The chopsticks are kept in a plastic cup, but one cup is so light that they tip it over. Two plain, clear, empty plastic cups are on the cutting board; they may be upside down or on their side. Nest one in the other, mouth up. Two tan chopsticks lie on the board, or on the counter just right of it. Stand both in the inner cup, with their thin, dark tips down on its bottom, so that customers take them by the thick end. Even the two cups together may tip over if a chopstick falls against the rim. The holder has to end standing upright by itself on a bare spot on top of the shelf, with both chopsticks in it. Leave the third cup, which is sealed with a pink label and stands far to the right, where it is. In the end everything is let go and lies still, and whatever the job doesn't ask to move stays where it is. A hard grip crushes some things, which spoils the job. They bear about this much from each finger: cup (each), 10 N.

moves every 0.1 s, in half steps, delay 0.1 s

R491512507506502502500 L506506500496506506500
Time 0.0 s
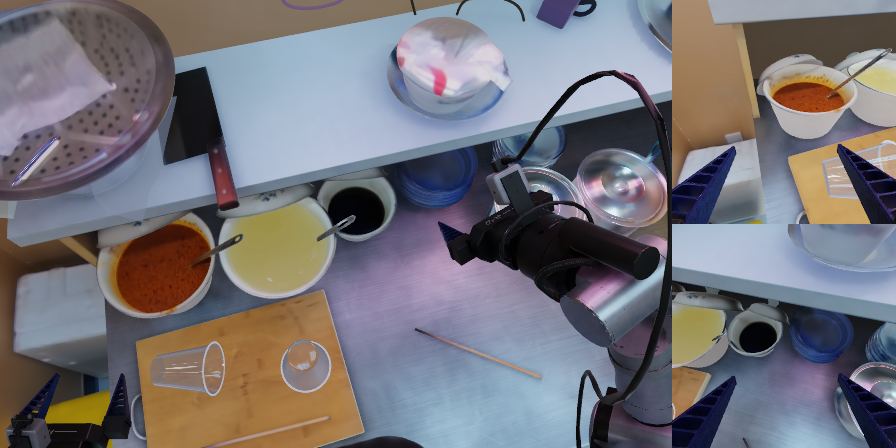C565 R551676341460561569586498551104e601675255 L400705282500527596600500500104e406659152

R483524515512502507500 L512512503489512509500
R461554507521500513500 L526522504479526519500
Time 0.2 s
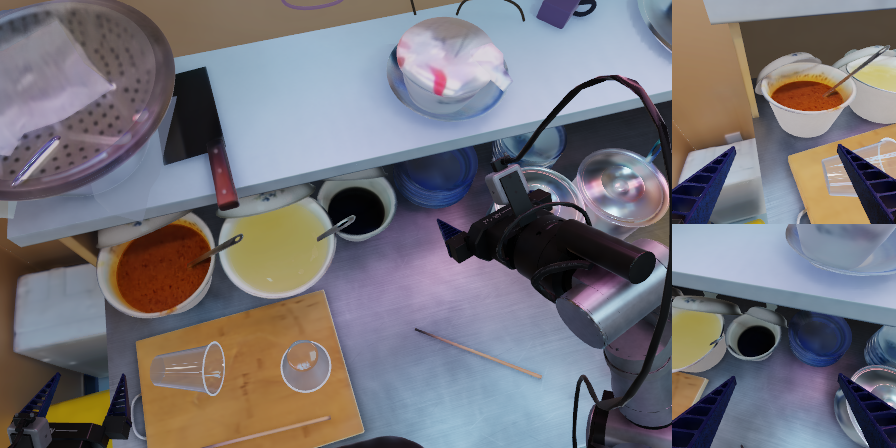C565 R550677342460558571587498550104e600678253 L401706282502529596600502497104e404657154

R449572507531502516500 L538528504472538526500
R433594478531498518500 L552530507468548534500
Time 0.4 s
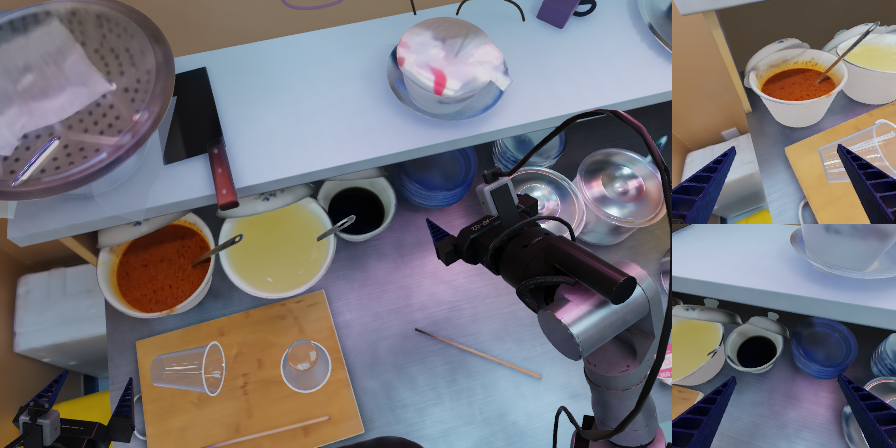C565 R546682344458547578587497549104e594685244 L404708282510538592598510485104e397651158

R427600457533494518500 L560532508463552540500
R431600429525488514500 L564524506463556542500
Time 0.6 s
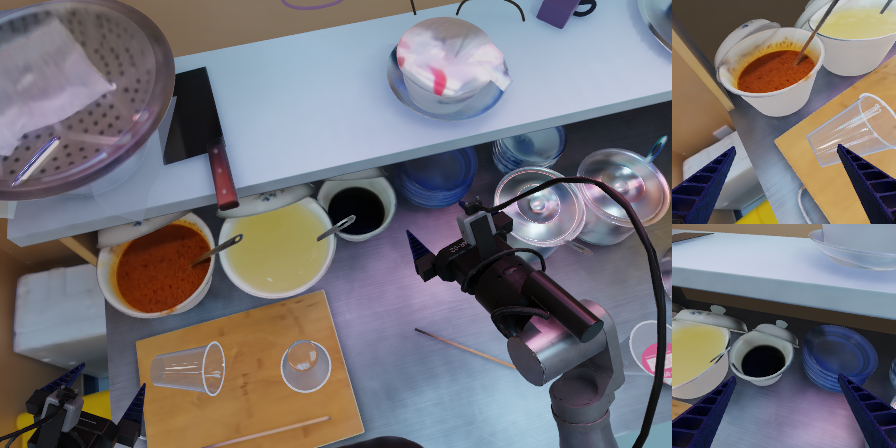C565 R538691342454533582586495550104e587693229 L409712283520552583592520466104e388640169

R438598412517486509500 L566520506465556542500
R440588400512482507500 L566516506467556544500
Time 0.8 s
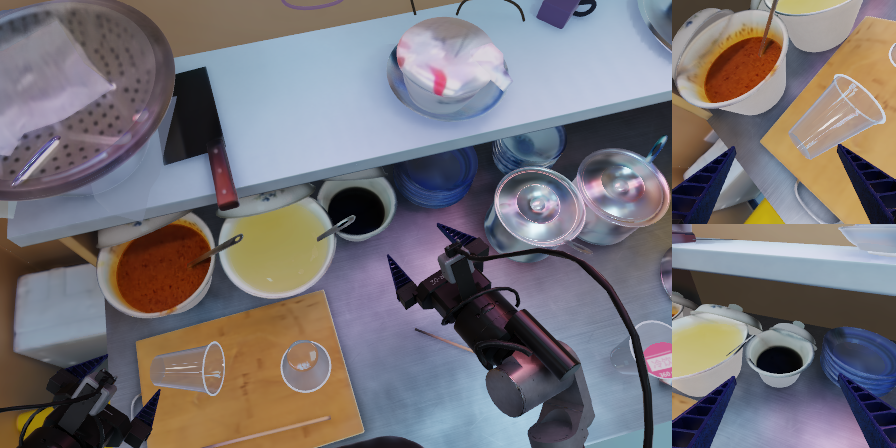C565 R531700334448522583584493554104e583694214 L416715284527565571580526445104e381629183

R441586392508476505500e602426467 L564512506467560550500e486542587
R443580390504470500500e644404542 L578508505462568556500e491604602
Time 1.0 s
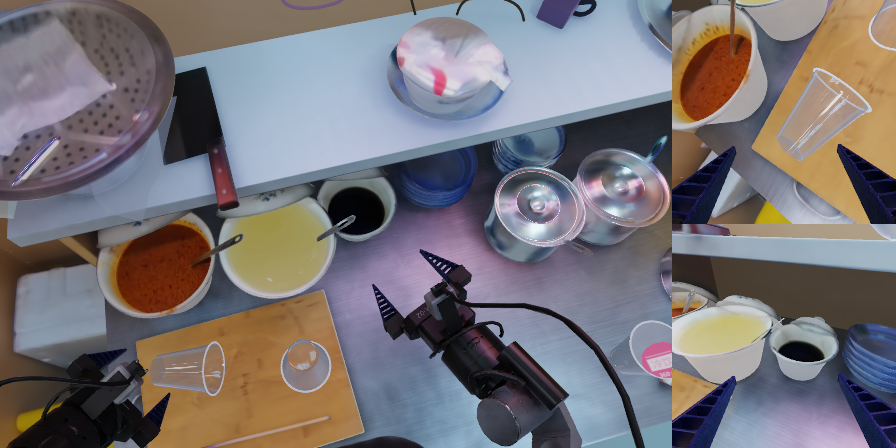C565 R524707324442516580580492560104e590688207 L420717284527575560567530432104e379626193

R442584384498466498500 L598502506458578557500e507630643
R433574385494456498500 L594496506462574554500e525614666
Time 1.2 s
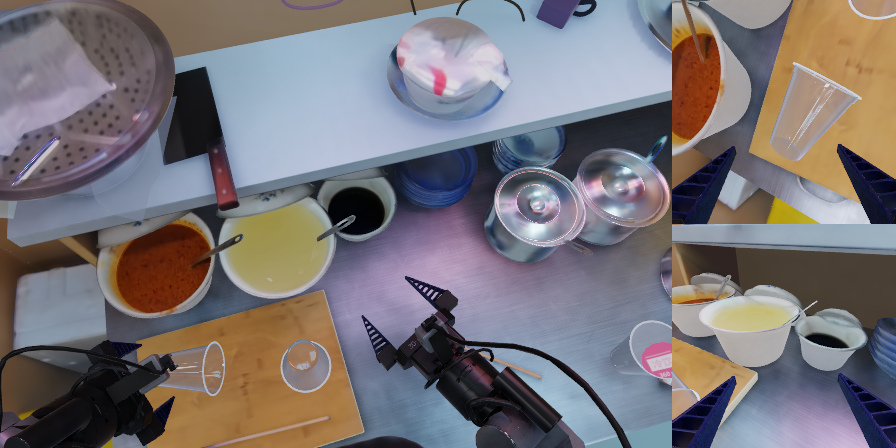C565 R518715313433515573573491568104e604678213 L425719285523586546549531419104e379635200

R431572387490452495500e545448633 L582492507467568552500e547586675
R436560408490452495500 L555490510480548537500e545548633
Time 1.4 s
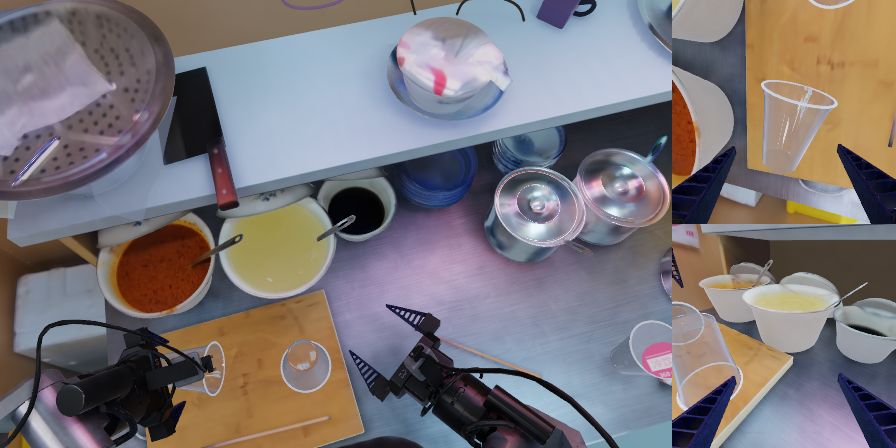C565 R511722301422517561561493579104e612671225 L433719284516594530524526406104e381645214

R441554420488452497500 L531492512491526519500
R459536451492462497500 L506500502495508510500
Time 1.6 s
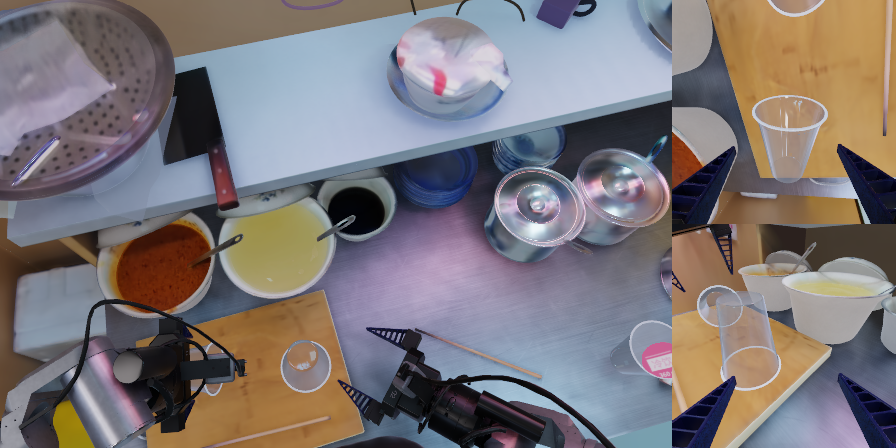C565 R504728291413520545546497589104e613668238 L438718285509597522507521403104e385650227

R476526470492474495500 L504498502
R489512489498488498500
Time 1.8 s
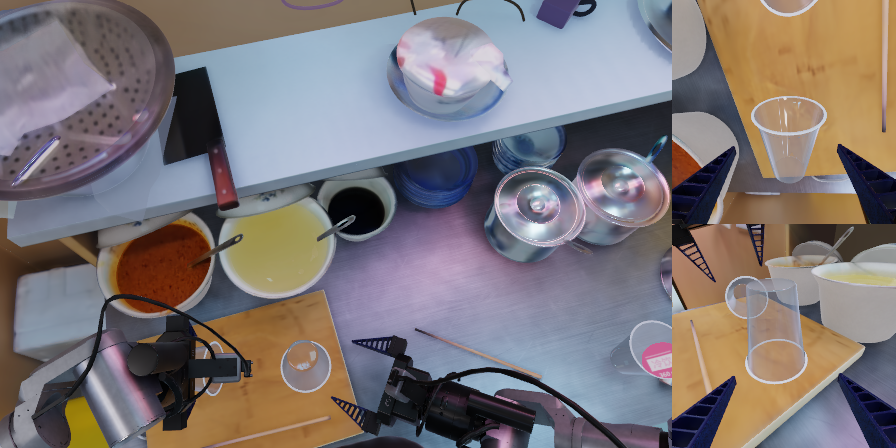C565 R500731286408522534534500594104e611667247 L439718286508598521504520402104e387650229

R498504498
hold
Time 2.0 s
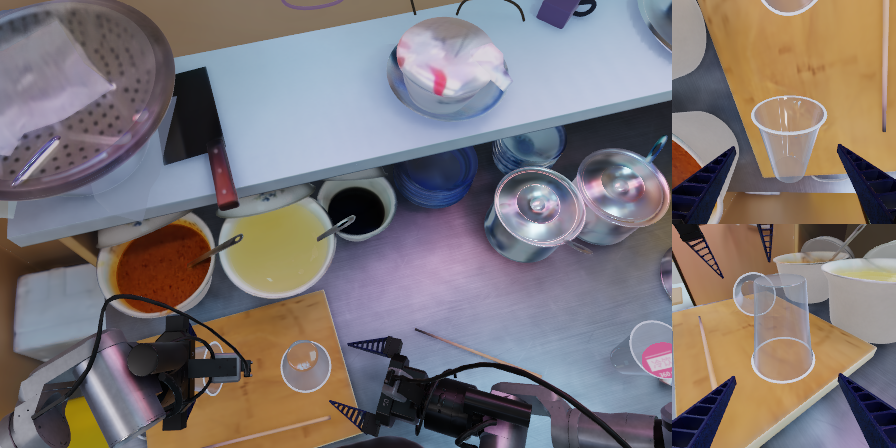C565 R500732286407522531531500595104e611666250 L439718286508598521504520402104e387650229

hold
hold
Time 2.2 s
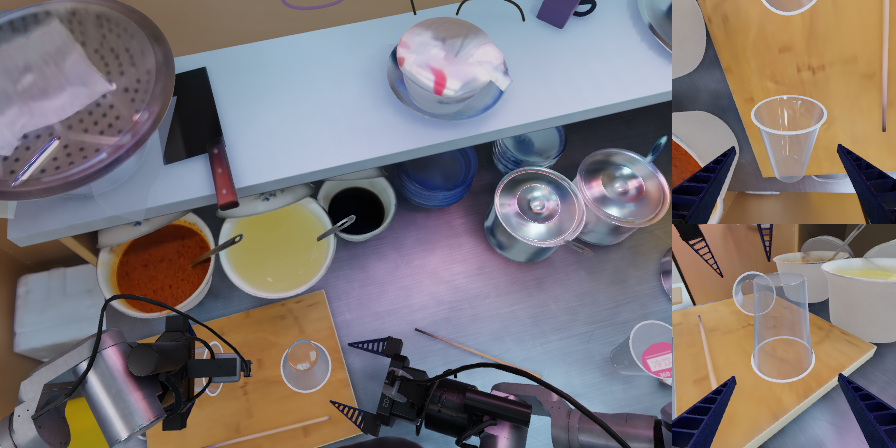C565 R500732286407522531531500595104e611666250 L439718286507598521504520402104e387650229

R488504501 L498512500
R476506504 L498522502
R453510513500500500495 L502548502498500500495
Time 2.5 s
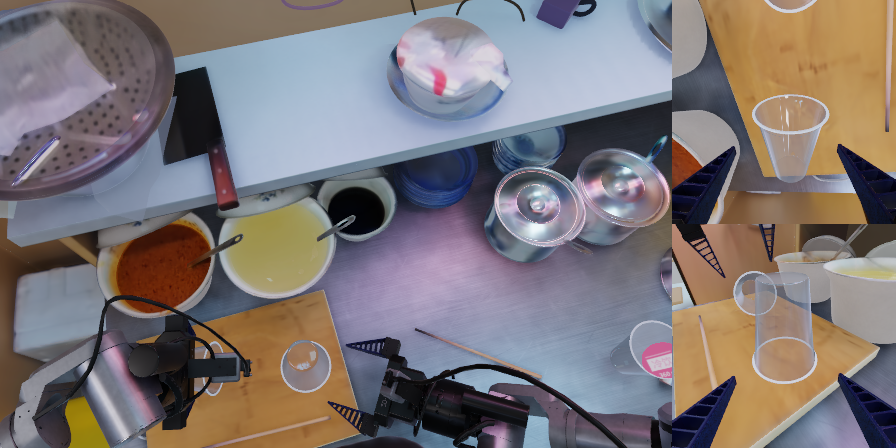C565 R498733285407522530531500595104e610668249 L438719286507597521504521402104e387651229

R435512520500500500495 L504564506498500500495
R432512522500500500495 L504566502498500500495
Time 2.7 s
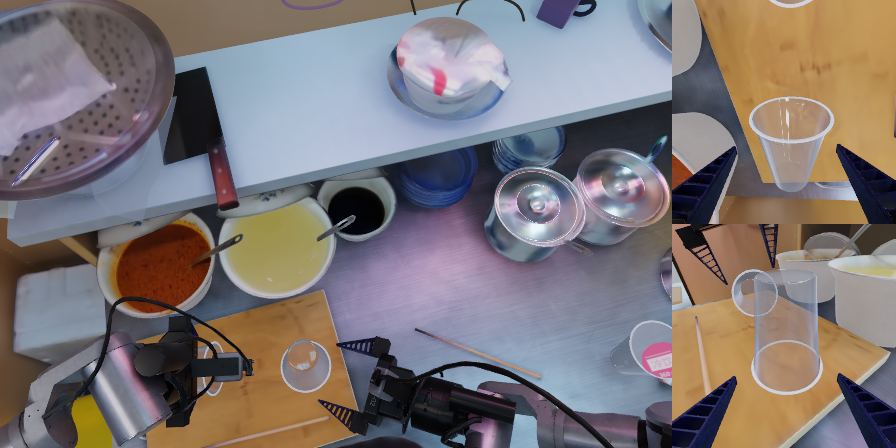C565 R492734286407523530531500595101e607672250 L438725287507597522504521402101e388653229

R442512524500500500495 L504558506498500500495
R463508520500502500495 L504540502498500500495
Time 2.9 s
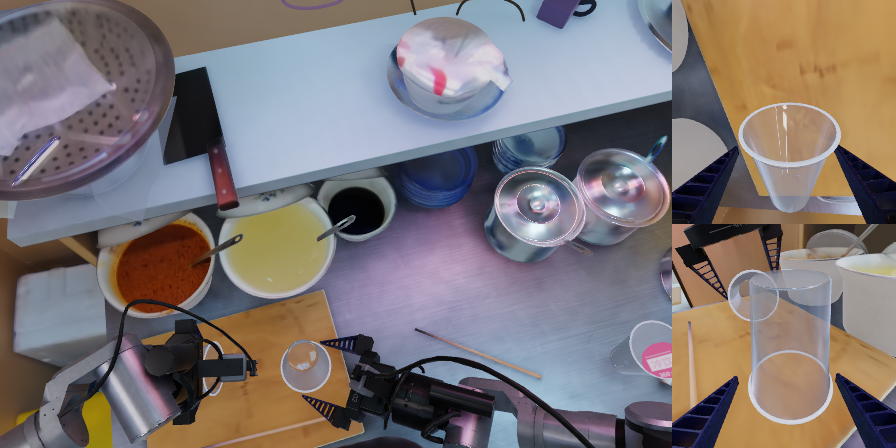C565 R485736288407523530531500595098e602677250 L439731288507597521504521402097e389657229

R479504513500502500495 L502524502500500500495
R494504506500500500495 L500510500500500498495
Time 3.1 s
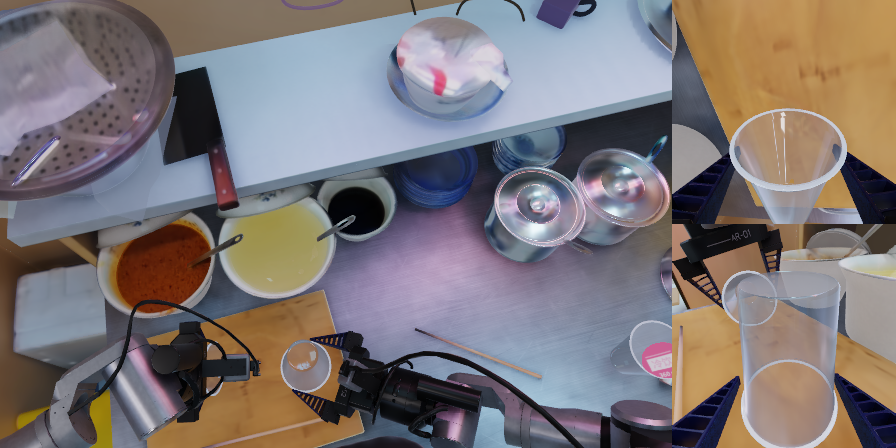C565 R482736290407522530531500595095e600679251 L439734288506598521504521402094e390658229

R500504502500500498495 L502504498498500498495
R502502502500500498495 L500502498498500500495
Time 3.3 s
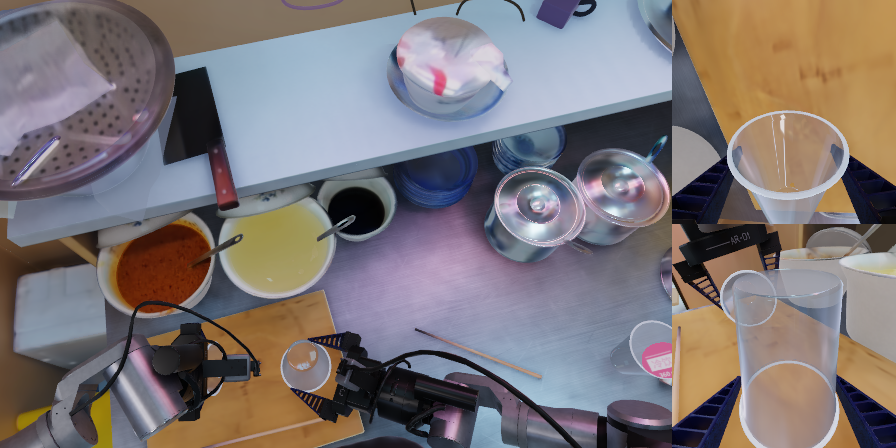C565 R481737290407523530531500595091e599680251 L439735288507598521504521402090e390659229

R500498500500500500495 L500500500500500500495
R498498500500500502495 L502500500500500500495
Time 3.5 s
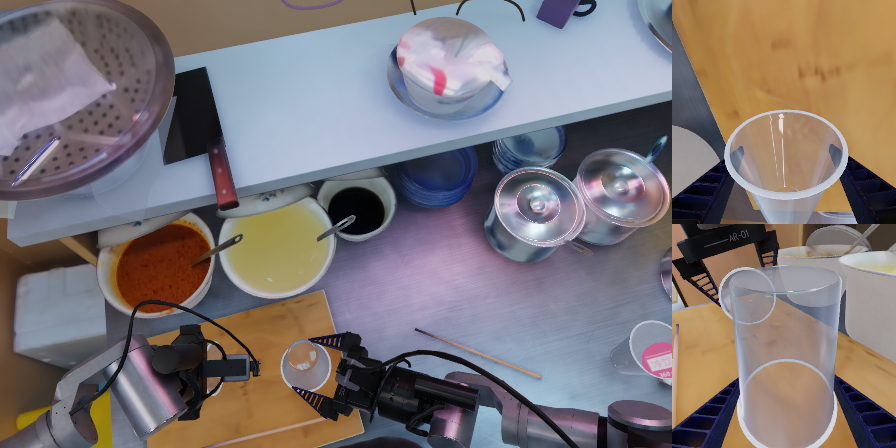C565 R482737291408523530531499595088e599680251 L439735288507598521505520402087e390659229

R500498500500500502495 L502500500500500500495
R502500500500500500495
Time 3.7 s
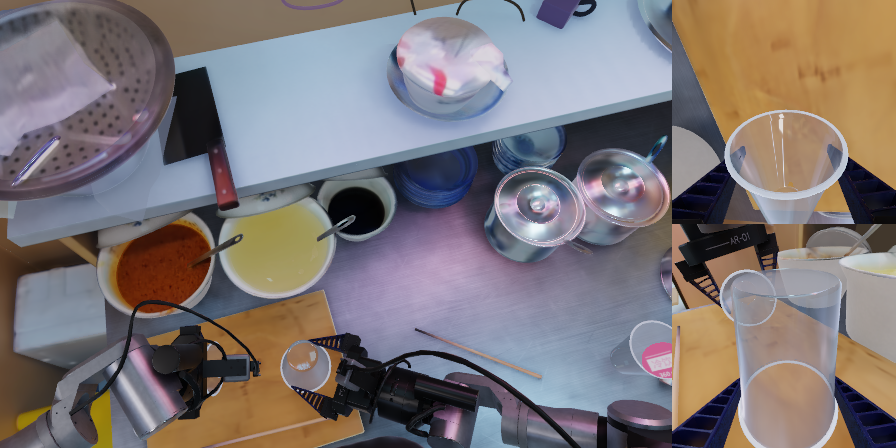C565 R481736290407522530531500595085e599680251 L439735288507598521505520402084e390659229

R502500502
R500500502
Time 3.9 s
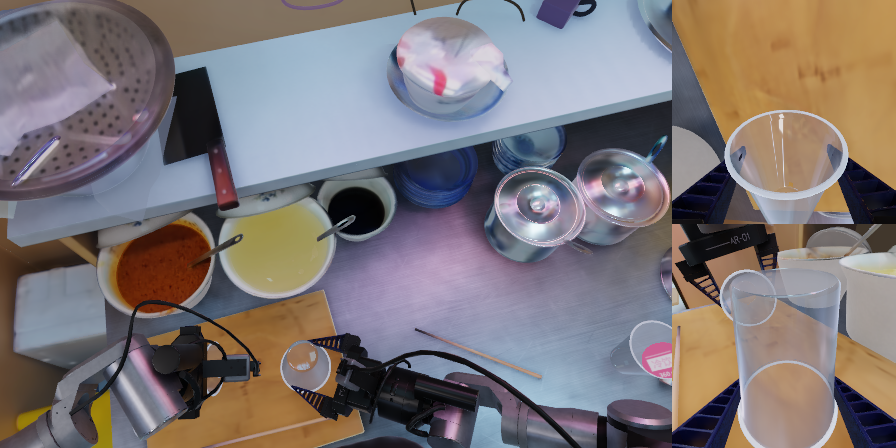C565 R481736290407522530531500595085e599680251 L439735288507598521505520402084e390659229

hold
R500500500500500500508
hold
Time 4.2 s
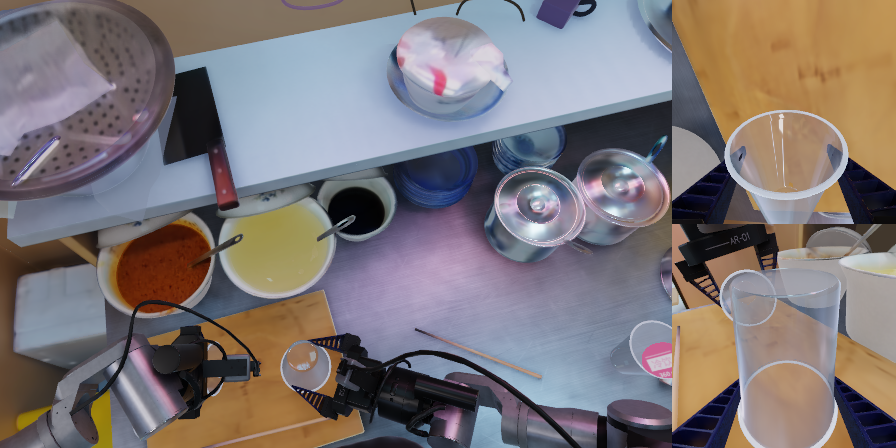C565 R481736290407522530531500595085e599680251 L439735288507598521505520402084e390659229

hold
hold
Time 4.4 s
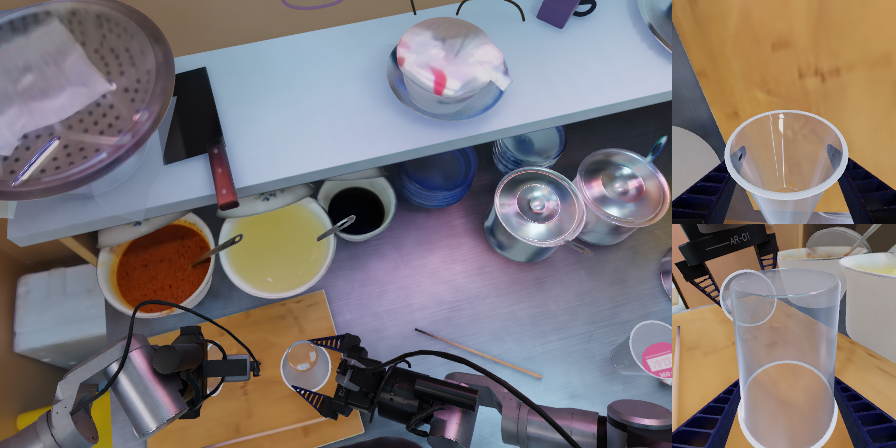C565 R481736290407522530531500595085e599680251 L439735288507598521505520402084e390659229

R500490500 L500490500
R502480500498500500500 L500480502500500498500
R508458503486504503500 L503464508507496488500
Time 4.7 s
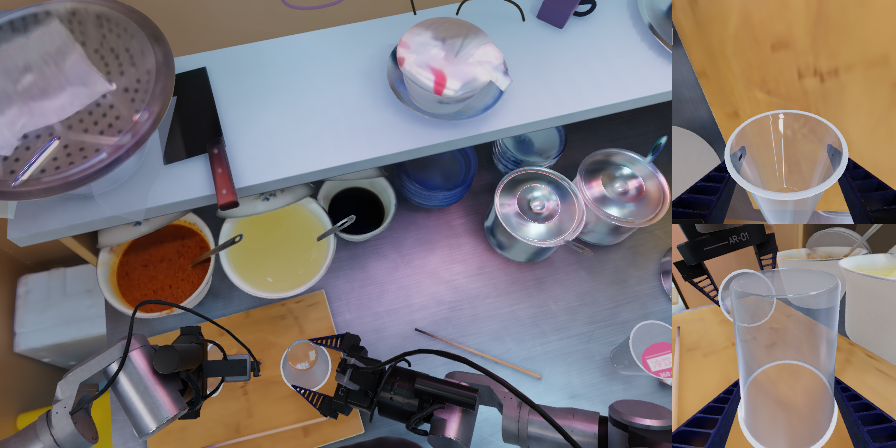C565 R481735291407523530531500595085e600679251 L439734288507598520505520402084e390658229

R512444505478508507500 L507454511513492481500
R517428509463514514500 L511450513520484469500
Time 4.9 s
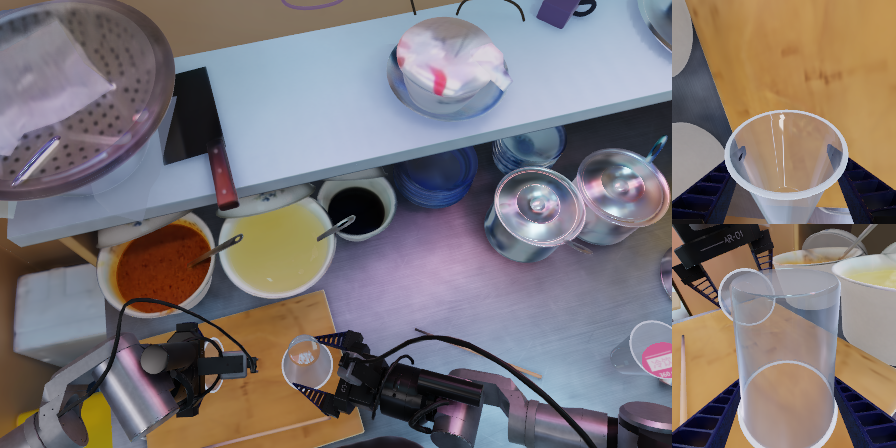C565 R483731291408524531533506594085e602677249 L440730289512596524508523403084e388656227

R523424510447518519500 L515446517527478458500
R523420514440518522500 L513446519531474450500
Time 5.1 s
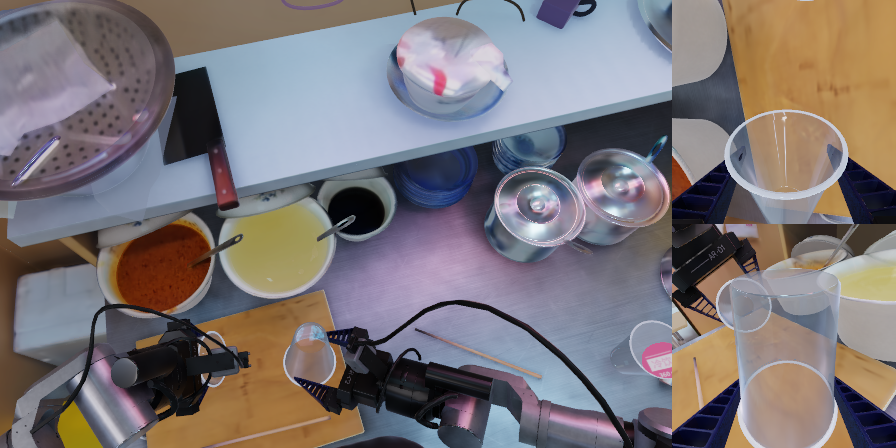C565 R485724292408524532538524589085e605674248 L442724291523591534518530406084e384653220

R521420515436520524500 L513450517532474444500
R515418519434518526500 L509450513532474442500
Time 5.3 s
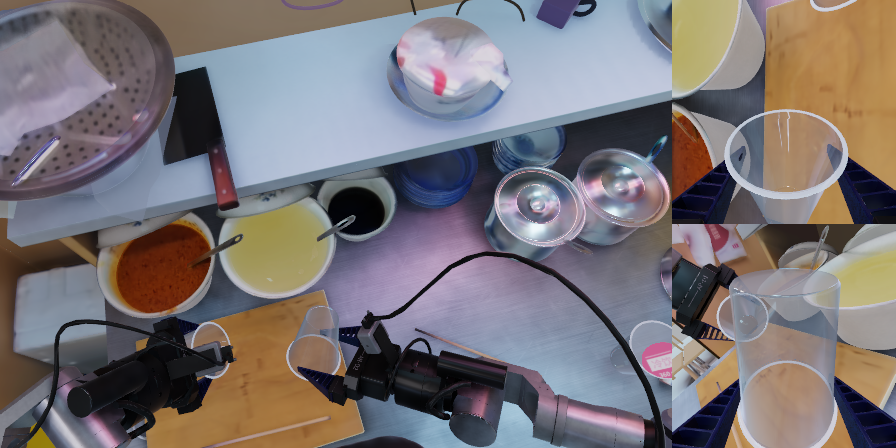C565 R487716294409524533541548577085e609670248 L444718294536580548533537413084e381650209

R511416519436518528500e523452520 L503452508532474442500
R503414522438516528500 L507450509528480440500
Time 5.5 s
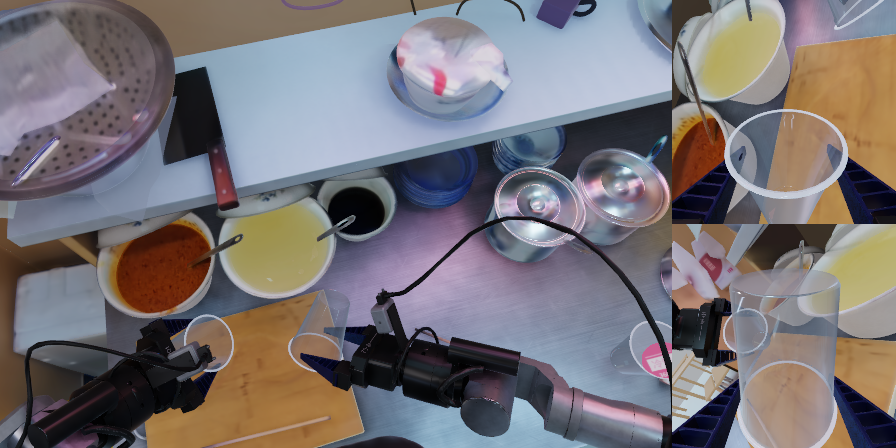C565 R489708296409524533540571558085e611666248 L445711296547563561550538422084e380647200

R497414518436514530500 L507450511526484438500
R491414521438512532500 L515458521518494443500
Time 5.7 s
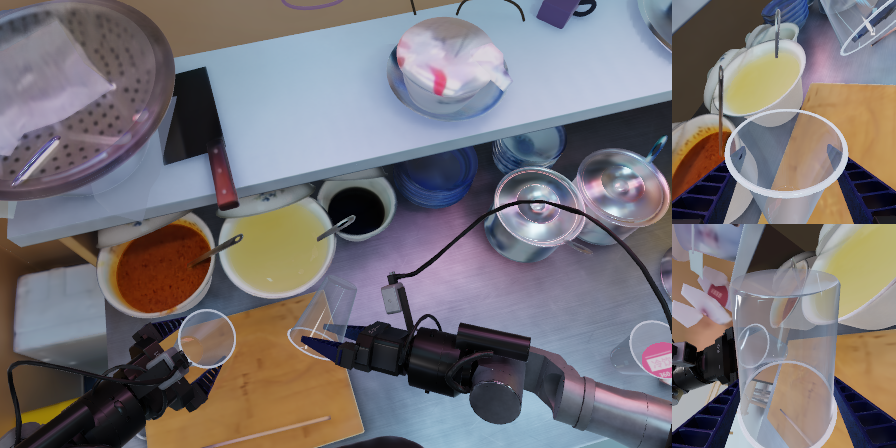C565 R489699298408522533534587536085e613662250 L447705298556544570563533429084e380644196

R493450512465508518500 L513476513506502462500e494466554
R491450511465506518500e501488514 L529470518505510458500e501504550
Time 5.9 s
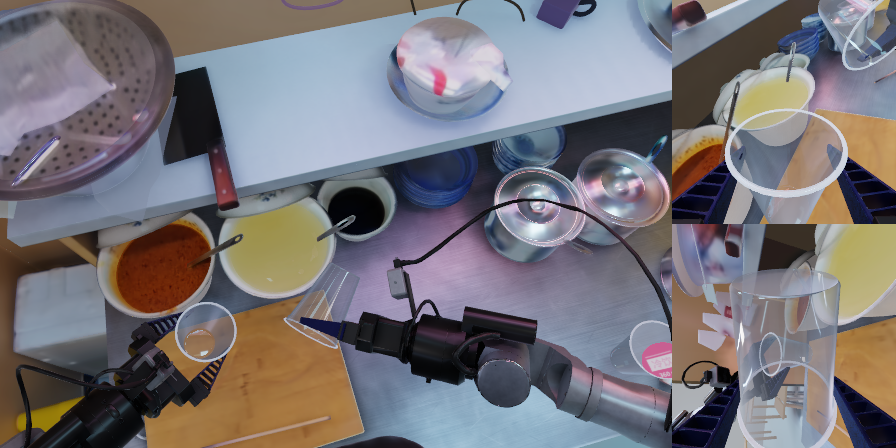C565 R489691300408520533527595516085e613661251 L449701299561530573569524432084e379640201

R481432513444506528500e493502514 L546470529501516458500
R474418522438508534500 L556478534496522464500
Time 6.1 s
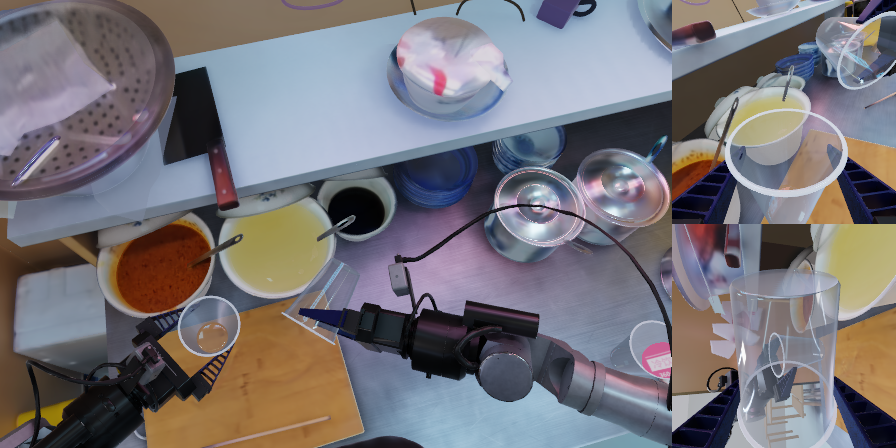C565 R487686301407519532519598498085e613660252 L453698301569519570569513429084e379641207

R473424520436504534500 L540486531493518480500
R471428520436502536500 L526498524493512491500
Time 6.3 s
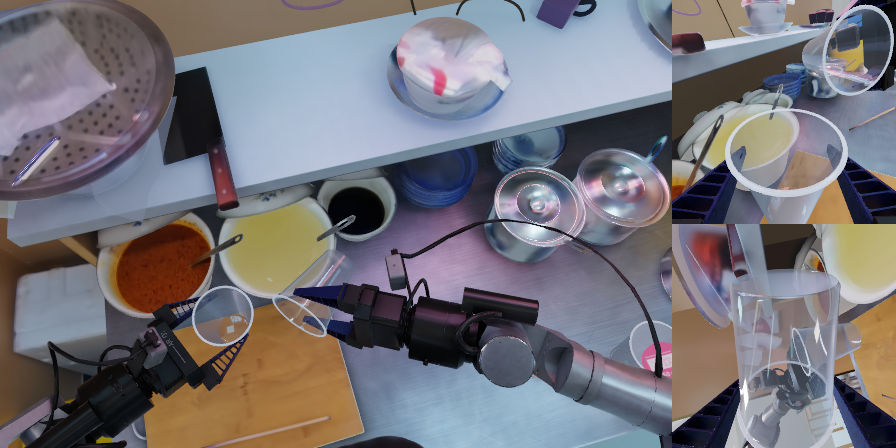C565 R485678303406514530506596474085e611661255 L459695305576511564564503423084e380643213

R464434522437500538500 L513498513498506496500
R463440520437496538500 L504500504
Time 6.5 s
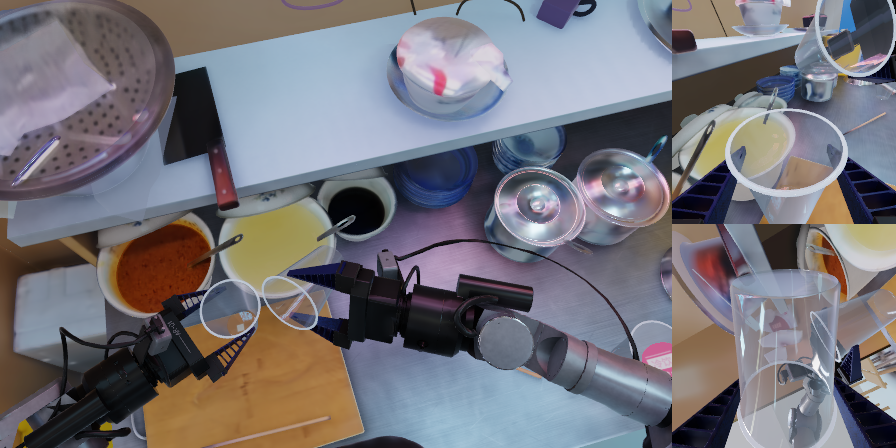C565 R481670305404508528493587450085e609663257 L462695307579510561561500421084e381644217

R461450517437492538500
R461458517439488536500
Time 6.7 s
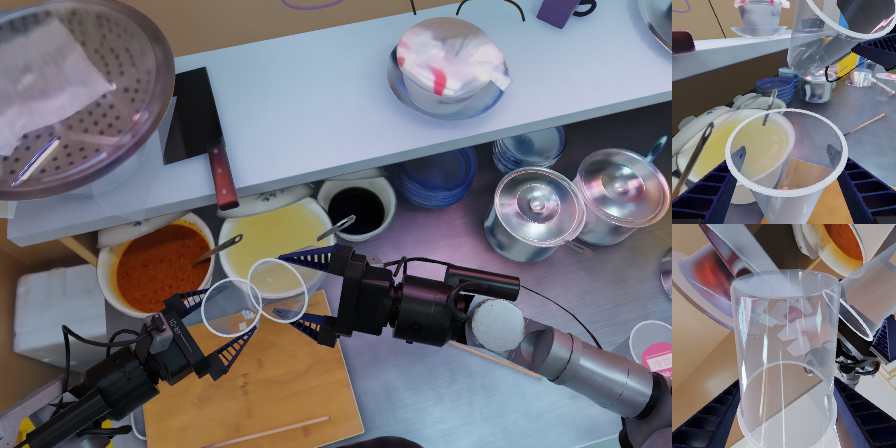C565 R477664307403501524483570431085e604668259 L462695307579510561561500421084e381644218

R459470513439484538500
R459478511439482538500
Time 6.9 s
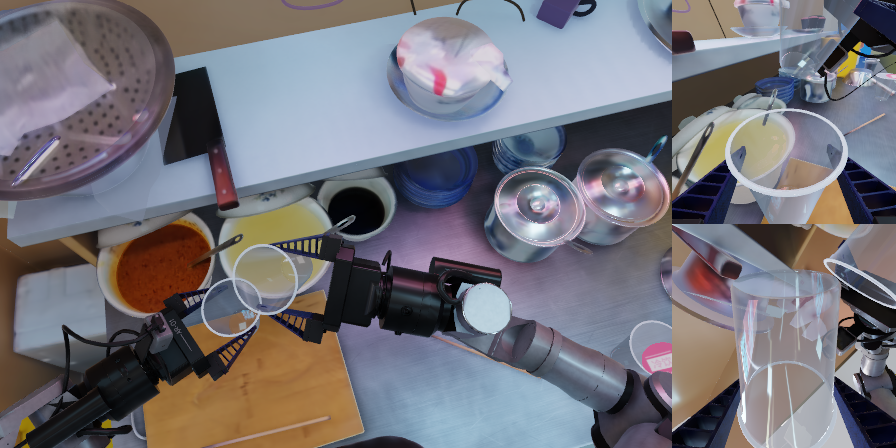C565 R473660308402492520479550416085e598674261 L462695307579510561561500421084e381644218

R461494509439478538500
R461506507443474540500
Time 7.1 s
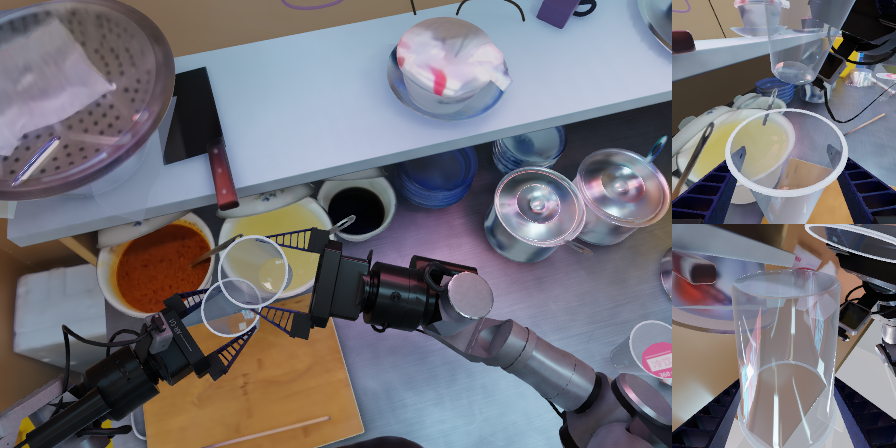C565 R469658309403482515481526405085e590681260 L462695307579510561561500421084e381644218

R467518508450476535500
R472522504458478529500
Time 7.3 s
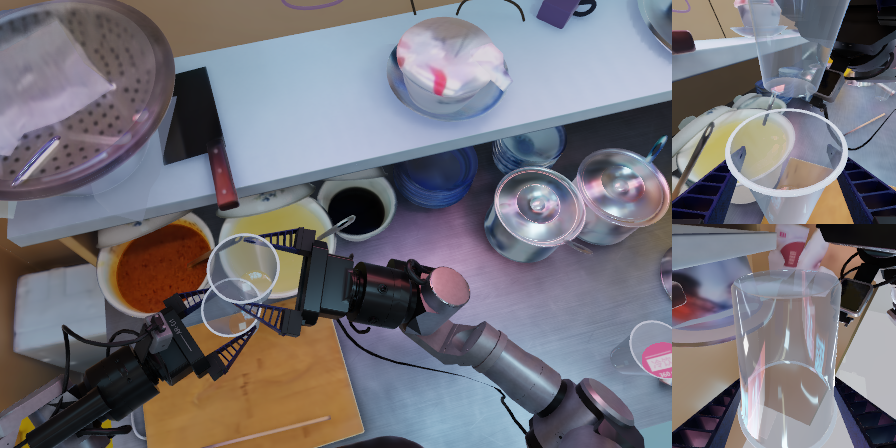C565 R465659309405470510488504401085e581687260 L462695307579510561561500421084e381644218

R482520503472484522500
R486518501481488515500
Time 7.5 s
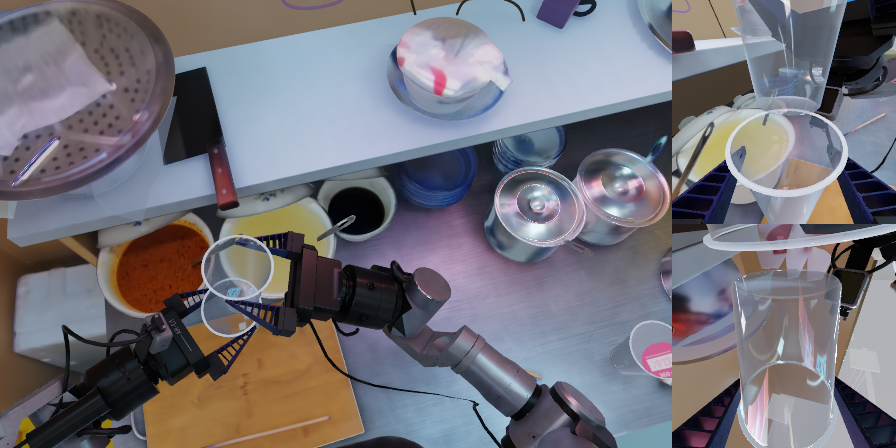C565 R463660309408462507496490401085e574690259 L462695307579510561561500421084e381644218

R494510504492494505500
R496504500
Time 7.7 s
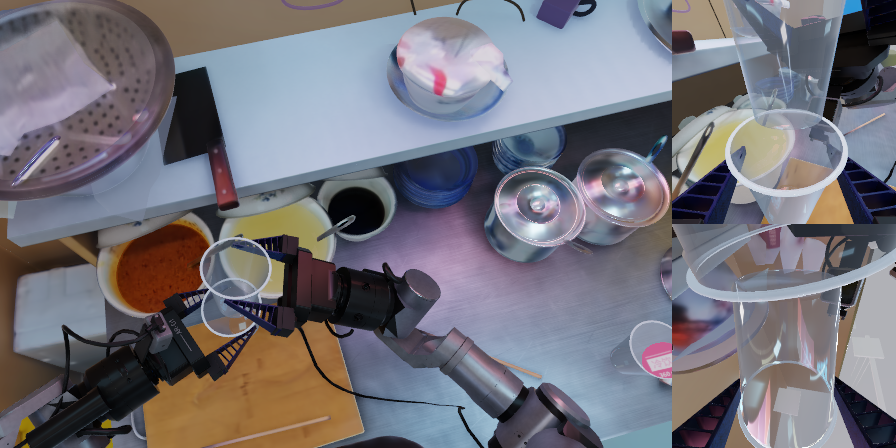C565 R462662309409458506500485401085e571692259 L462695307579510561561500421084e381644218

hold
hold
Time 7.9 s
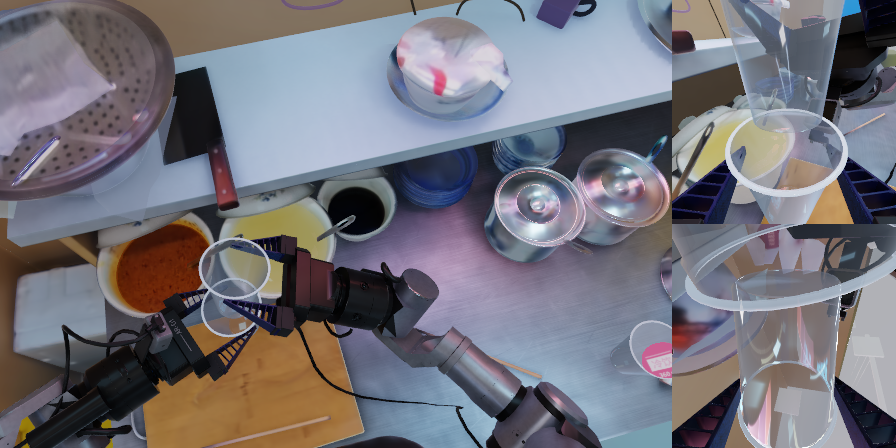C565 R461662309409458506501485401085e571692259 L462695307579510561561500421084e381644218

hold
R496516498502500496500
R492530493505500492500
R485556487511500487500
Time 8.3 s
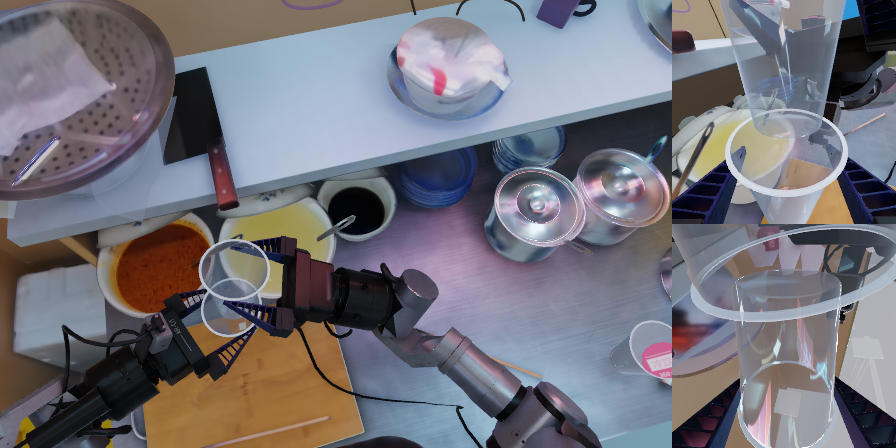C565 R461664309409460505501486401085e570692259 L462695307579510561561500421084e381644218

R479574483515500481500
R477574484513500479500
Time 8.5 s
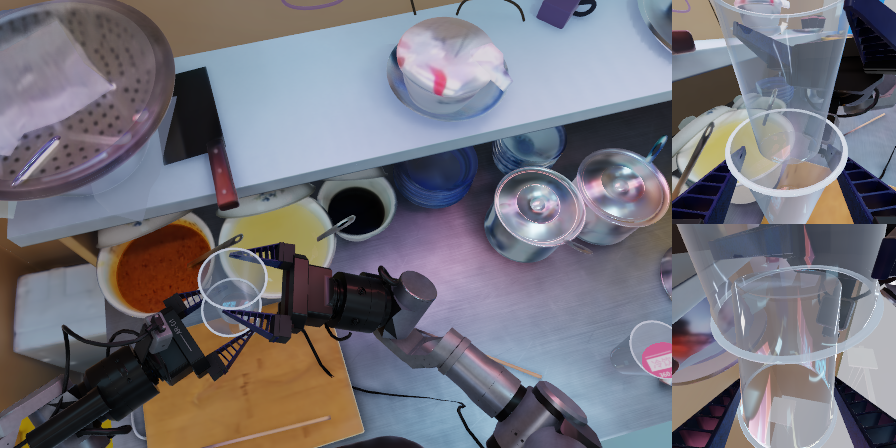C565 R459670307406465504500490400085e570691259 L462695307579510561561500421084e381644218

R479562485515500481500
R487544491511500485500
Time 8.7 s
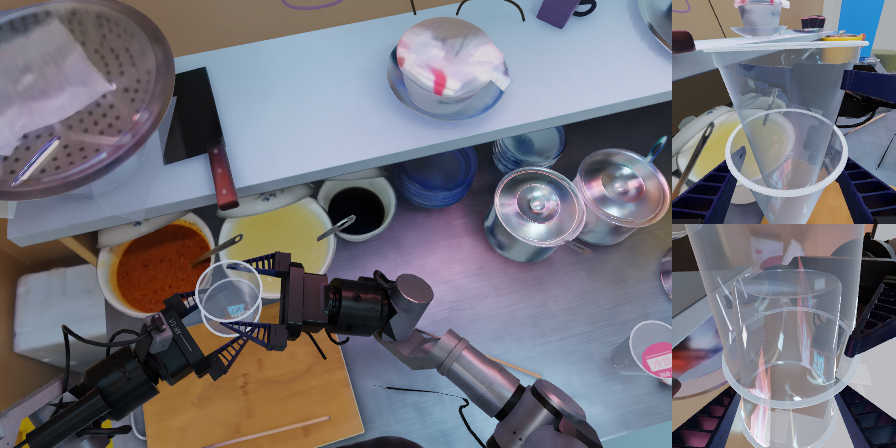C565 R457678305404471502500496400085e570691260 L462695307579510561561500421084e381644218

R492528495507500488500
R496512498504500494519
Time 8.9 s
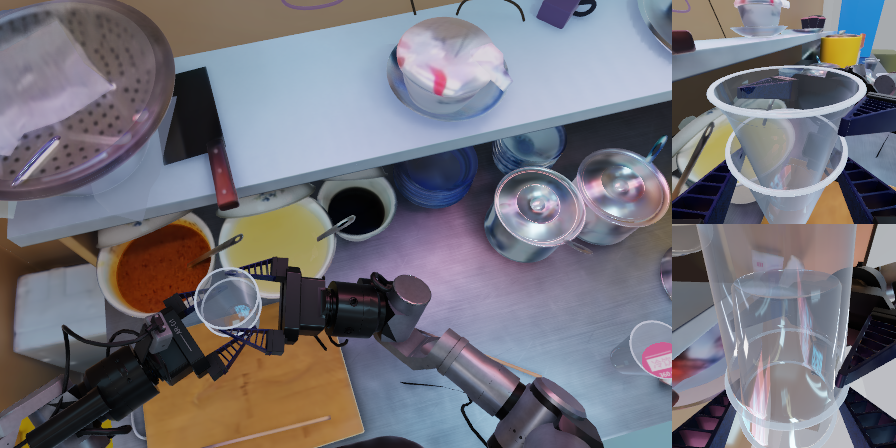C565 R456682305403476501499499400085e571691260 L462695307579510561561500421084e381644218

R498502498502500500519
R498500500502500500511
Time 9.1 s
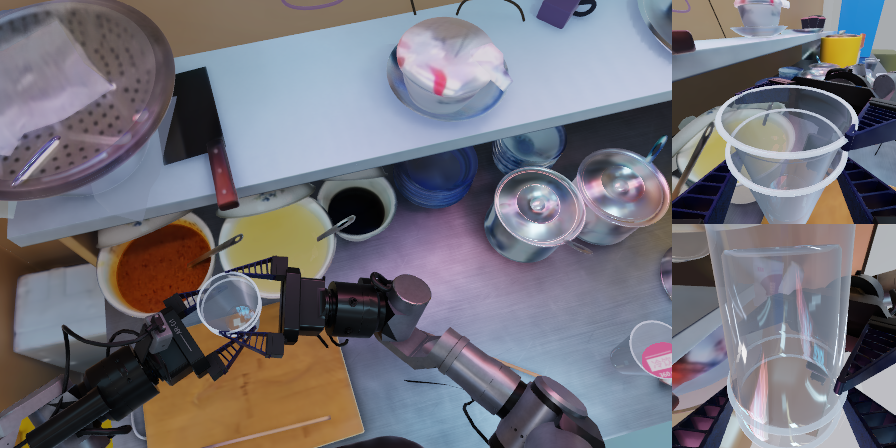C565 R455683305402478501499500400096e571691261 L462695307579510561561500421083e381644218

hold
hold
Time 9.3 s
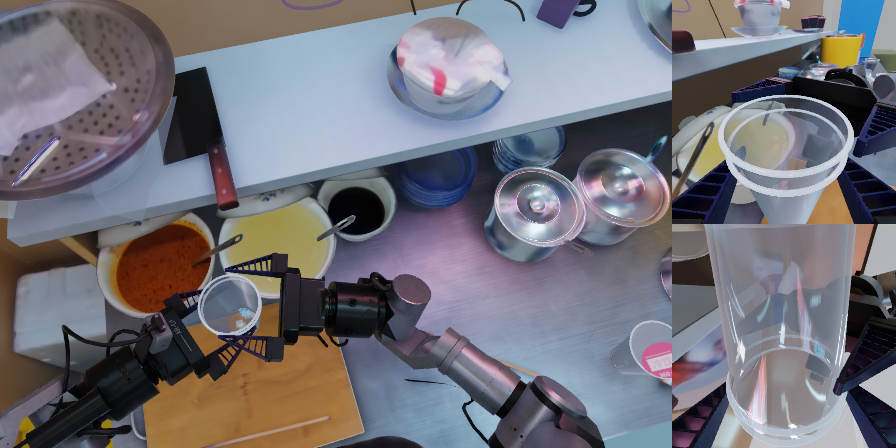C565 R455683305403478500499501400102e571691261 L462695307579510561561500421083e381644218

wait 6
R510500499
R522500499
R544500499500498496500
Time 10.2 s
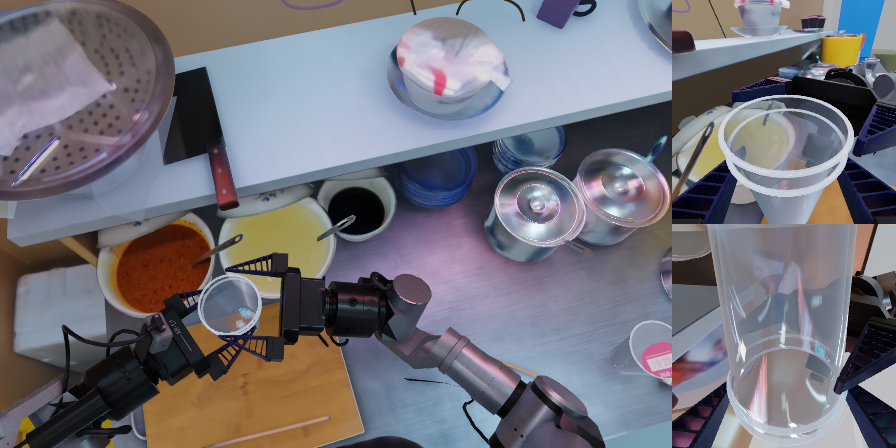C565 R456683305402478500499501400102e572690261 L462695307579510561561500421083e381644218

R558500496501496490500
R569510487502492476460
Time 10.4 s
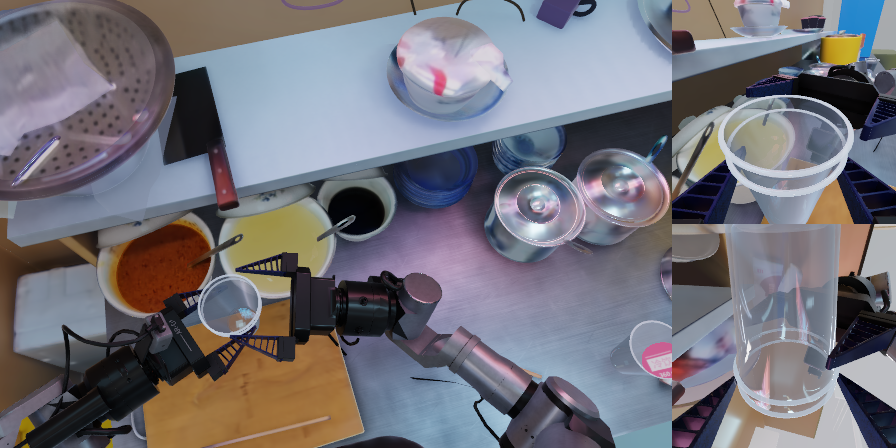C565 R461683305402481499500502400102e576689261 L462695307579510561561500421083e381644218

R574518477504488462460
R569538460508484446460
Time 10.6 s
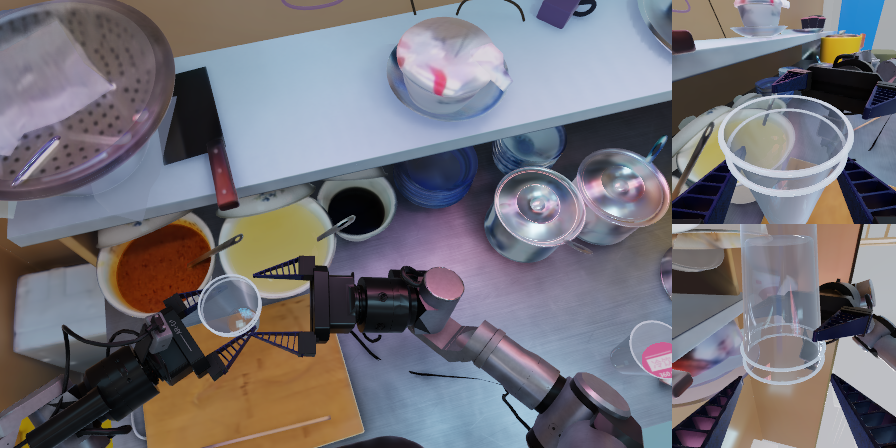C565 R469685303400491496504502400080e586683262 L462695307579510561561500421083e381644218

R562552446510480435460
R553568431513482431472
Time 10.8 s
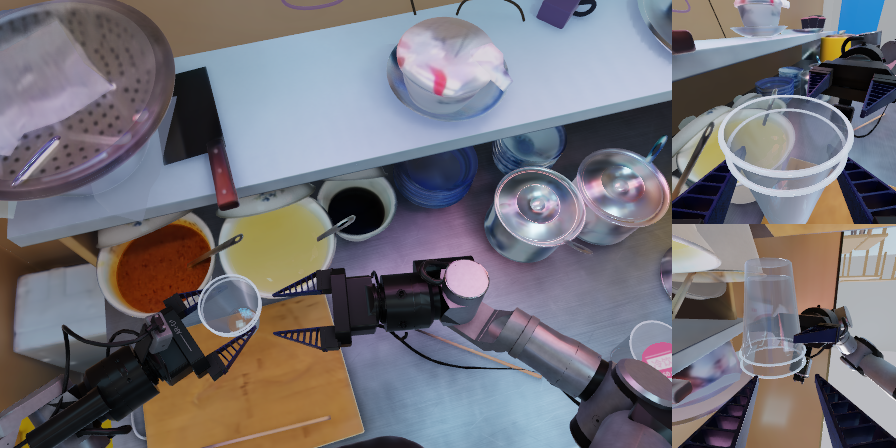C565 R476690300401514491510503400050e596672266 L462695307579510561561500421083e381644218

R547580423513484431488
R532584414510486435500
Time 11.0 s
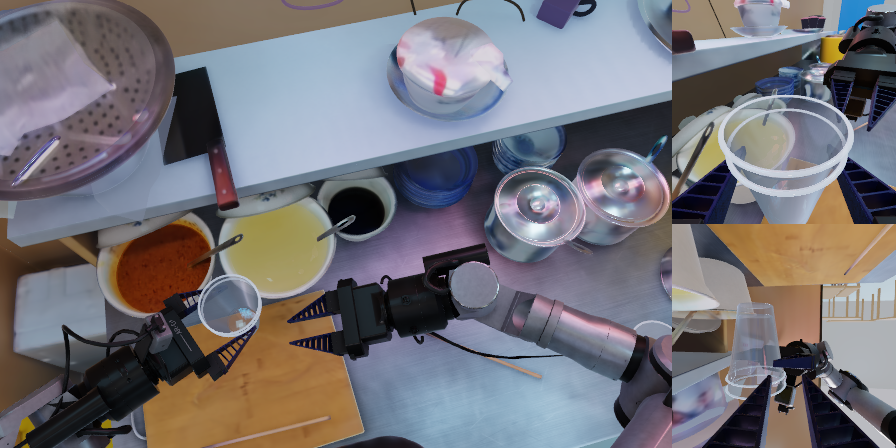C565 R482699293409540487516504401032e602657271 L462695307579510561561500421083e381644218

R516550445509492458500
R510540447506492468500
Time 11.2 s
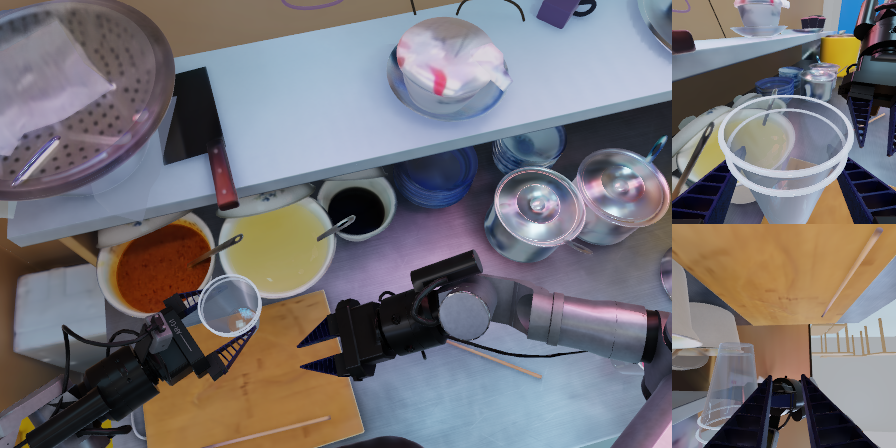C565 R484707286420559486520503402031e602646276 L462695307579510561561500421083e381644218

R515544459506496466500e478470527
R504558438509496451500e445492544
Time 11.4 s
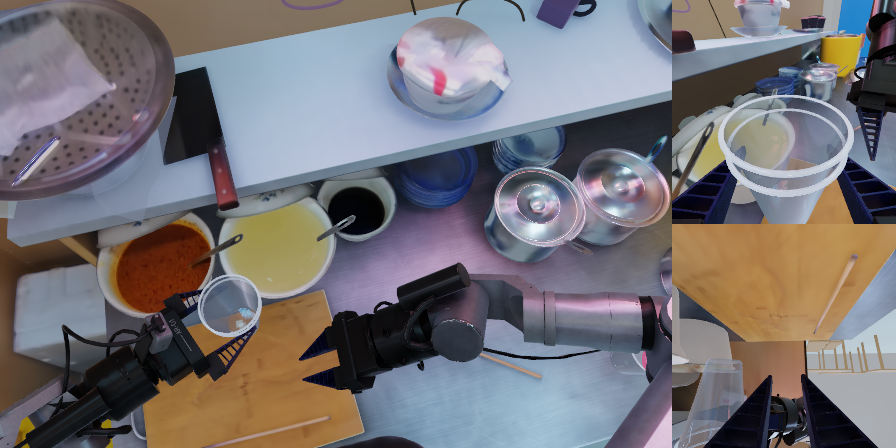C565 R486711283428568487521503402031e599642279 L462695307579510561561500421083e381644218

R495576422512498435500
R483578417515498429500e343540578
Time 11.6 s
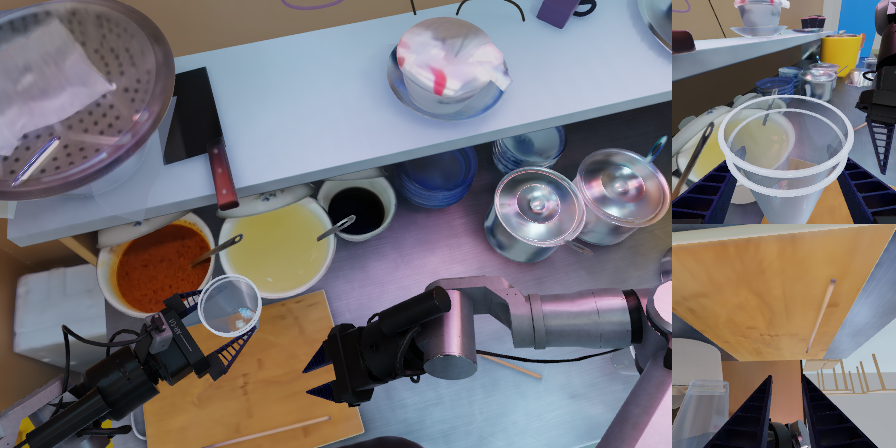C565 R487717277440579487522501403031e594642283 L462695307579510561561500421083e381644218

R477572426519500429500e305548571
R473544448517500449500e333536545
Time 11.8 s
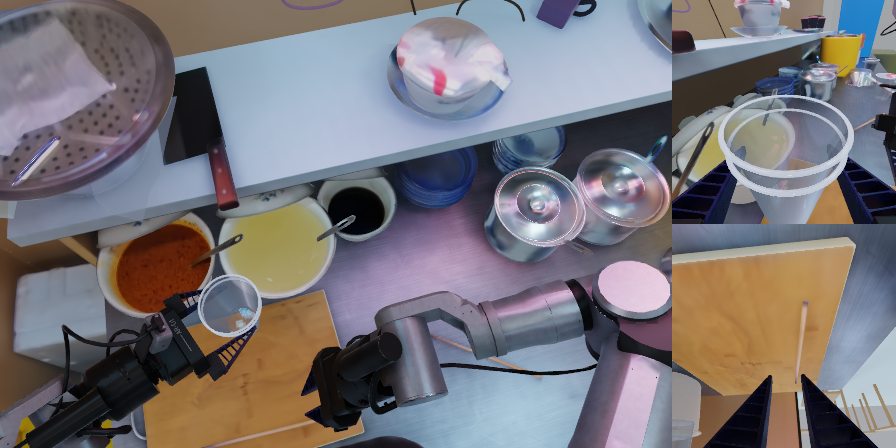C565 R485725269462592490522499402031e580646290 L462695307579510561561500421083e381644218

R478520468508498472500
R496512494503502486500
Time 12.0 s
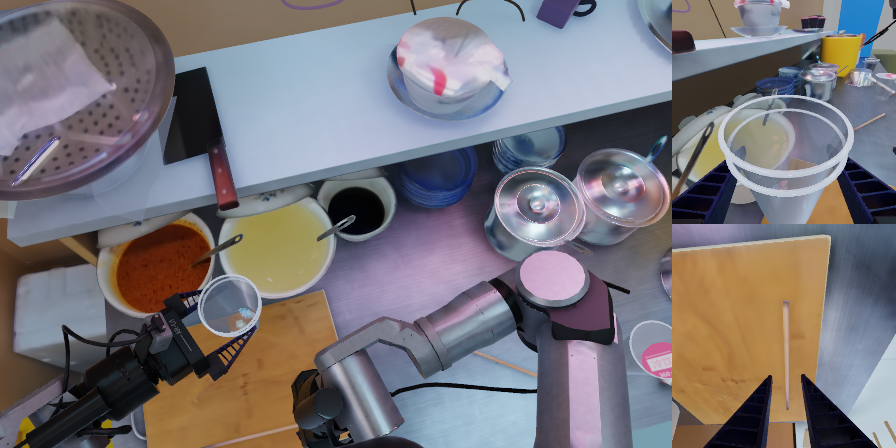C565 R482729264476597495523500403031e564649294 L462695307579510561561500421083e381644218

hold
R504502502
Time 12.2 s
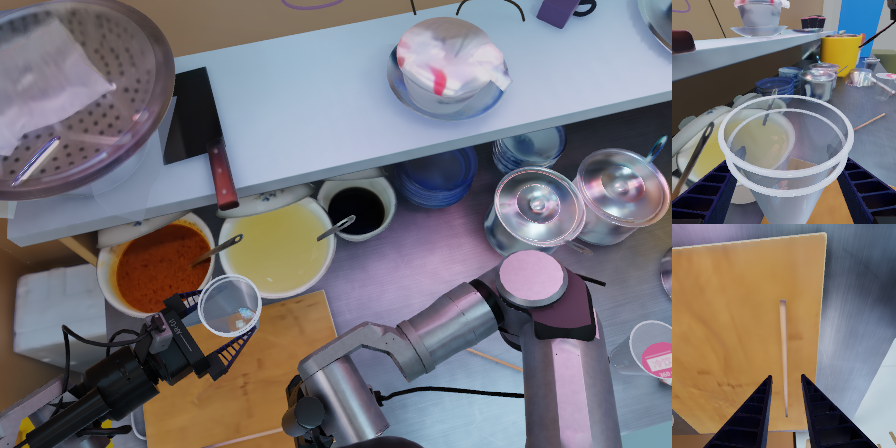C565 R482730263479598495523500403031e560649294 L462695307579510561561500421083e381644218

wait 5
R498508500
R496516500
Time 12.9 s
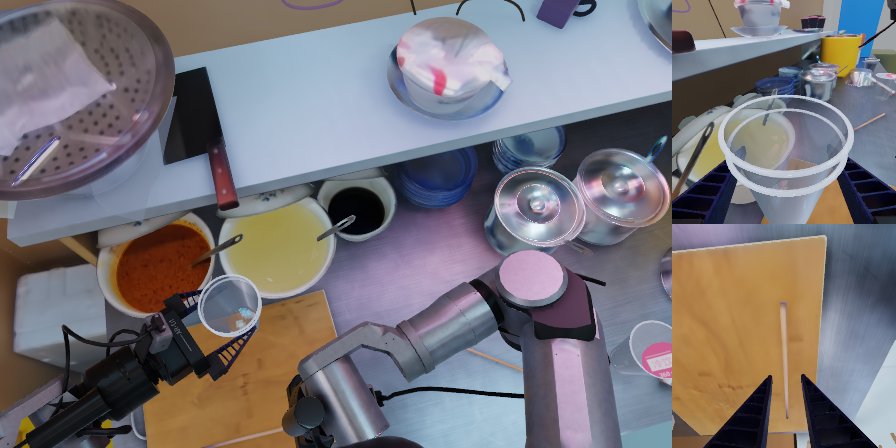C565 R482730264480598496522500403031e560650294 L462695307579510561561500421083e381644218

R494532496
R492546493
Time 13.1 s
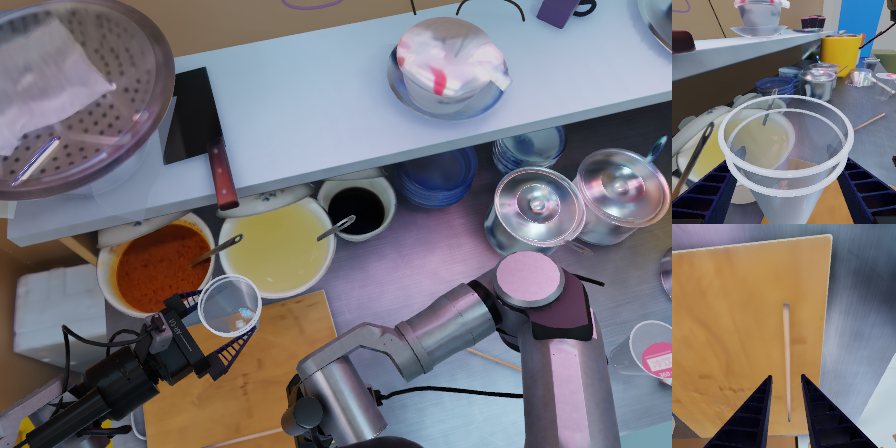C565 R481732264480598496522501402031e559651294 L462695307579510561561500421083e381644218

R494546494
R494540494
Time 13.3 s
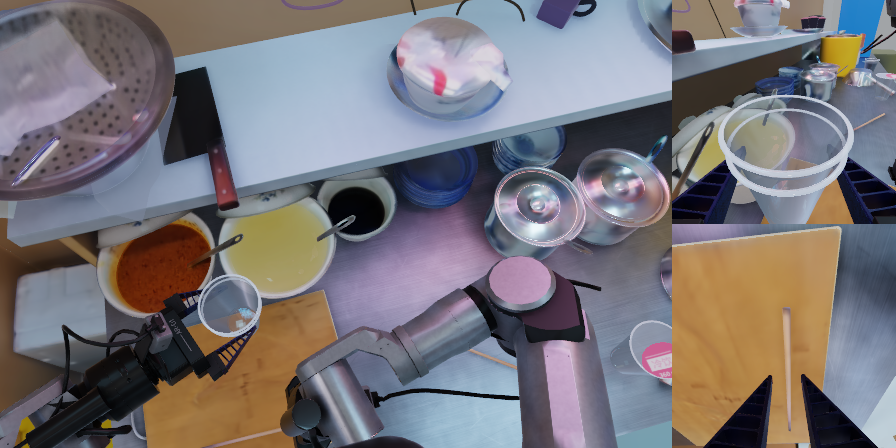C565 R481737264480598496522501402031e558653293 L462695307579510561561500421083e381644218

R494526496498498500489
R496516496498498500489e503520492
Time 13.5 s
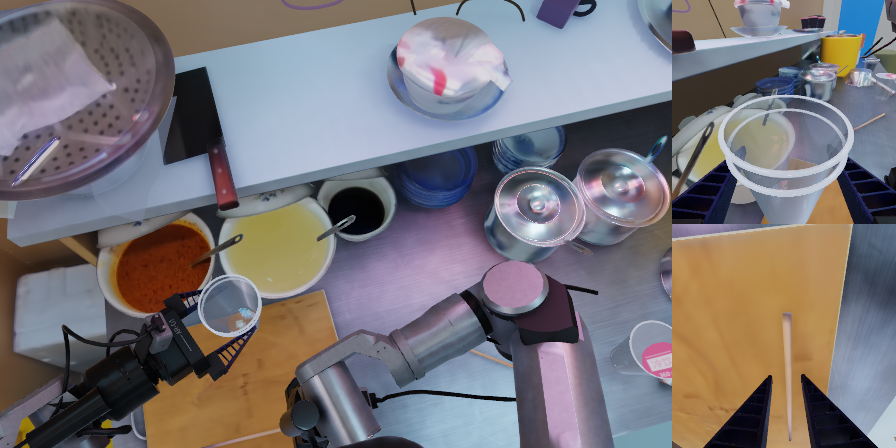C565 R480740264480598496522501403029e558656292 L462695307579510561561500421083e381644218

R498508496500500502474e504516494
R498504496500500502479
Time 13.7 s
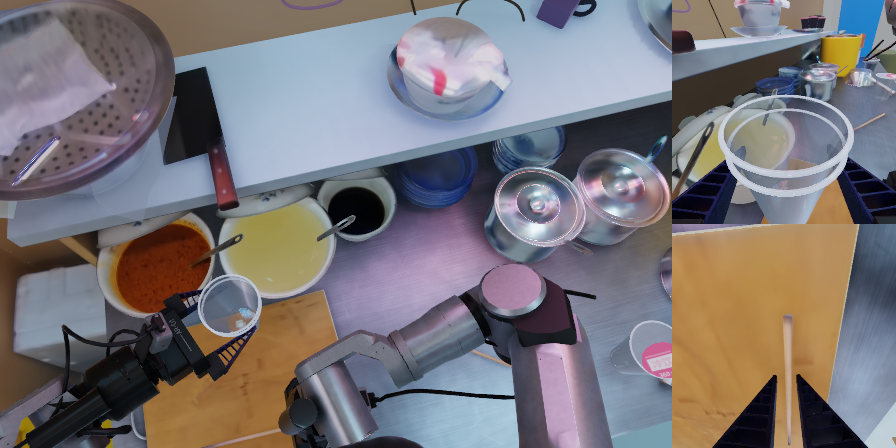C565 R480741264480598496523501403015e558657292 L462695307579510561561500421083e381644218

R502504496498500500491
R502504498498500498495
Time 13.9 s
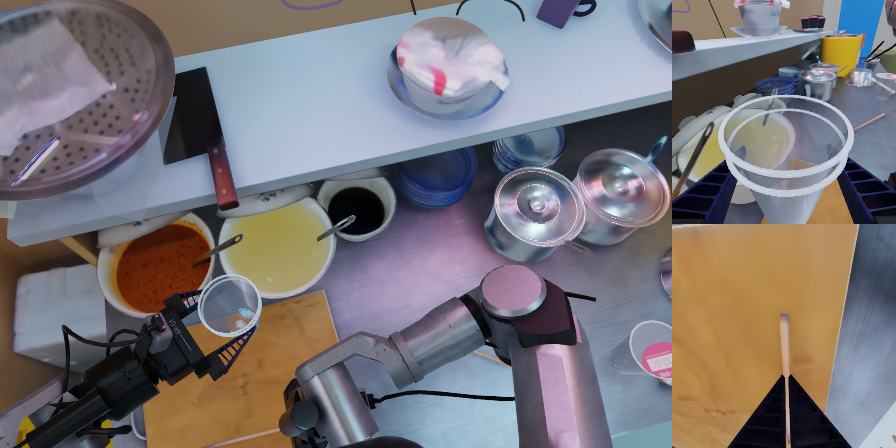C565 R479741264479598496523501403005e558657292 L462695307579510561561500421083e381644218

R502504498500500498495
R502504498500500500495
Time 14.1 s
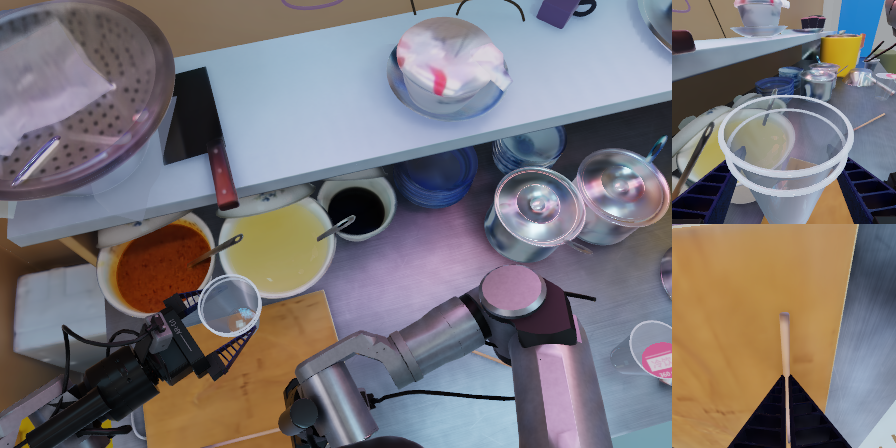C565 R479741264479598496523500403005e558657292 L462695307579510561561500421083e381644218

R504504498
R504504498
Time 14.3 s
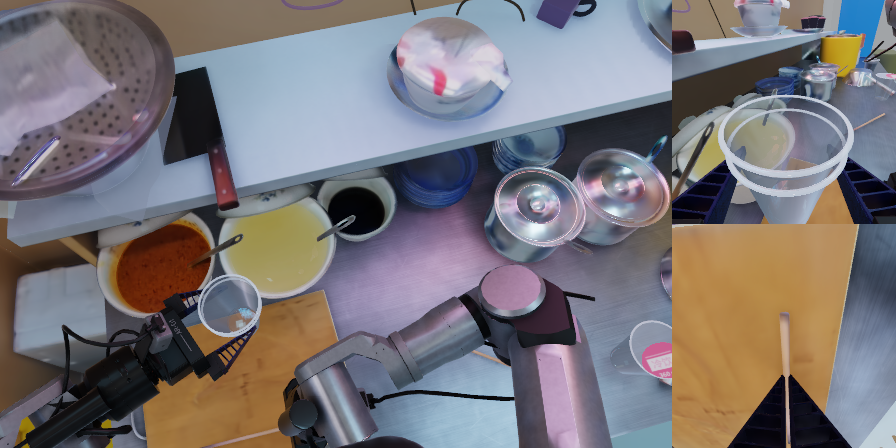C565 R479741264479598496523501403005e558657292 L462695307579510561561500421083e381644218

R504504496
R504504496
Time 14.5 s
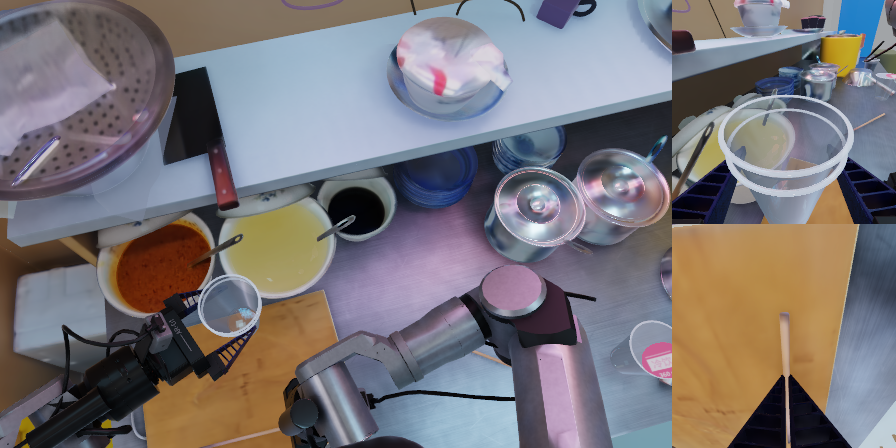C565 R479741264479598496523501403005e558657292 L462695307579510561561500421083e381644218

R504504498
R504504498
R504504496
R504504496
R504504498
R504504498
R504504496
R504504496
R504504498
R504492498
R504480498500498498495
R496450506506484500495
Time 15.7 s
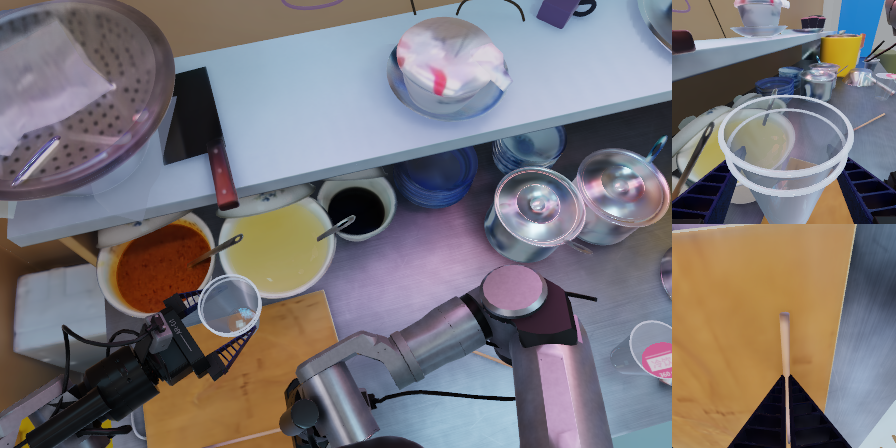C565 R480741263480598495523500403005e558656292 L462695307579510561561500421083e381644218

R487426515510474505495
R480402529516458507496
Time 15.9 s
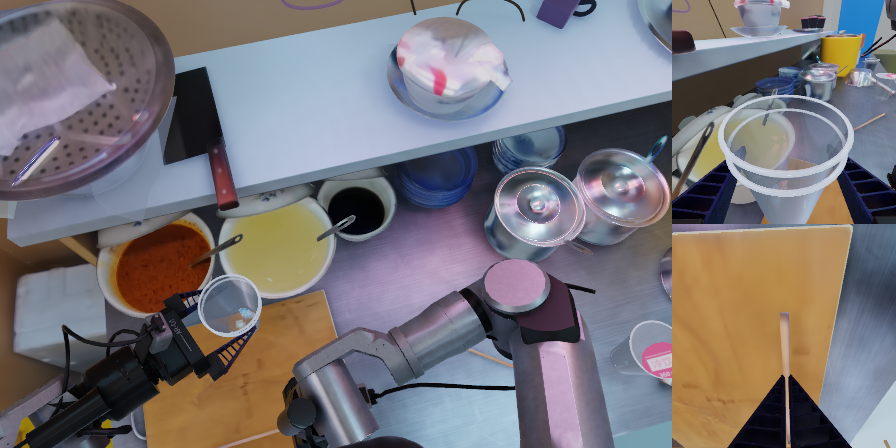C565 R480735264480598496530502405005e557653293 L462695307579510561561500421083e381644218

R478386535522444507495
R469374540527434510495e495432512
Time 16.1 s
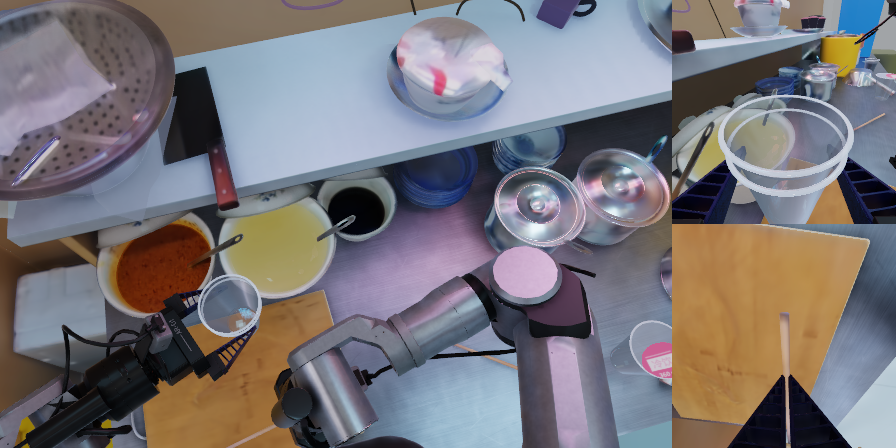C565 R479725267479598498546508412005e557645295 L462695307579510561561500421083e381644218

R469372540527430510495e500442506
R467370538527432512495
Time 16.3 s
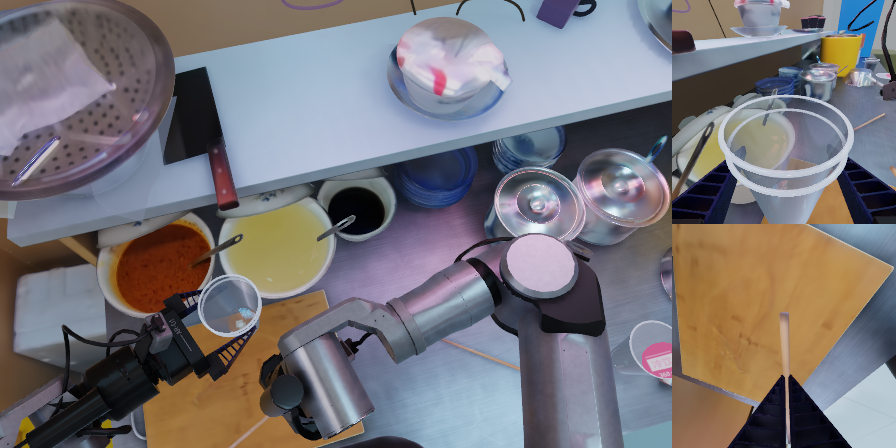C565 R476712271476597502568518429005e556638296 L462695307579510561561500421083e381644218

R467368544531434514495
R469368540531434516495
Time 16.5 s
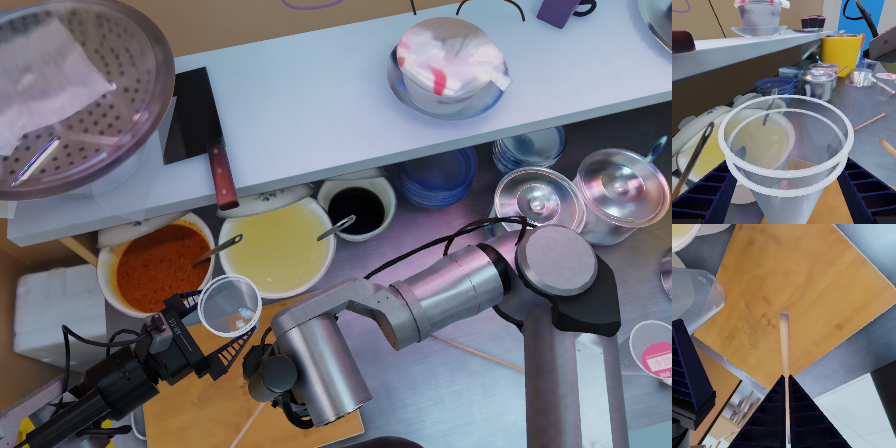C565 R473699275472596505583527451005e557631296 L462695307579510561561500421083e381644218

R469368540533434516495
R467370542537436516495e506464494
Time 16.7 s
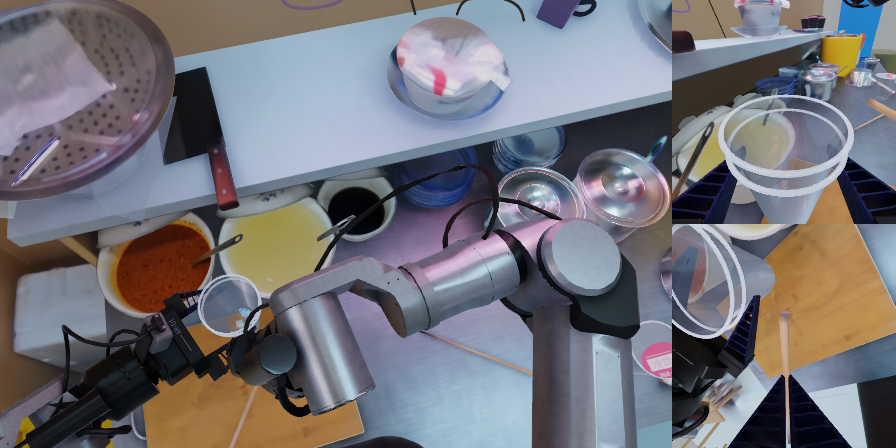C565 R470686279465593508591536478005e558625296 L462695307579510561561500421083e381644218

R465372544537438518495e504474496
R465378544539442521495
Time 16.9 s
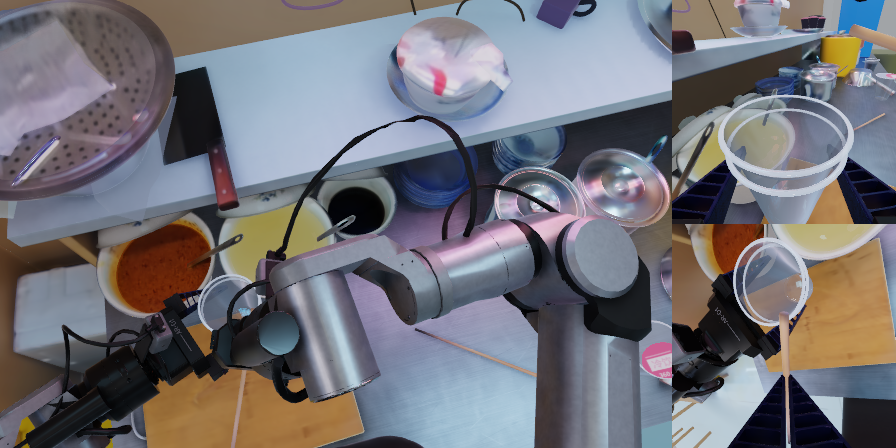C565 R467673283457590511590542506005e558621296 L462695307579510561561500421083e381644218

R467382548543444523495
R465392552548448525495
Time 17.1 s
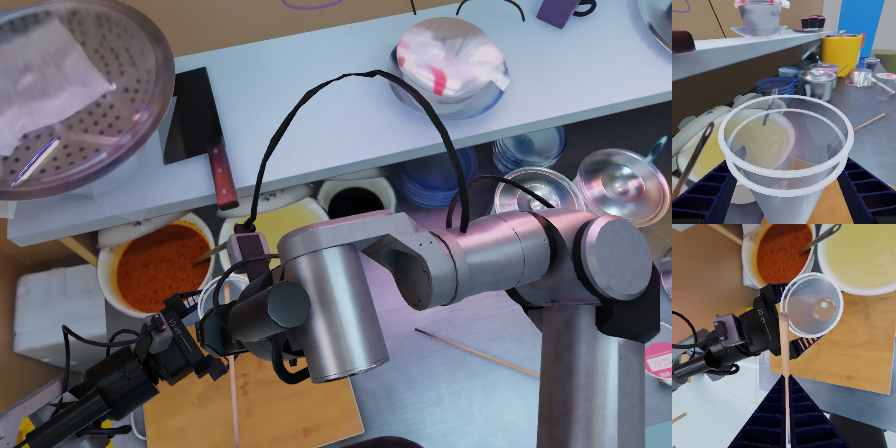C565 R464661288448584514583545533005e560618295 L462695307579510561561500421083e381644218

R462398558550452527495
R464418564554458526495
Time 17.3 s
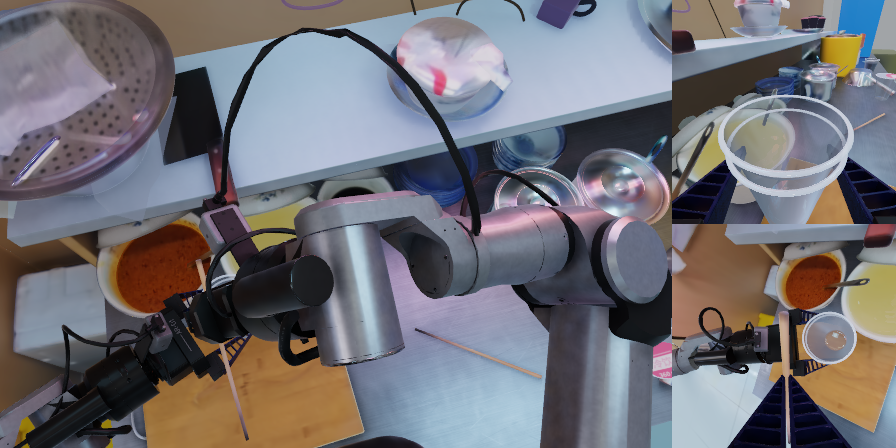C565 R460650294438576518569544557005e562617295 L462695307579510561561500421083e381644218

R463432574558464528495e522534503
R468456566554472526495e522546505
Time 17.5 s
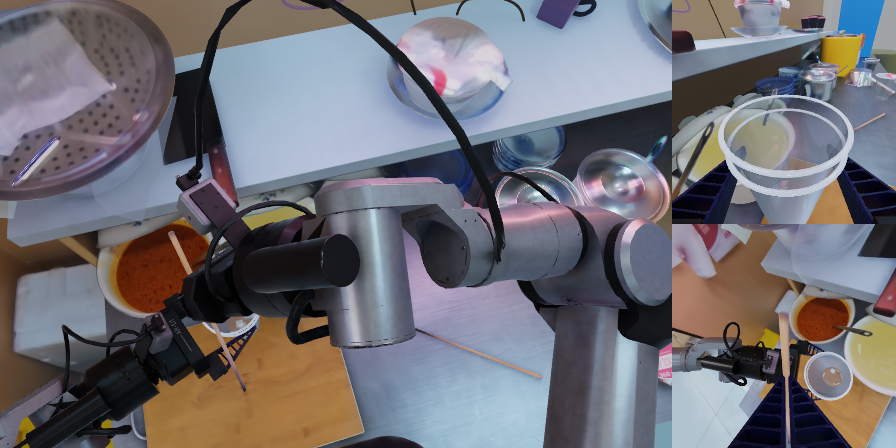C565 R456641301428565523555535576005e564618295 L462695307579510561561500421083e381644218

R470470558547478523495
R479486541533486514495
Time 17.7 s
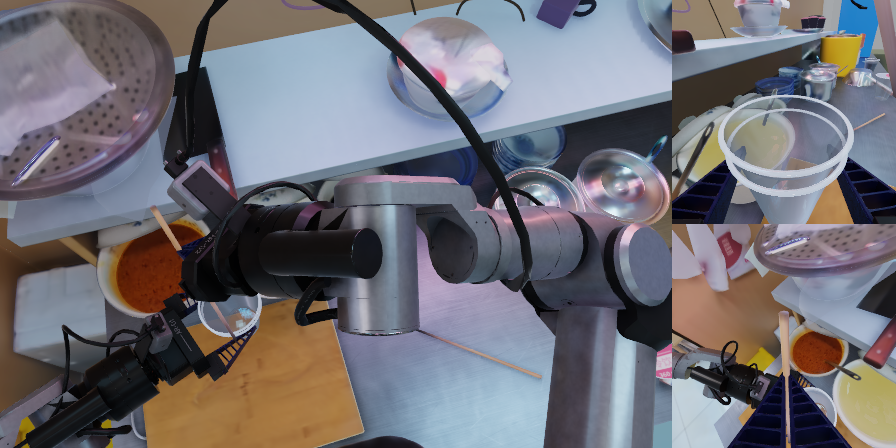C565 R452637309420553527544523587005e566623295 L462695307579510561561500421083e381644218

R488494529521494511495
R493498512510496505495
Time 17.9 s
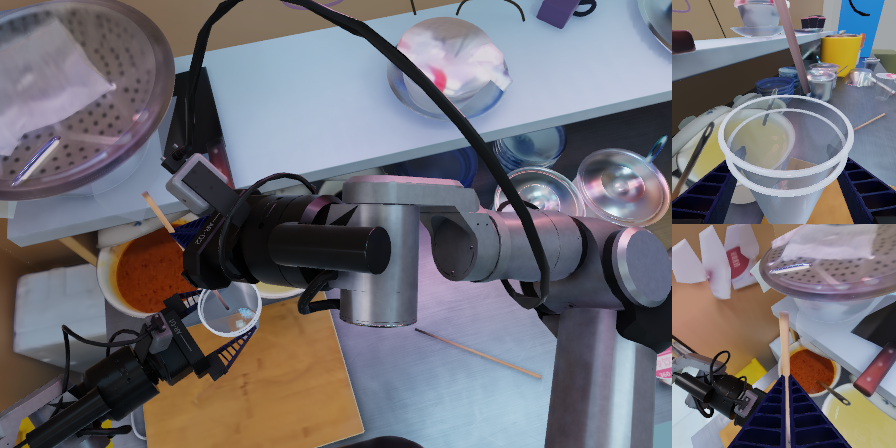C565 R450635313416546530540515590005e568626295 L462695307579510561561500421083e381644218

hold
hold
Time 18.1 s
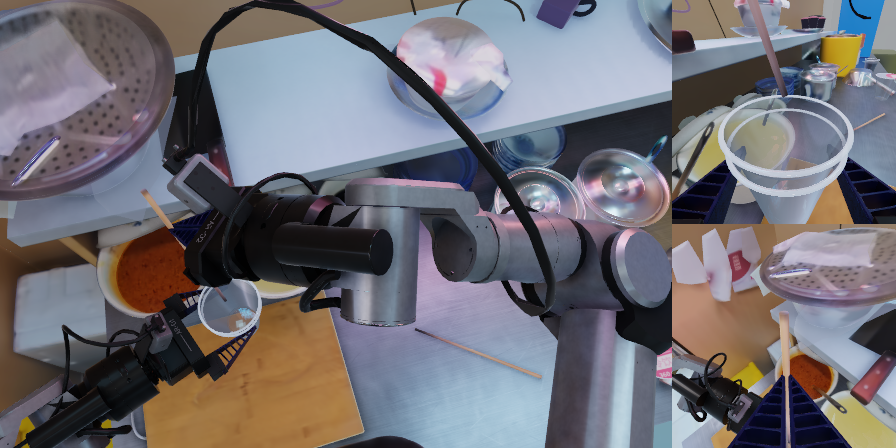C565 R450636314415544530539514591005e568627295 L462695307579510561561500421083e381644218

R498498498
R498498498
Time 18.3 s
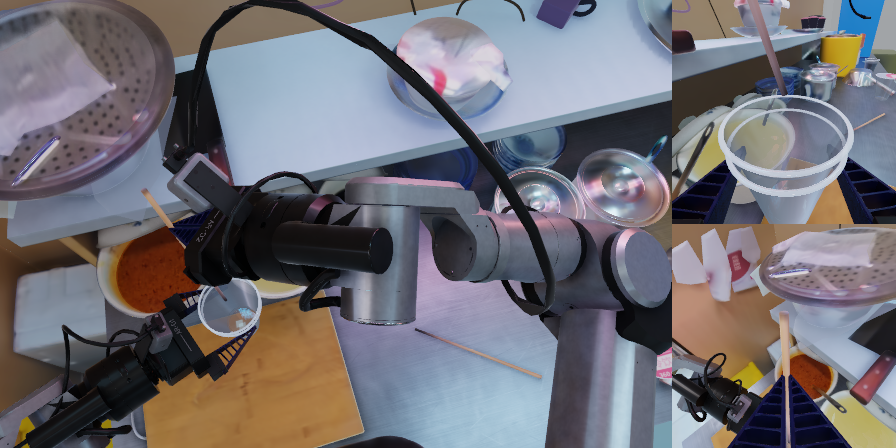C565 R450636314415544530539514591005e568627295 L462695307579510561561500421083e381644218

R498498498
hold
R498516500
R500536502496500498495
R500578502490500495495
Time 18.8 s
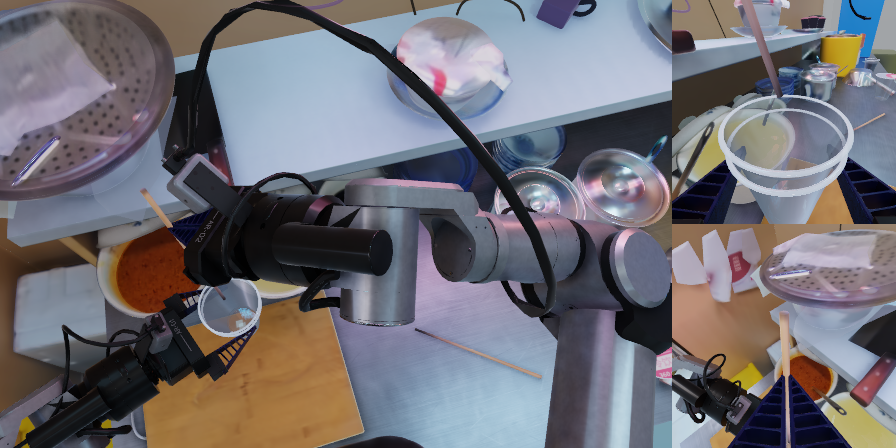C565 R450637314415544530539514591005e568628295 L462695307579510561561500421083e381644218

R496598504490500495495
R498610502490500493495
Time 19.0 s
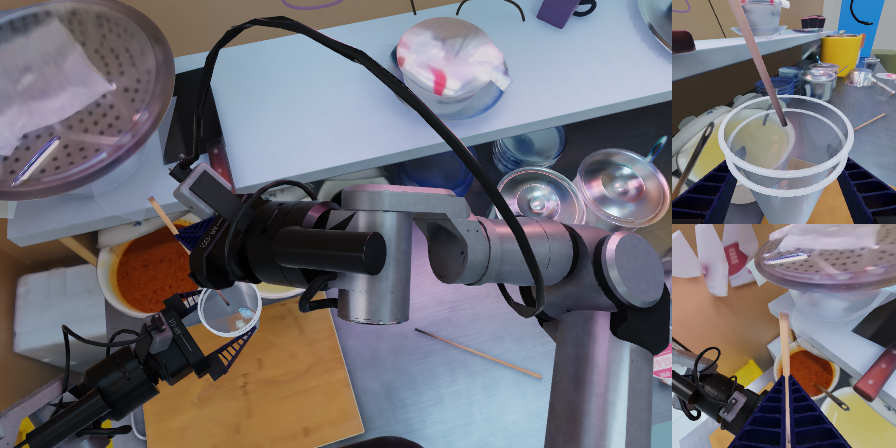C565 R449645315416546529539516591005e569631295 L462695307579510561561500421083e381644218

R498602500490500493495
R498588500490500493495e492552495
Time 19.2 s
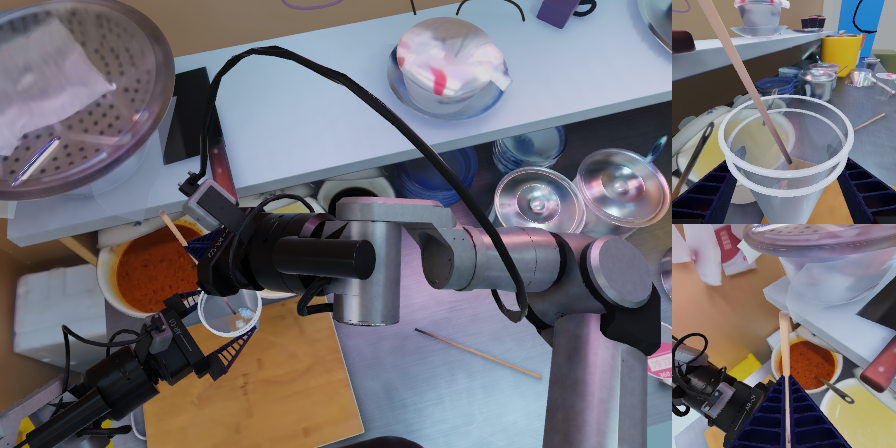C565 R449656315417549527540517590005e569637295 L462695307579510561561500421083e381644218

R498572504490500493495e490546497
R498544506492502495495
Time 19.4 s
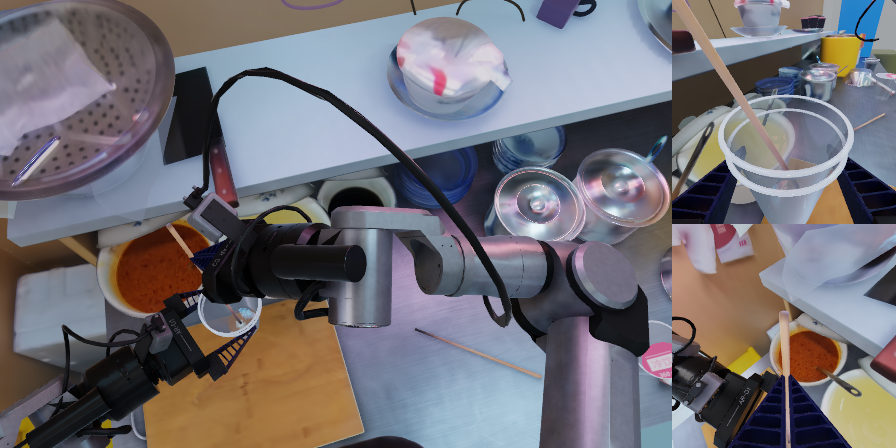C565 R449664315418552525540519590005e568641295 L462695307579510561561500421083e381644218

R500526506
R500514502498500500525
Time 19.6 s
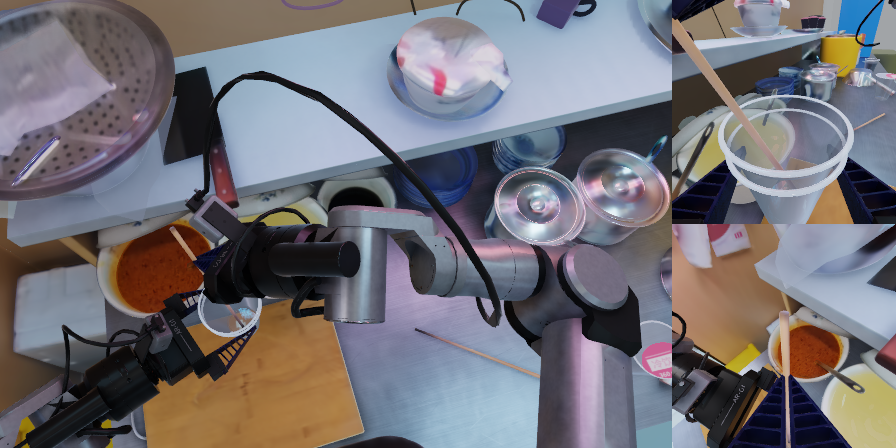C565 R448668316419553525540520589005e567643294 L462695307579510561561500421083e381644218

R502508502498500500525
R500504500498500500518
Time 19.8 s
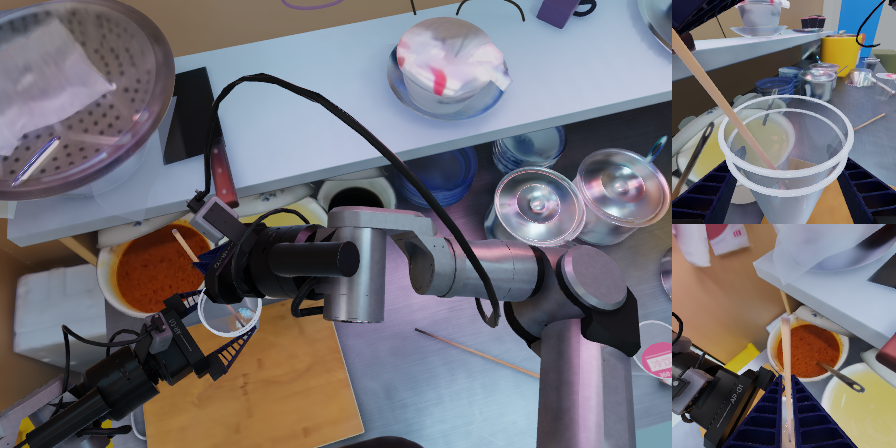C565 R448669316419553524540521589019e567644294 L462695307579510561561500421083e381644218

hold
hold
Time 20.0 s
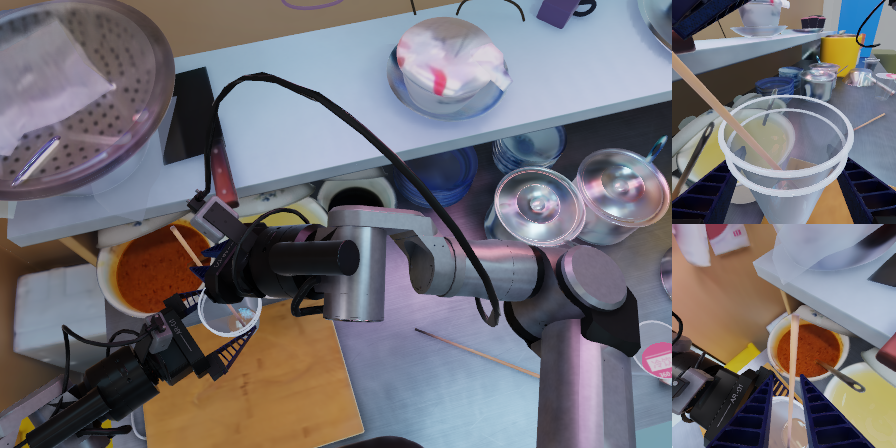C565 R448669316419553524540521589029e567644294 L462695307579510561561500421083e381644218

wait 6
R510494497
R518490495
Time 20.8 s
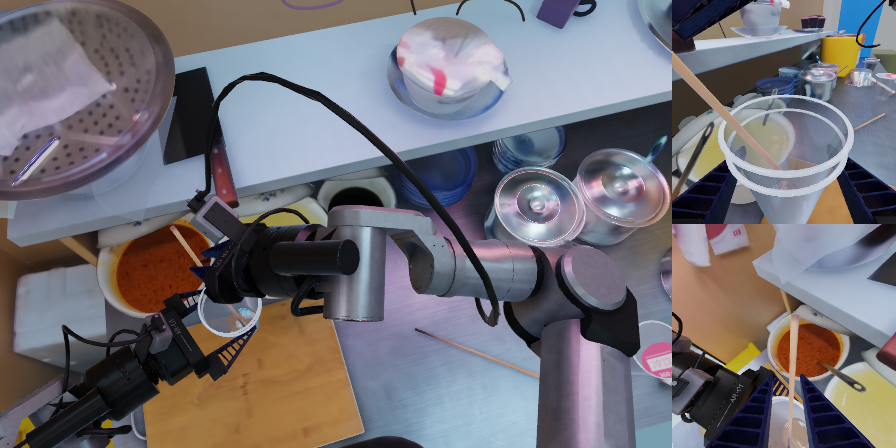C565 R449669316419554524540521589029e568644294 L462695307579510561561500421083e381644218

R545490491500500498500
R565498486498498496500
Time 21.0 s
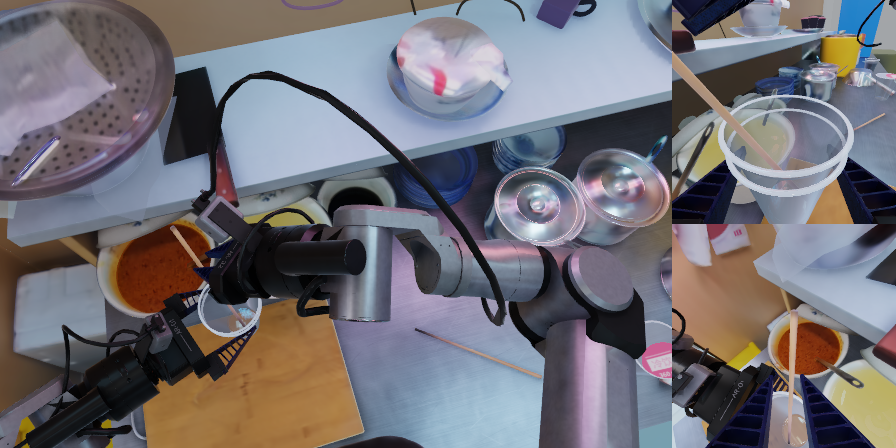C565 R451668315419554523540522589029e570643294 L462695307579510561561500421083e381644218

R589516484499498492500
R603532481499498488500
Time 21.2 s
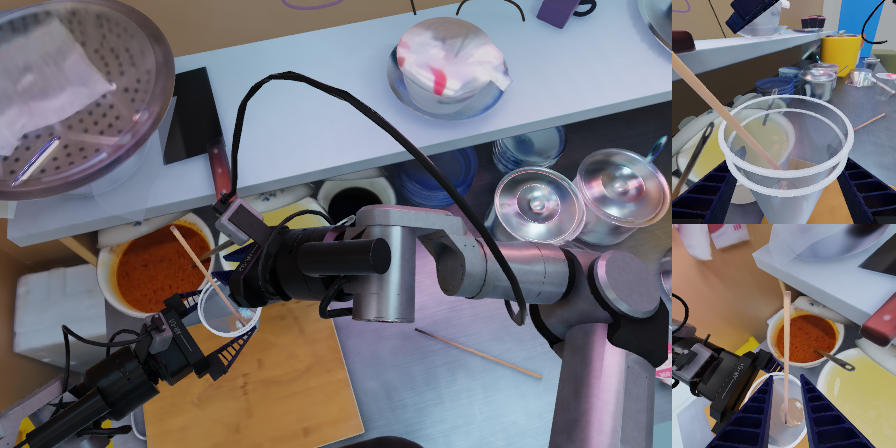C565 R459669313420556522540522589029e577642292 L462695307579510561561500421083e381644218

R612548479497496484500
R616558480495496484500e586502450
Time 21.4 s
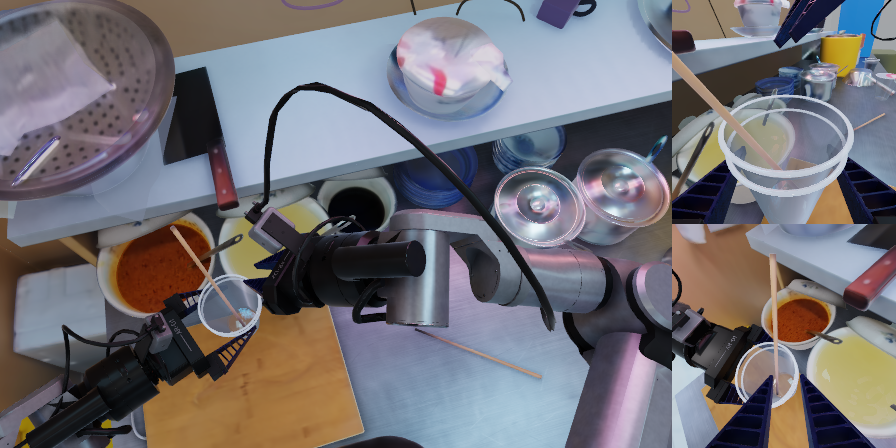C565 R470673311423560521540520589029e586641288 L462695307579510561561500421083e381644218

R617564482495498482500e582500443
R618566480495498480500
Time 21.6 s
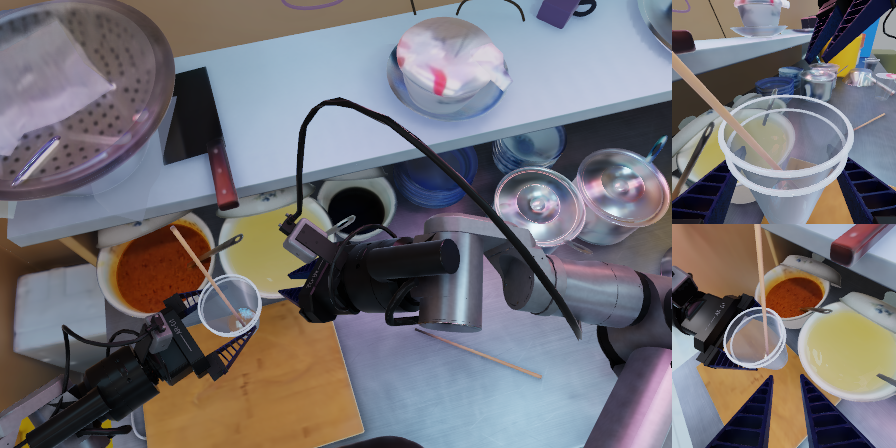C565 R483680309426565518540520590029e595641283 L462695307579510561561500421083e381644218

R618564480495496478500
R618564478495496478500
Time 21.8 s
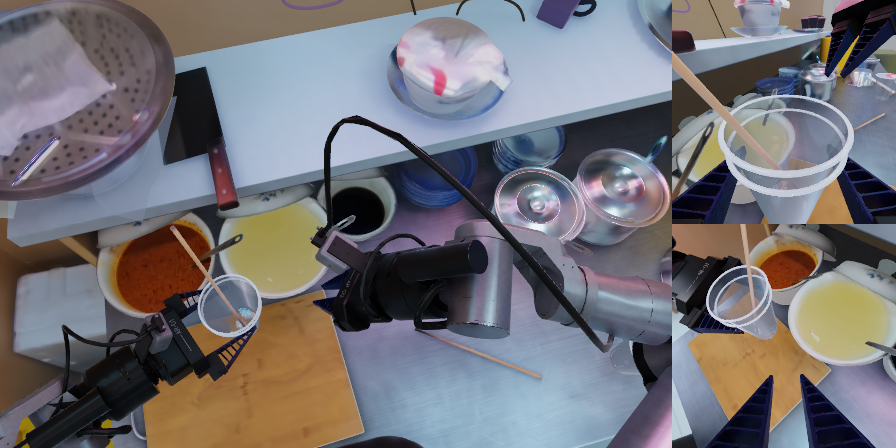C565 R495687307432571516540518590029e603639276 L462695307579510561561500421083e381644218

R618564478495496478500
R618566478494496476500
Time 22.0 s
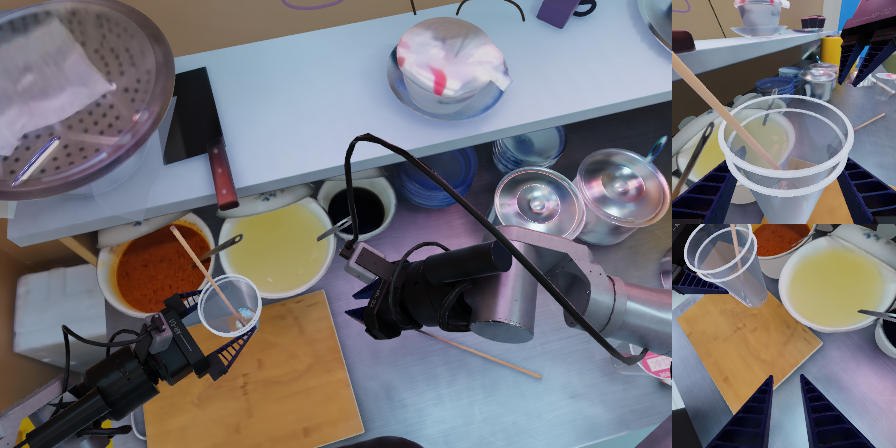C565 R507694305437577514540516590029e609635270 L462695307579510561561500421083e381644218

R618564478494498474500e531470452
R618564478496498472500e525470458
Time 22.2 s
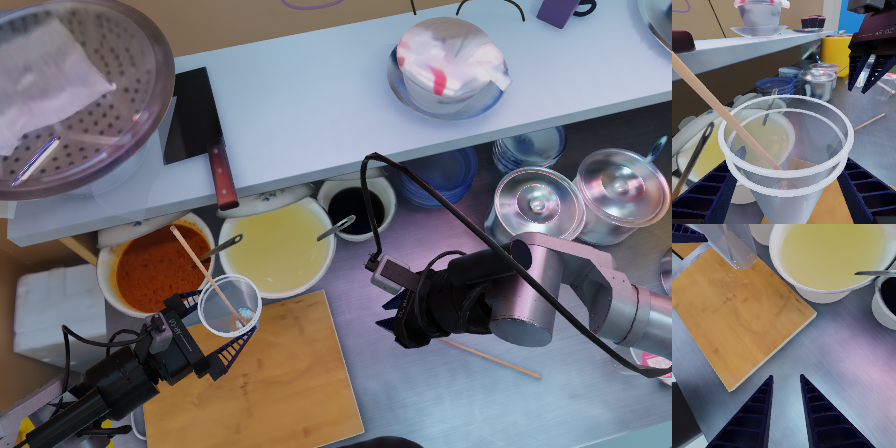C565 R520701303444582511540515591029e613631265 L462695307579510561561500421083e381644218

R618566476494496470500
R618566476494496470500
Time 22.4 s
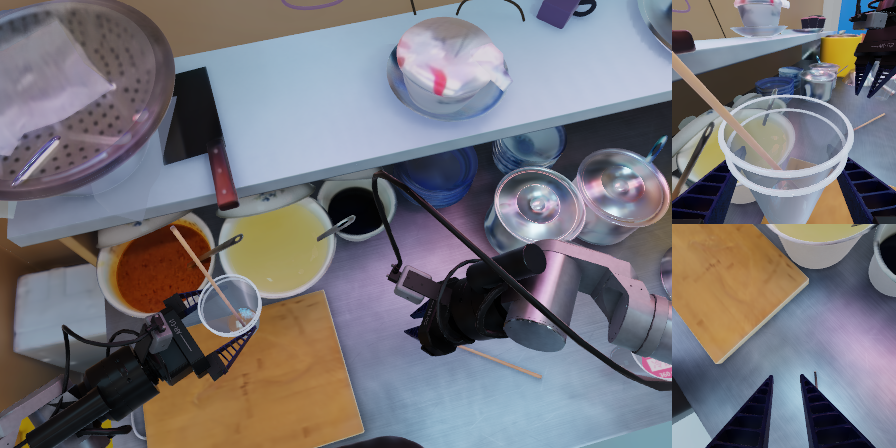C565 R532708300453588509540512591029e615628261 L462695307579510561561500421083e381644218

R622566478494496468500
R622566476494496468500
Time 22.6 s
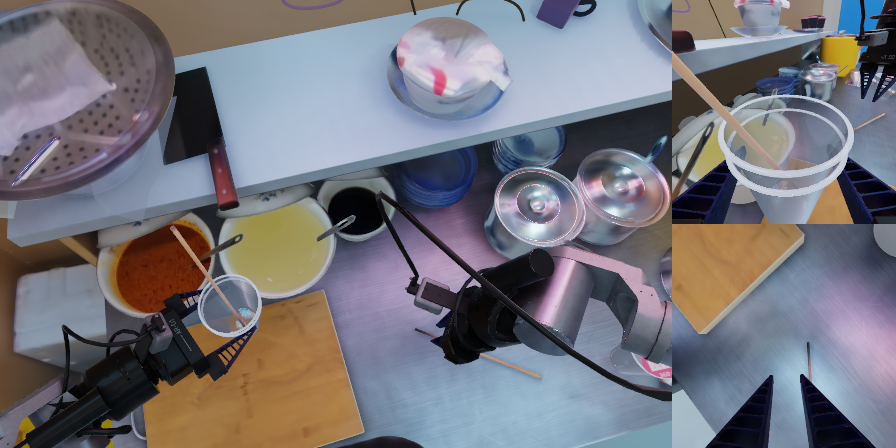C565 R544715298463593506539509592029e616625258 L462695307579510561561500421083e381644218

R622564476494496466500
R624564476494496464500
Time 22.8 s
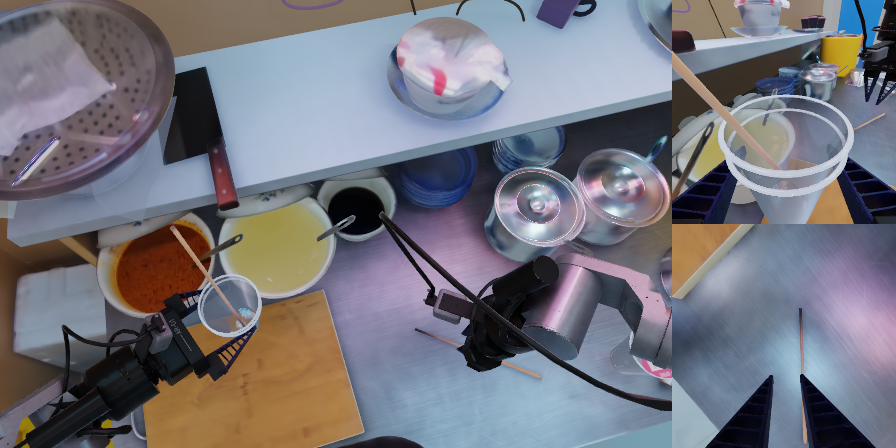C565 R557721296474597504538506592029e617623257 L462695307579510561561500421083e381644218

R608556479494496470500
R594548480494498472500
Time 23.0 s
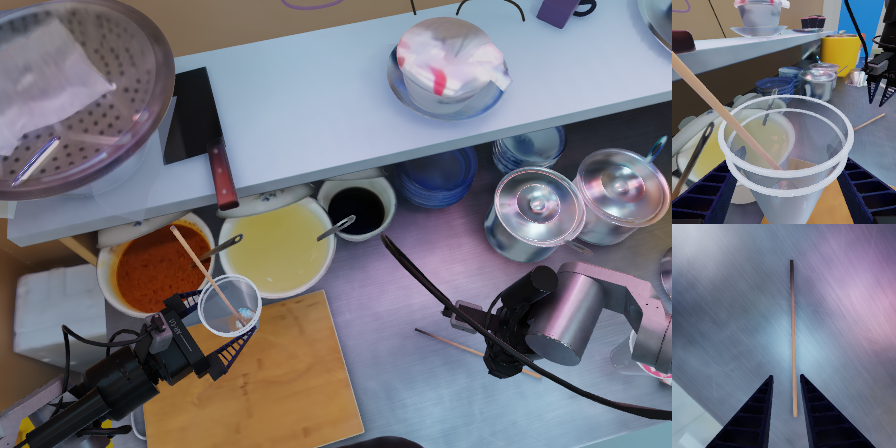C565 R569728294487599502537503593029e617624256 L462695307579510561561500421083e381644218

R565534486497498480500
R541522491499500488500
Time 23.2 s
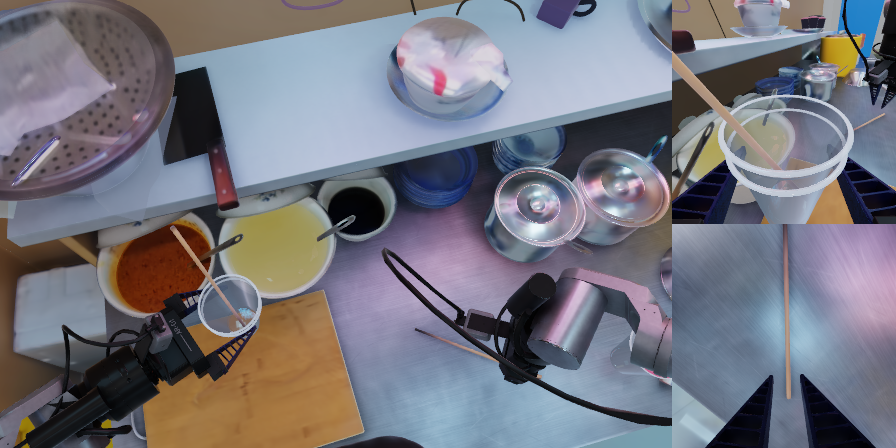C565 R578732292496600500536501593029e618626256 L462695307579510561561500421083e381644218

R520510495498500494500
R506502498
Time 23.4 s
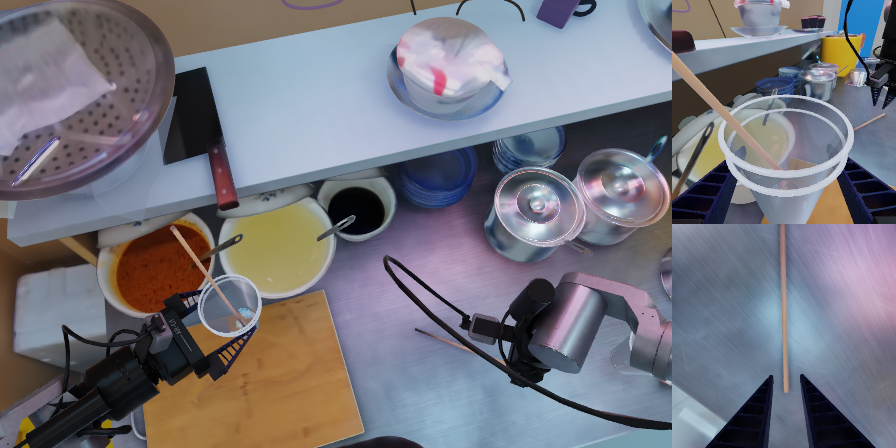C565 R581734291500600500536500593029e618626256 L462695307579510561561500421083e381644218

hold
hold
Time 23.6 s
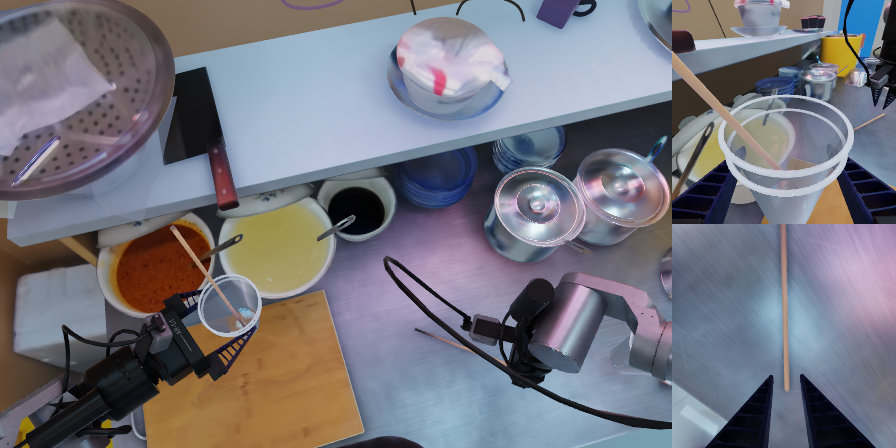C565 R582735291500600499536501593029e618627256 L462695307579510561561500421083e381644218

hold
R500508502
R500518502
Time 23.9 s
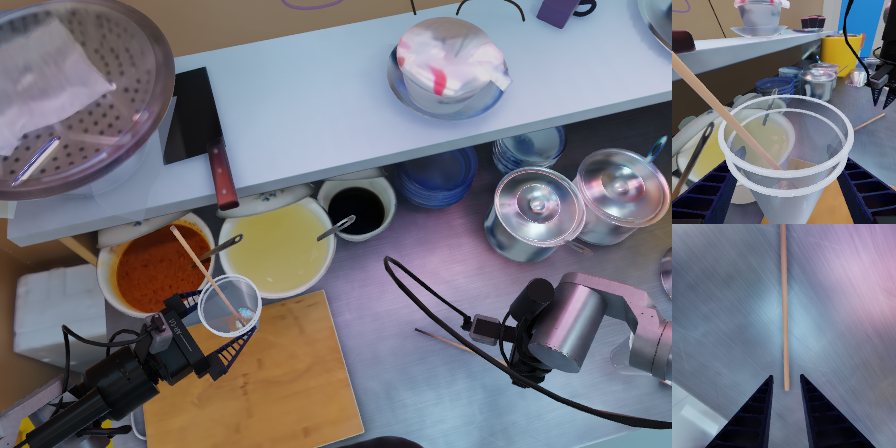C565 R582735291500600499536501593029e618627256 L462695307579510561561500421083e381644218

R502532498
R502544498
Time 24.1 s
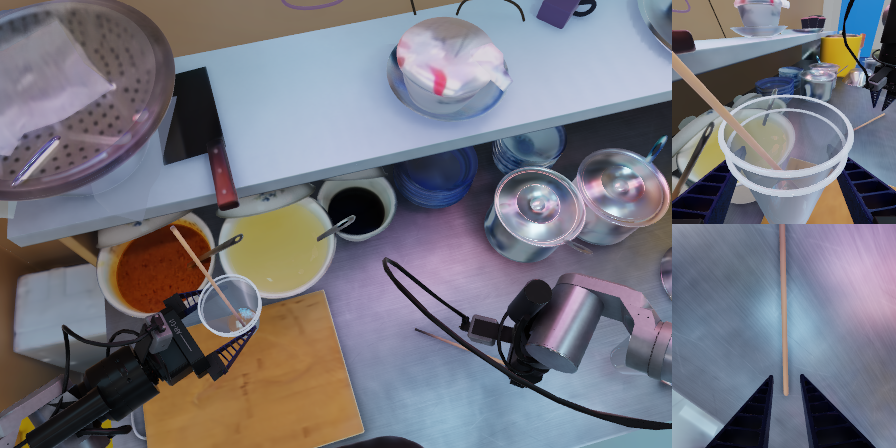C565 R581737291500600500536500593029e618630256 L462695307579510561561500421083e381644218

R502546496
R502540498
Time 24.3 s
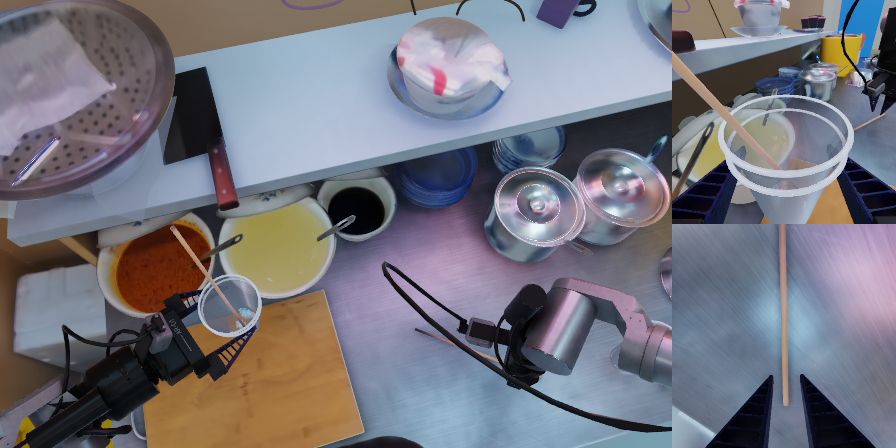C565 R582742291500600500536500593029e618633256 L462695307579510561561500421083e381644218

R502526498500502500491
R502516498500502500491
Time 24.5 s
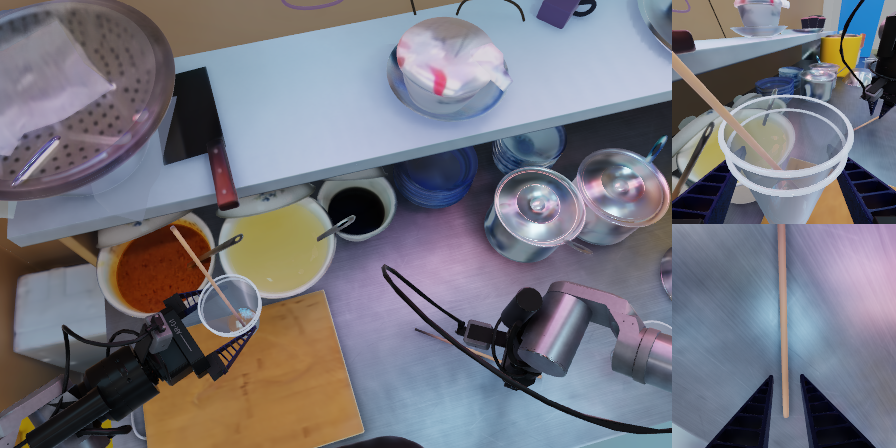C565 R582745291500600500536500593027e617636257 L462695307579510561561500421083e381644218

R502508500500500500474
R500504500500500500479
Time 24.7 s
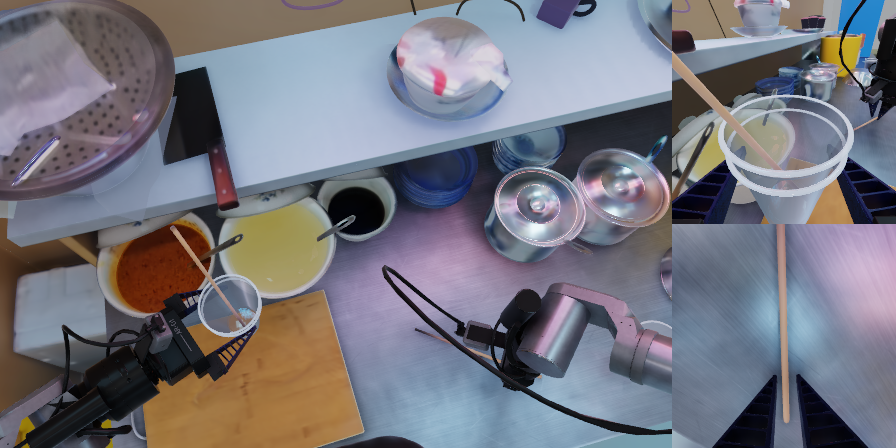C565 R582746291500600500536500593015e617637257 L462695307579510561561500421083e381644218

R500502498500500500492
R500500498500500500495
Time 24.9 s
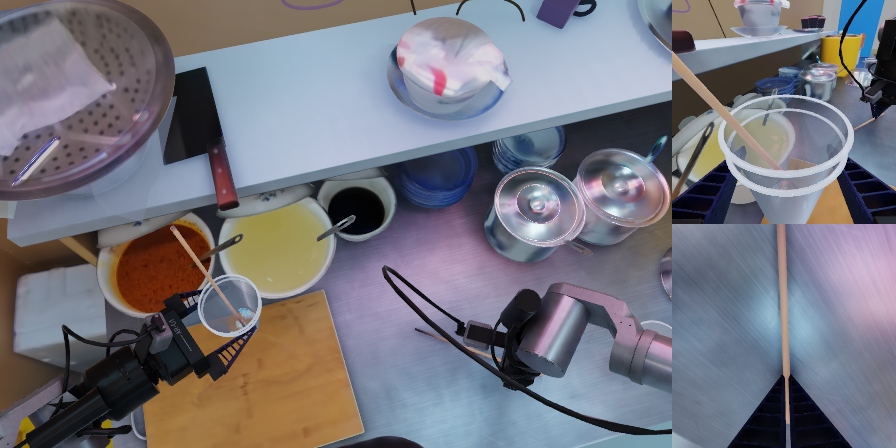C565 R582747291500600500536500593006e617637257 L462695307579510561561500421083e381644218

R500500498500500500495
R500502498500500500495
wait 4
R498490498
R498478496498502500495
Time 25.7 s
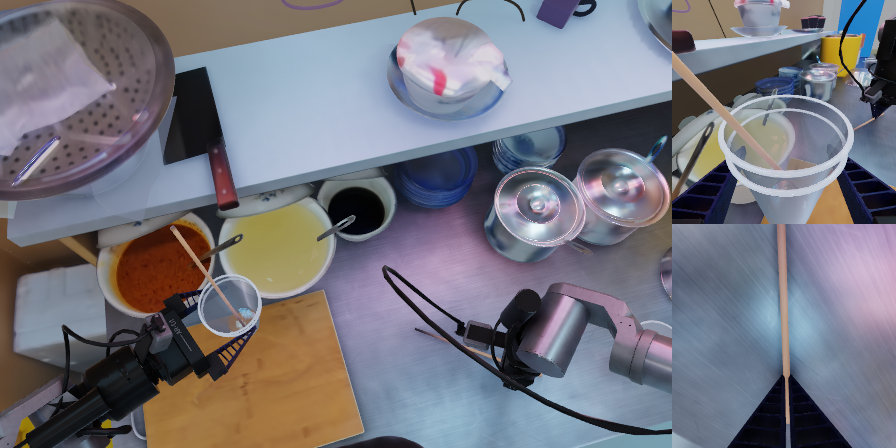C565 R582746291500600500536500593006e617637257 L462695307579510561561500421083e381644218

R482452499494514502495
R466434504492522503495
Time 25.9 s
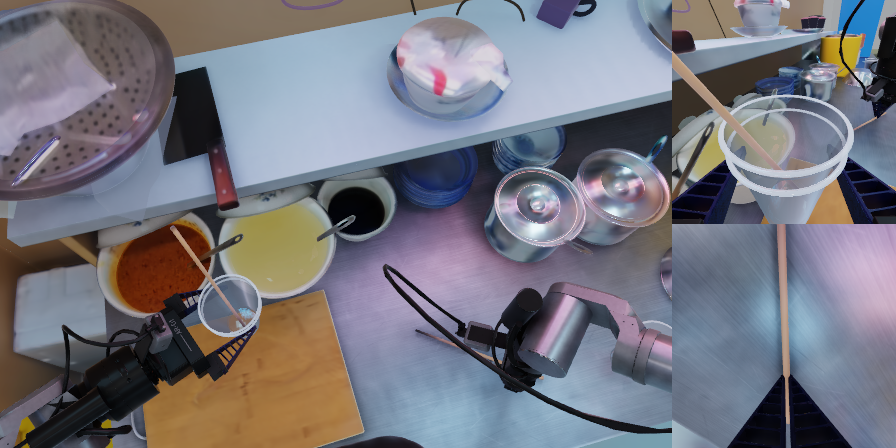C565 R581744290500600497539503592006e617636257 L462695307579510561561500421083e381644218

R441414508486534507495
R426404503477544509495
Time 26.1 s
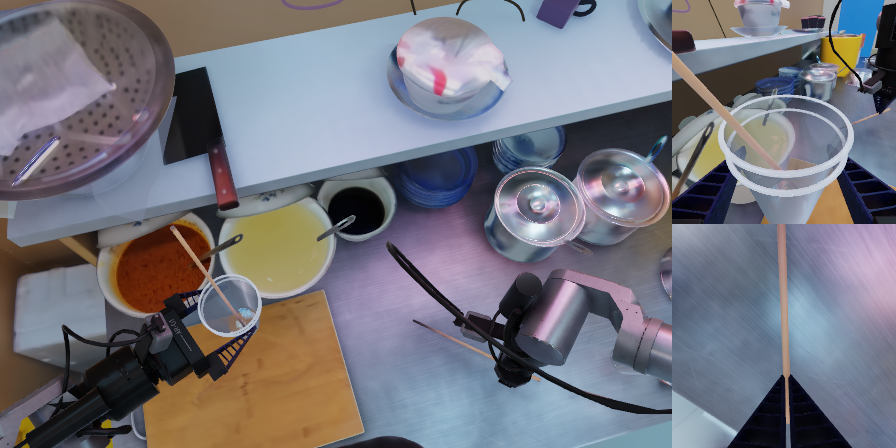C565 R577736289497600492549508587006e617634258 L462695307579510561561500421083e381644218

R413400510477548513495
R407398510475552516495
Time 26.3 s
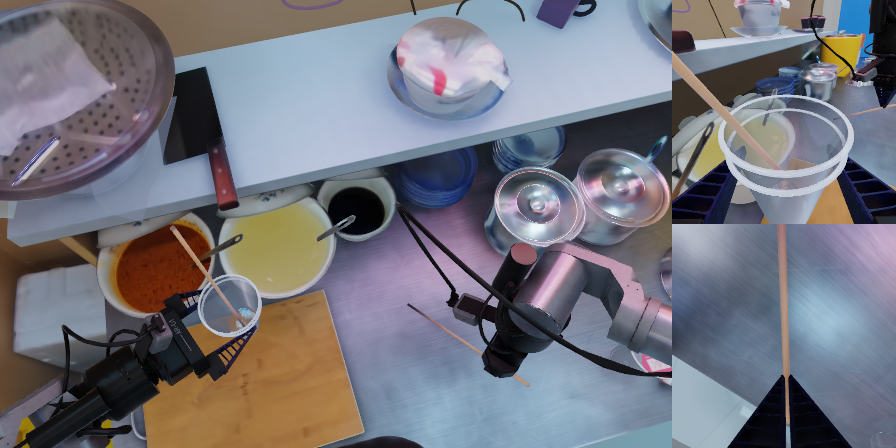C565 R568726288492598483563518575005e615634262 L462695307579510561561500421083e381644218

R409396510473550518495
R411396510473546518495
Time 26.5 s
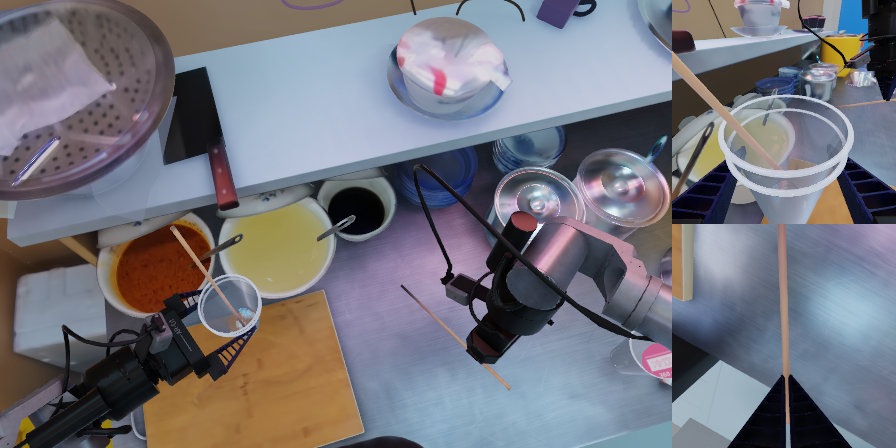C565 R558716288481595475575530559005e613634265 L462695307579510561561500421083e381644218

R411396510473544520495e482510525
R411394512474542522495
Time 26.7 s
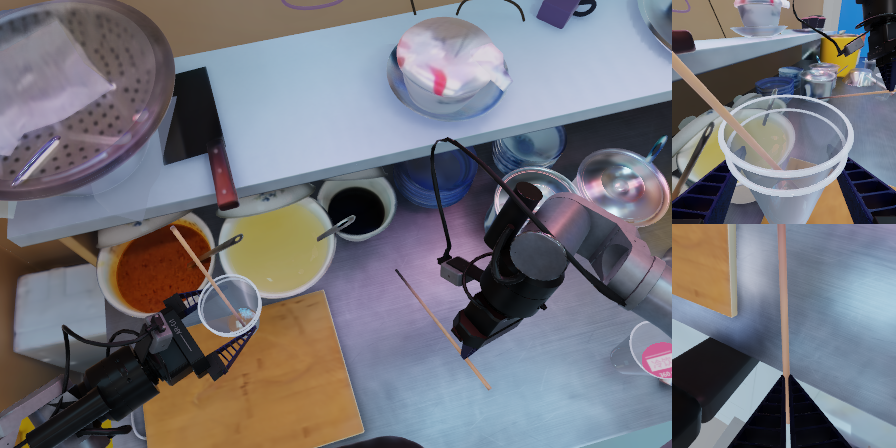C565 R549705288470590469581541541005e611635268 L462695307579510561561500421083e381644218

R411394512472540522495
R413396510470538524495
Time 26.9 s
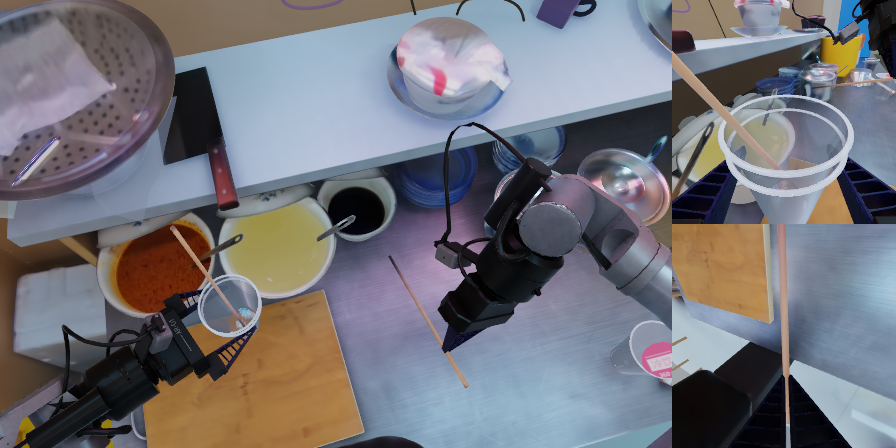C565 R539694289458583465583552522005e609636270 L462695307579510561561500421083e381644218

R413396510470536526495
R411396512470536526495
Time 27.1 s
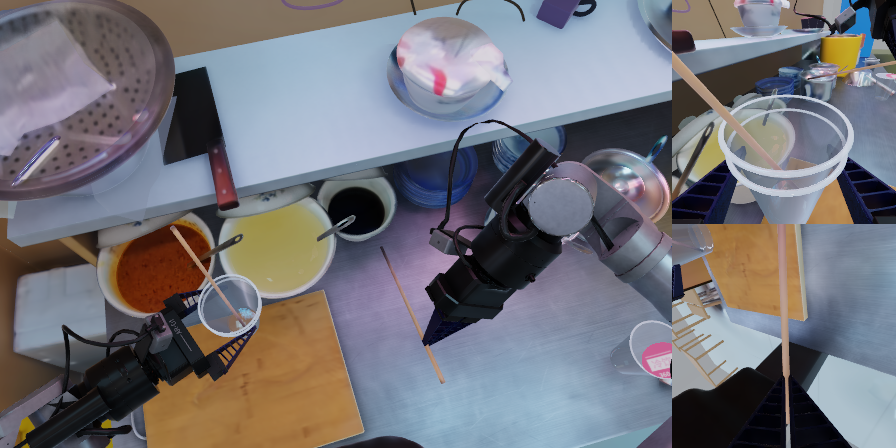C565 R529683289445575462580560504005e608636272 L462695307579510561561500421083e381644218

R409396512466534528495
R407398510464532530495
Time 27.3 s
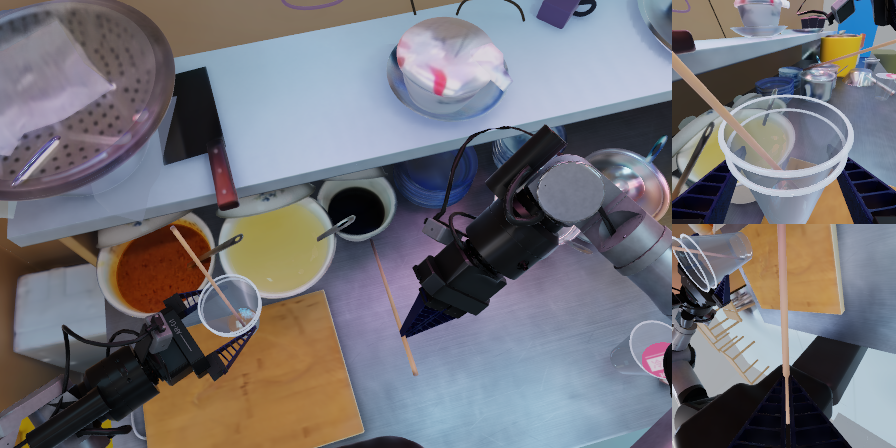C565 R520672290433564461573567485005e607637273 L462695307579510561561500421083e381644218

R405402510462532530495
R403404508458532531495
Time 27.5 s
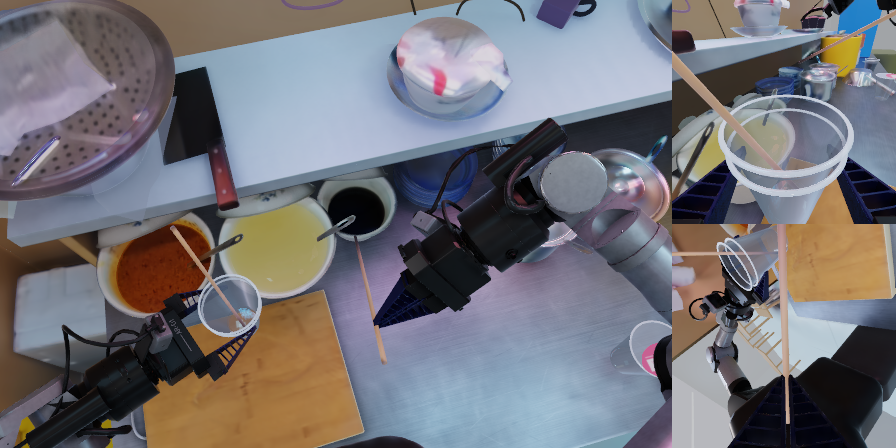C565 R510661292422550462562571466005e605638274 L462695307579510561561500421083e381644218

R401412506452530531495
R399420507448528531495
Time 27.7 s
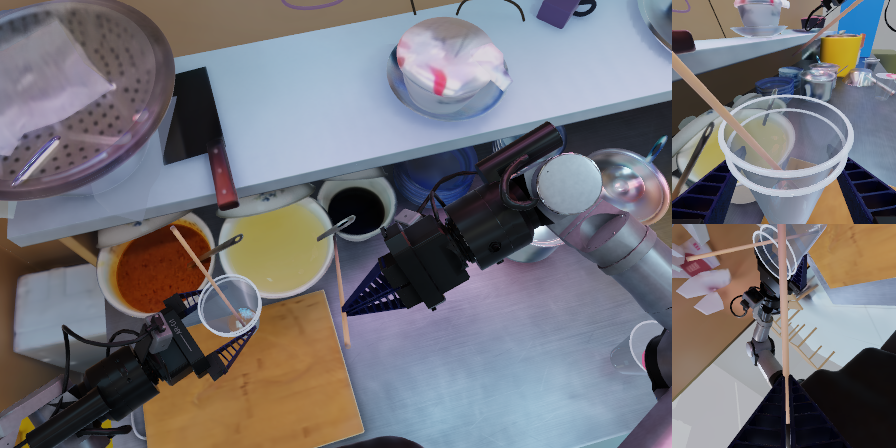C565 R499651293412534466548570447005e604641275 L462695307579510561561500421083e381644218

R395432505442524530495e471564510
R396444503436524530495e463574508
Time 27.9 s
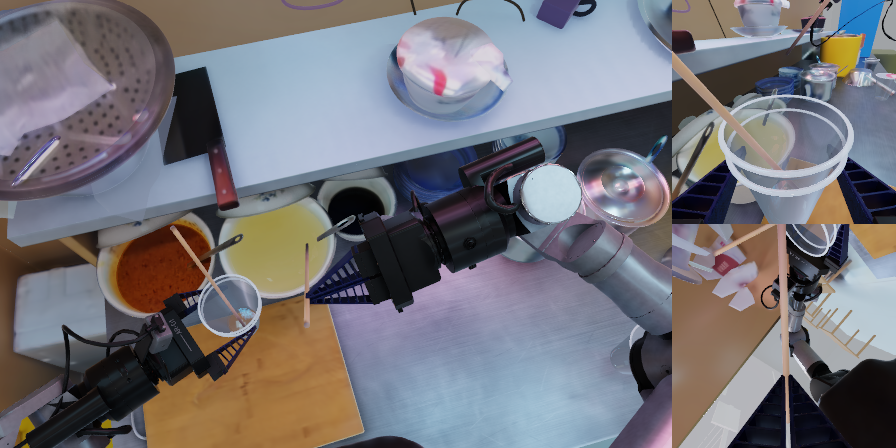C565 R488642294406517470533562429005e602646276 L462695307579510561561500421083e381644218

R410460502442520526495
R422476497449514521495
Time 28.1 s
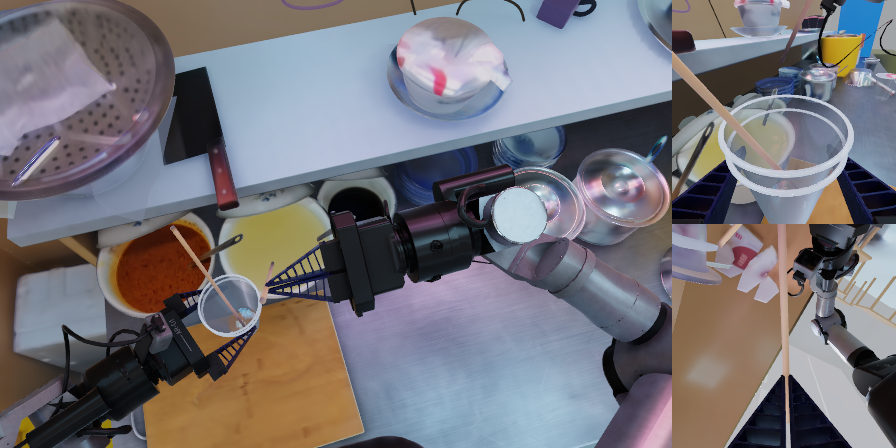C565 R477637296403500477520546414005e598654277 L462695307579510561561500421083e381644218

R446490498463508514495
R466496494475504508495
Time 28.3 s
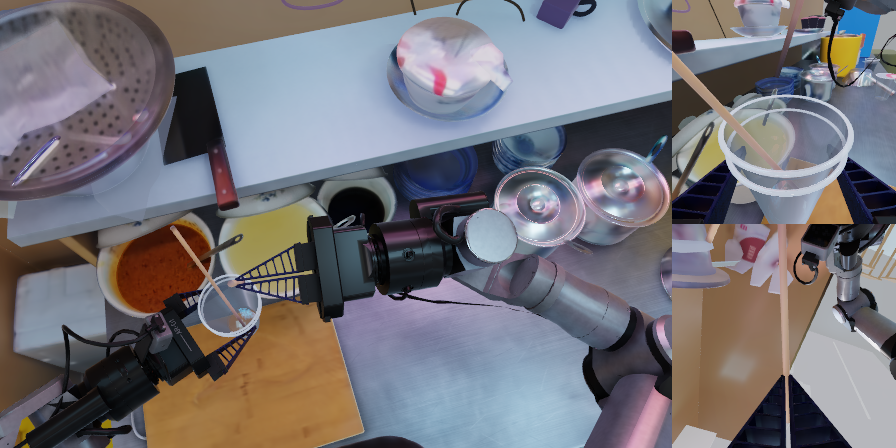C565 R470635296402490483513532406005e595659277 L462695307579510561561500421083e381644218

R484498499488502503495
R496500494
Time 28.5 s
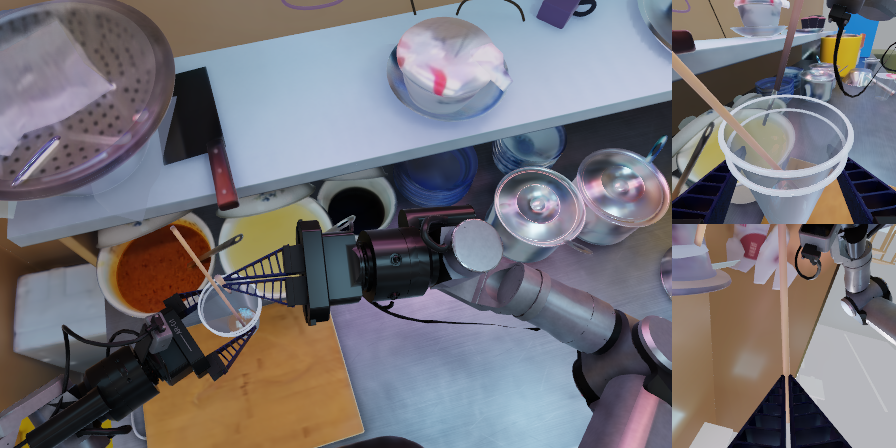C565 R467635296402487486511525404005e593661277 L462695307579510561561500421083e381644218

hold
hold
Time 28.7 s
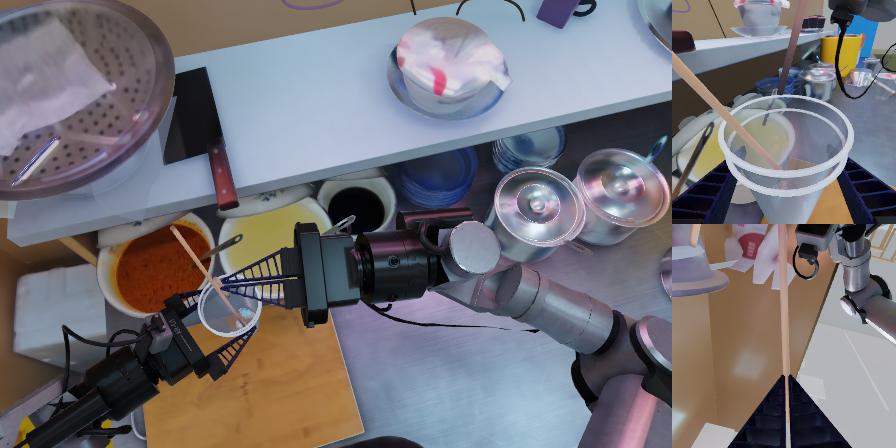C565 R466635296402486485511524404005e593662277 L462695307579510561561500421083e381644218

hold
R502512498
R502526498502500502495
R502554500506502504495
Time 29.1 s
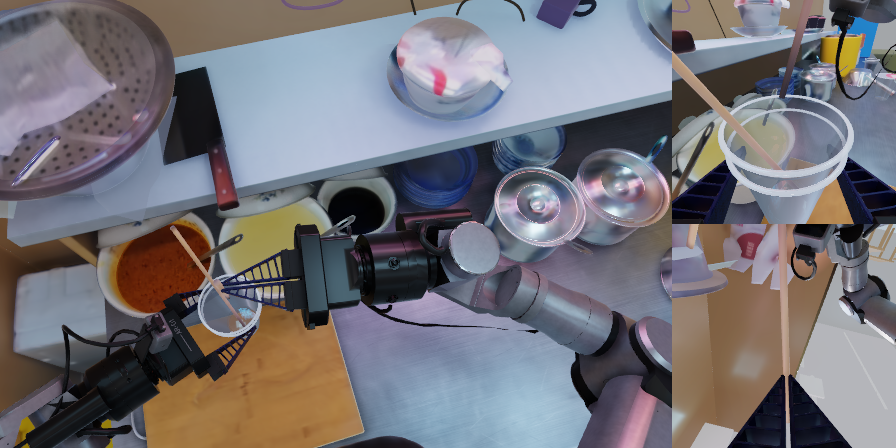C565 R467636295402486485511525404005e592663276 L462695307579510561561500421083e381644218

R504574498508502505495
R506584500506500504495
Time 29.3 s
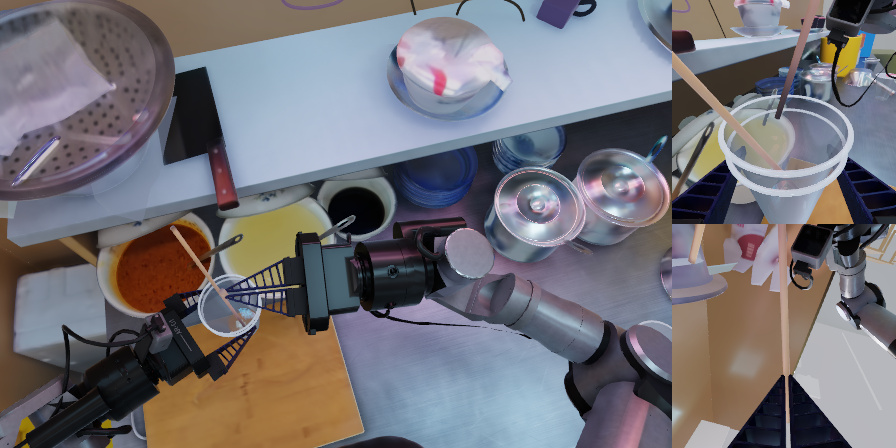C565 R467642295402485485511528405005e591667274 L462695307579510561561500421083e381644218

R506588500506500506495
R504584500506502506495
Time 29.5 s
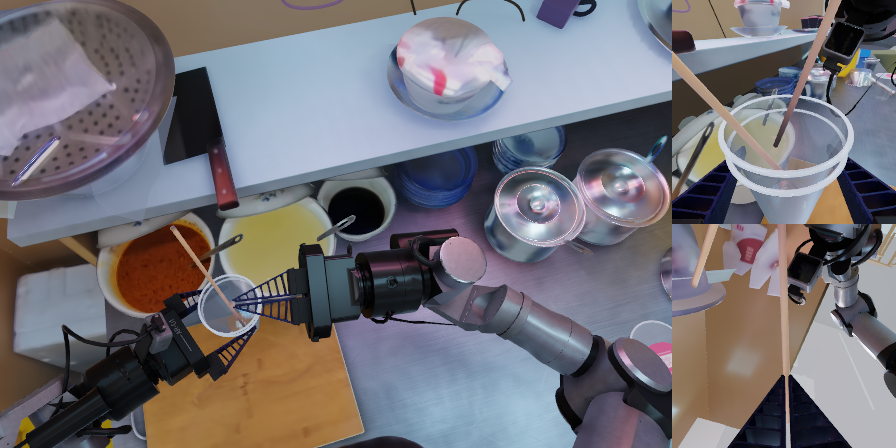C565 R467651294403483484510531406005e590673271 L462695307579510561561500421083e381644218

R504578500504502504495
R504560500504500502495
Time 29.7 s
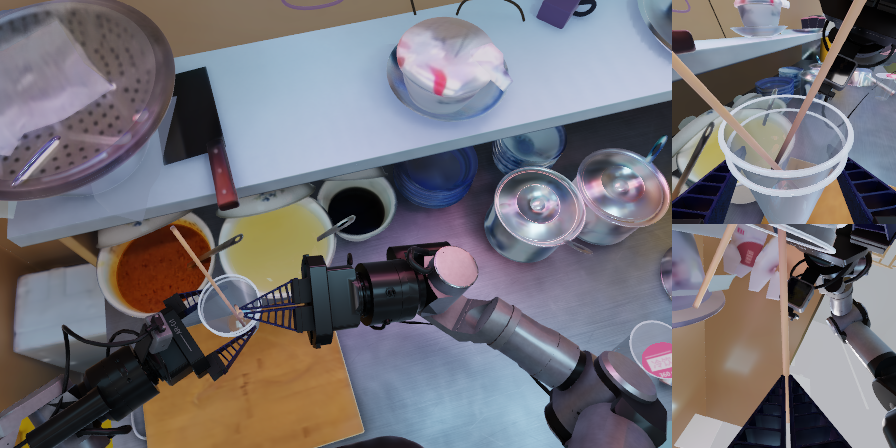C565 R468659294403481484509534406005e587678267 L462695307579510561561500421083e381644218

R504548500504500502495
R502530498
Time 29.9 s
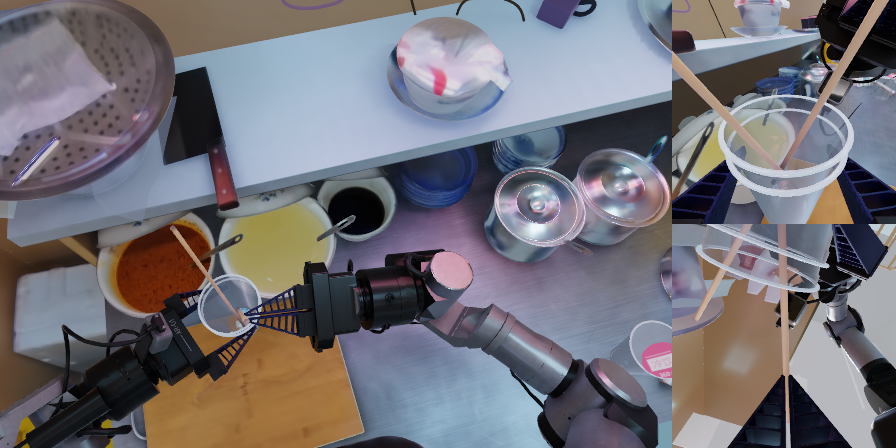C565 R468665294403480483509535407005e586681265 L462695307579510561561500421083e381644218

R502520500502502502495
R502510500502500502525
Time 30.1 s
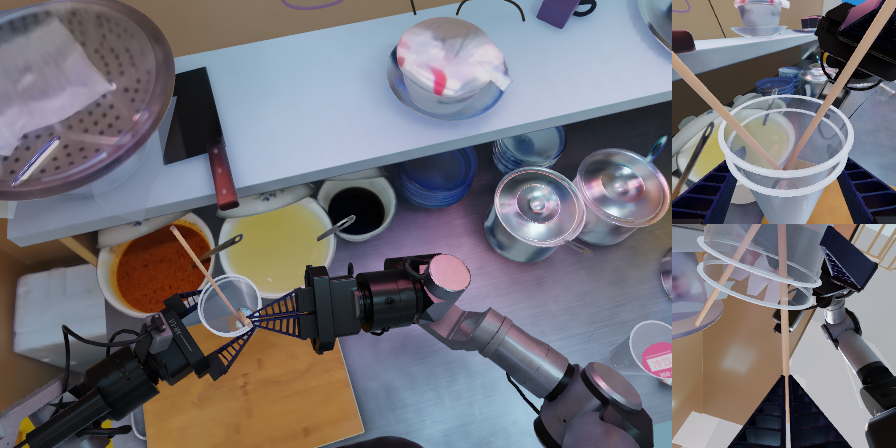C565 R468667294404479483508536407005e585682264 L462695307579510561561500421083e381644218

R500504502500500500525
R500500502502502500519
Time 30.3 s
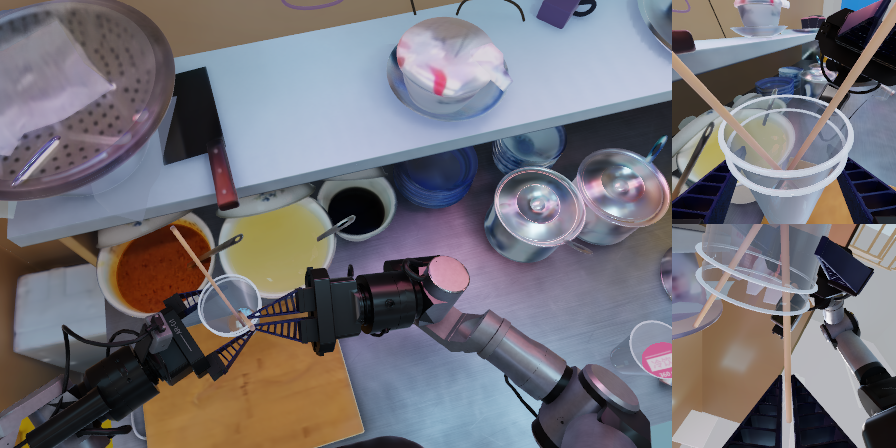C565 R469668293404479483508536407018e584683264 L462695307579510561561500421083e381644218

hold
hold
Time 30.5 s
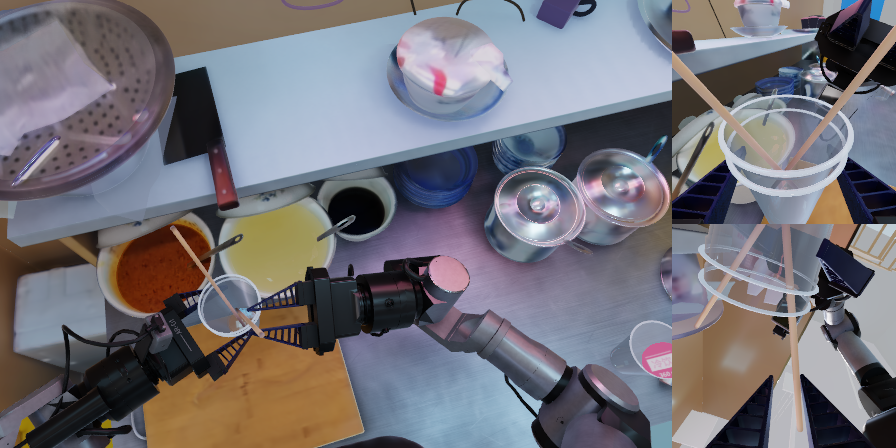C565 R469669294404479483508537407029e584683264 L462695307579510561561500421083e381644218

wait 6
R512502501
R524504504
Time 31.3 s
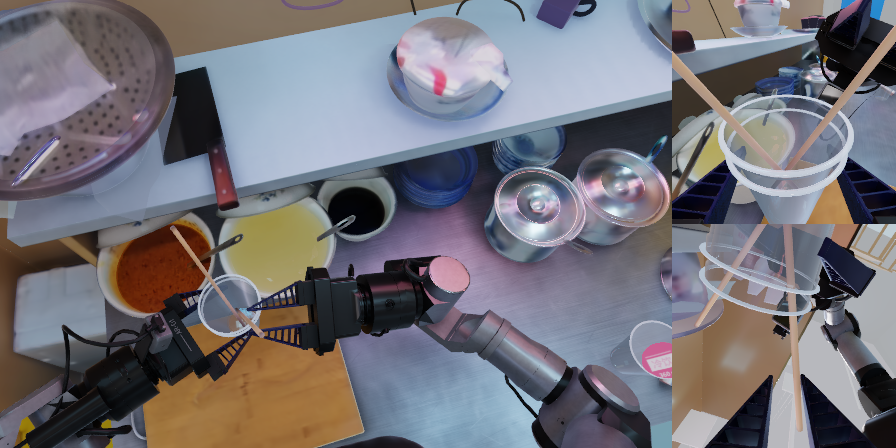C565 R469668294404479484508537408029e585683264 L462695307579510561561500421083e381644218

R553508510
R577510517
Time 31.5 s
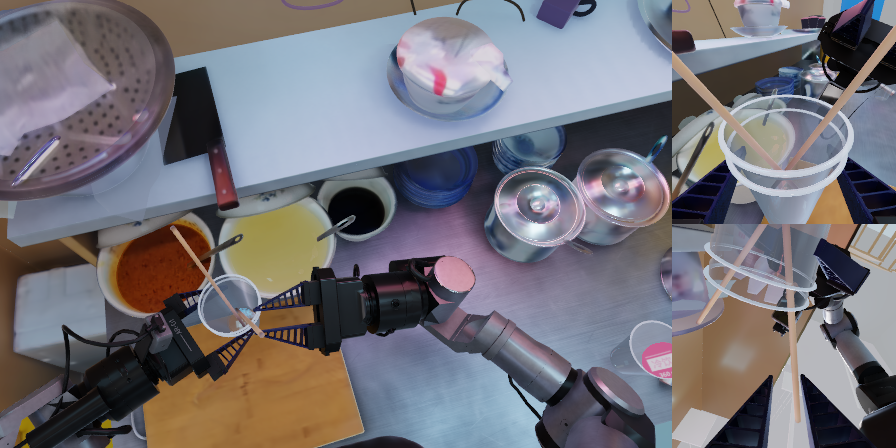C565 R472669294404479483508538408029e587682263 L462695307579510561561500421083e381644218

R591512524 L502490498
R593508522 L504482496
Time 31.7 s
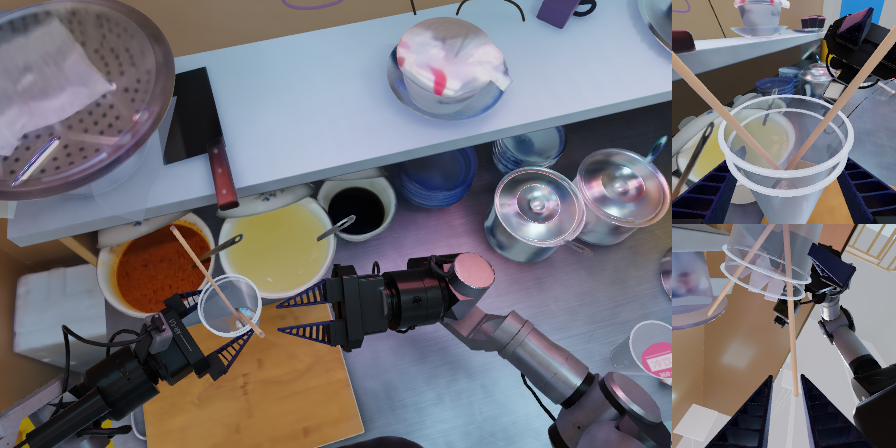C565 R481669295404479483508538408029e591681261 L462695307579510561561500421083e381644218

R571506519 L510462503500496500500
R547504513 L516448507502492500500
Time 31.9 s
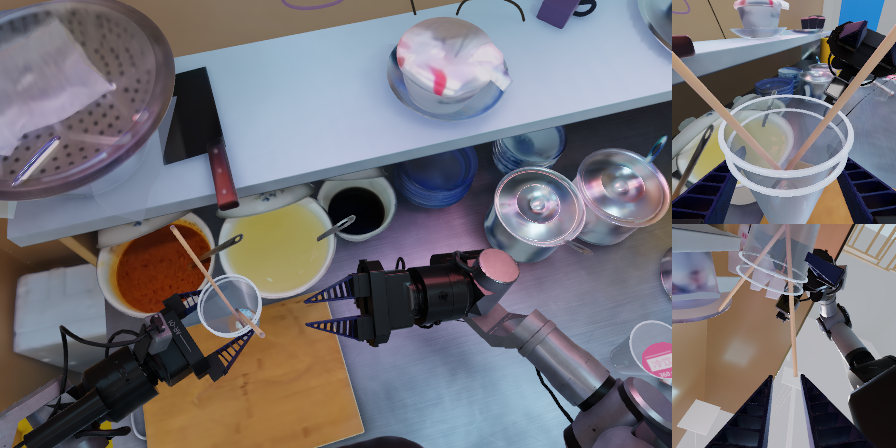C565 R490670297404479483508538408029e594679259 L462693307578511561562500421083e381643217

R524500506 L525430514502492498500
R510502505 L531424520500492498500
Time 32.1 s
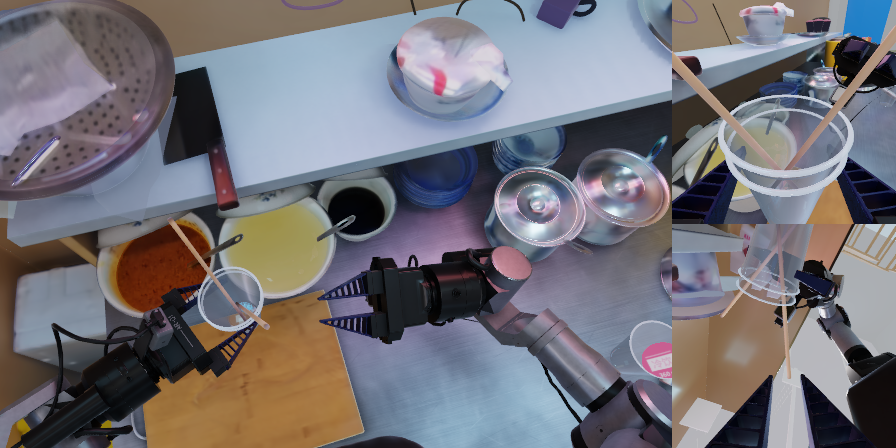C565 R493670298404479483508538408029e596678259 L464687308576510564564500424083e380641215

L536414534502492500500
L537416545500492500500
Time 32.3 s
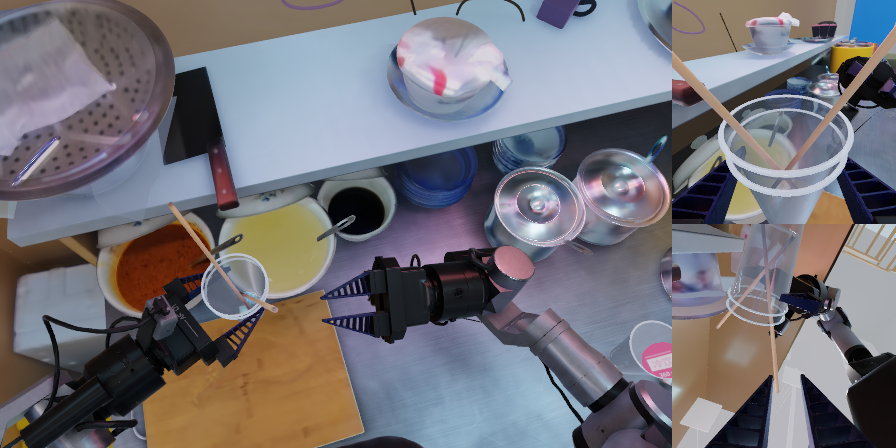C565 R494670298404479483508537408029e596678259 L467679311574511567567500426083e380640215

L540416557502492498500
L538422567502492498500
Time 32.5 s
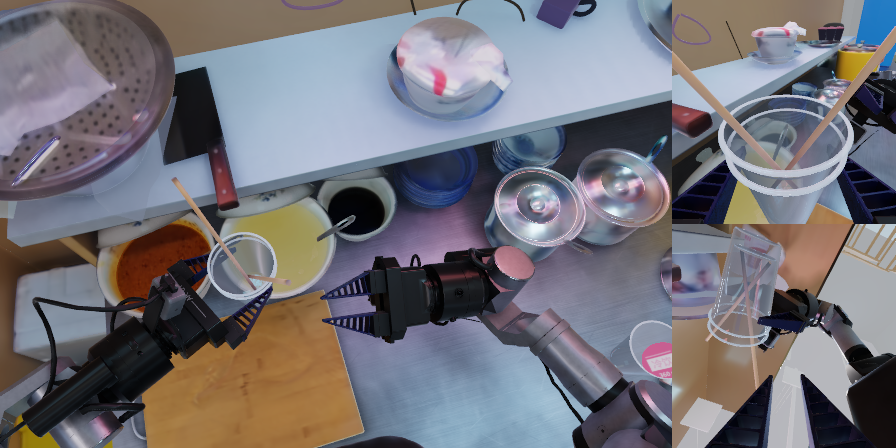C565 R494670298404479483508537408029e596678259 L471671317571511569569500428083e381644217

L535426574502490498500
L531430580502490498500
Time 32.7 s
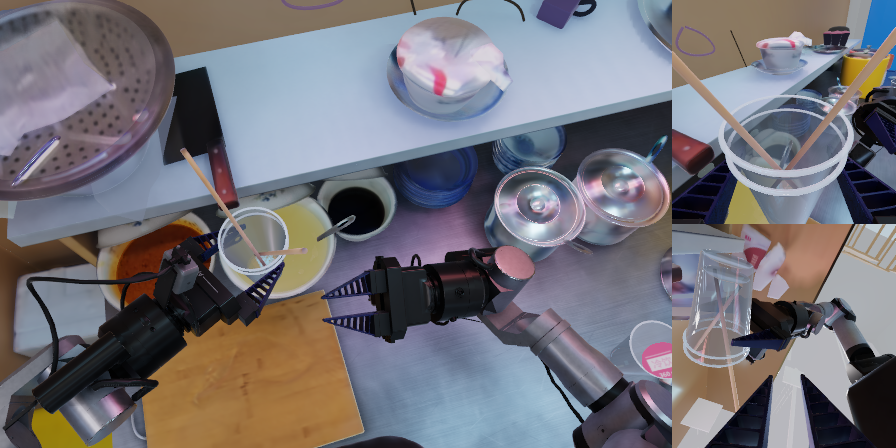C565 R494670298404479484508537408029e596678259 L475664324569511571572500430083e384652222

L531434584502490498500e545518583
Re494508496 L530440588502490500500
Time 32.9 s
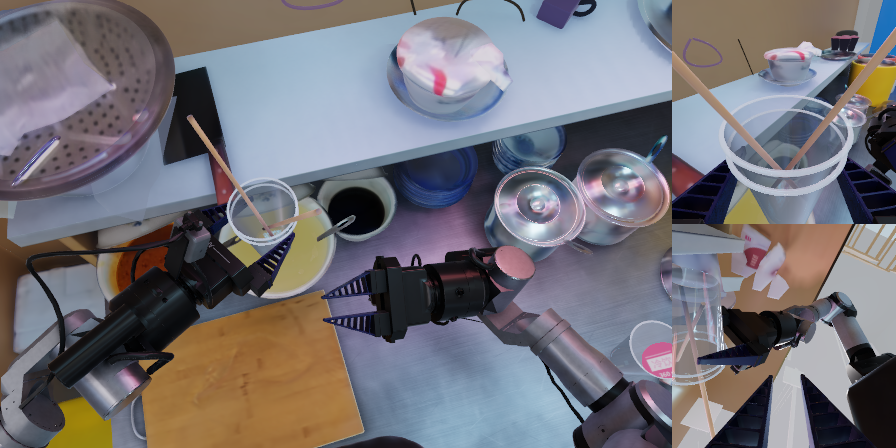C565 R494670298404479484508537408029e596678259 L478657332567510574574500433083e389657230

Re494508496 L532450590502490500500
L530456594500488500500
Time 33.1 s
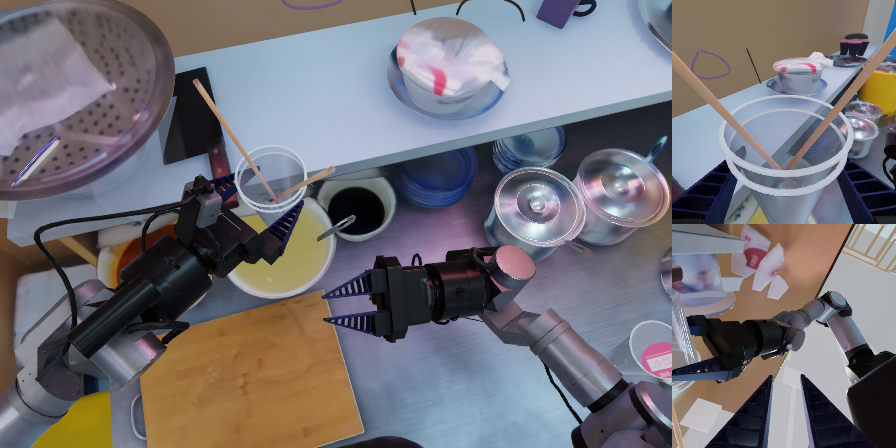C565 R494670298404479483508538408029e596678258 L482651342564510576577500436083e395657239

L526466598500488500500
L523470600500488500500
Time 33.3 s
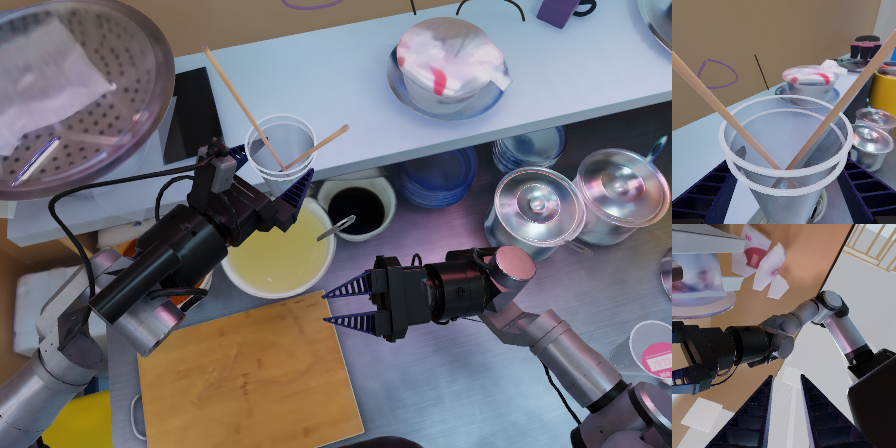C565 R494670298404479484508537408029e596678258 L485647352561510579579500439083e401656247

L515488601500486500500
L511496601500486500500
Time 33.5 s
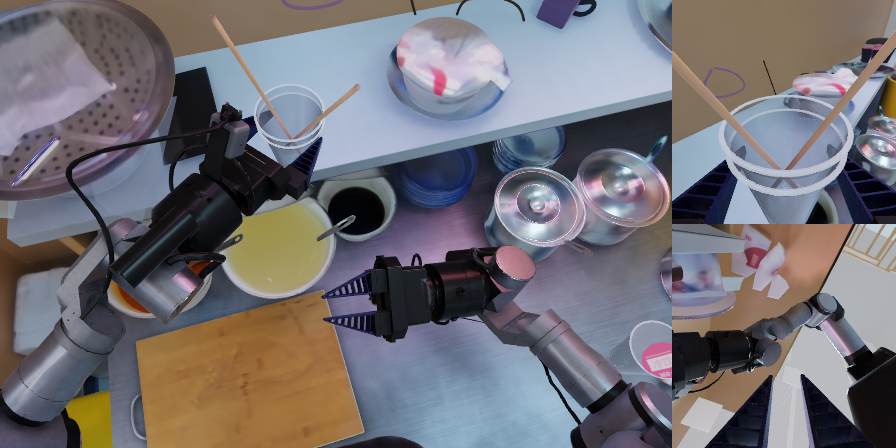C565 R494670298404479484508537408029e596678258 L487644362557510582582500443083e408655254

L506514589500486500500
L503520576500488500500
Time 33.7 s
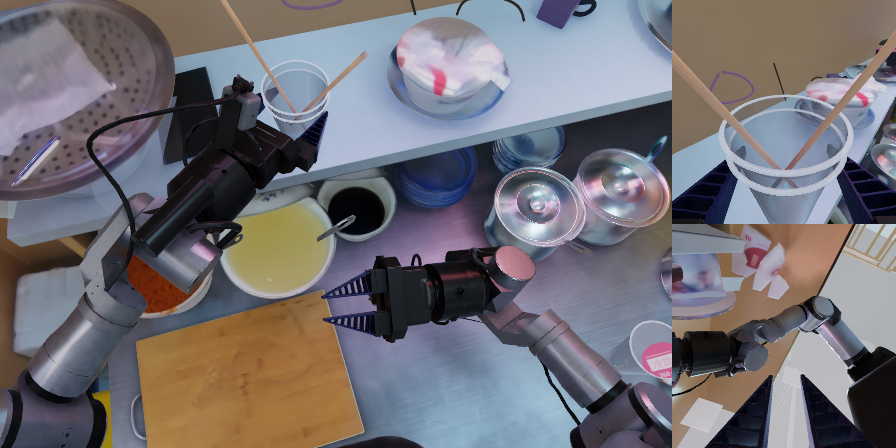C565 R494670298404479484508537408029e596678258 L488644372553509584585500447083e416653259

L500534556498492502500
L497534544500492500500
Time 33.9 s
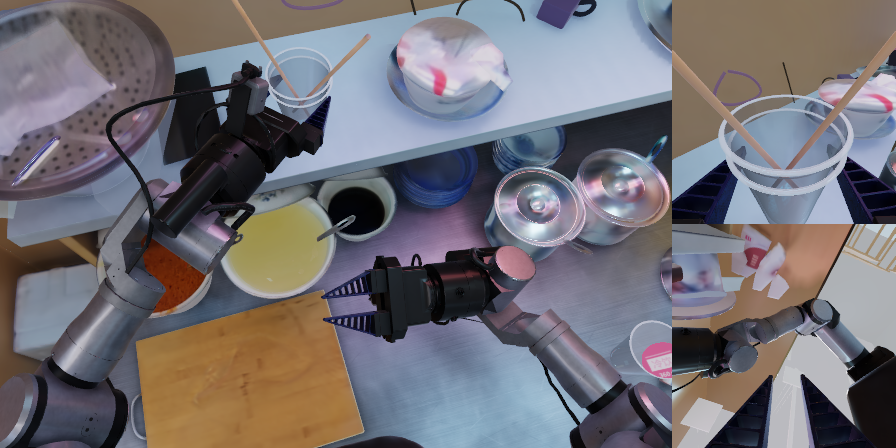C565 R494670298404479484508537408029e596678258 L489647379550509586587500450083e421653262

L498532524
L499528510
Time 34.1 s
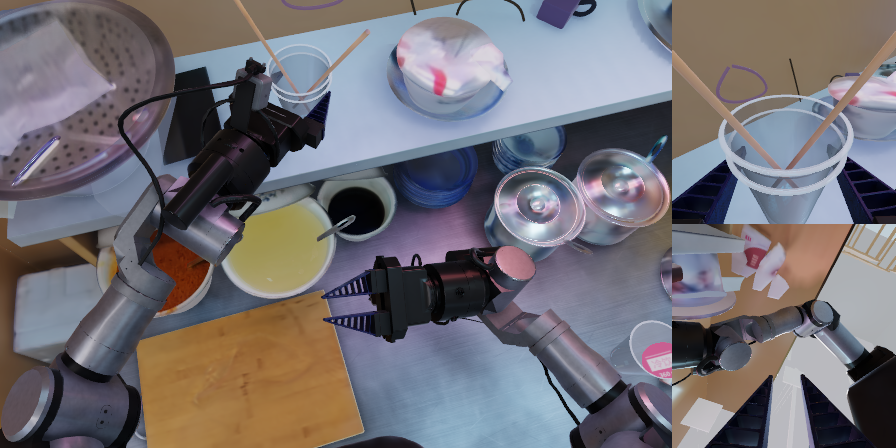C565 R494670298404479484508537408029e596678258 L489650383548509587588500452083e424653263

L496520504
L500516500
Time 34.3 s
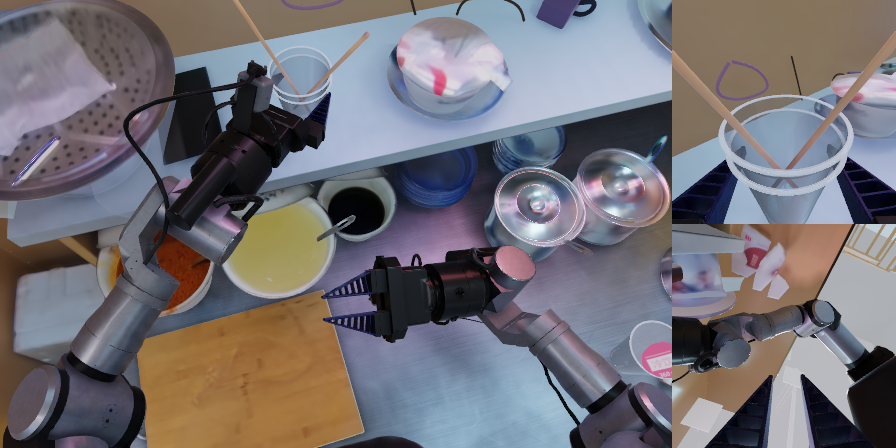C565 R494670298404479484508537408029e596678258 L488652384547509588588500452083e425654263

L500508500
L500506500
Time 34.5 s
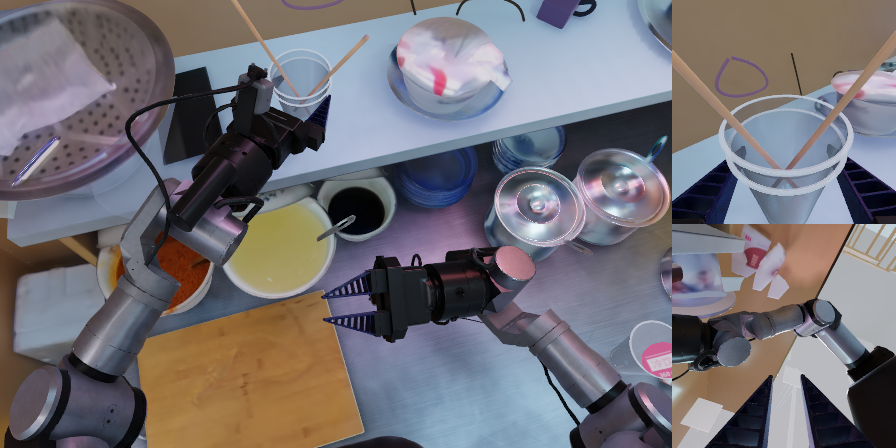C565 R494670298404479484508537408029e596678258 L488653384548509588588500452083e425654263

L500504500
hold
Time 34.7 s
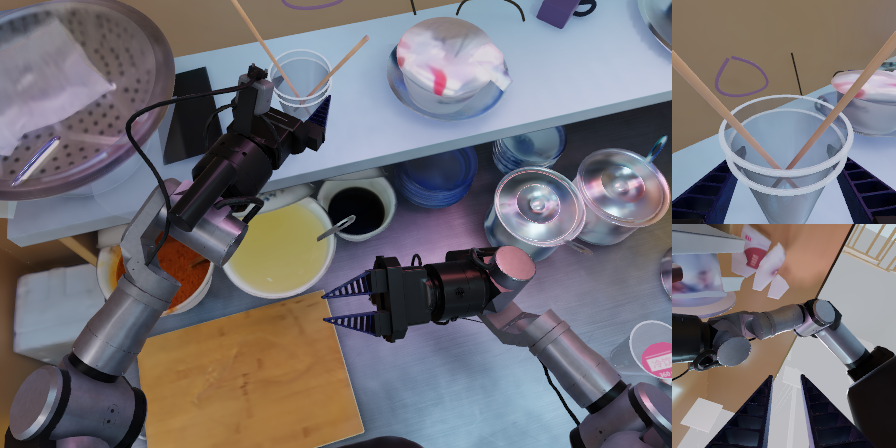C565 R494670298404479484508537408029e596678258 L488653384548509588588500452083e425654263

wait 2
L500506500
L500506500
L500506500
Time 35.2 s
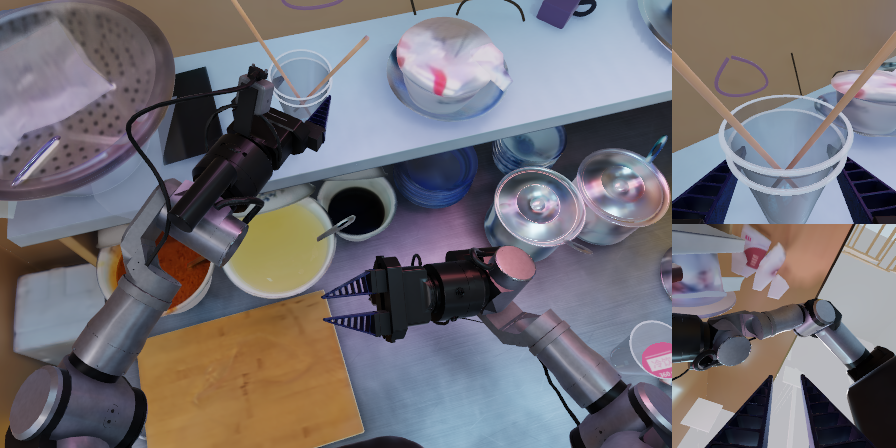C565 R494670298404479484508537408029e596678258 L488653384548509588588500452083e425654263

L500508500
L500508500498500502521
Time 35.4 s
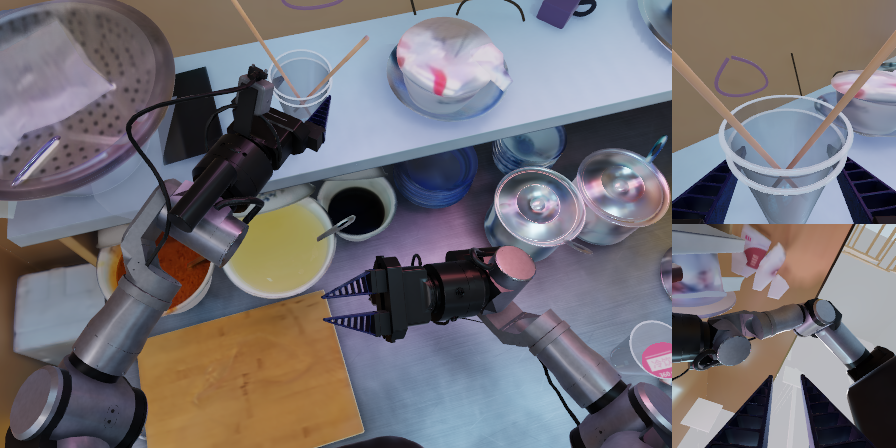C565 R494670298404479484508537408029e596678258 L488653384548509588588500452083e425655263

L500506500498500502521
L500500500500500500512
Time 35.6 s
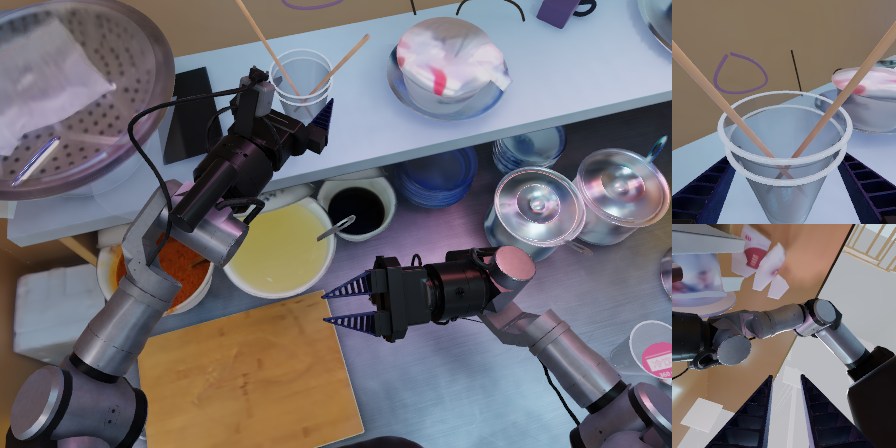C565 R494670298404479484508537408029e596678258 L488655384548510587588500452097e425655263

L500496500
hold
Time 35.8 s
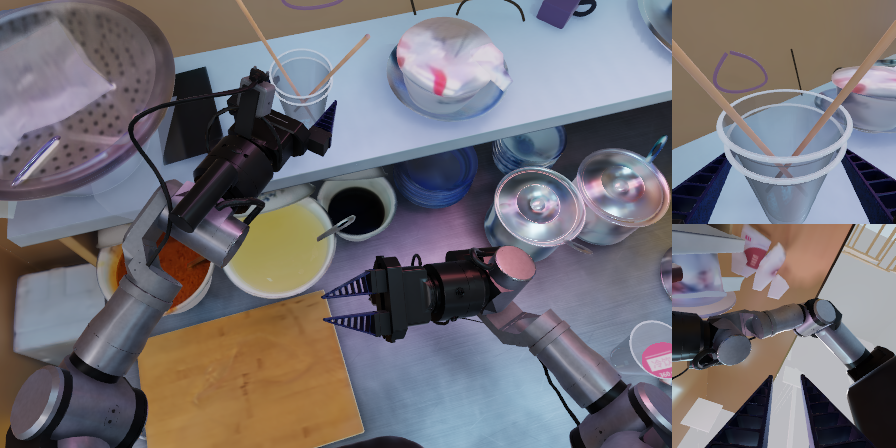C565 R494670298404479484508537408030e596678258 L488655384548510587588500452103e425655263

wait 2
L493498487
L487498477
L479502453
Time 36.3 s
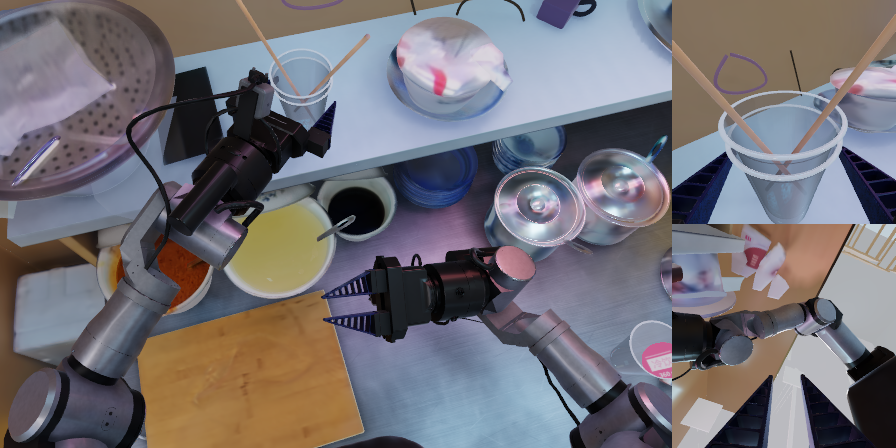C565 R494670298404479484508537408030e596678258 L488654382548510587588500452103e424656262

L475502430
L477500420
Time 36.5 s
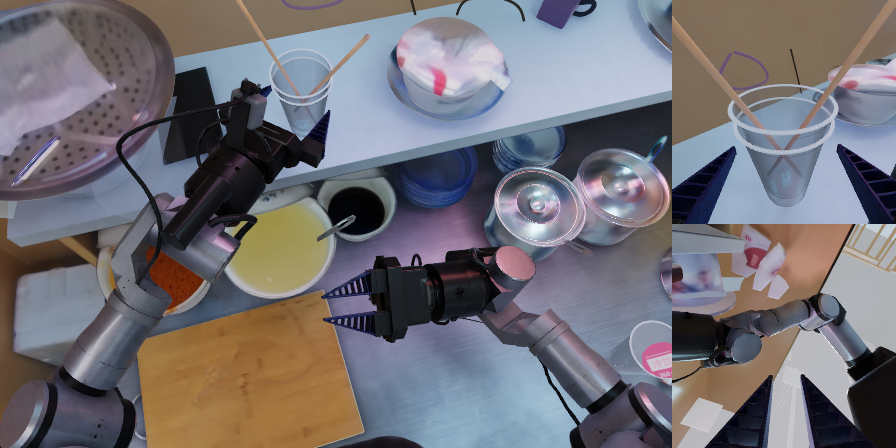C565 R494670298404479484508537408030e596678258 L485654377547510588588500453103e419659259

L483500419
L492500439
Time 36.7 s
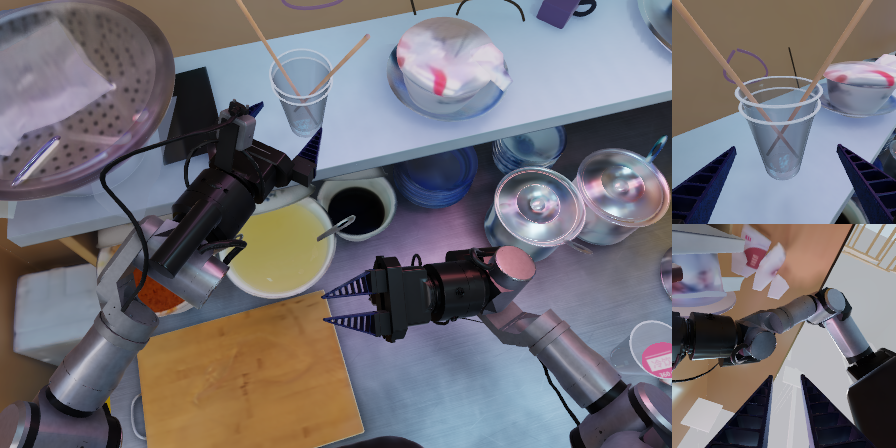C565 R494670298404479484508537408030e596678258 L483655368547510588588500453103e414663254

L497500460
L497500480
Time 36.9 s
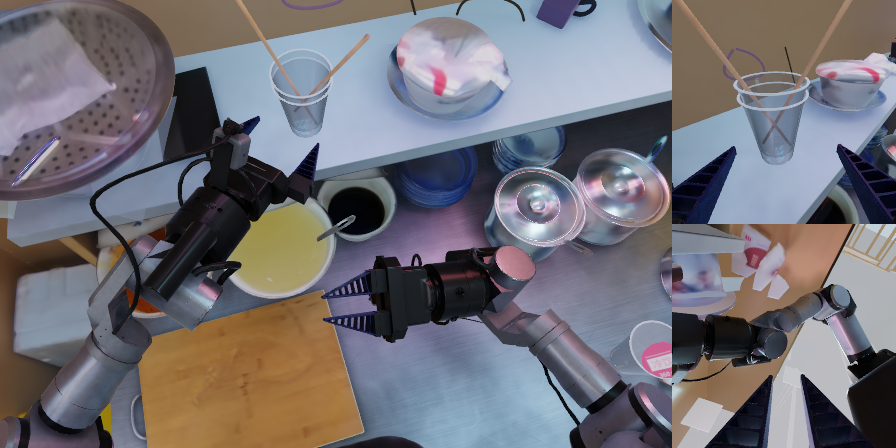C565 R494670298404479484508537408030e596678258 L482655363548510587588500452103e412666250

L498500494
hold
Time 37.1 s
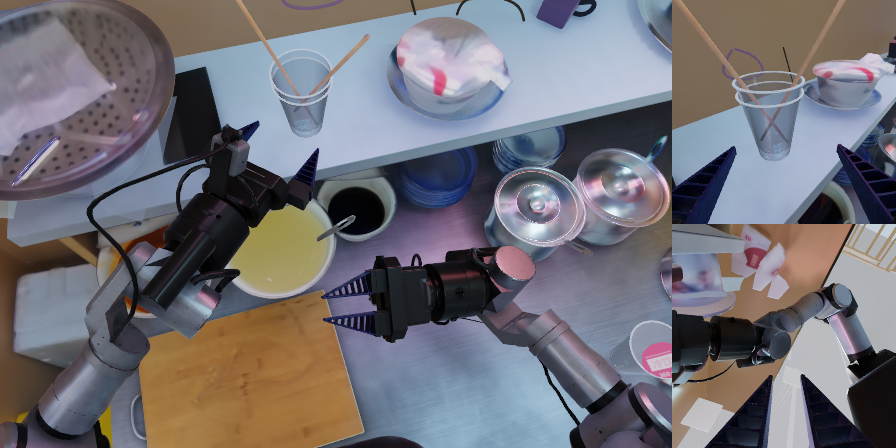C565 R494670298404479484508537408030e596678258 L482654361548509587588500452103e411667249

hold
hold
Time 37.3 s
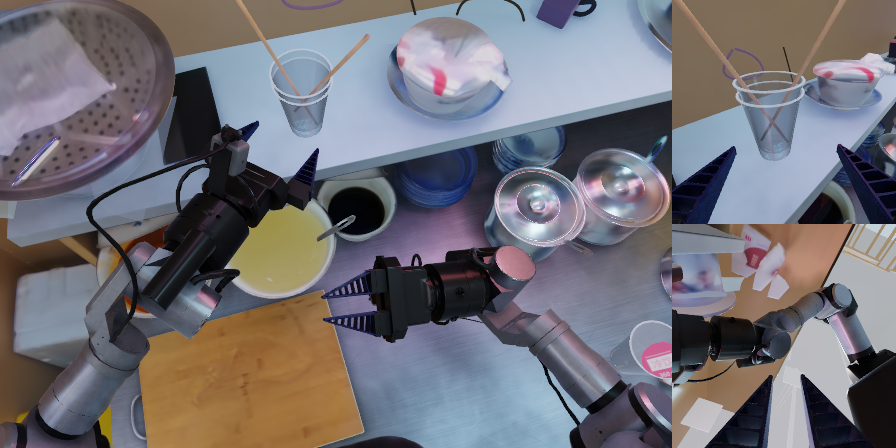C565 R494670298404479484508537408030e596678258 L482654361548509587588500452103e411667249

hold
hold
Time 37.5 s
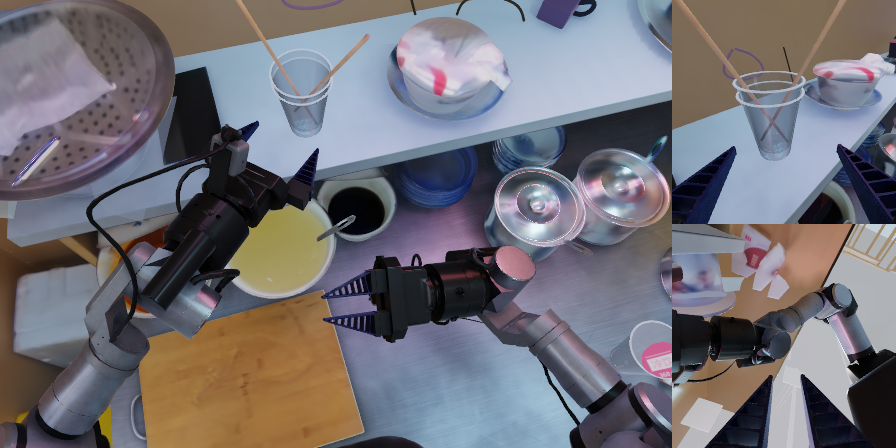C565 R494670298404479484508537408030e596678258 L482654361548510587588500452103e411667249

hold
hold
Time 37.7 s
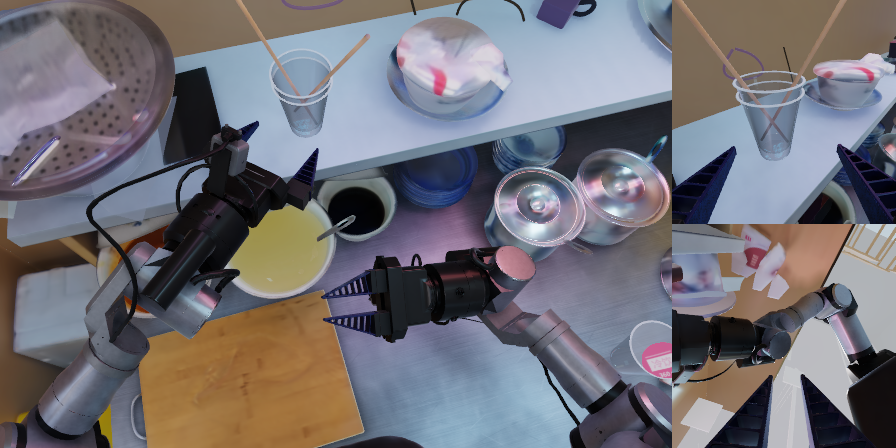C565 R494670298404479484508537408030e596678258 L482654361548510587588500452103e411667249

hold
hold
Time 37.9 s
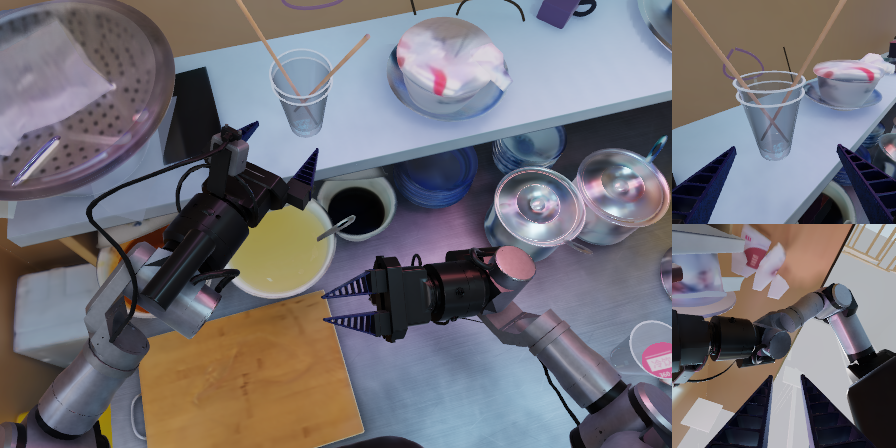C565 R494670298404479484508537408030e596678258 L482654361548510587588500452103e411667249

hold
hold
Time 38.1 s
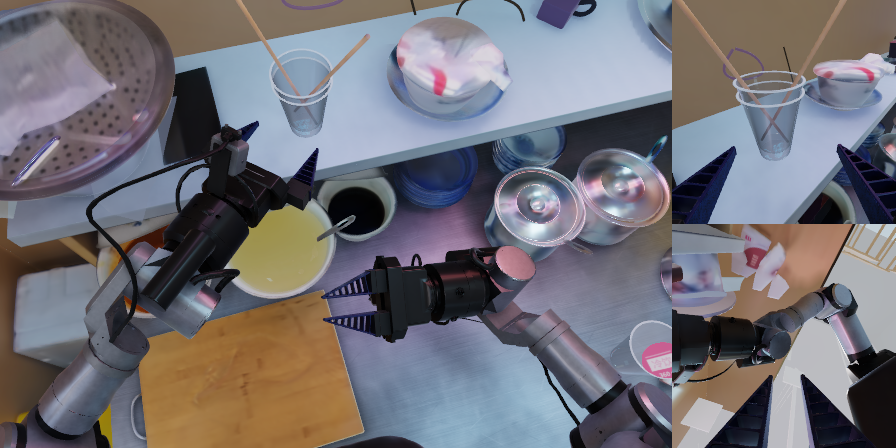C565 R494670298404479484508537408030e596678258 L482654361548510587588500452103e411667249

hold
hold
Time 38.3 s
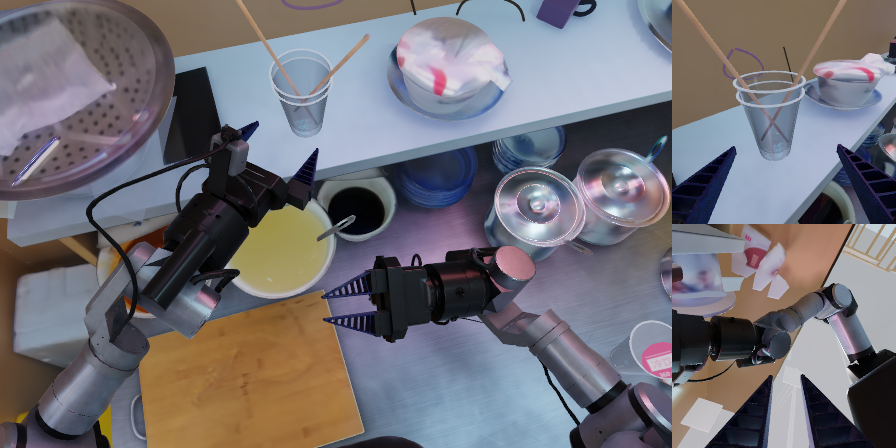C565 R494670298404479484508537408030e596678258 L482654361548510587588500452103e411667249

done
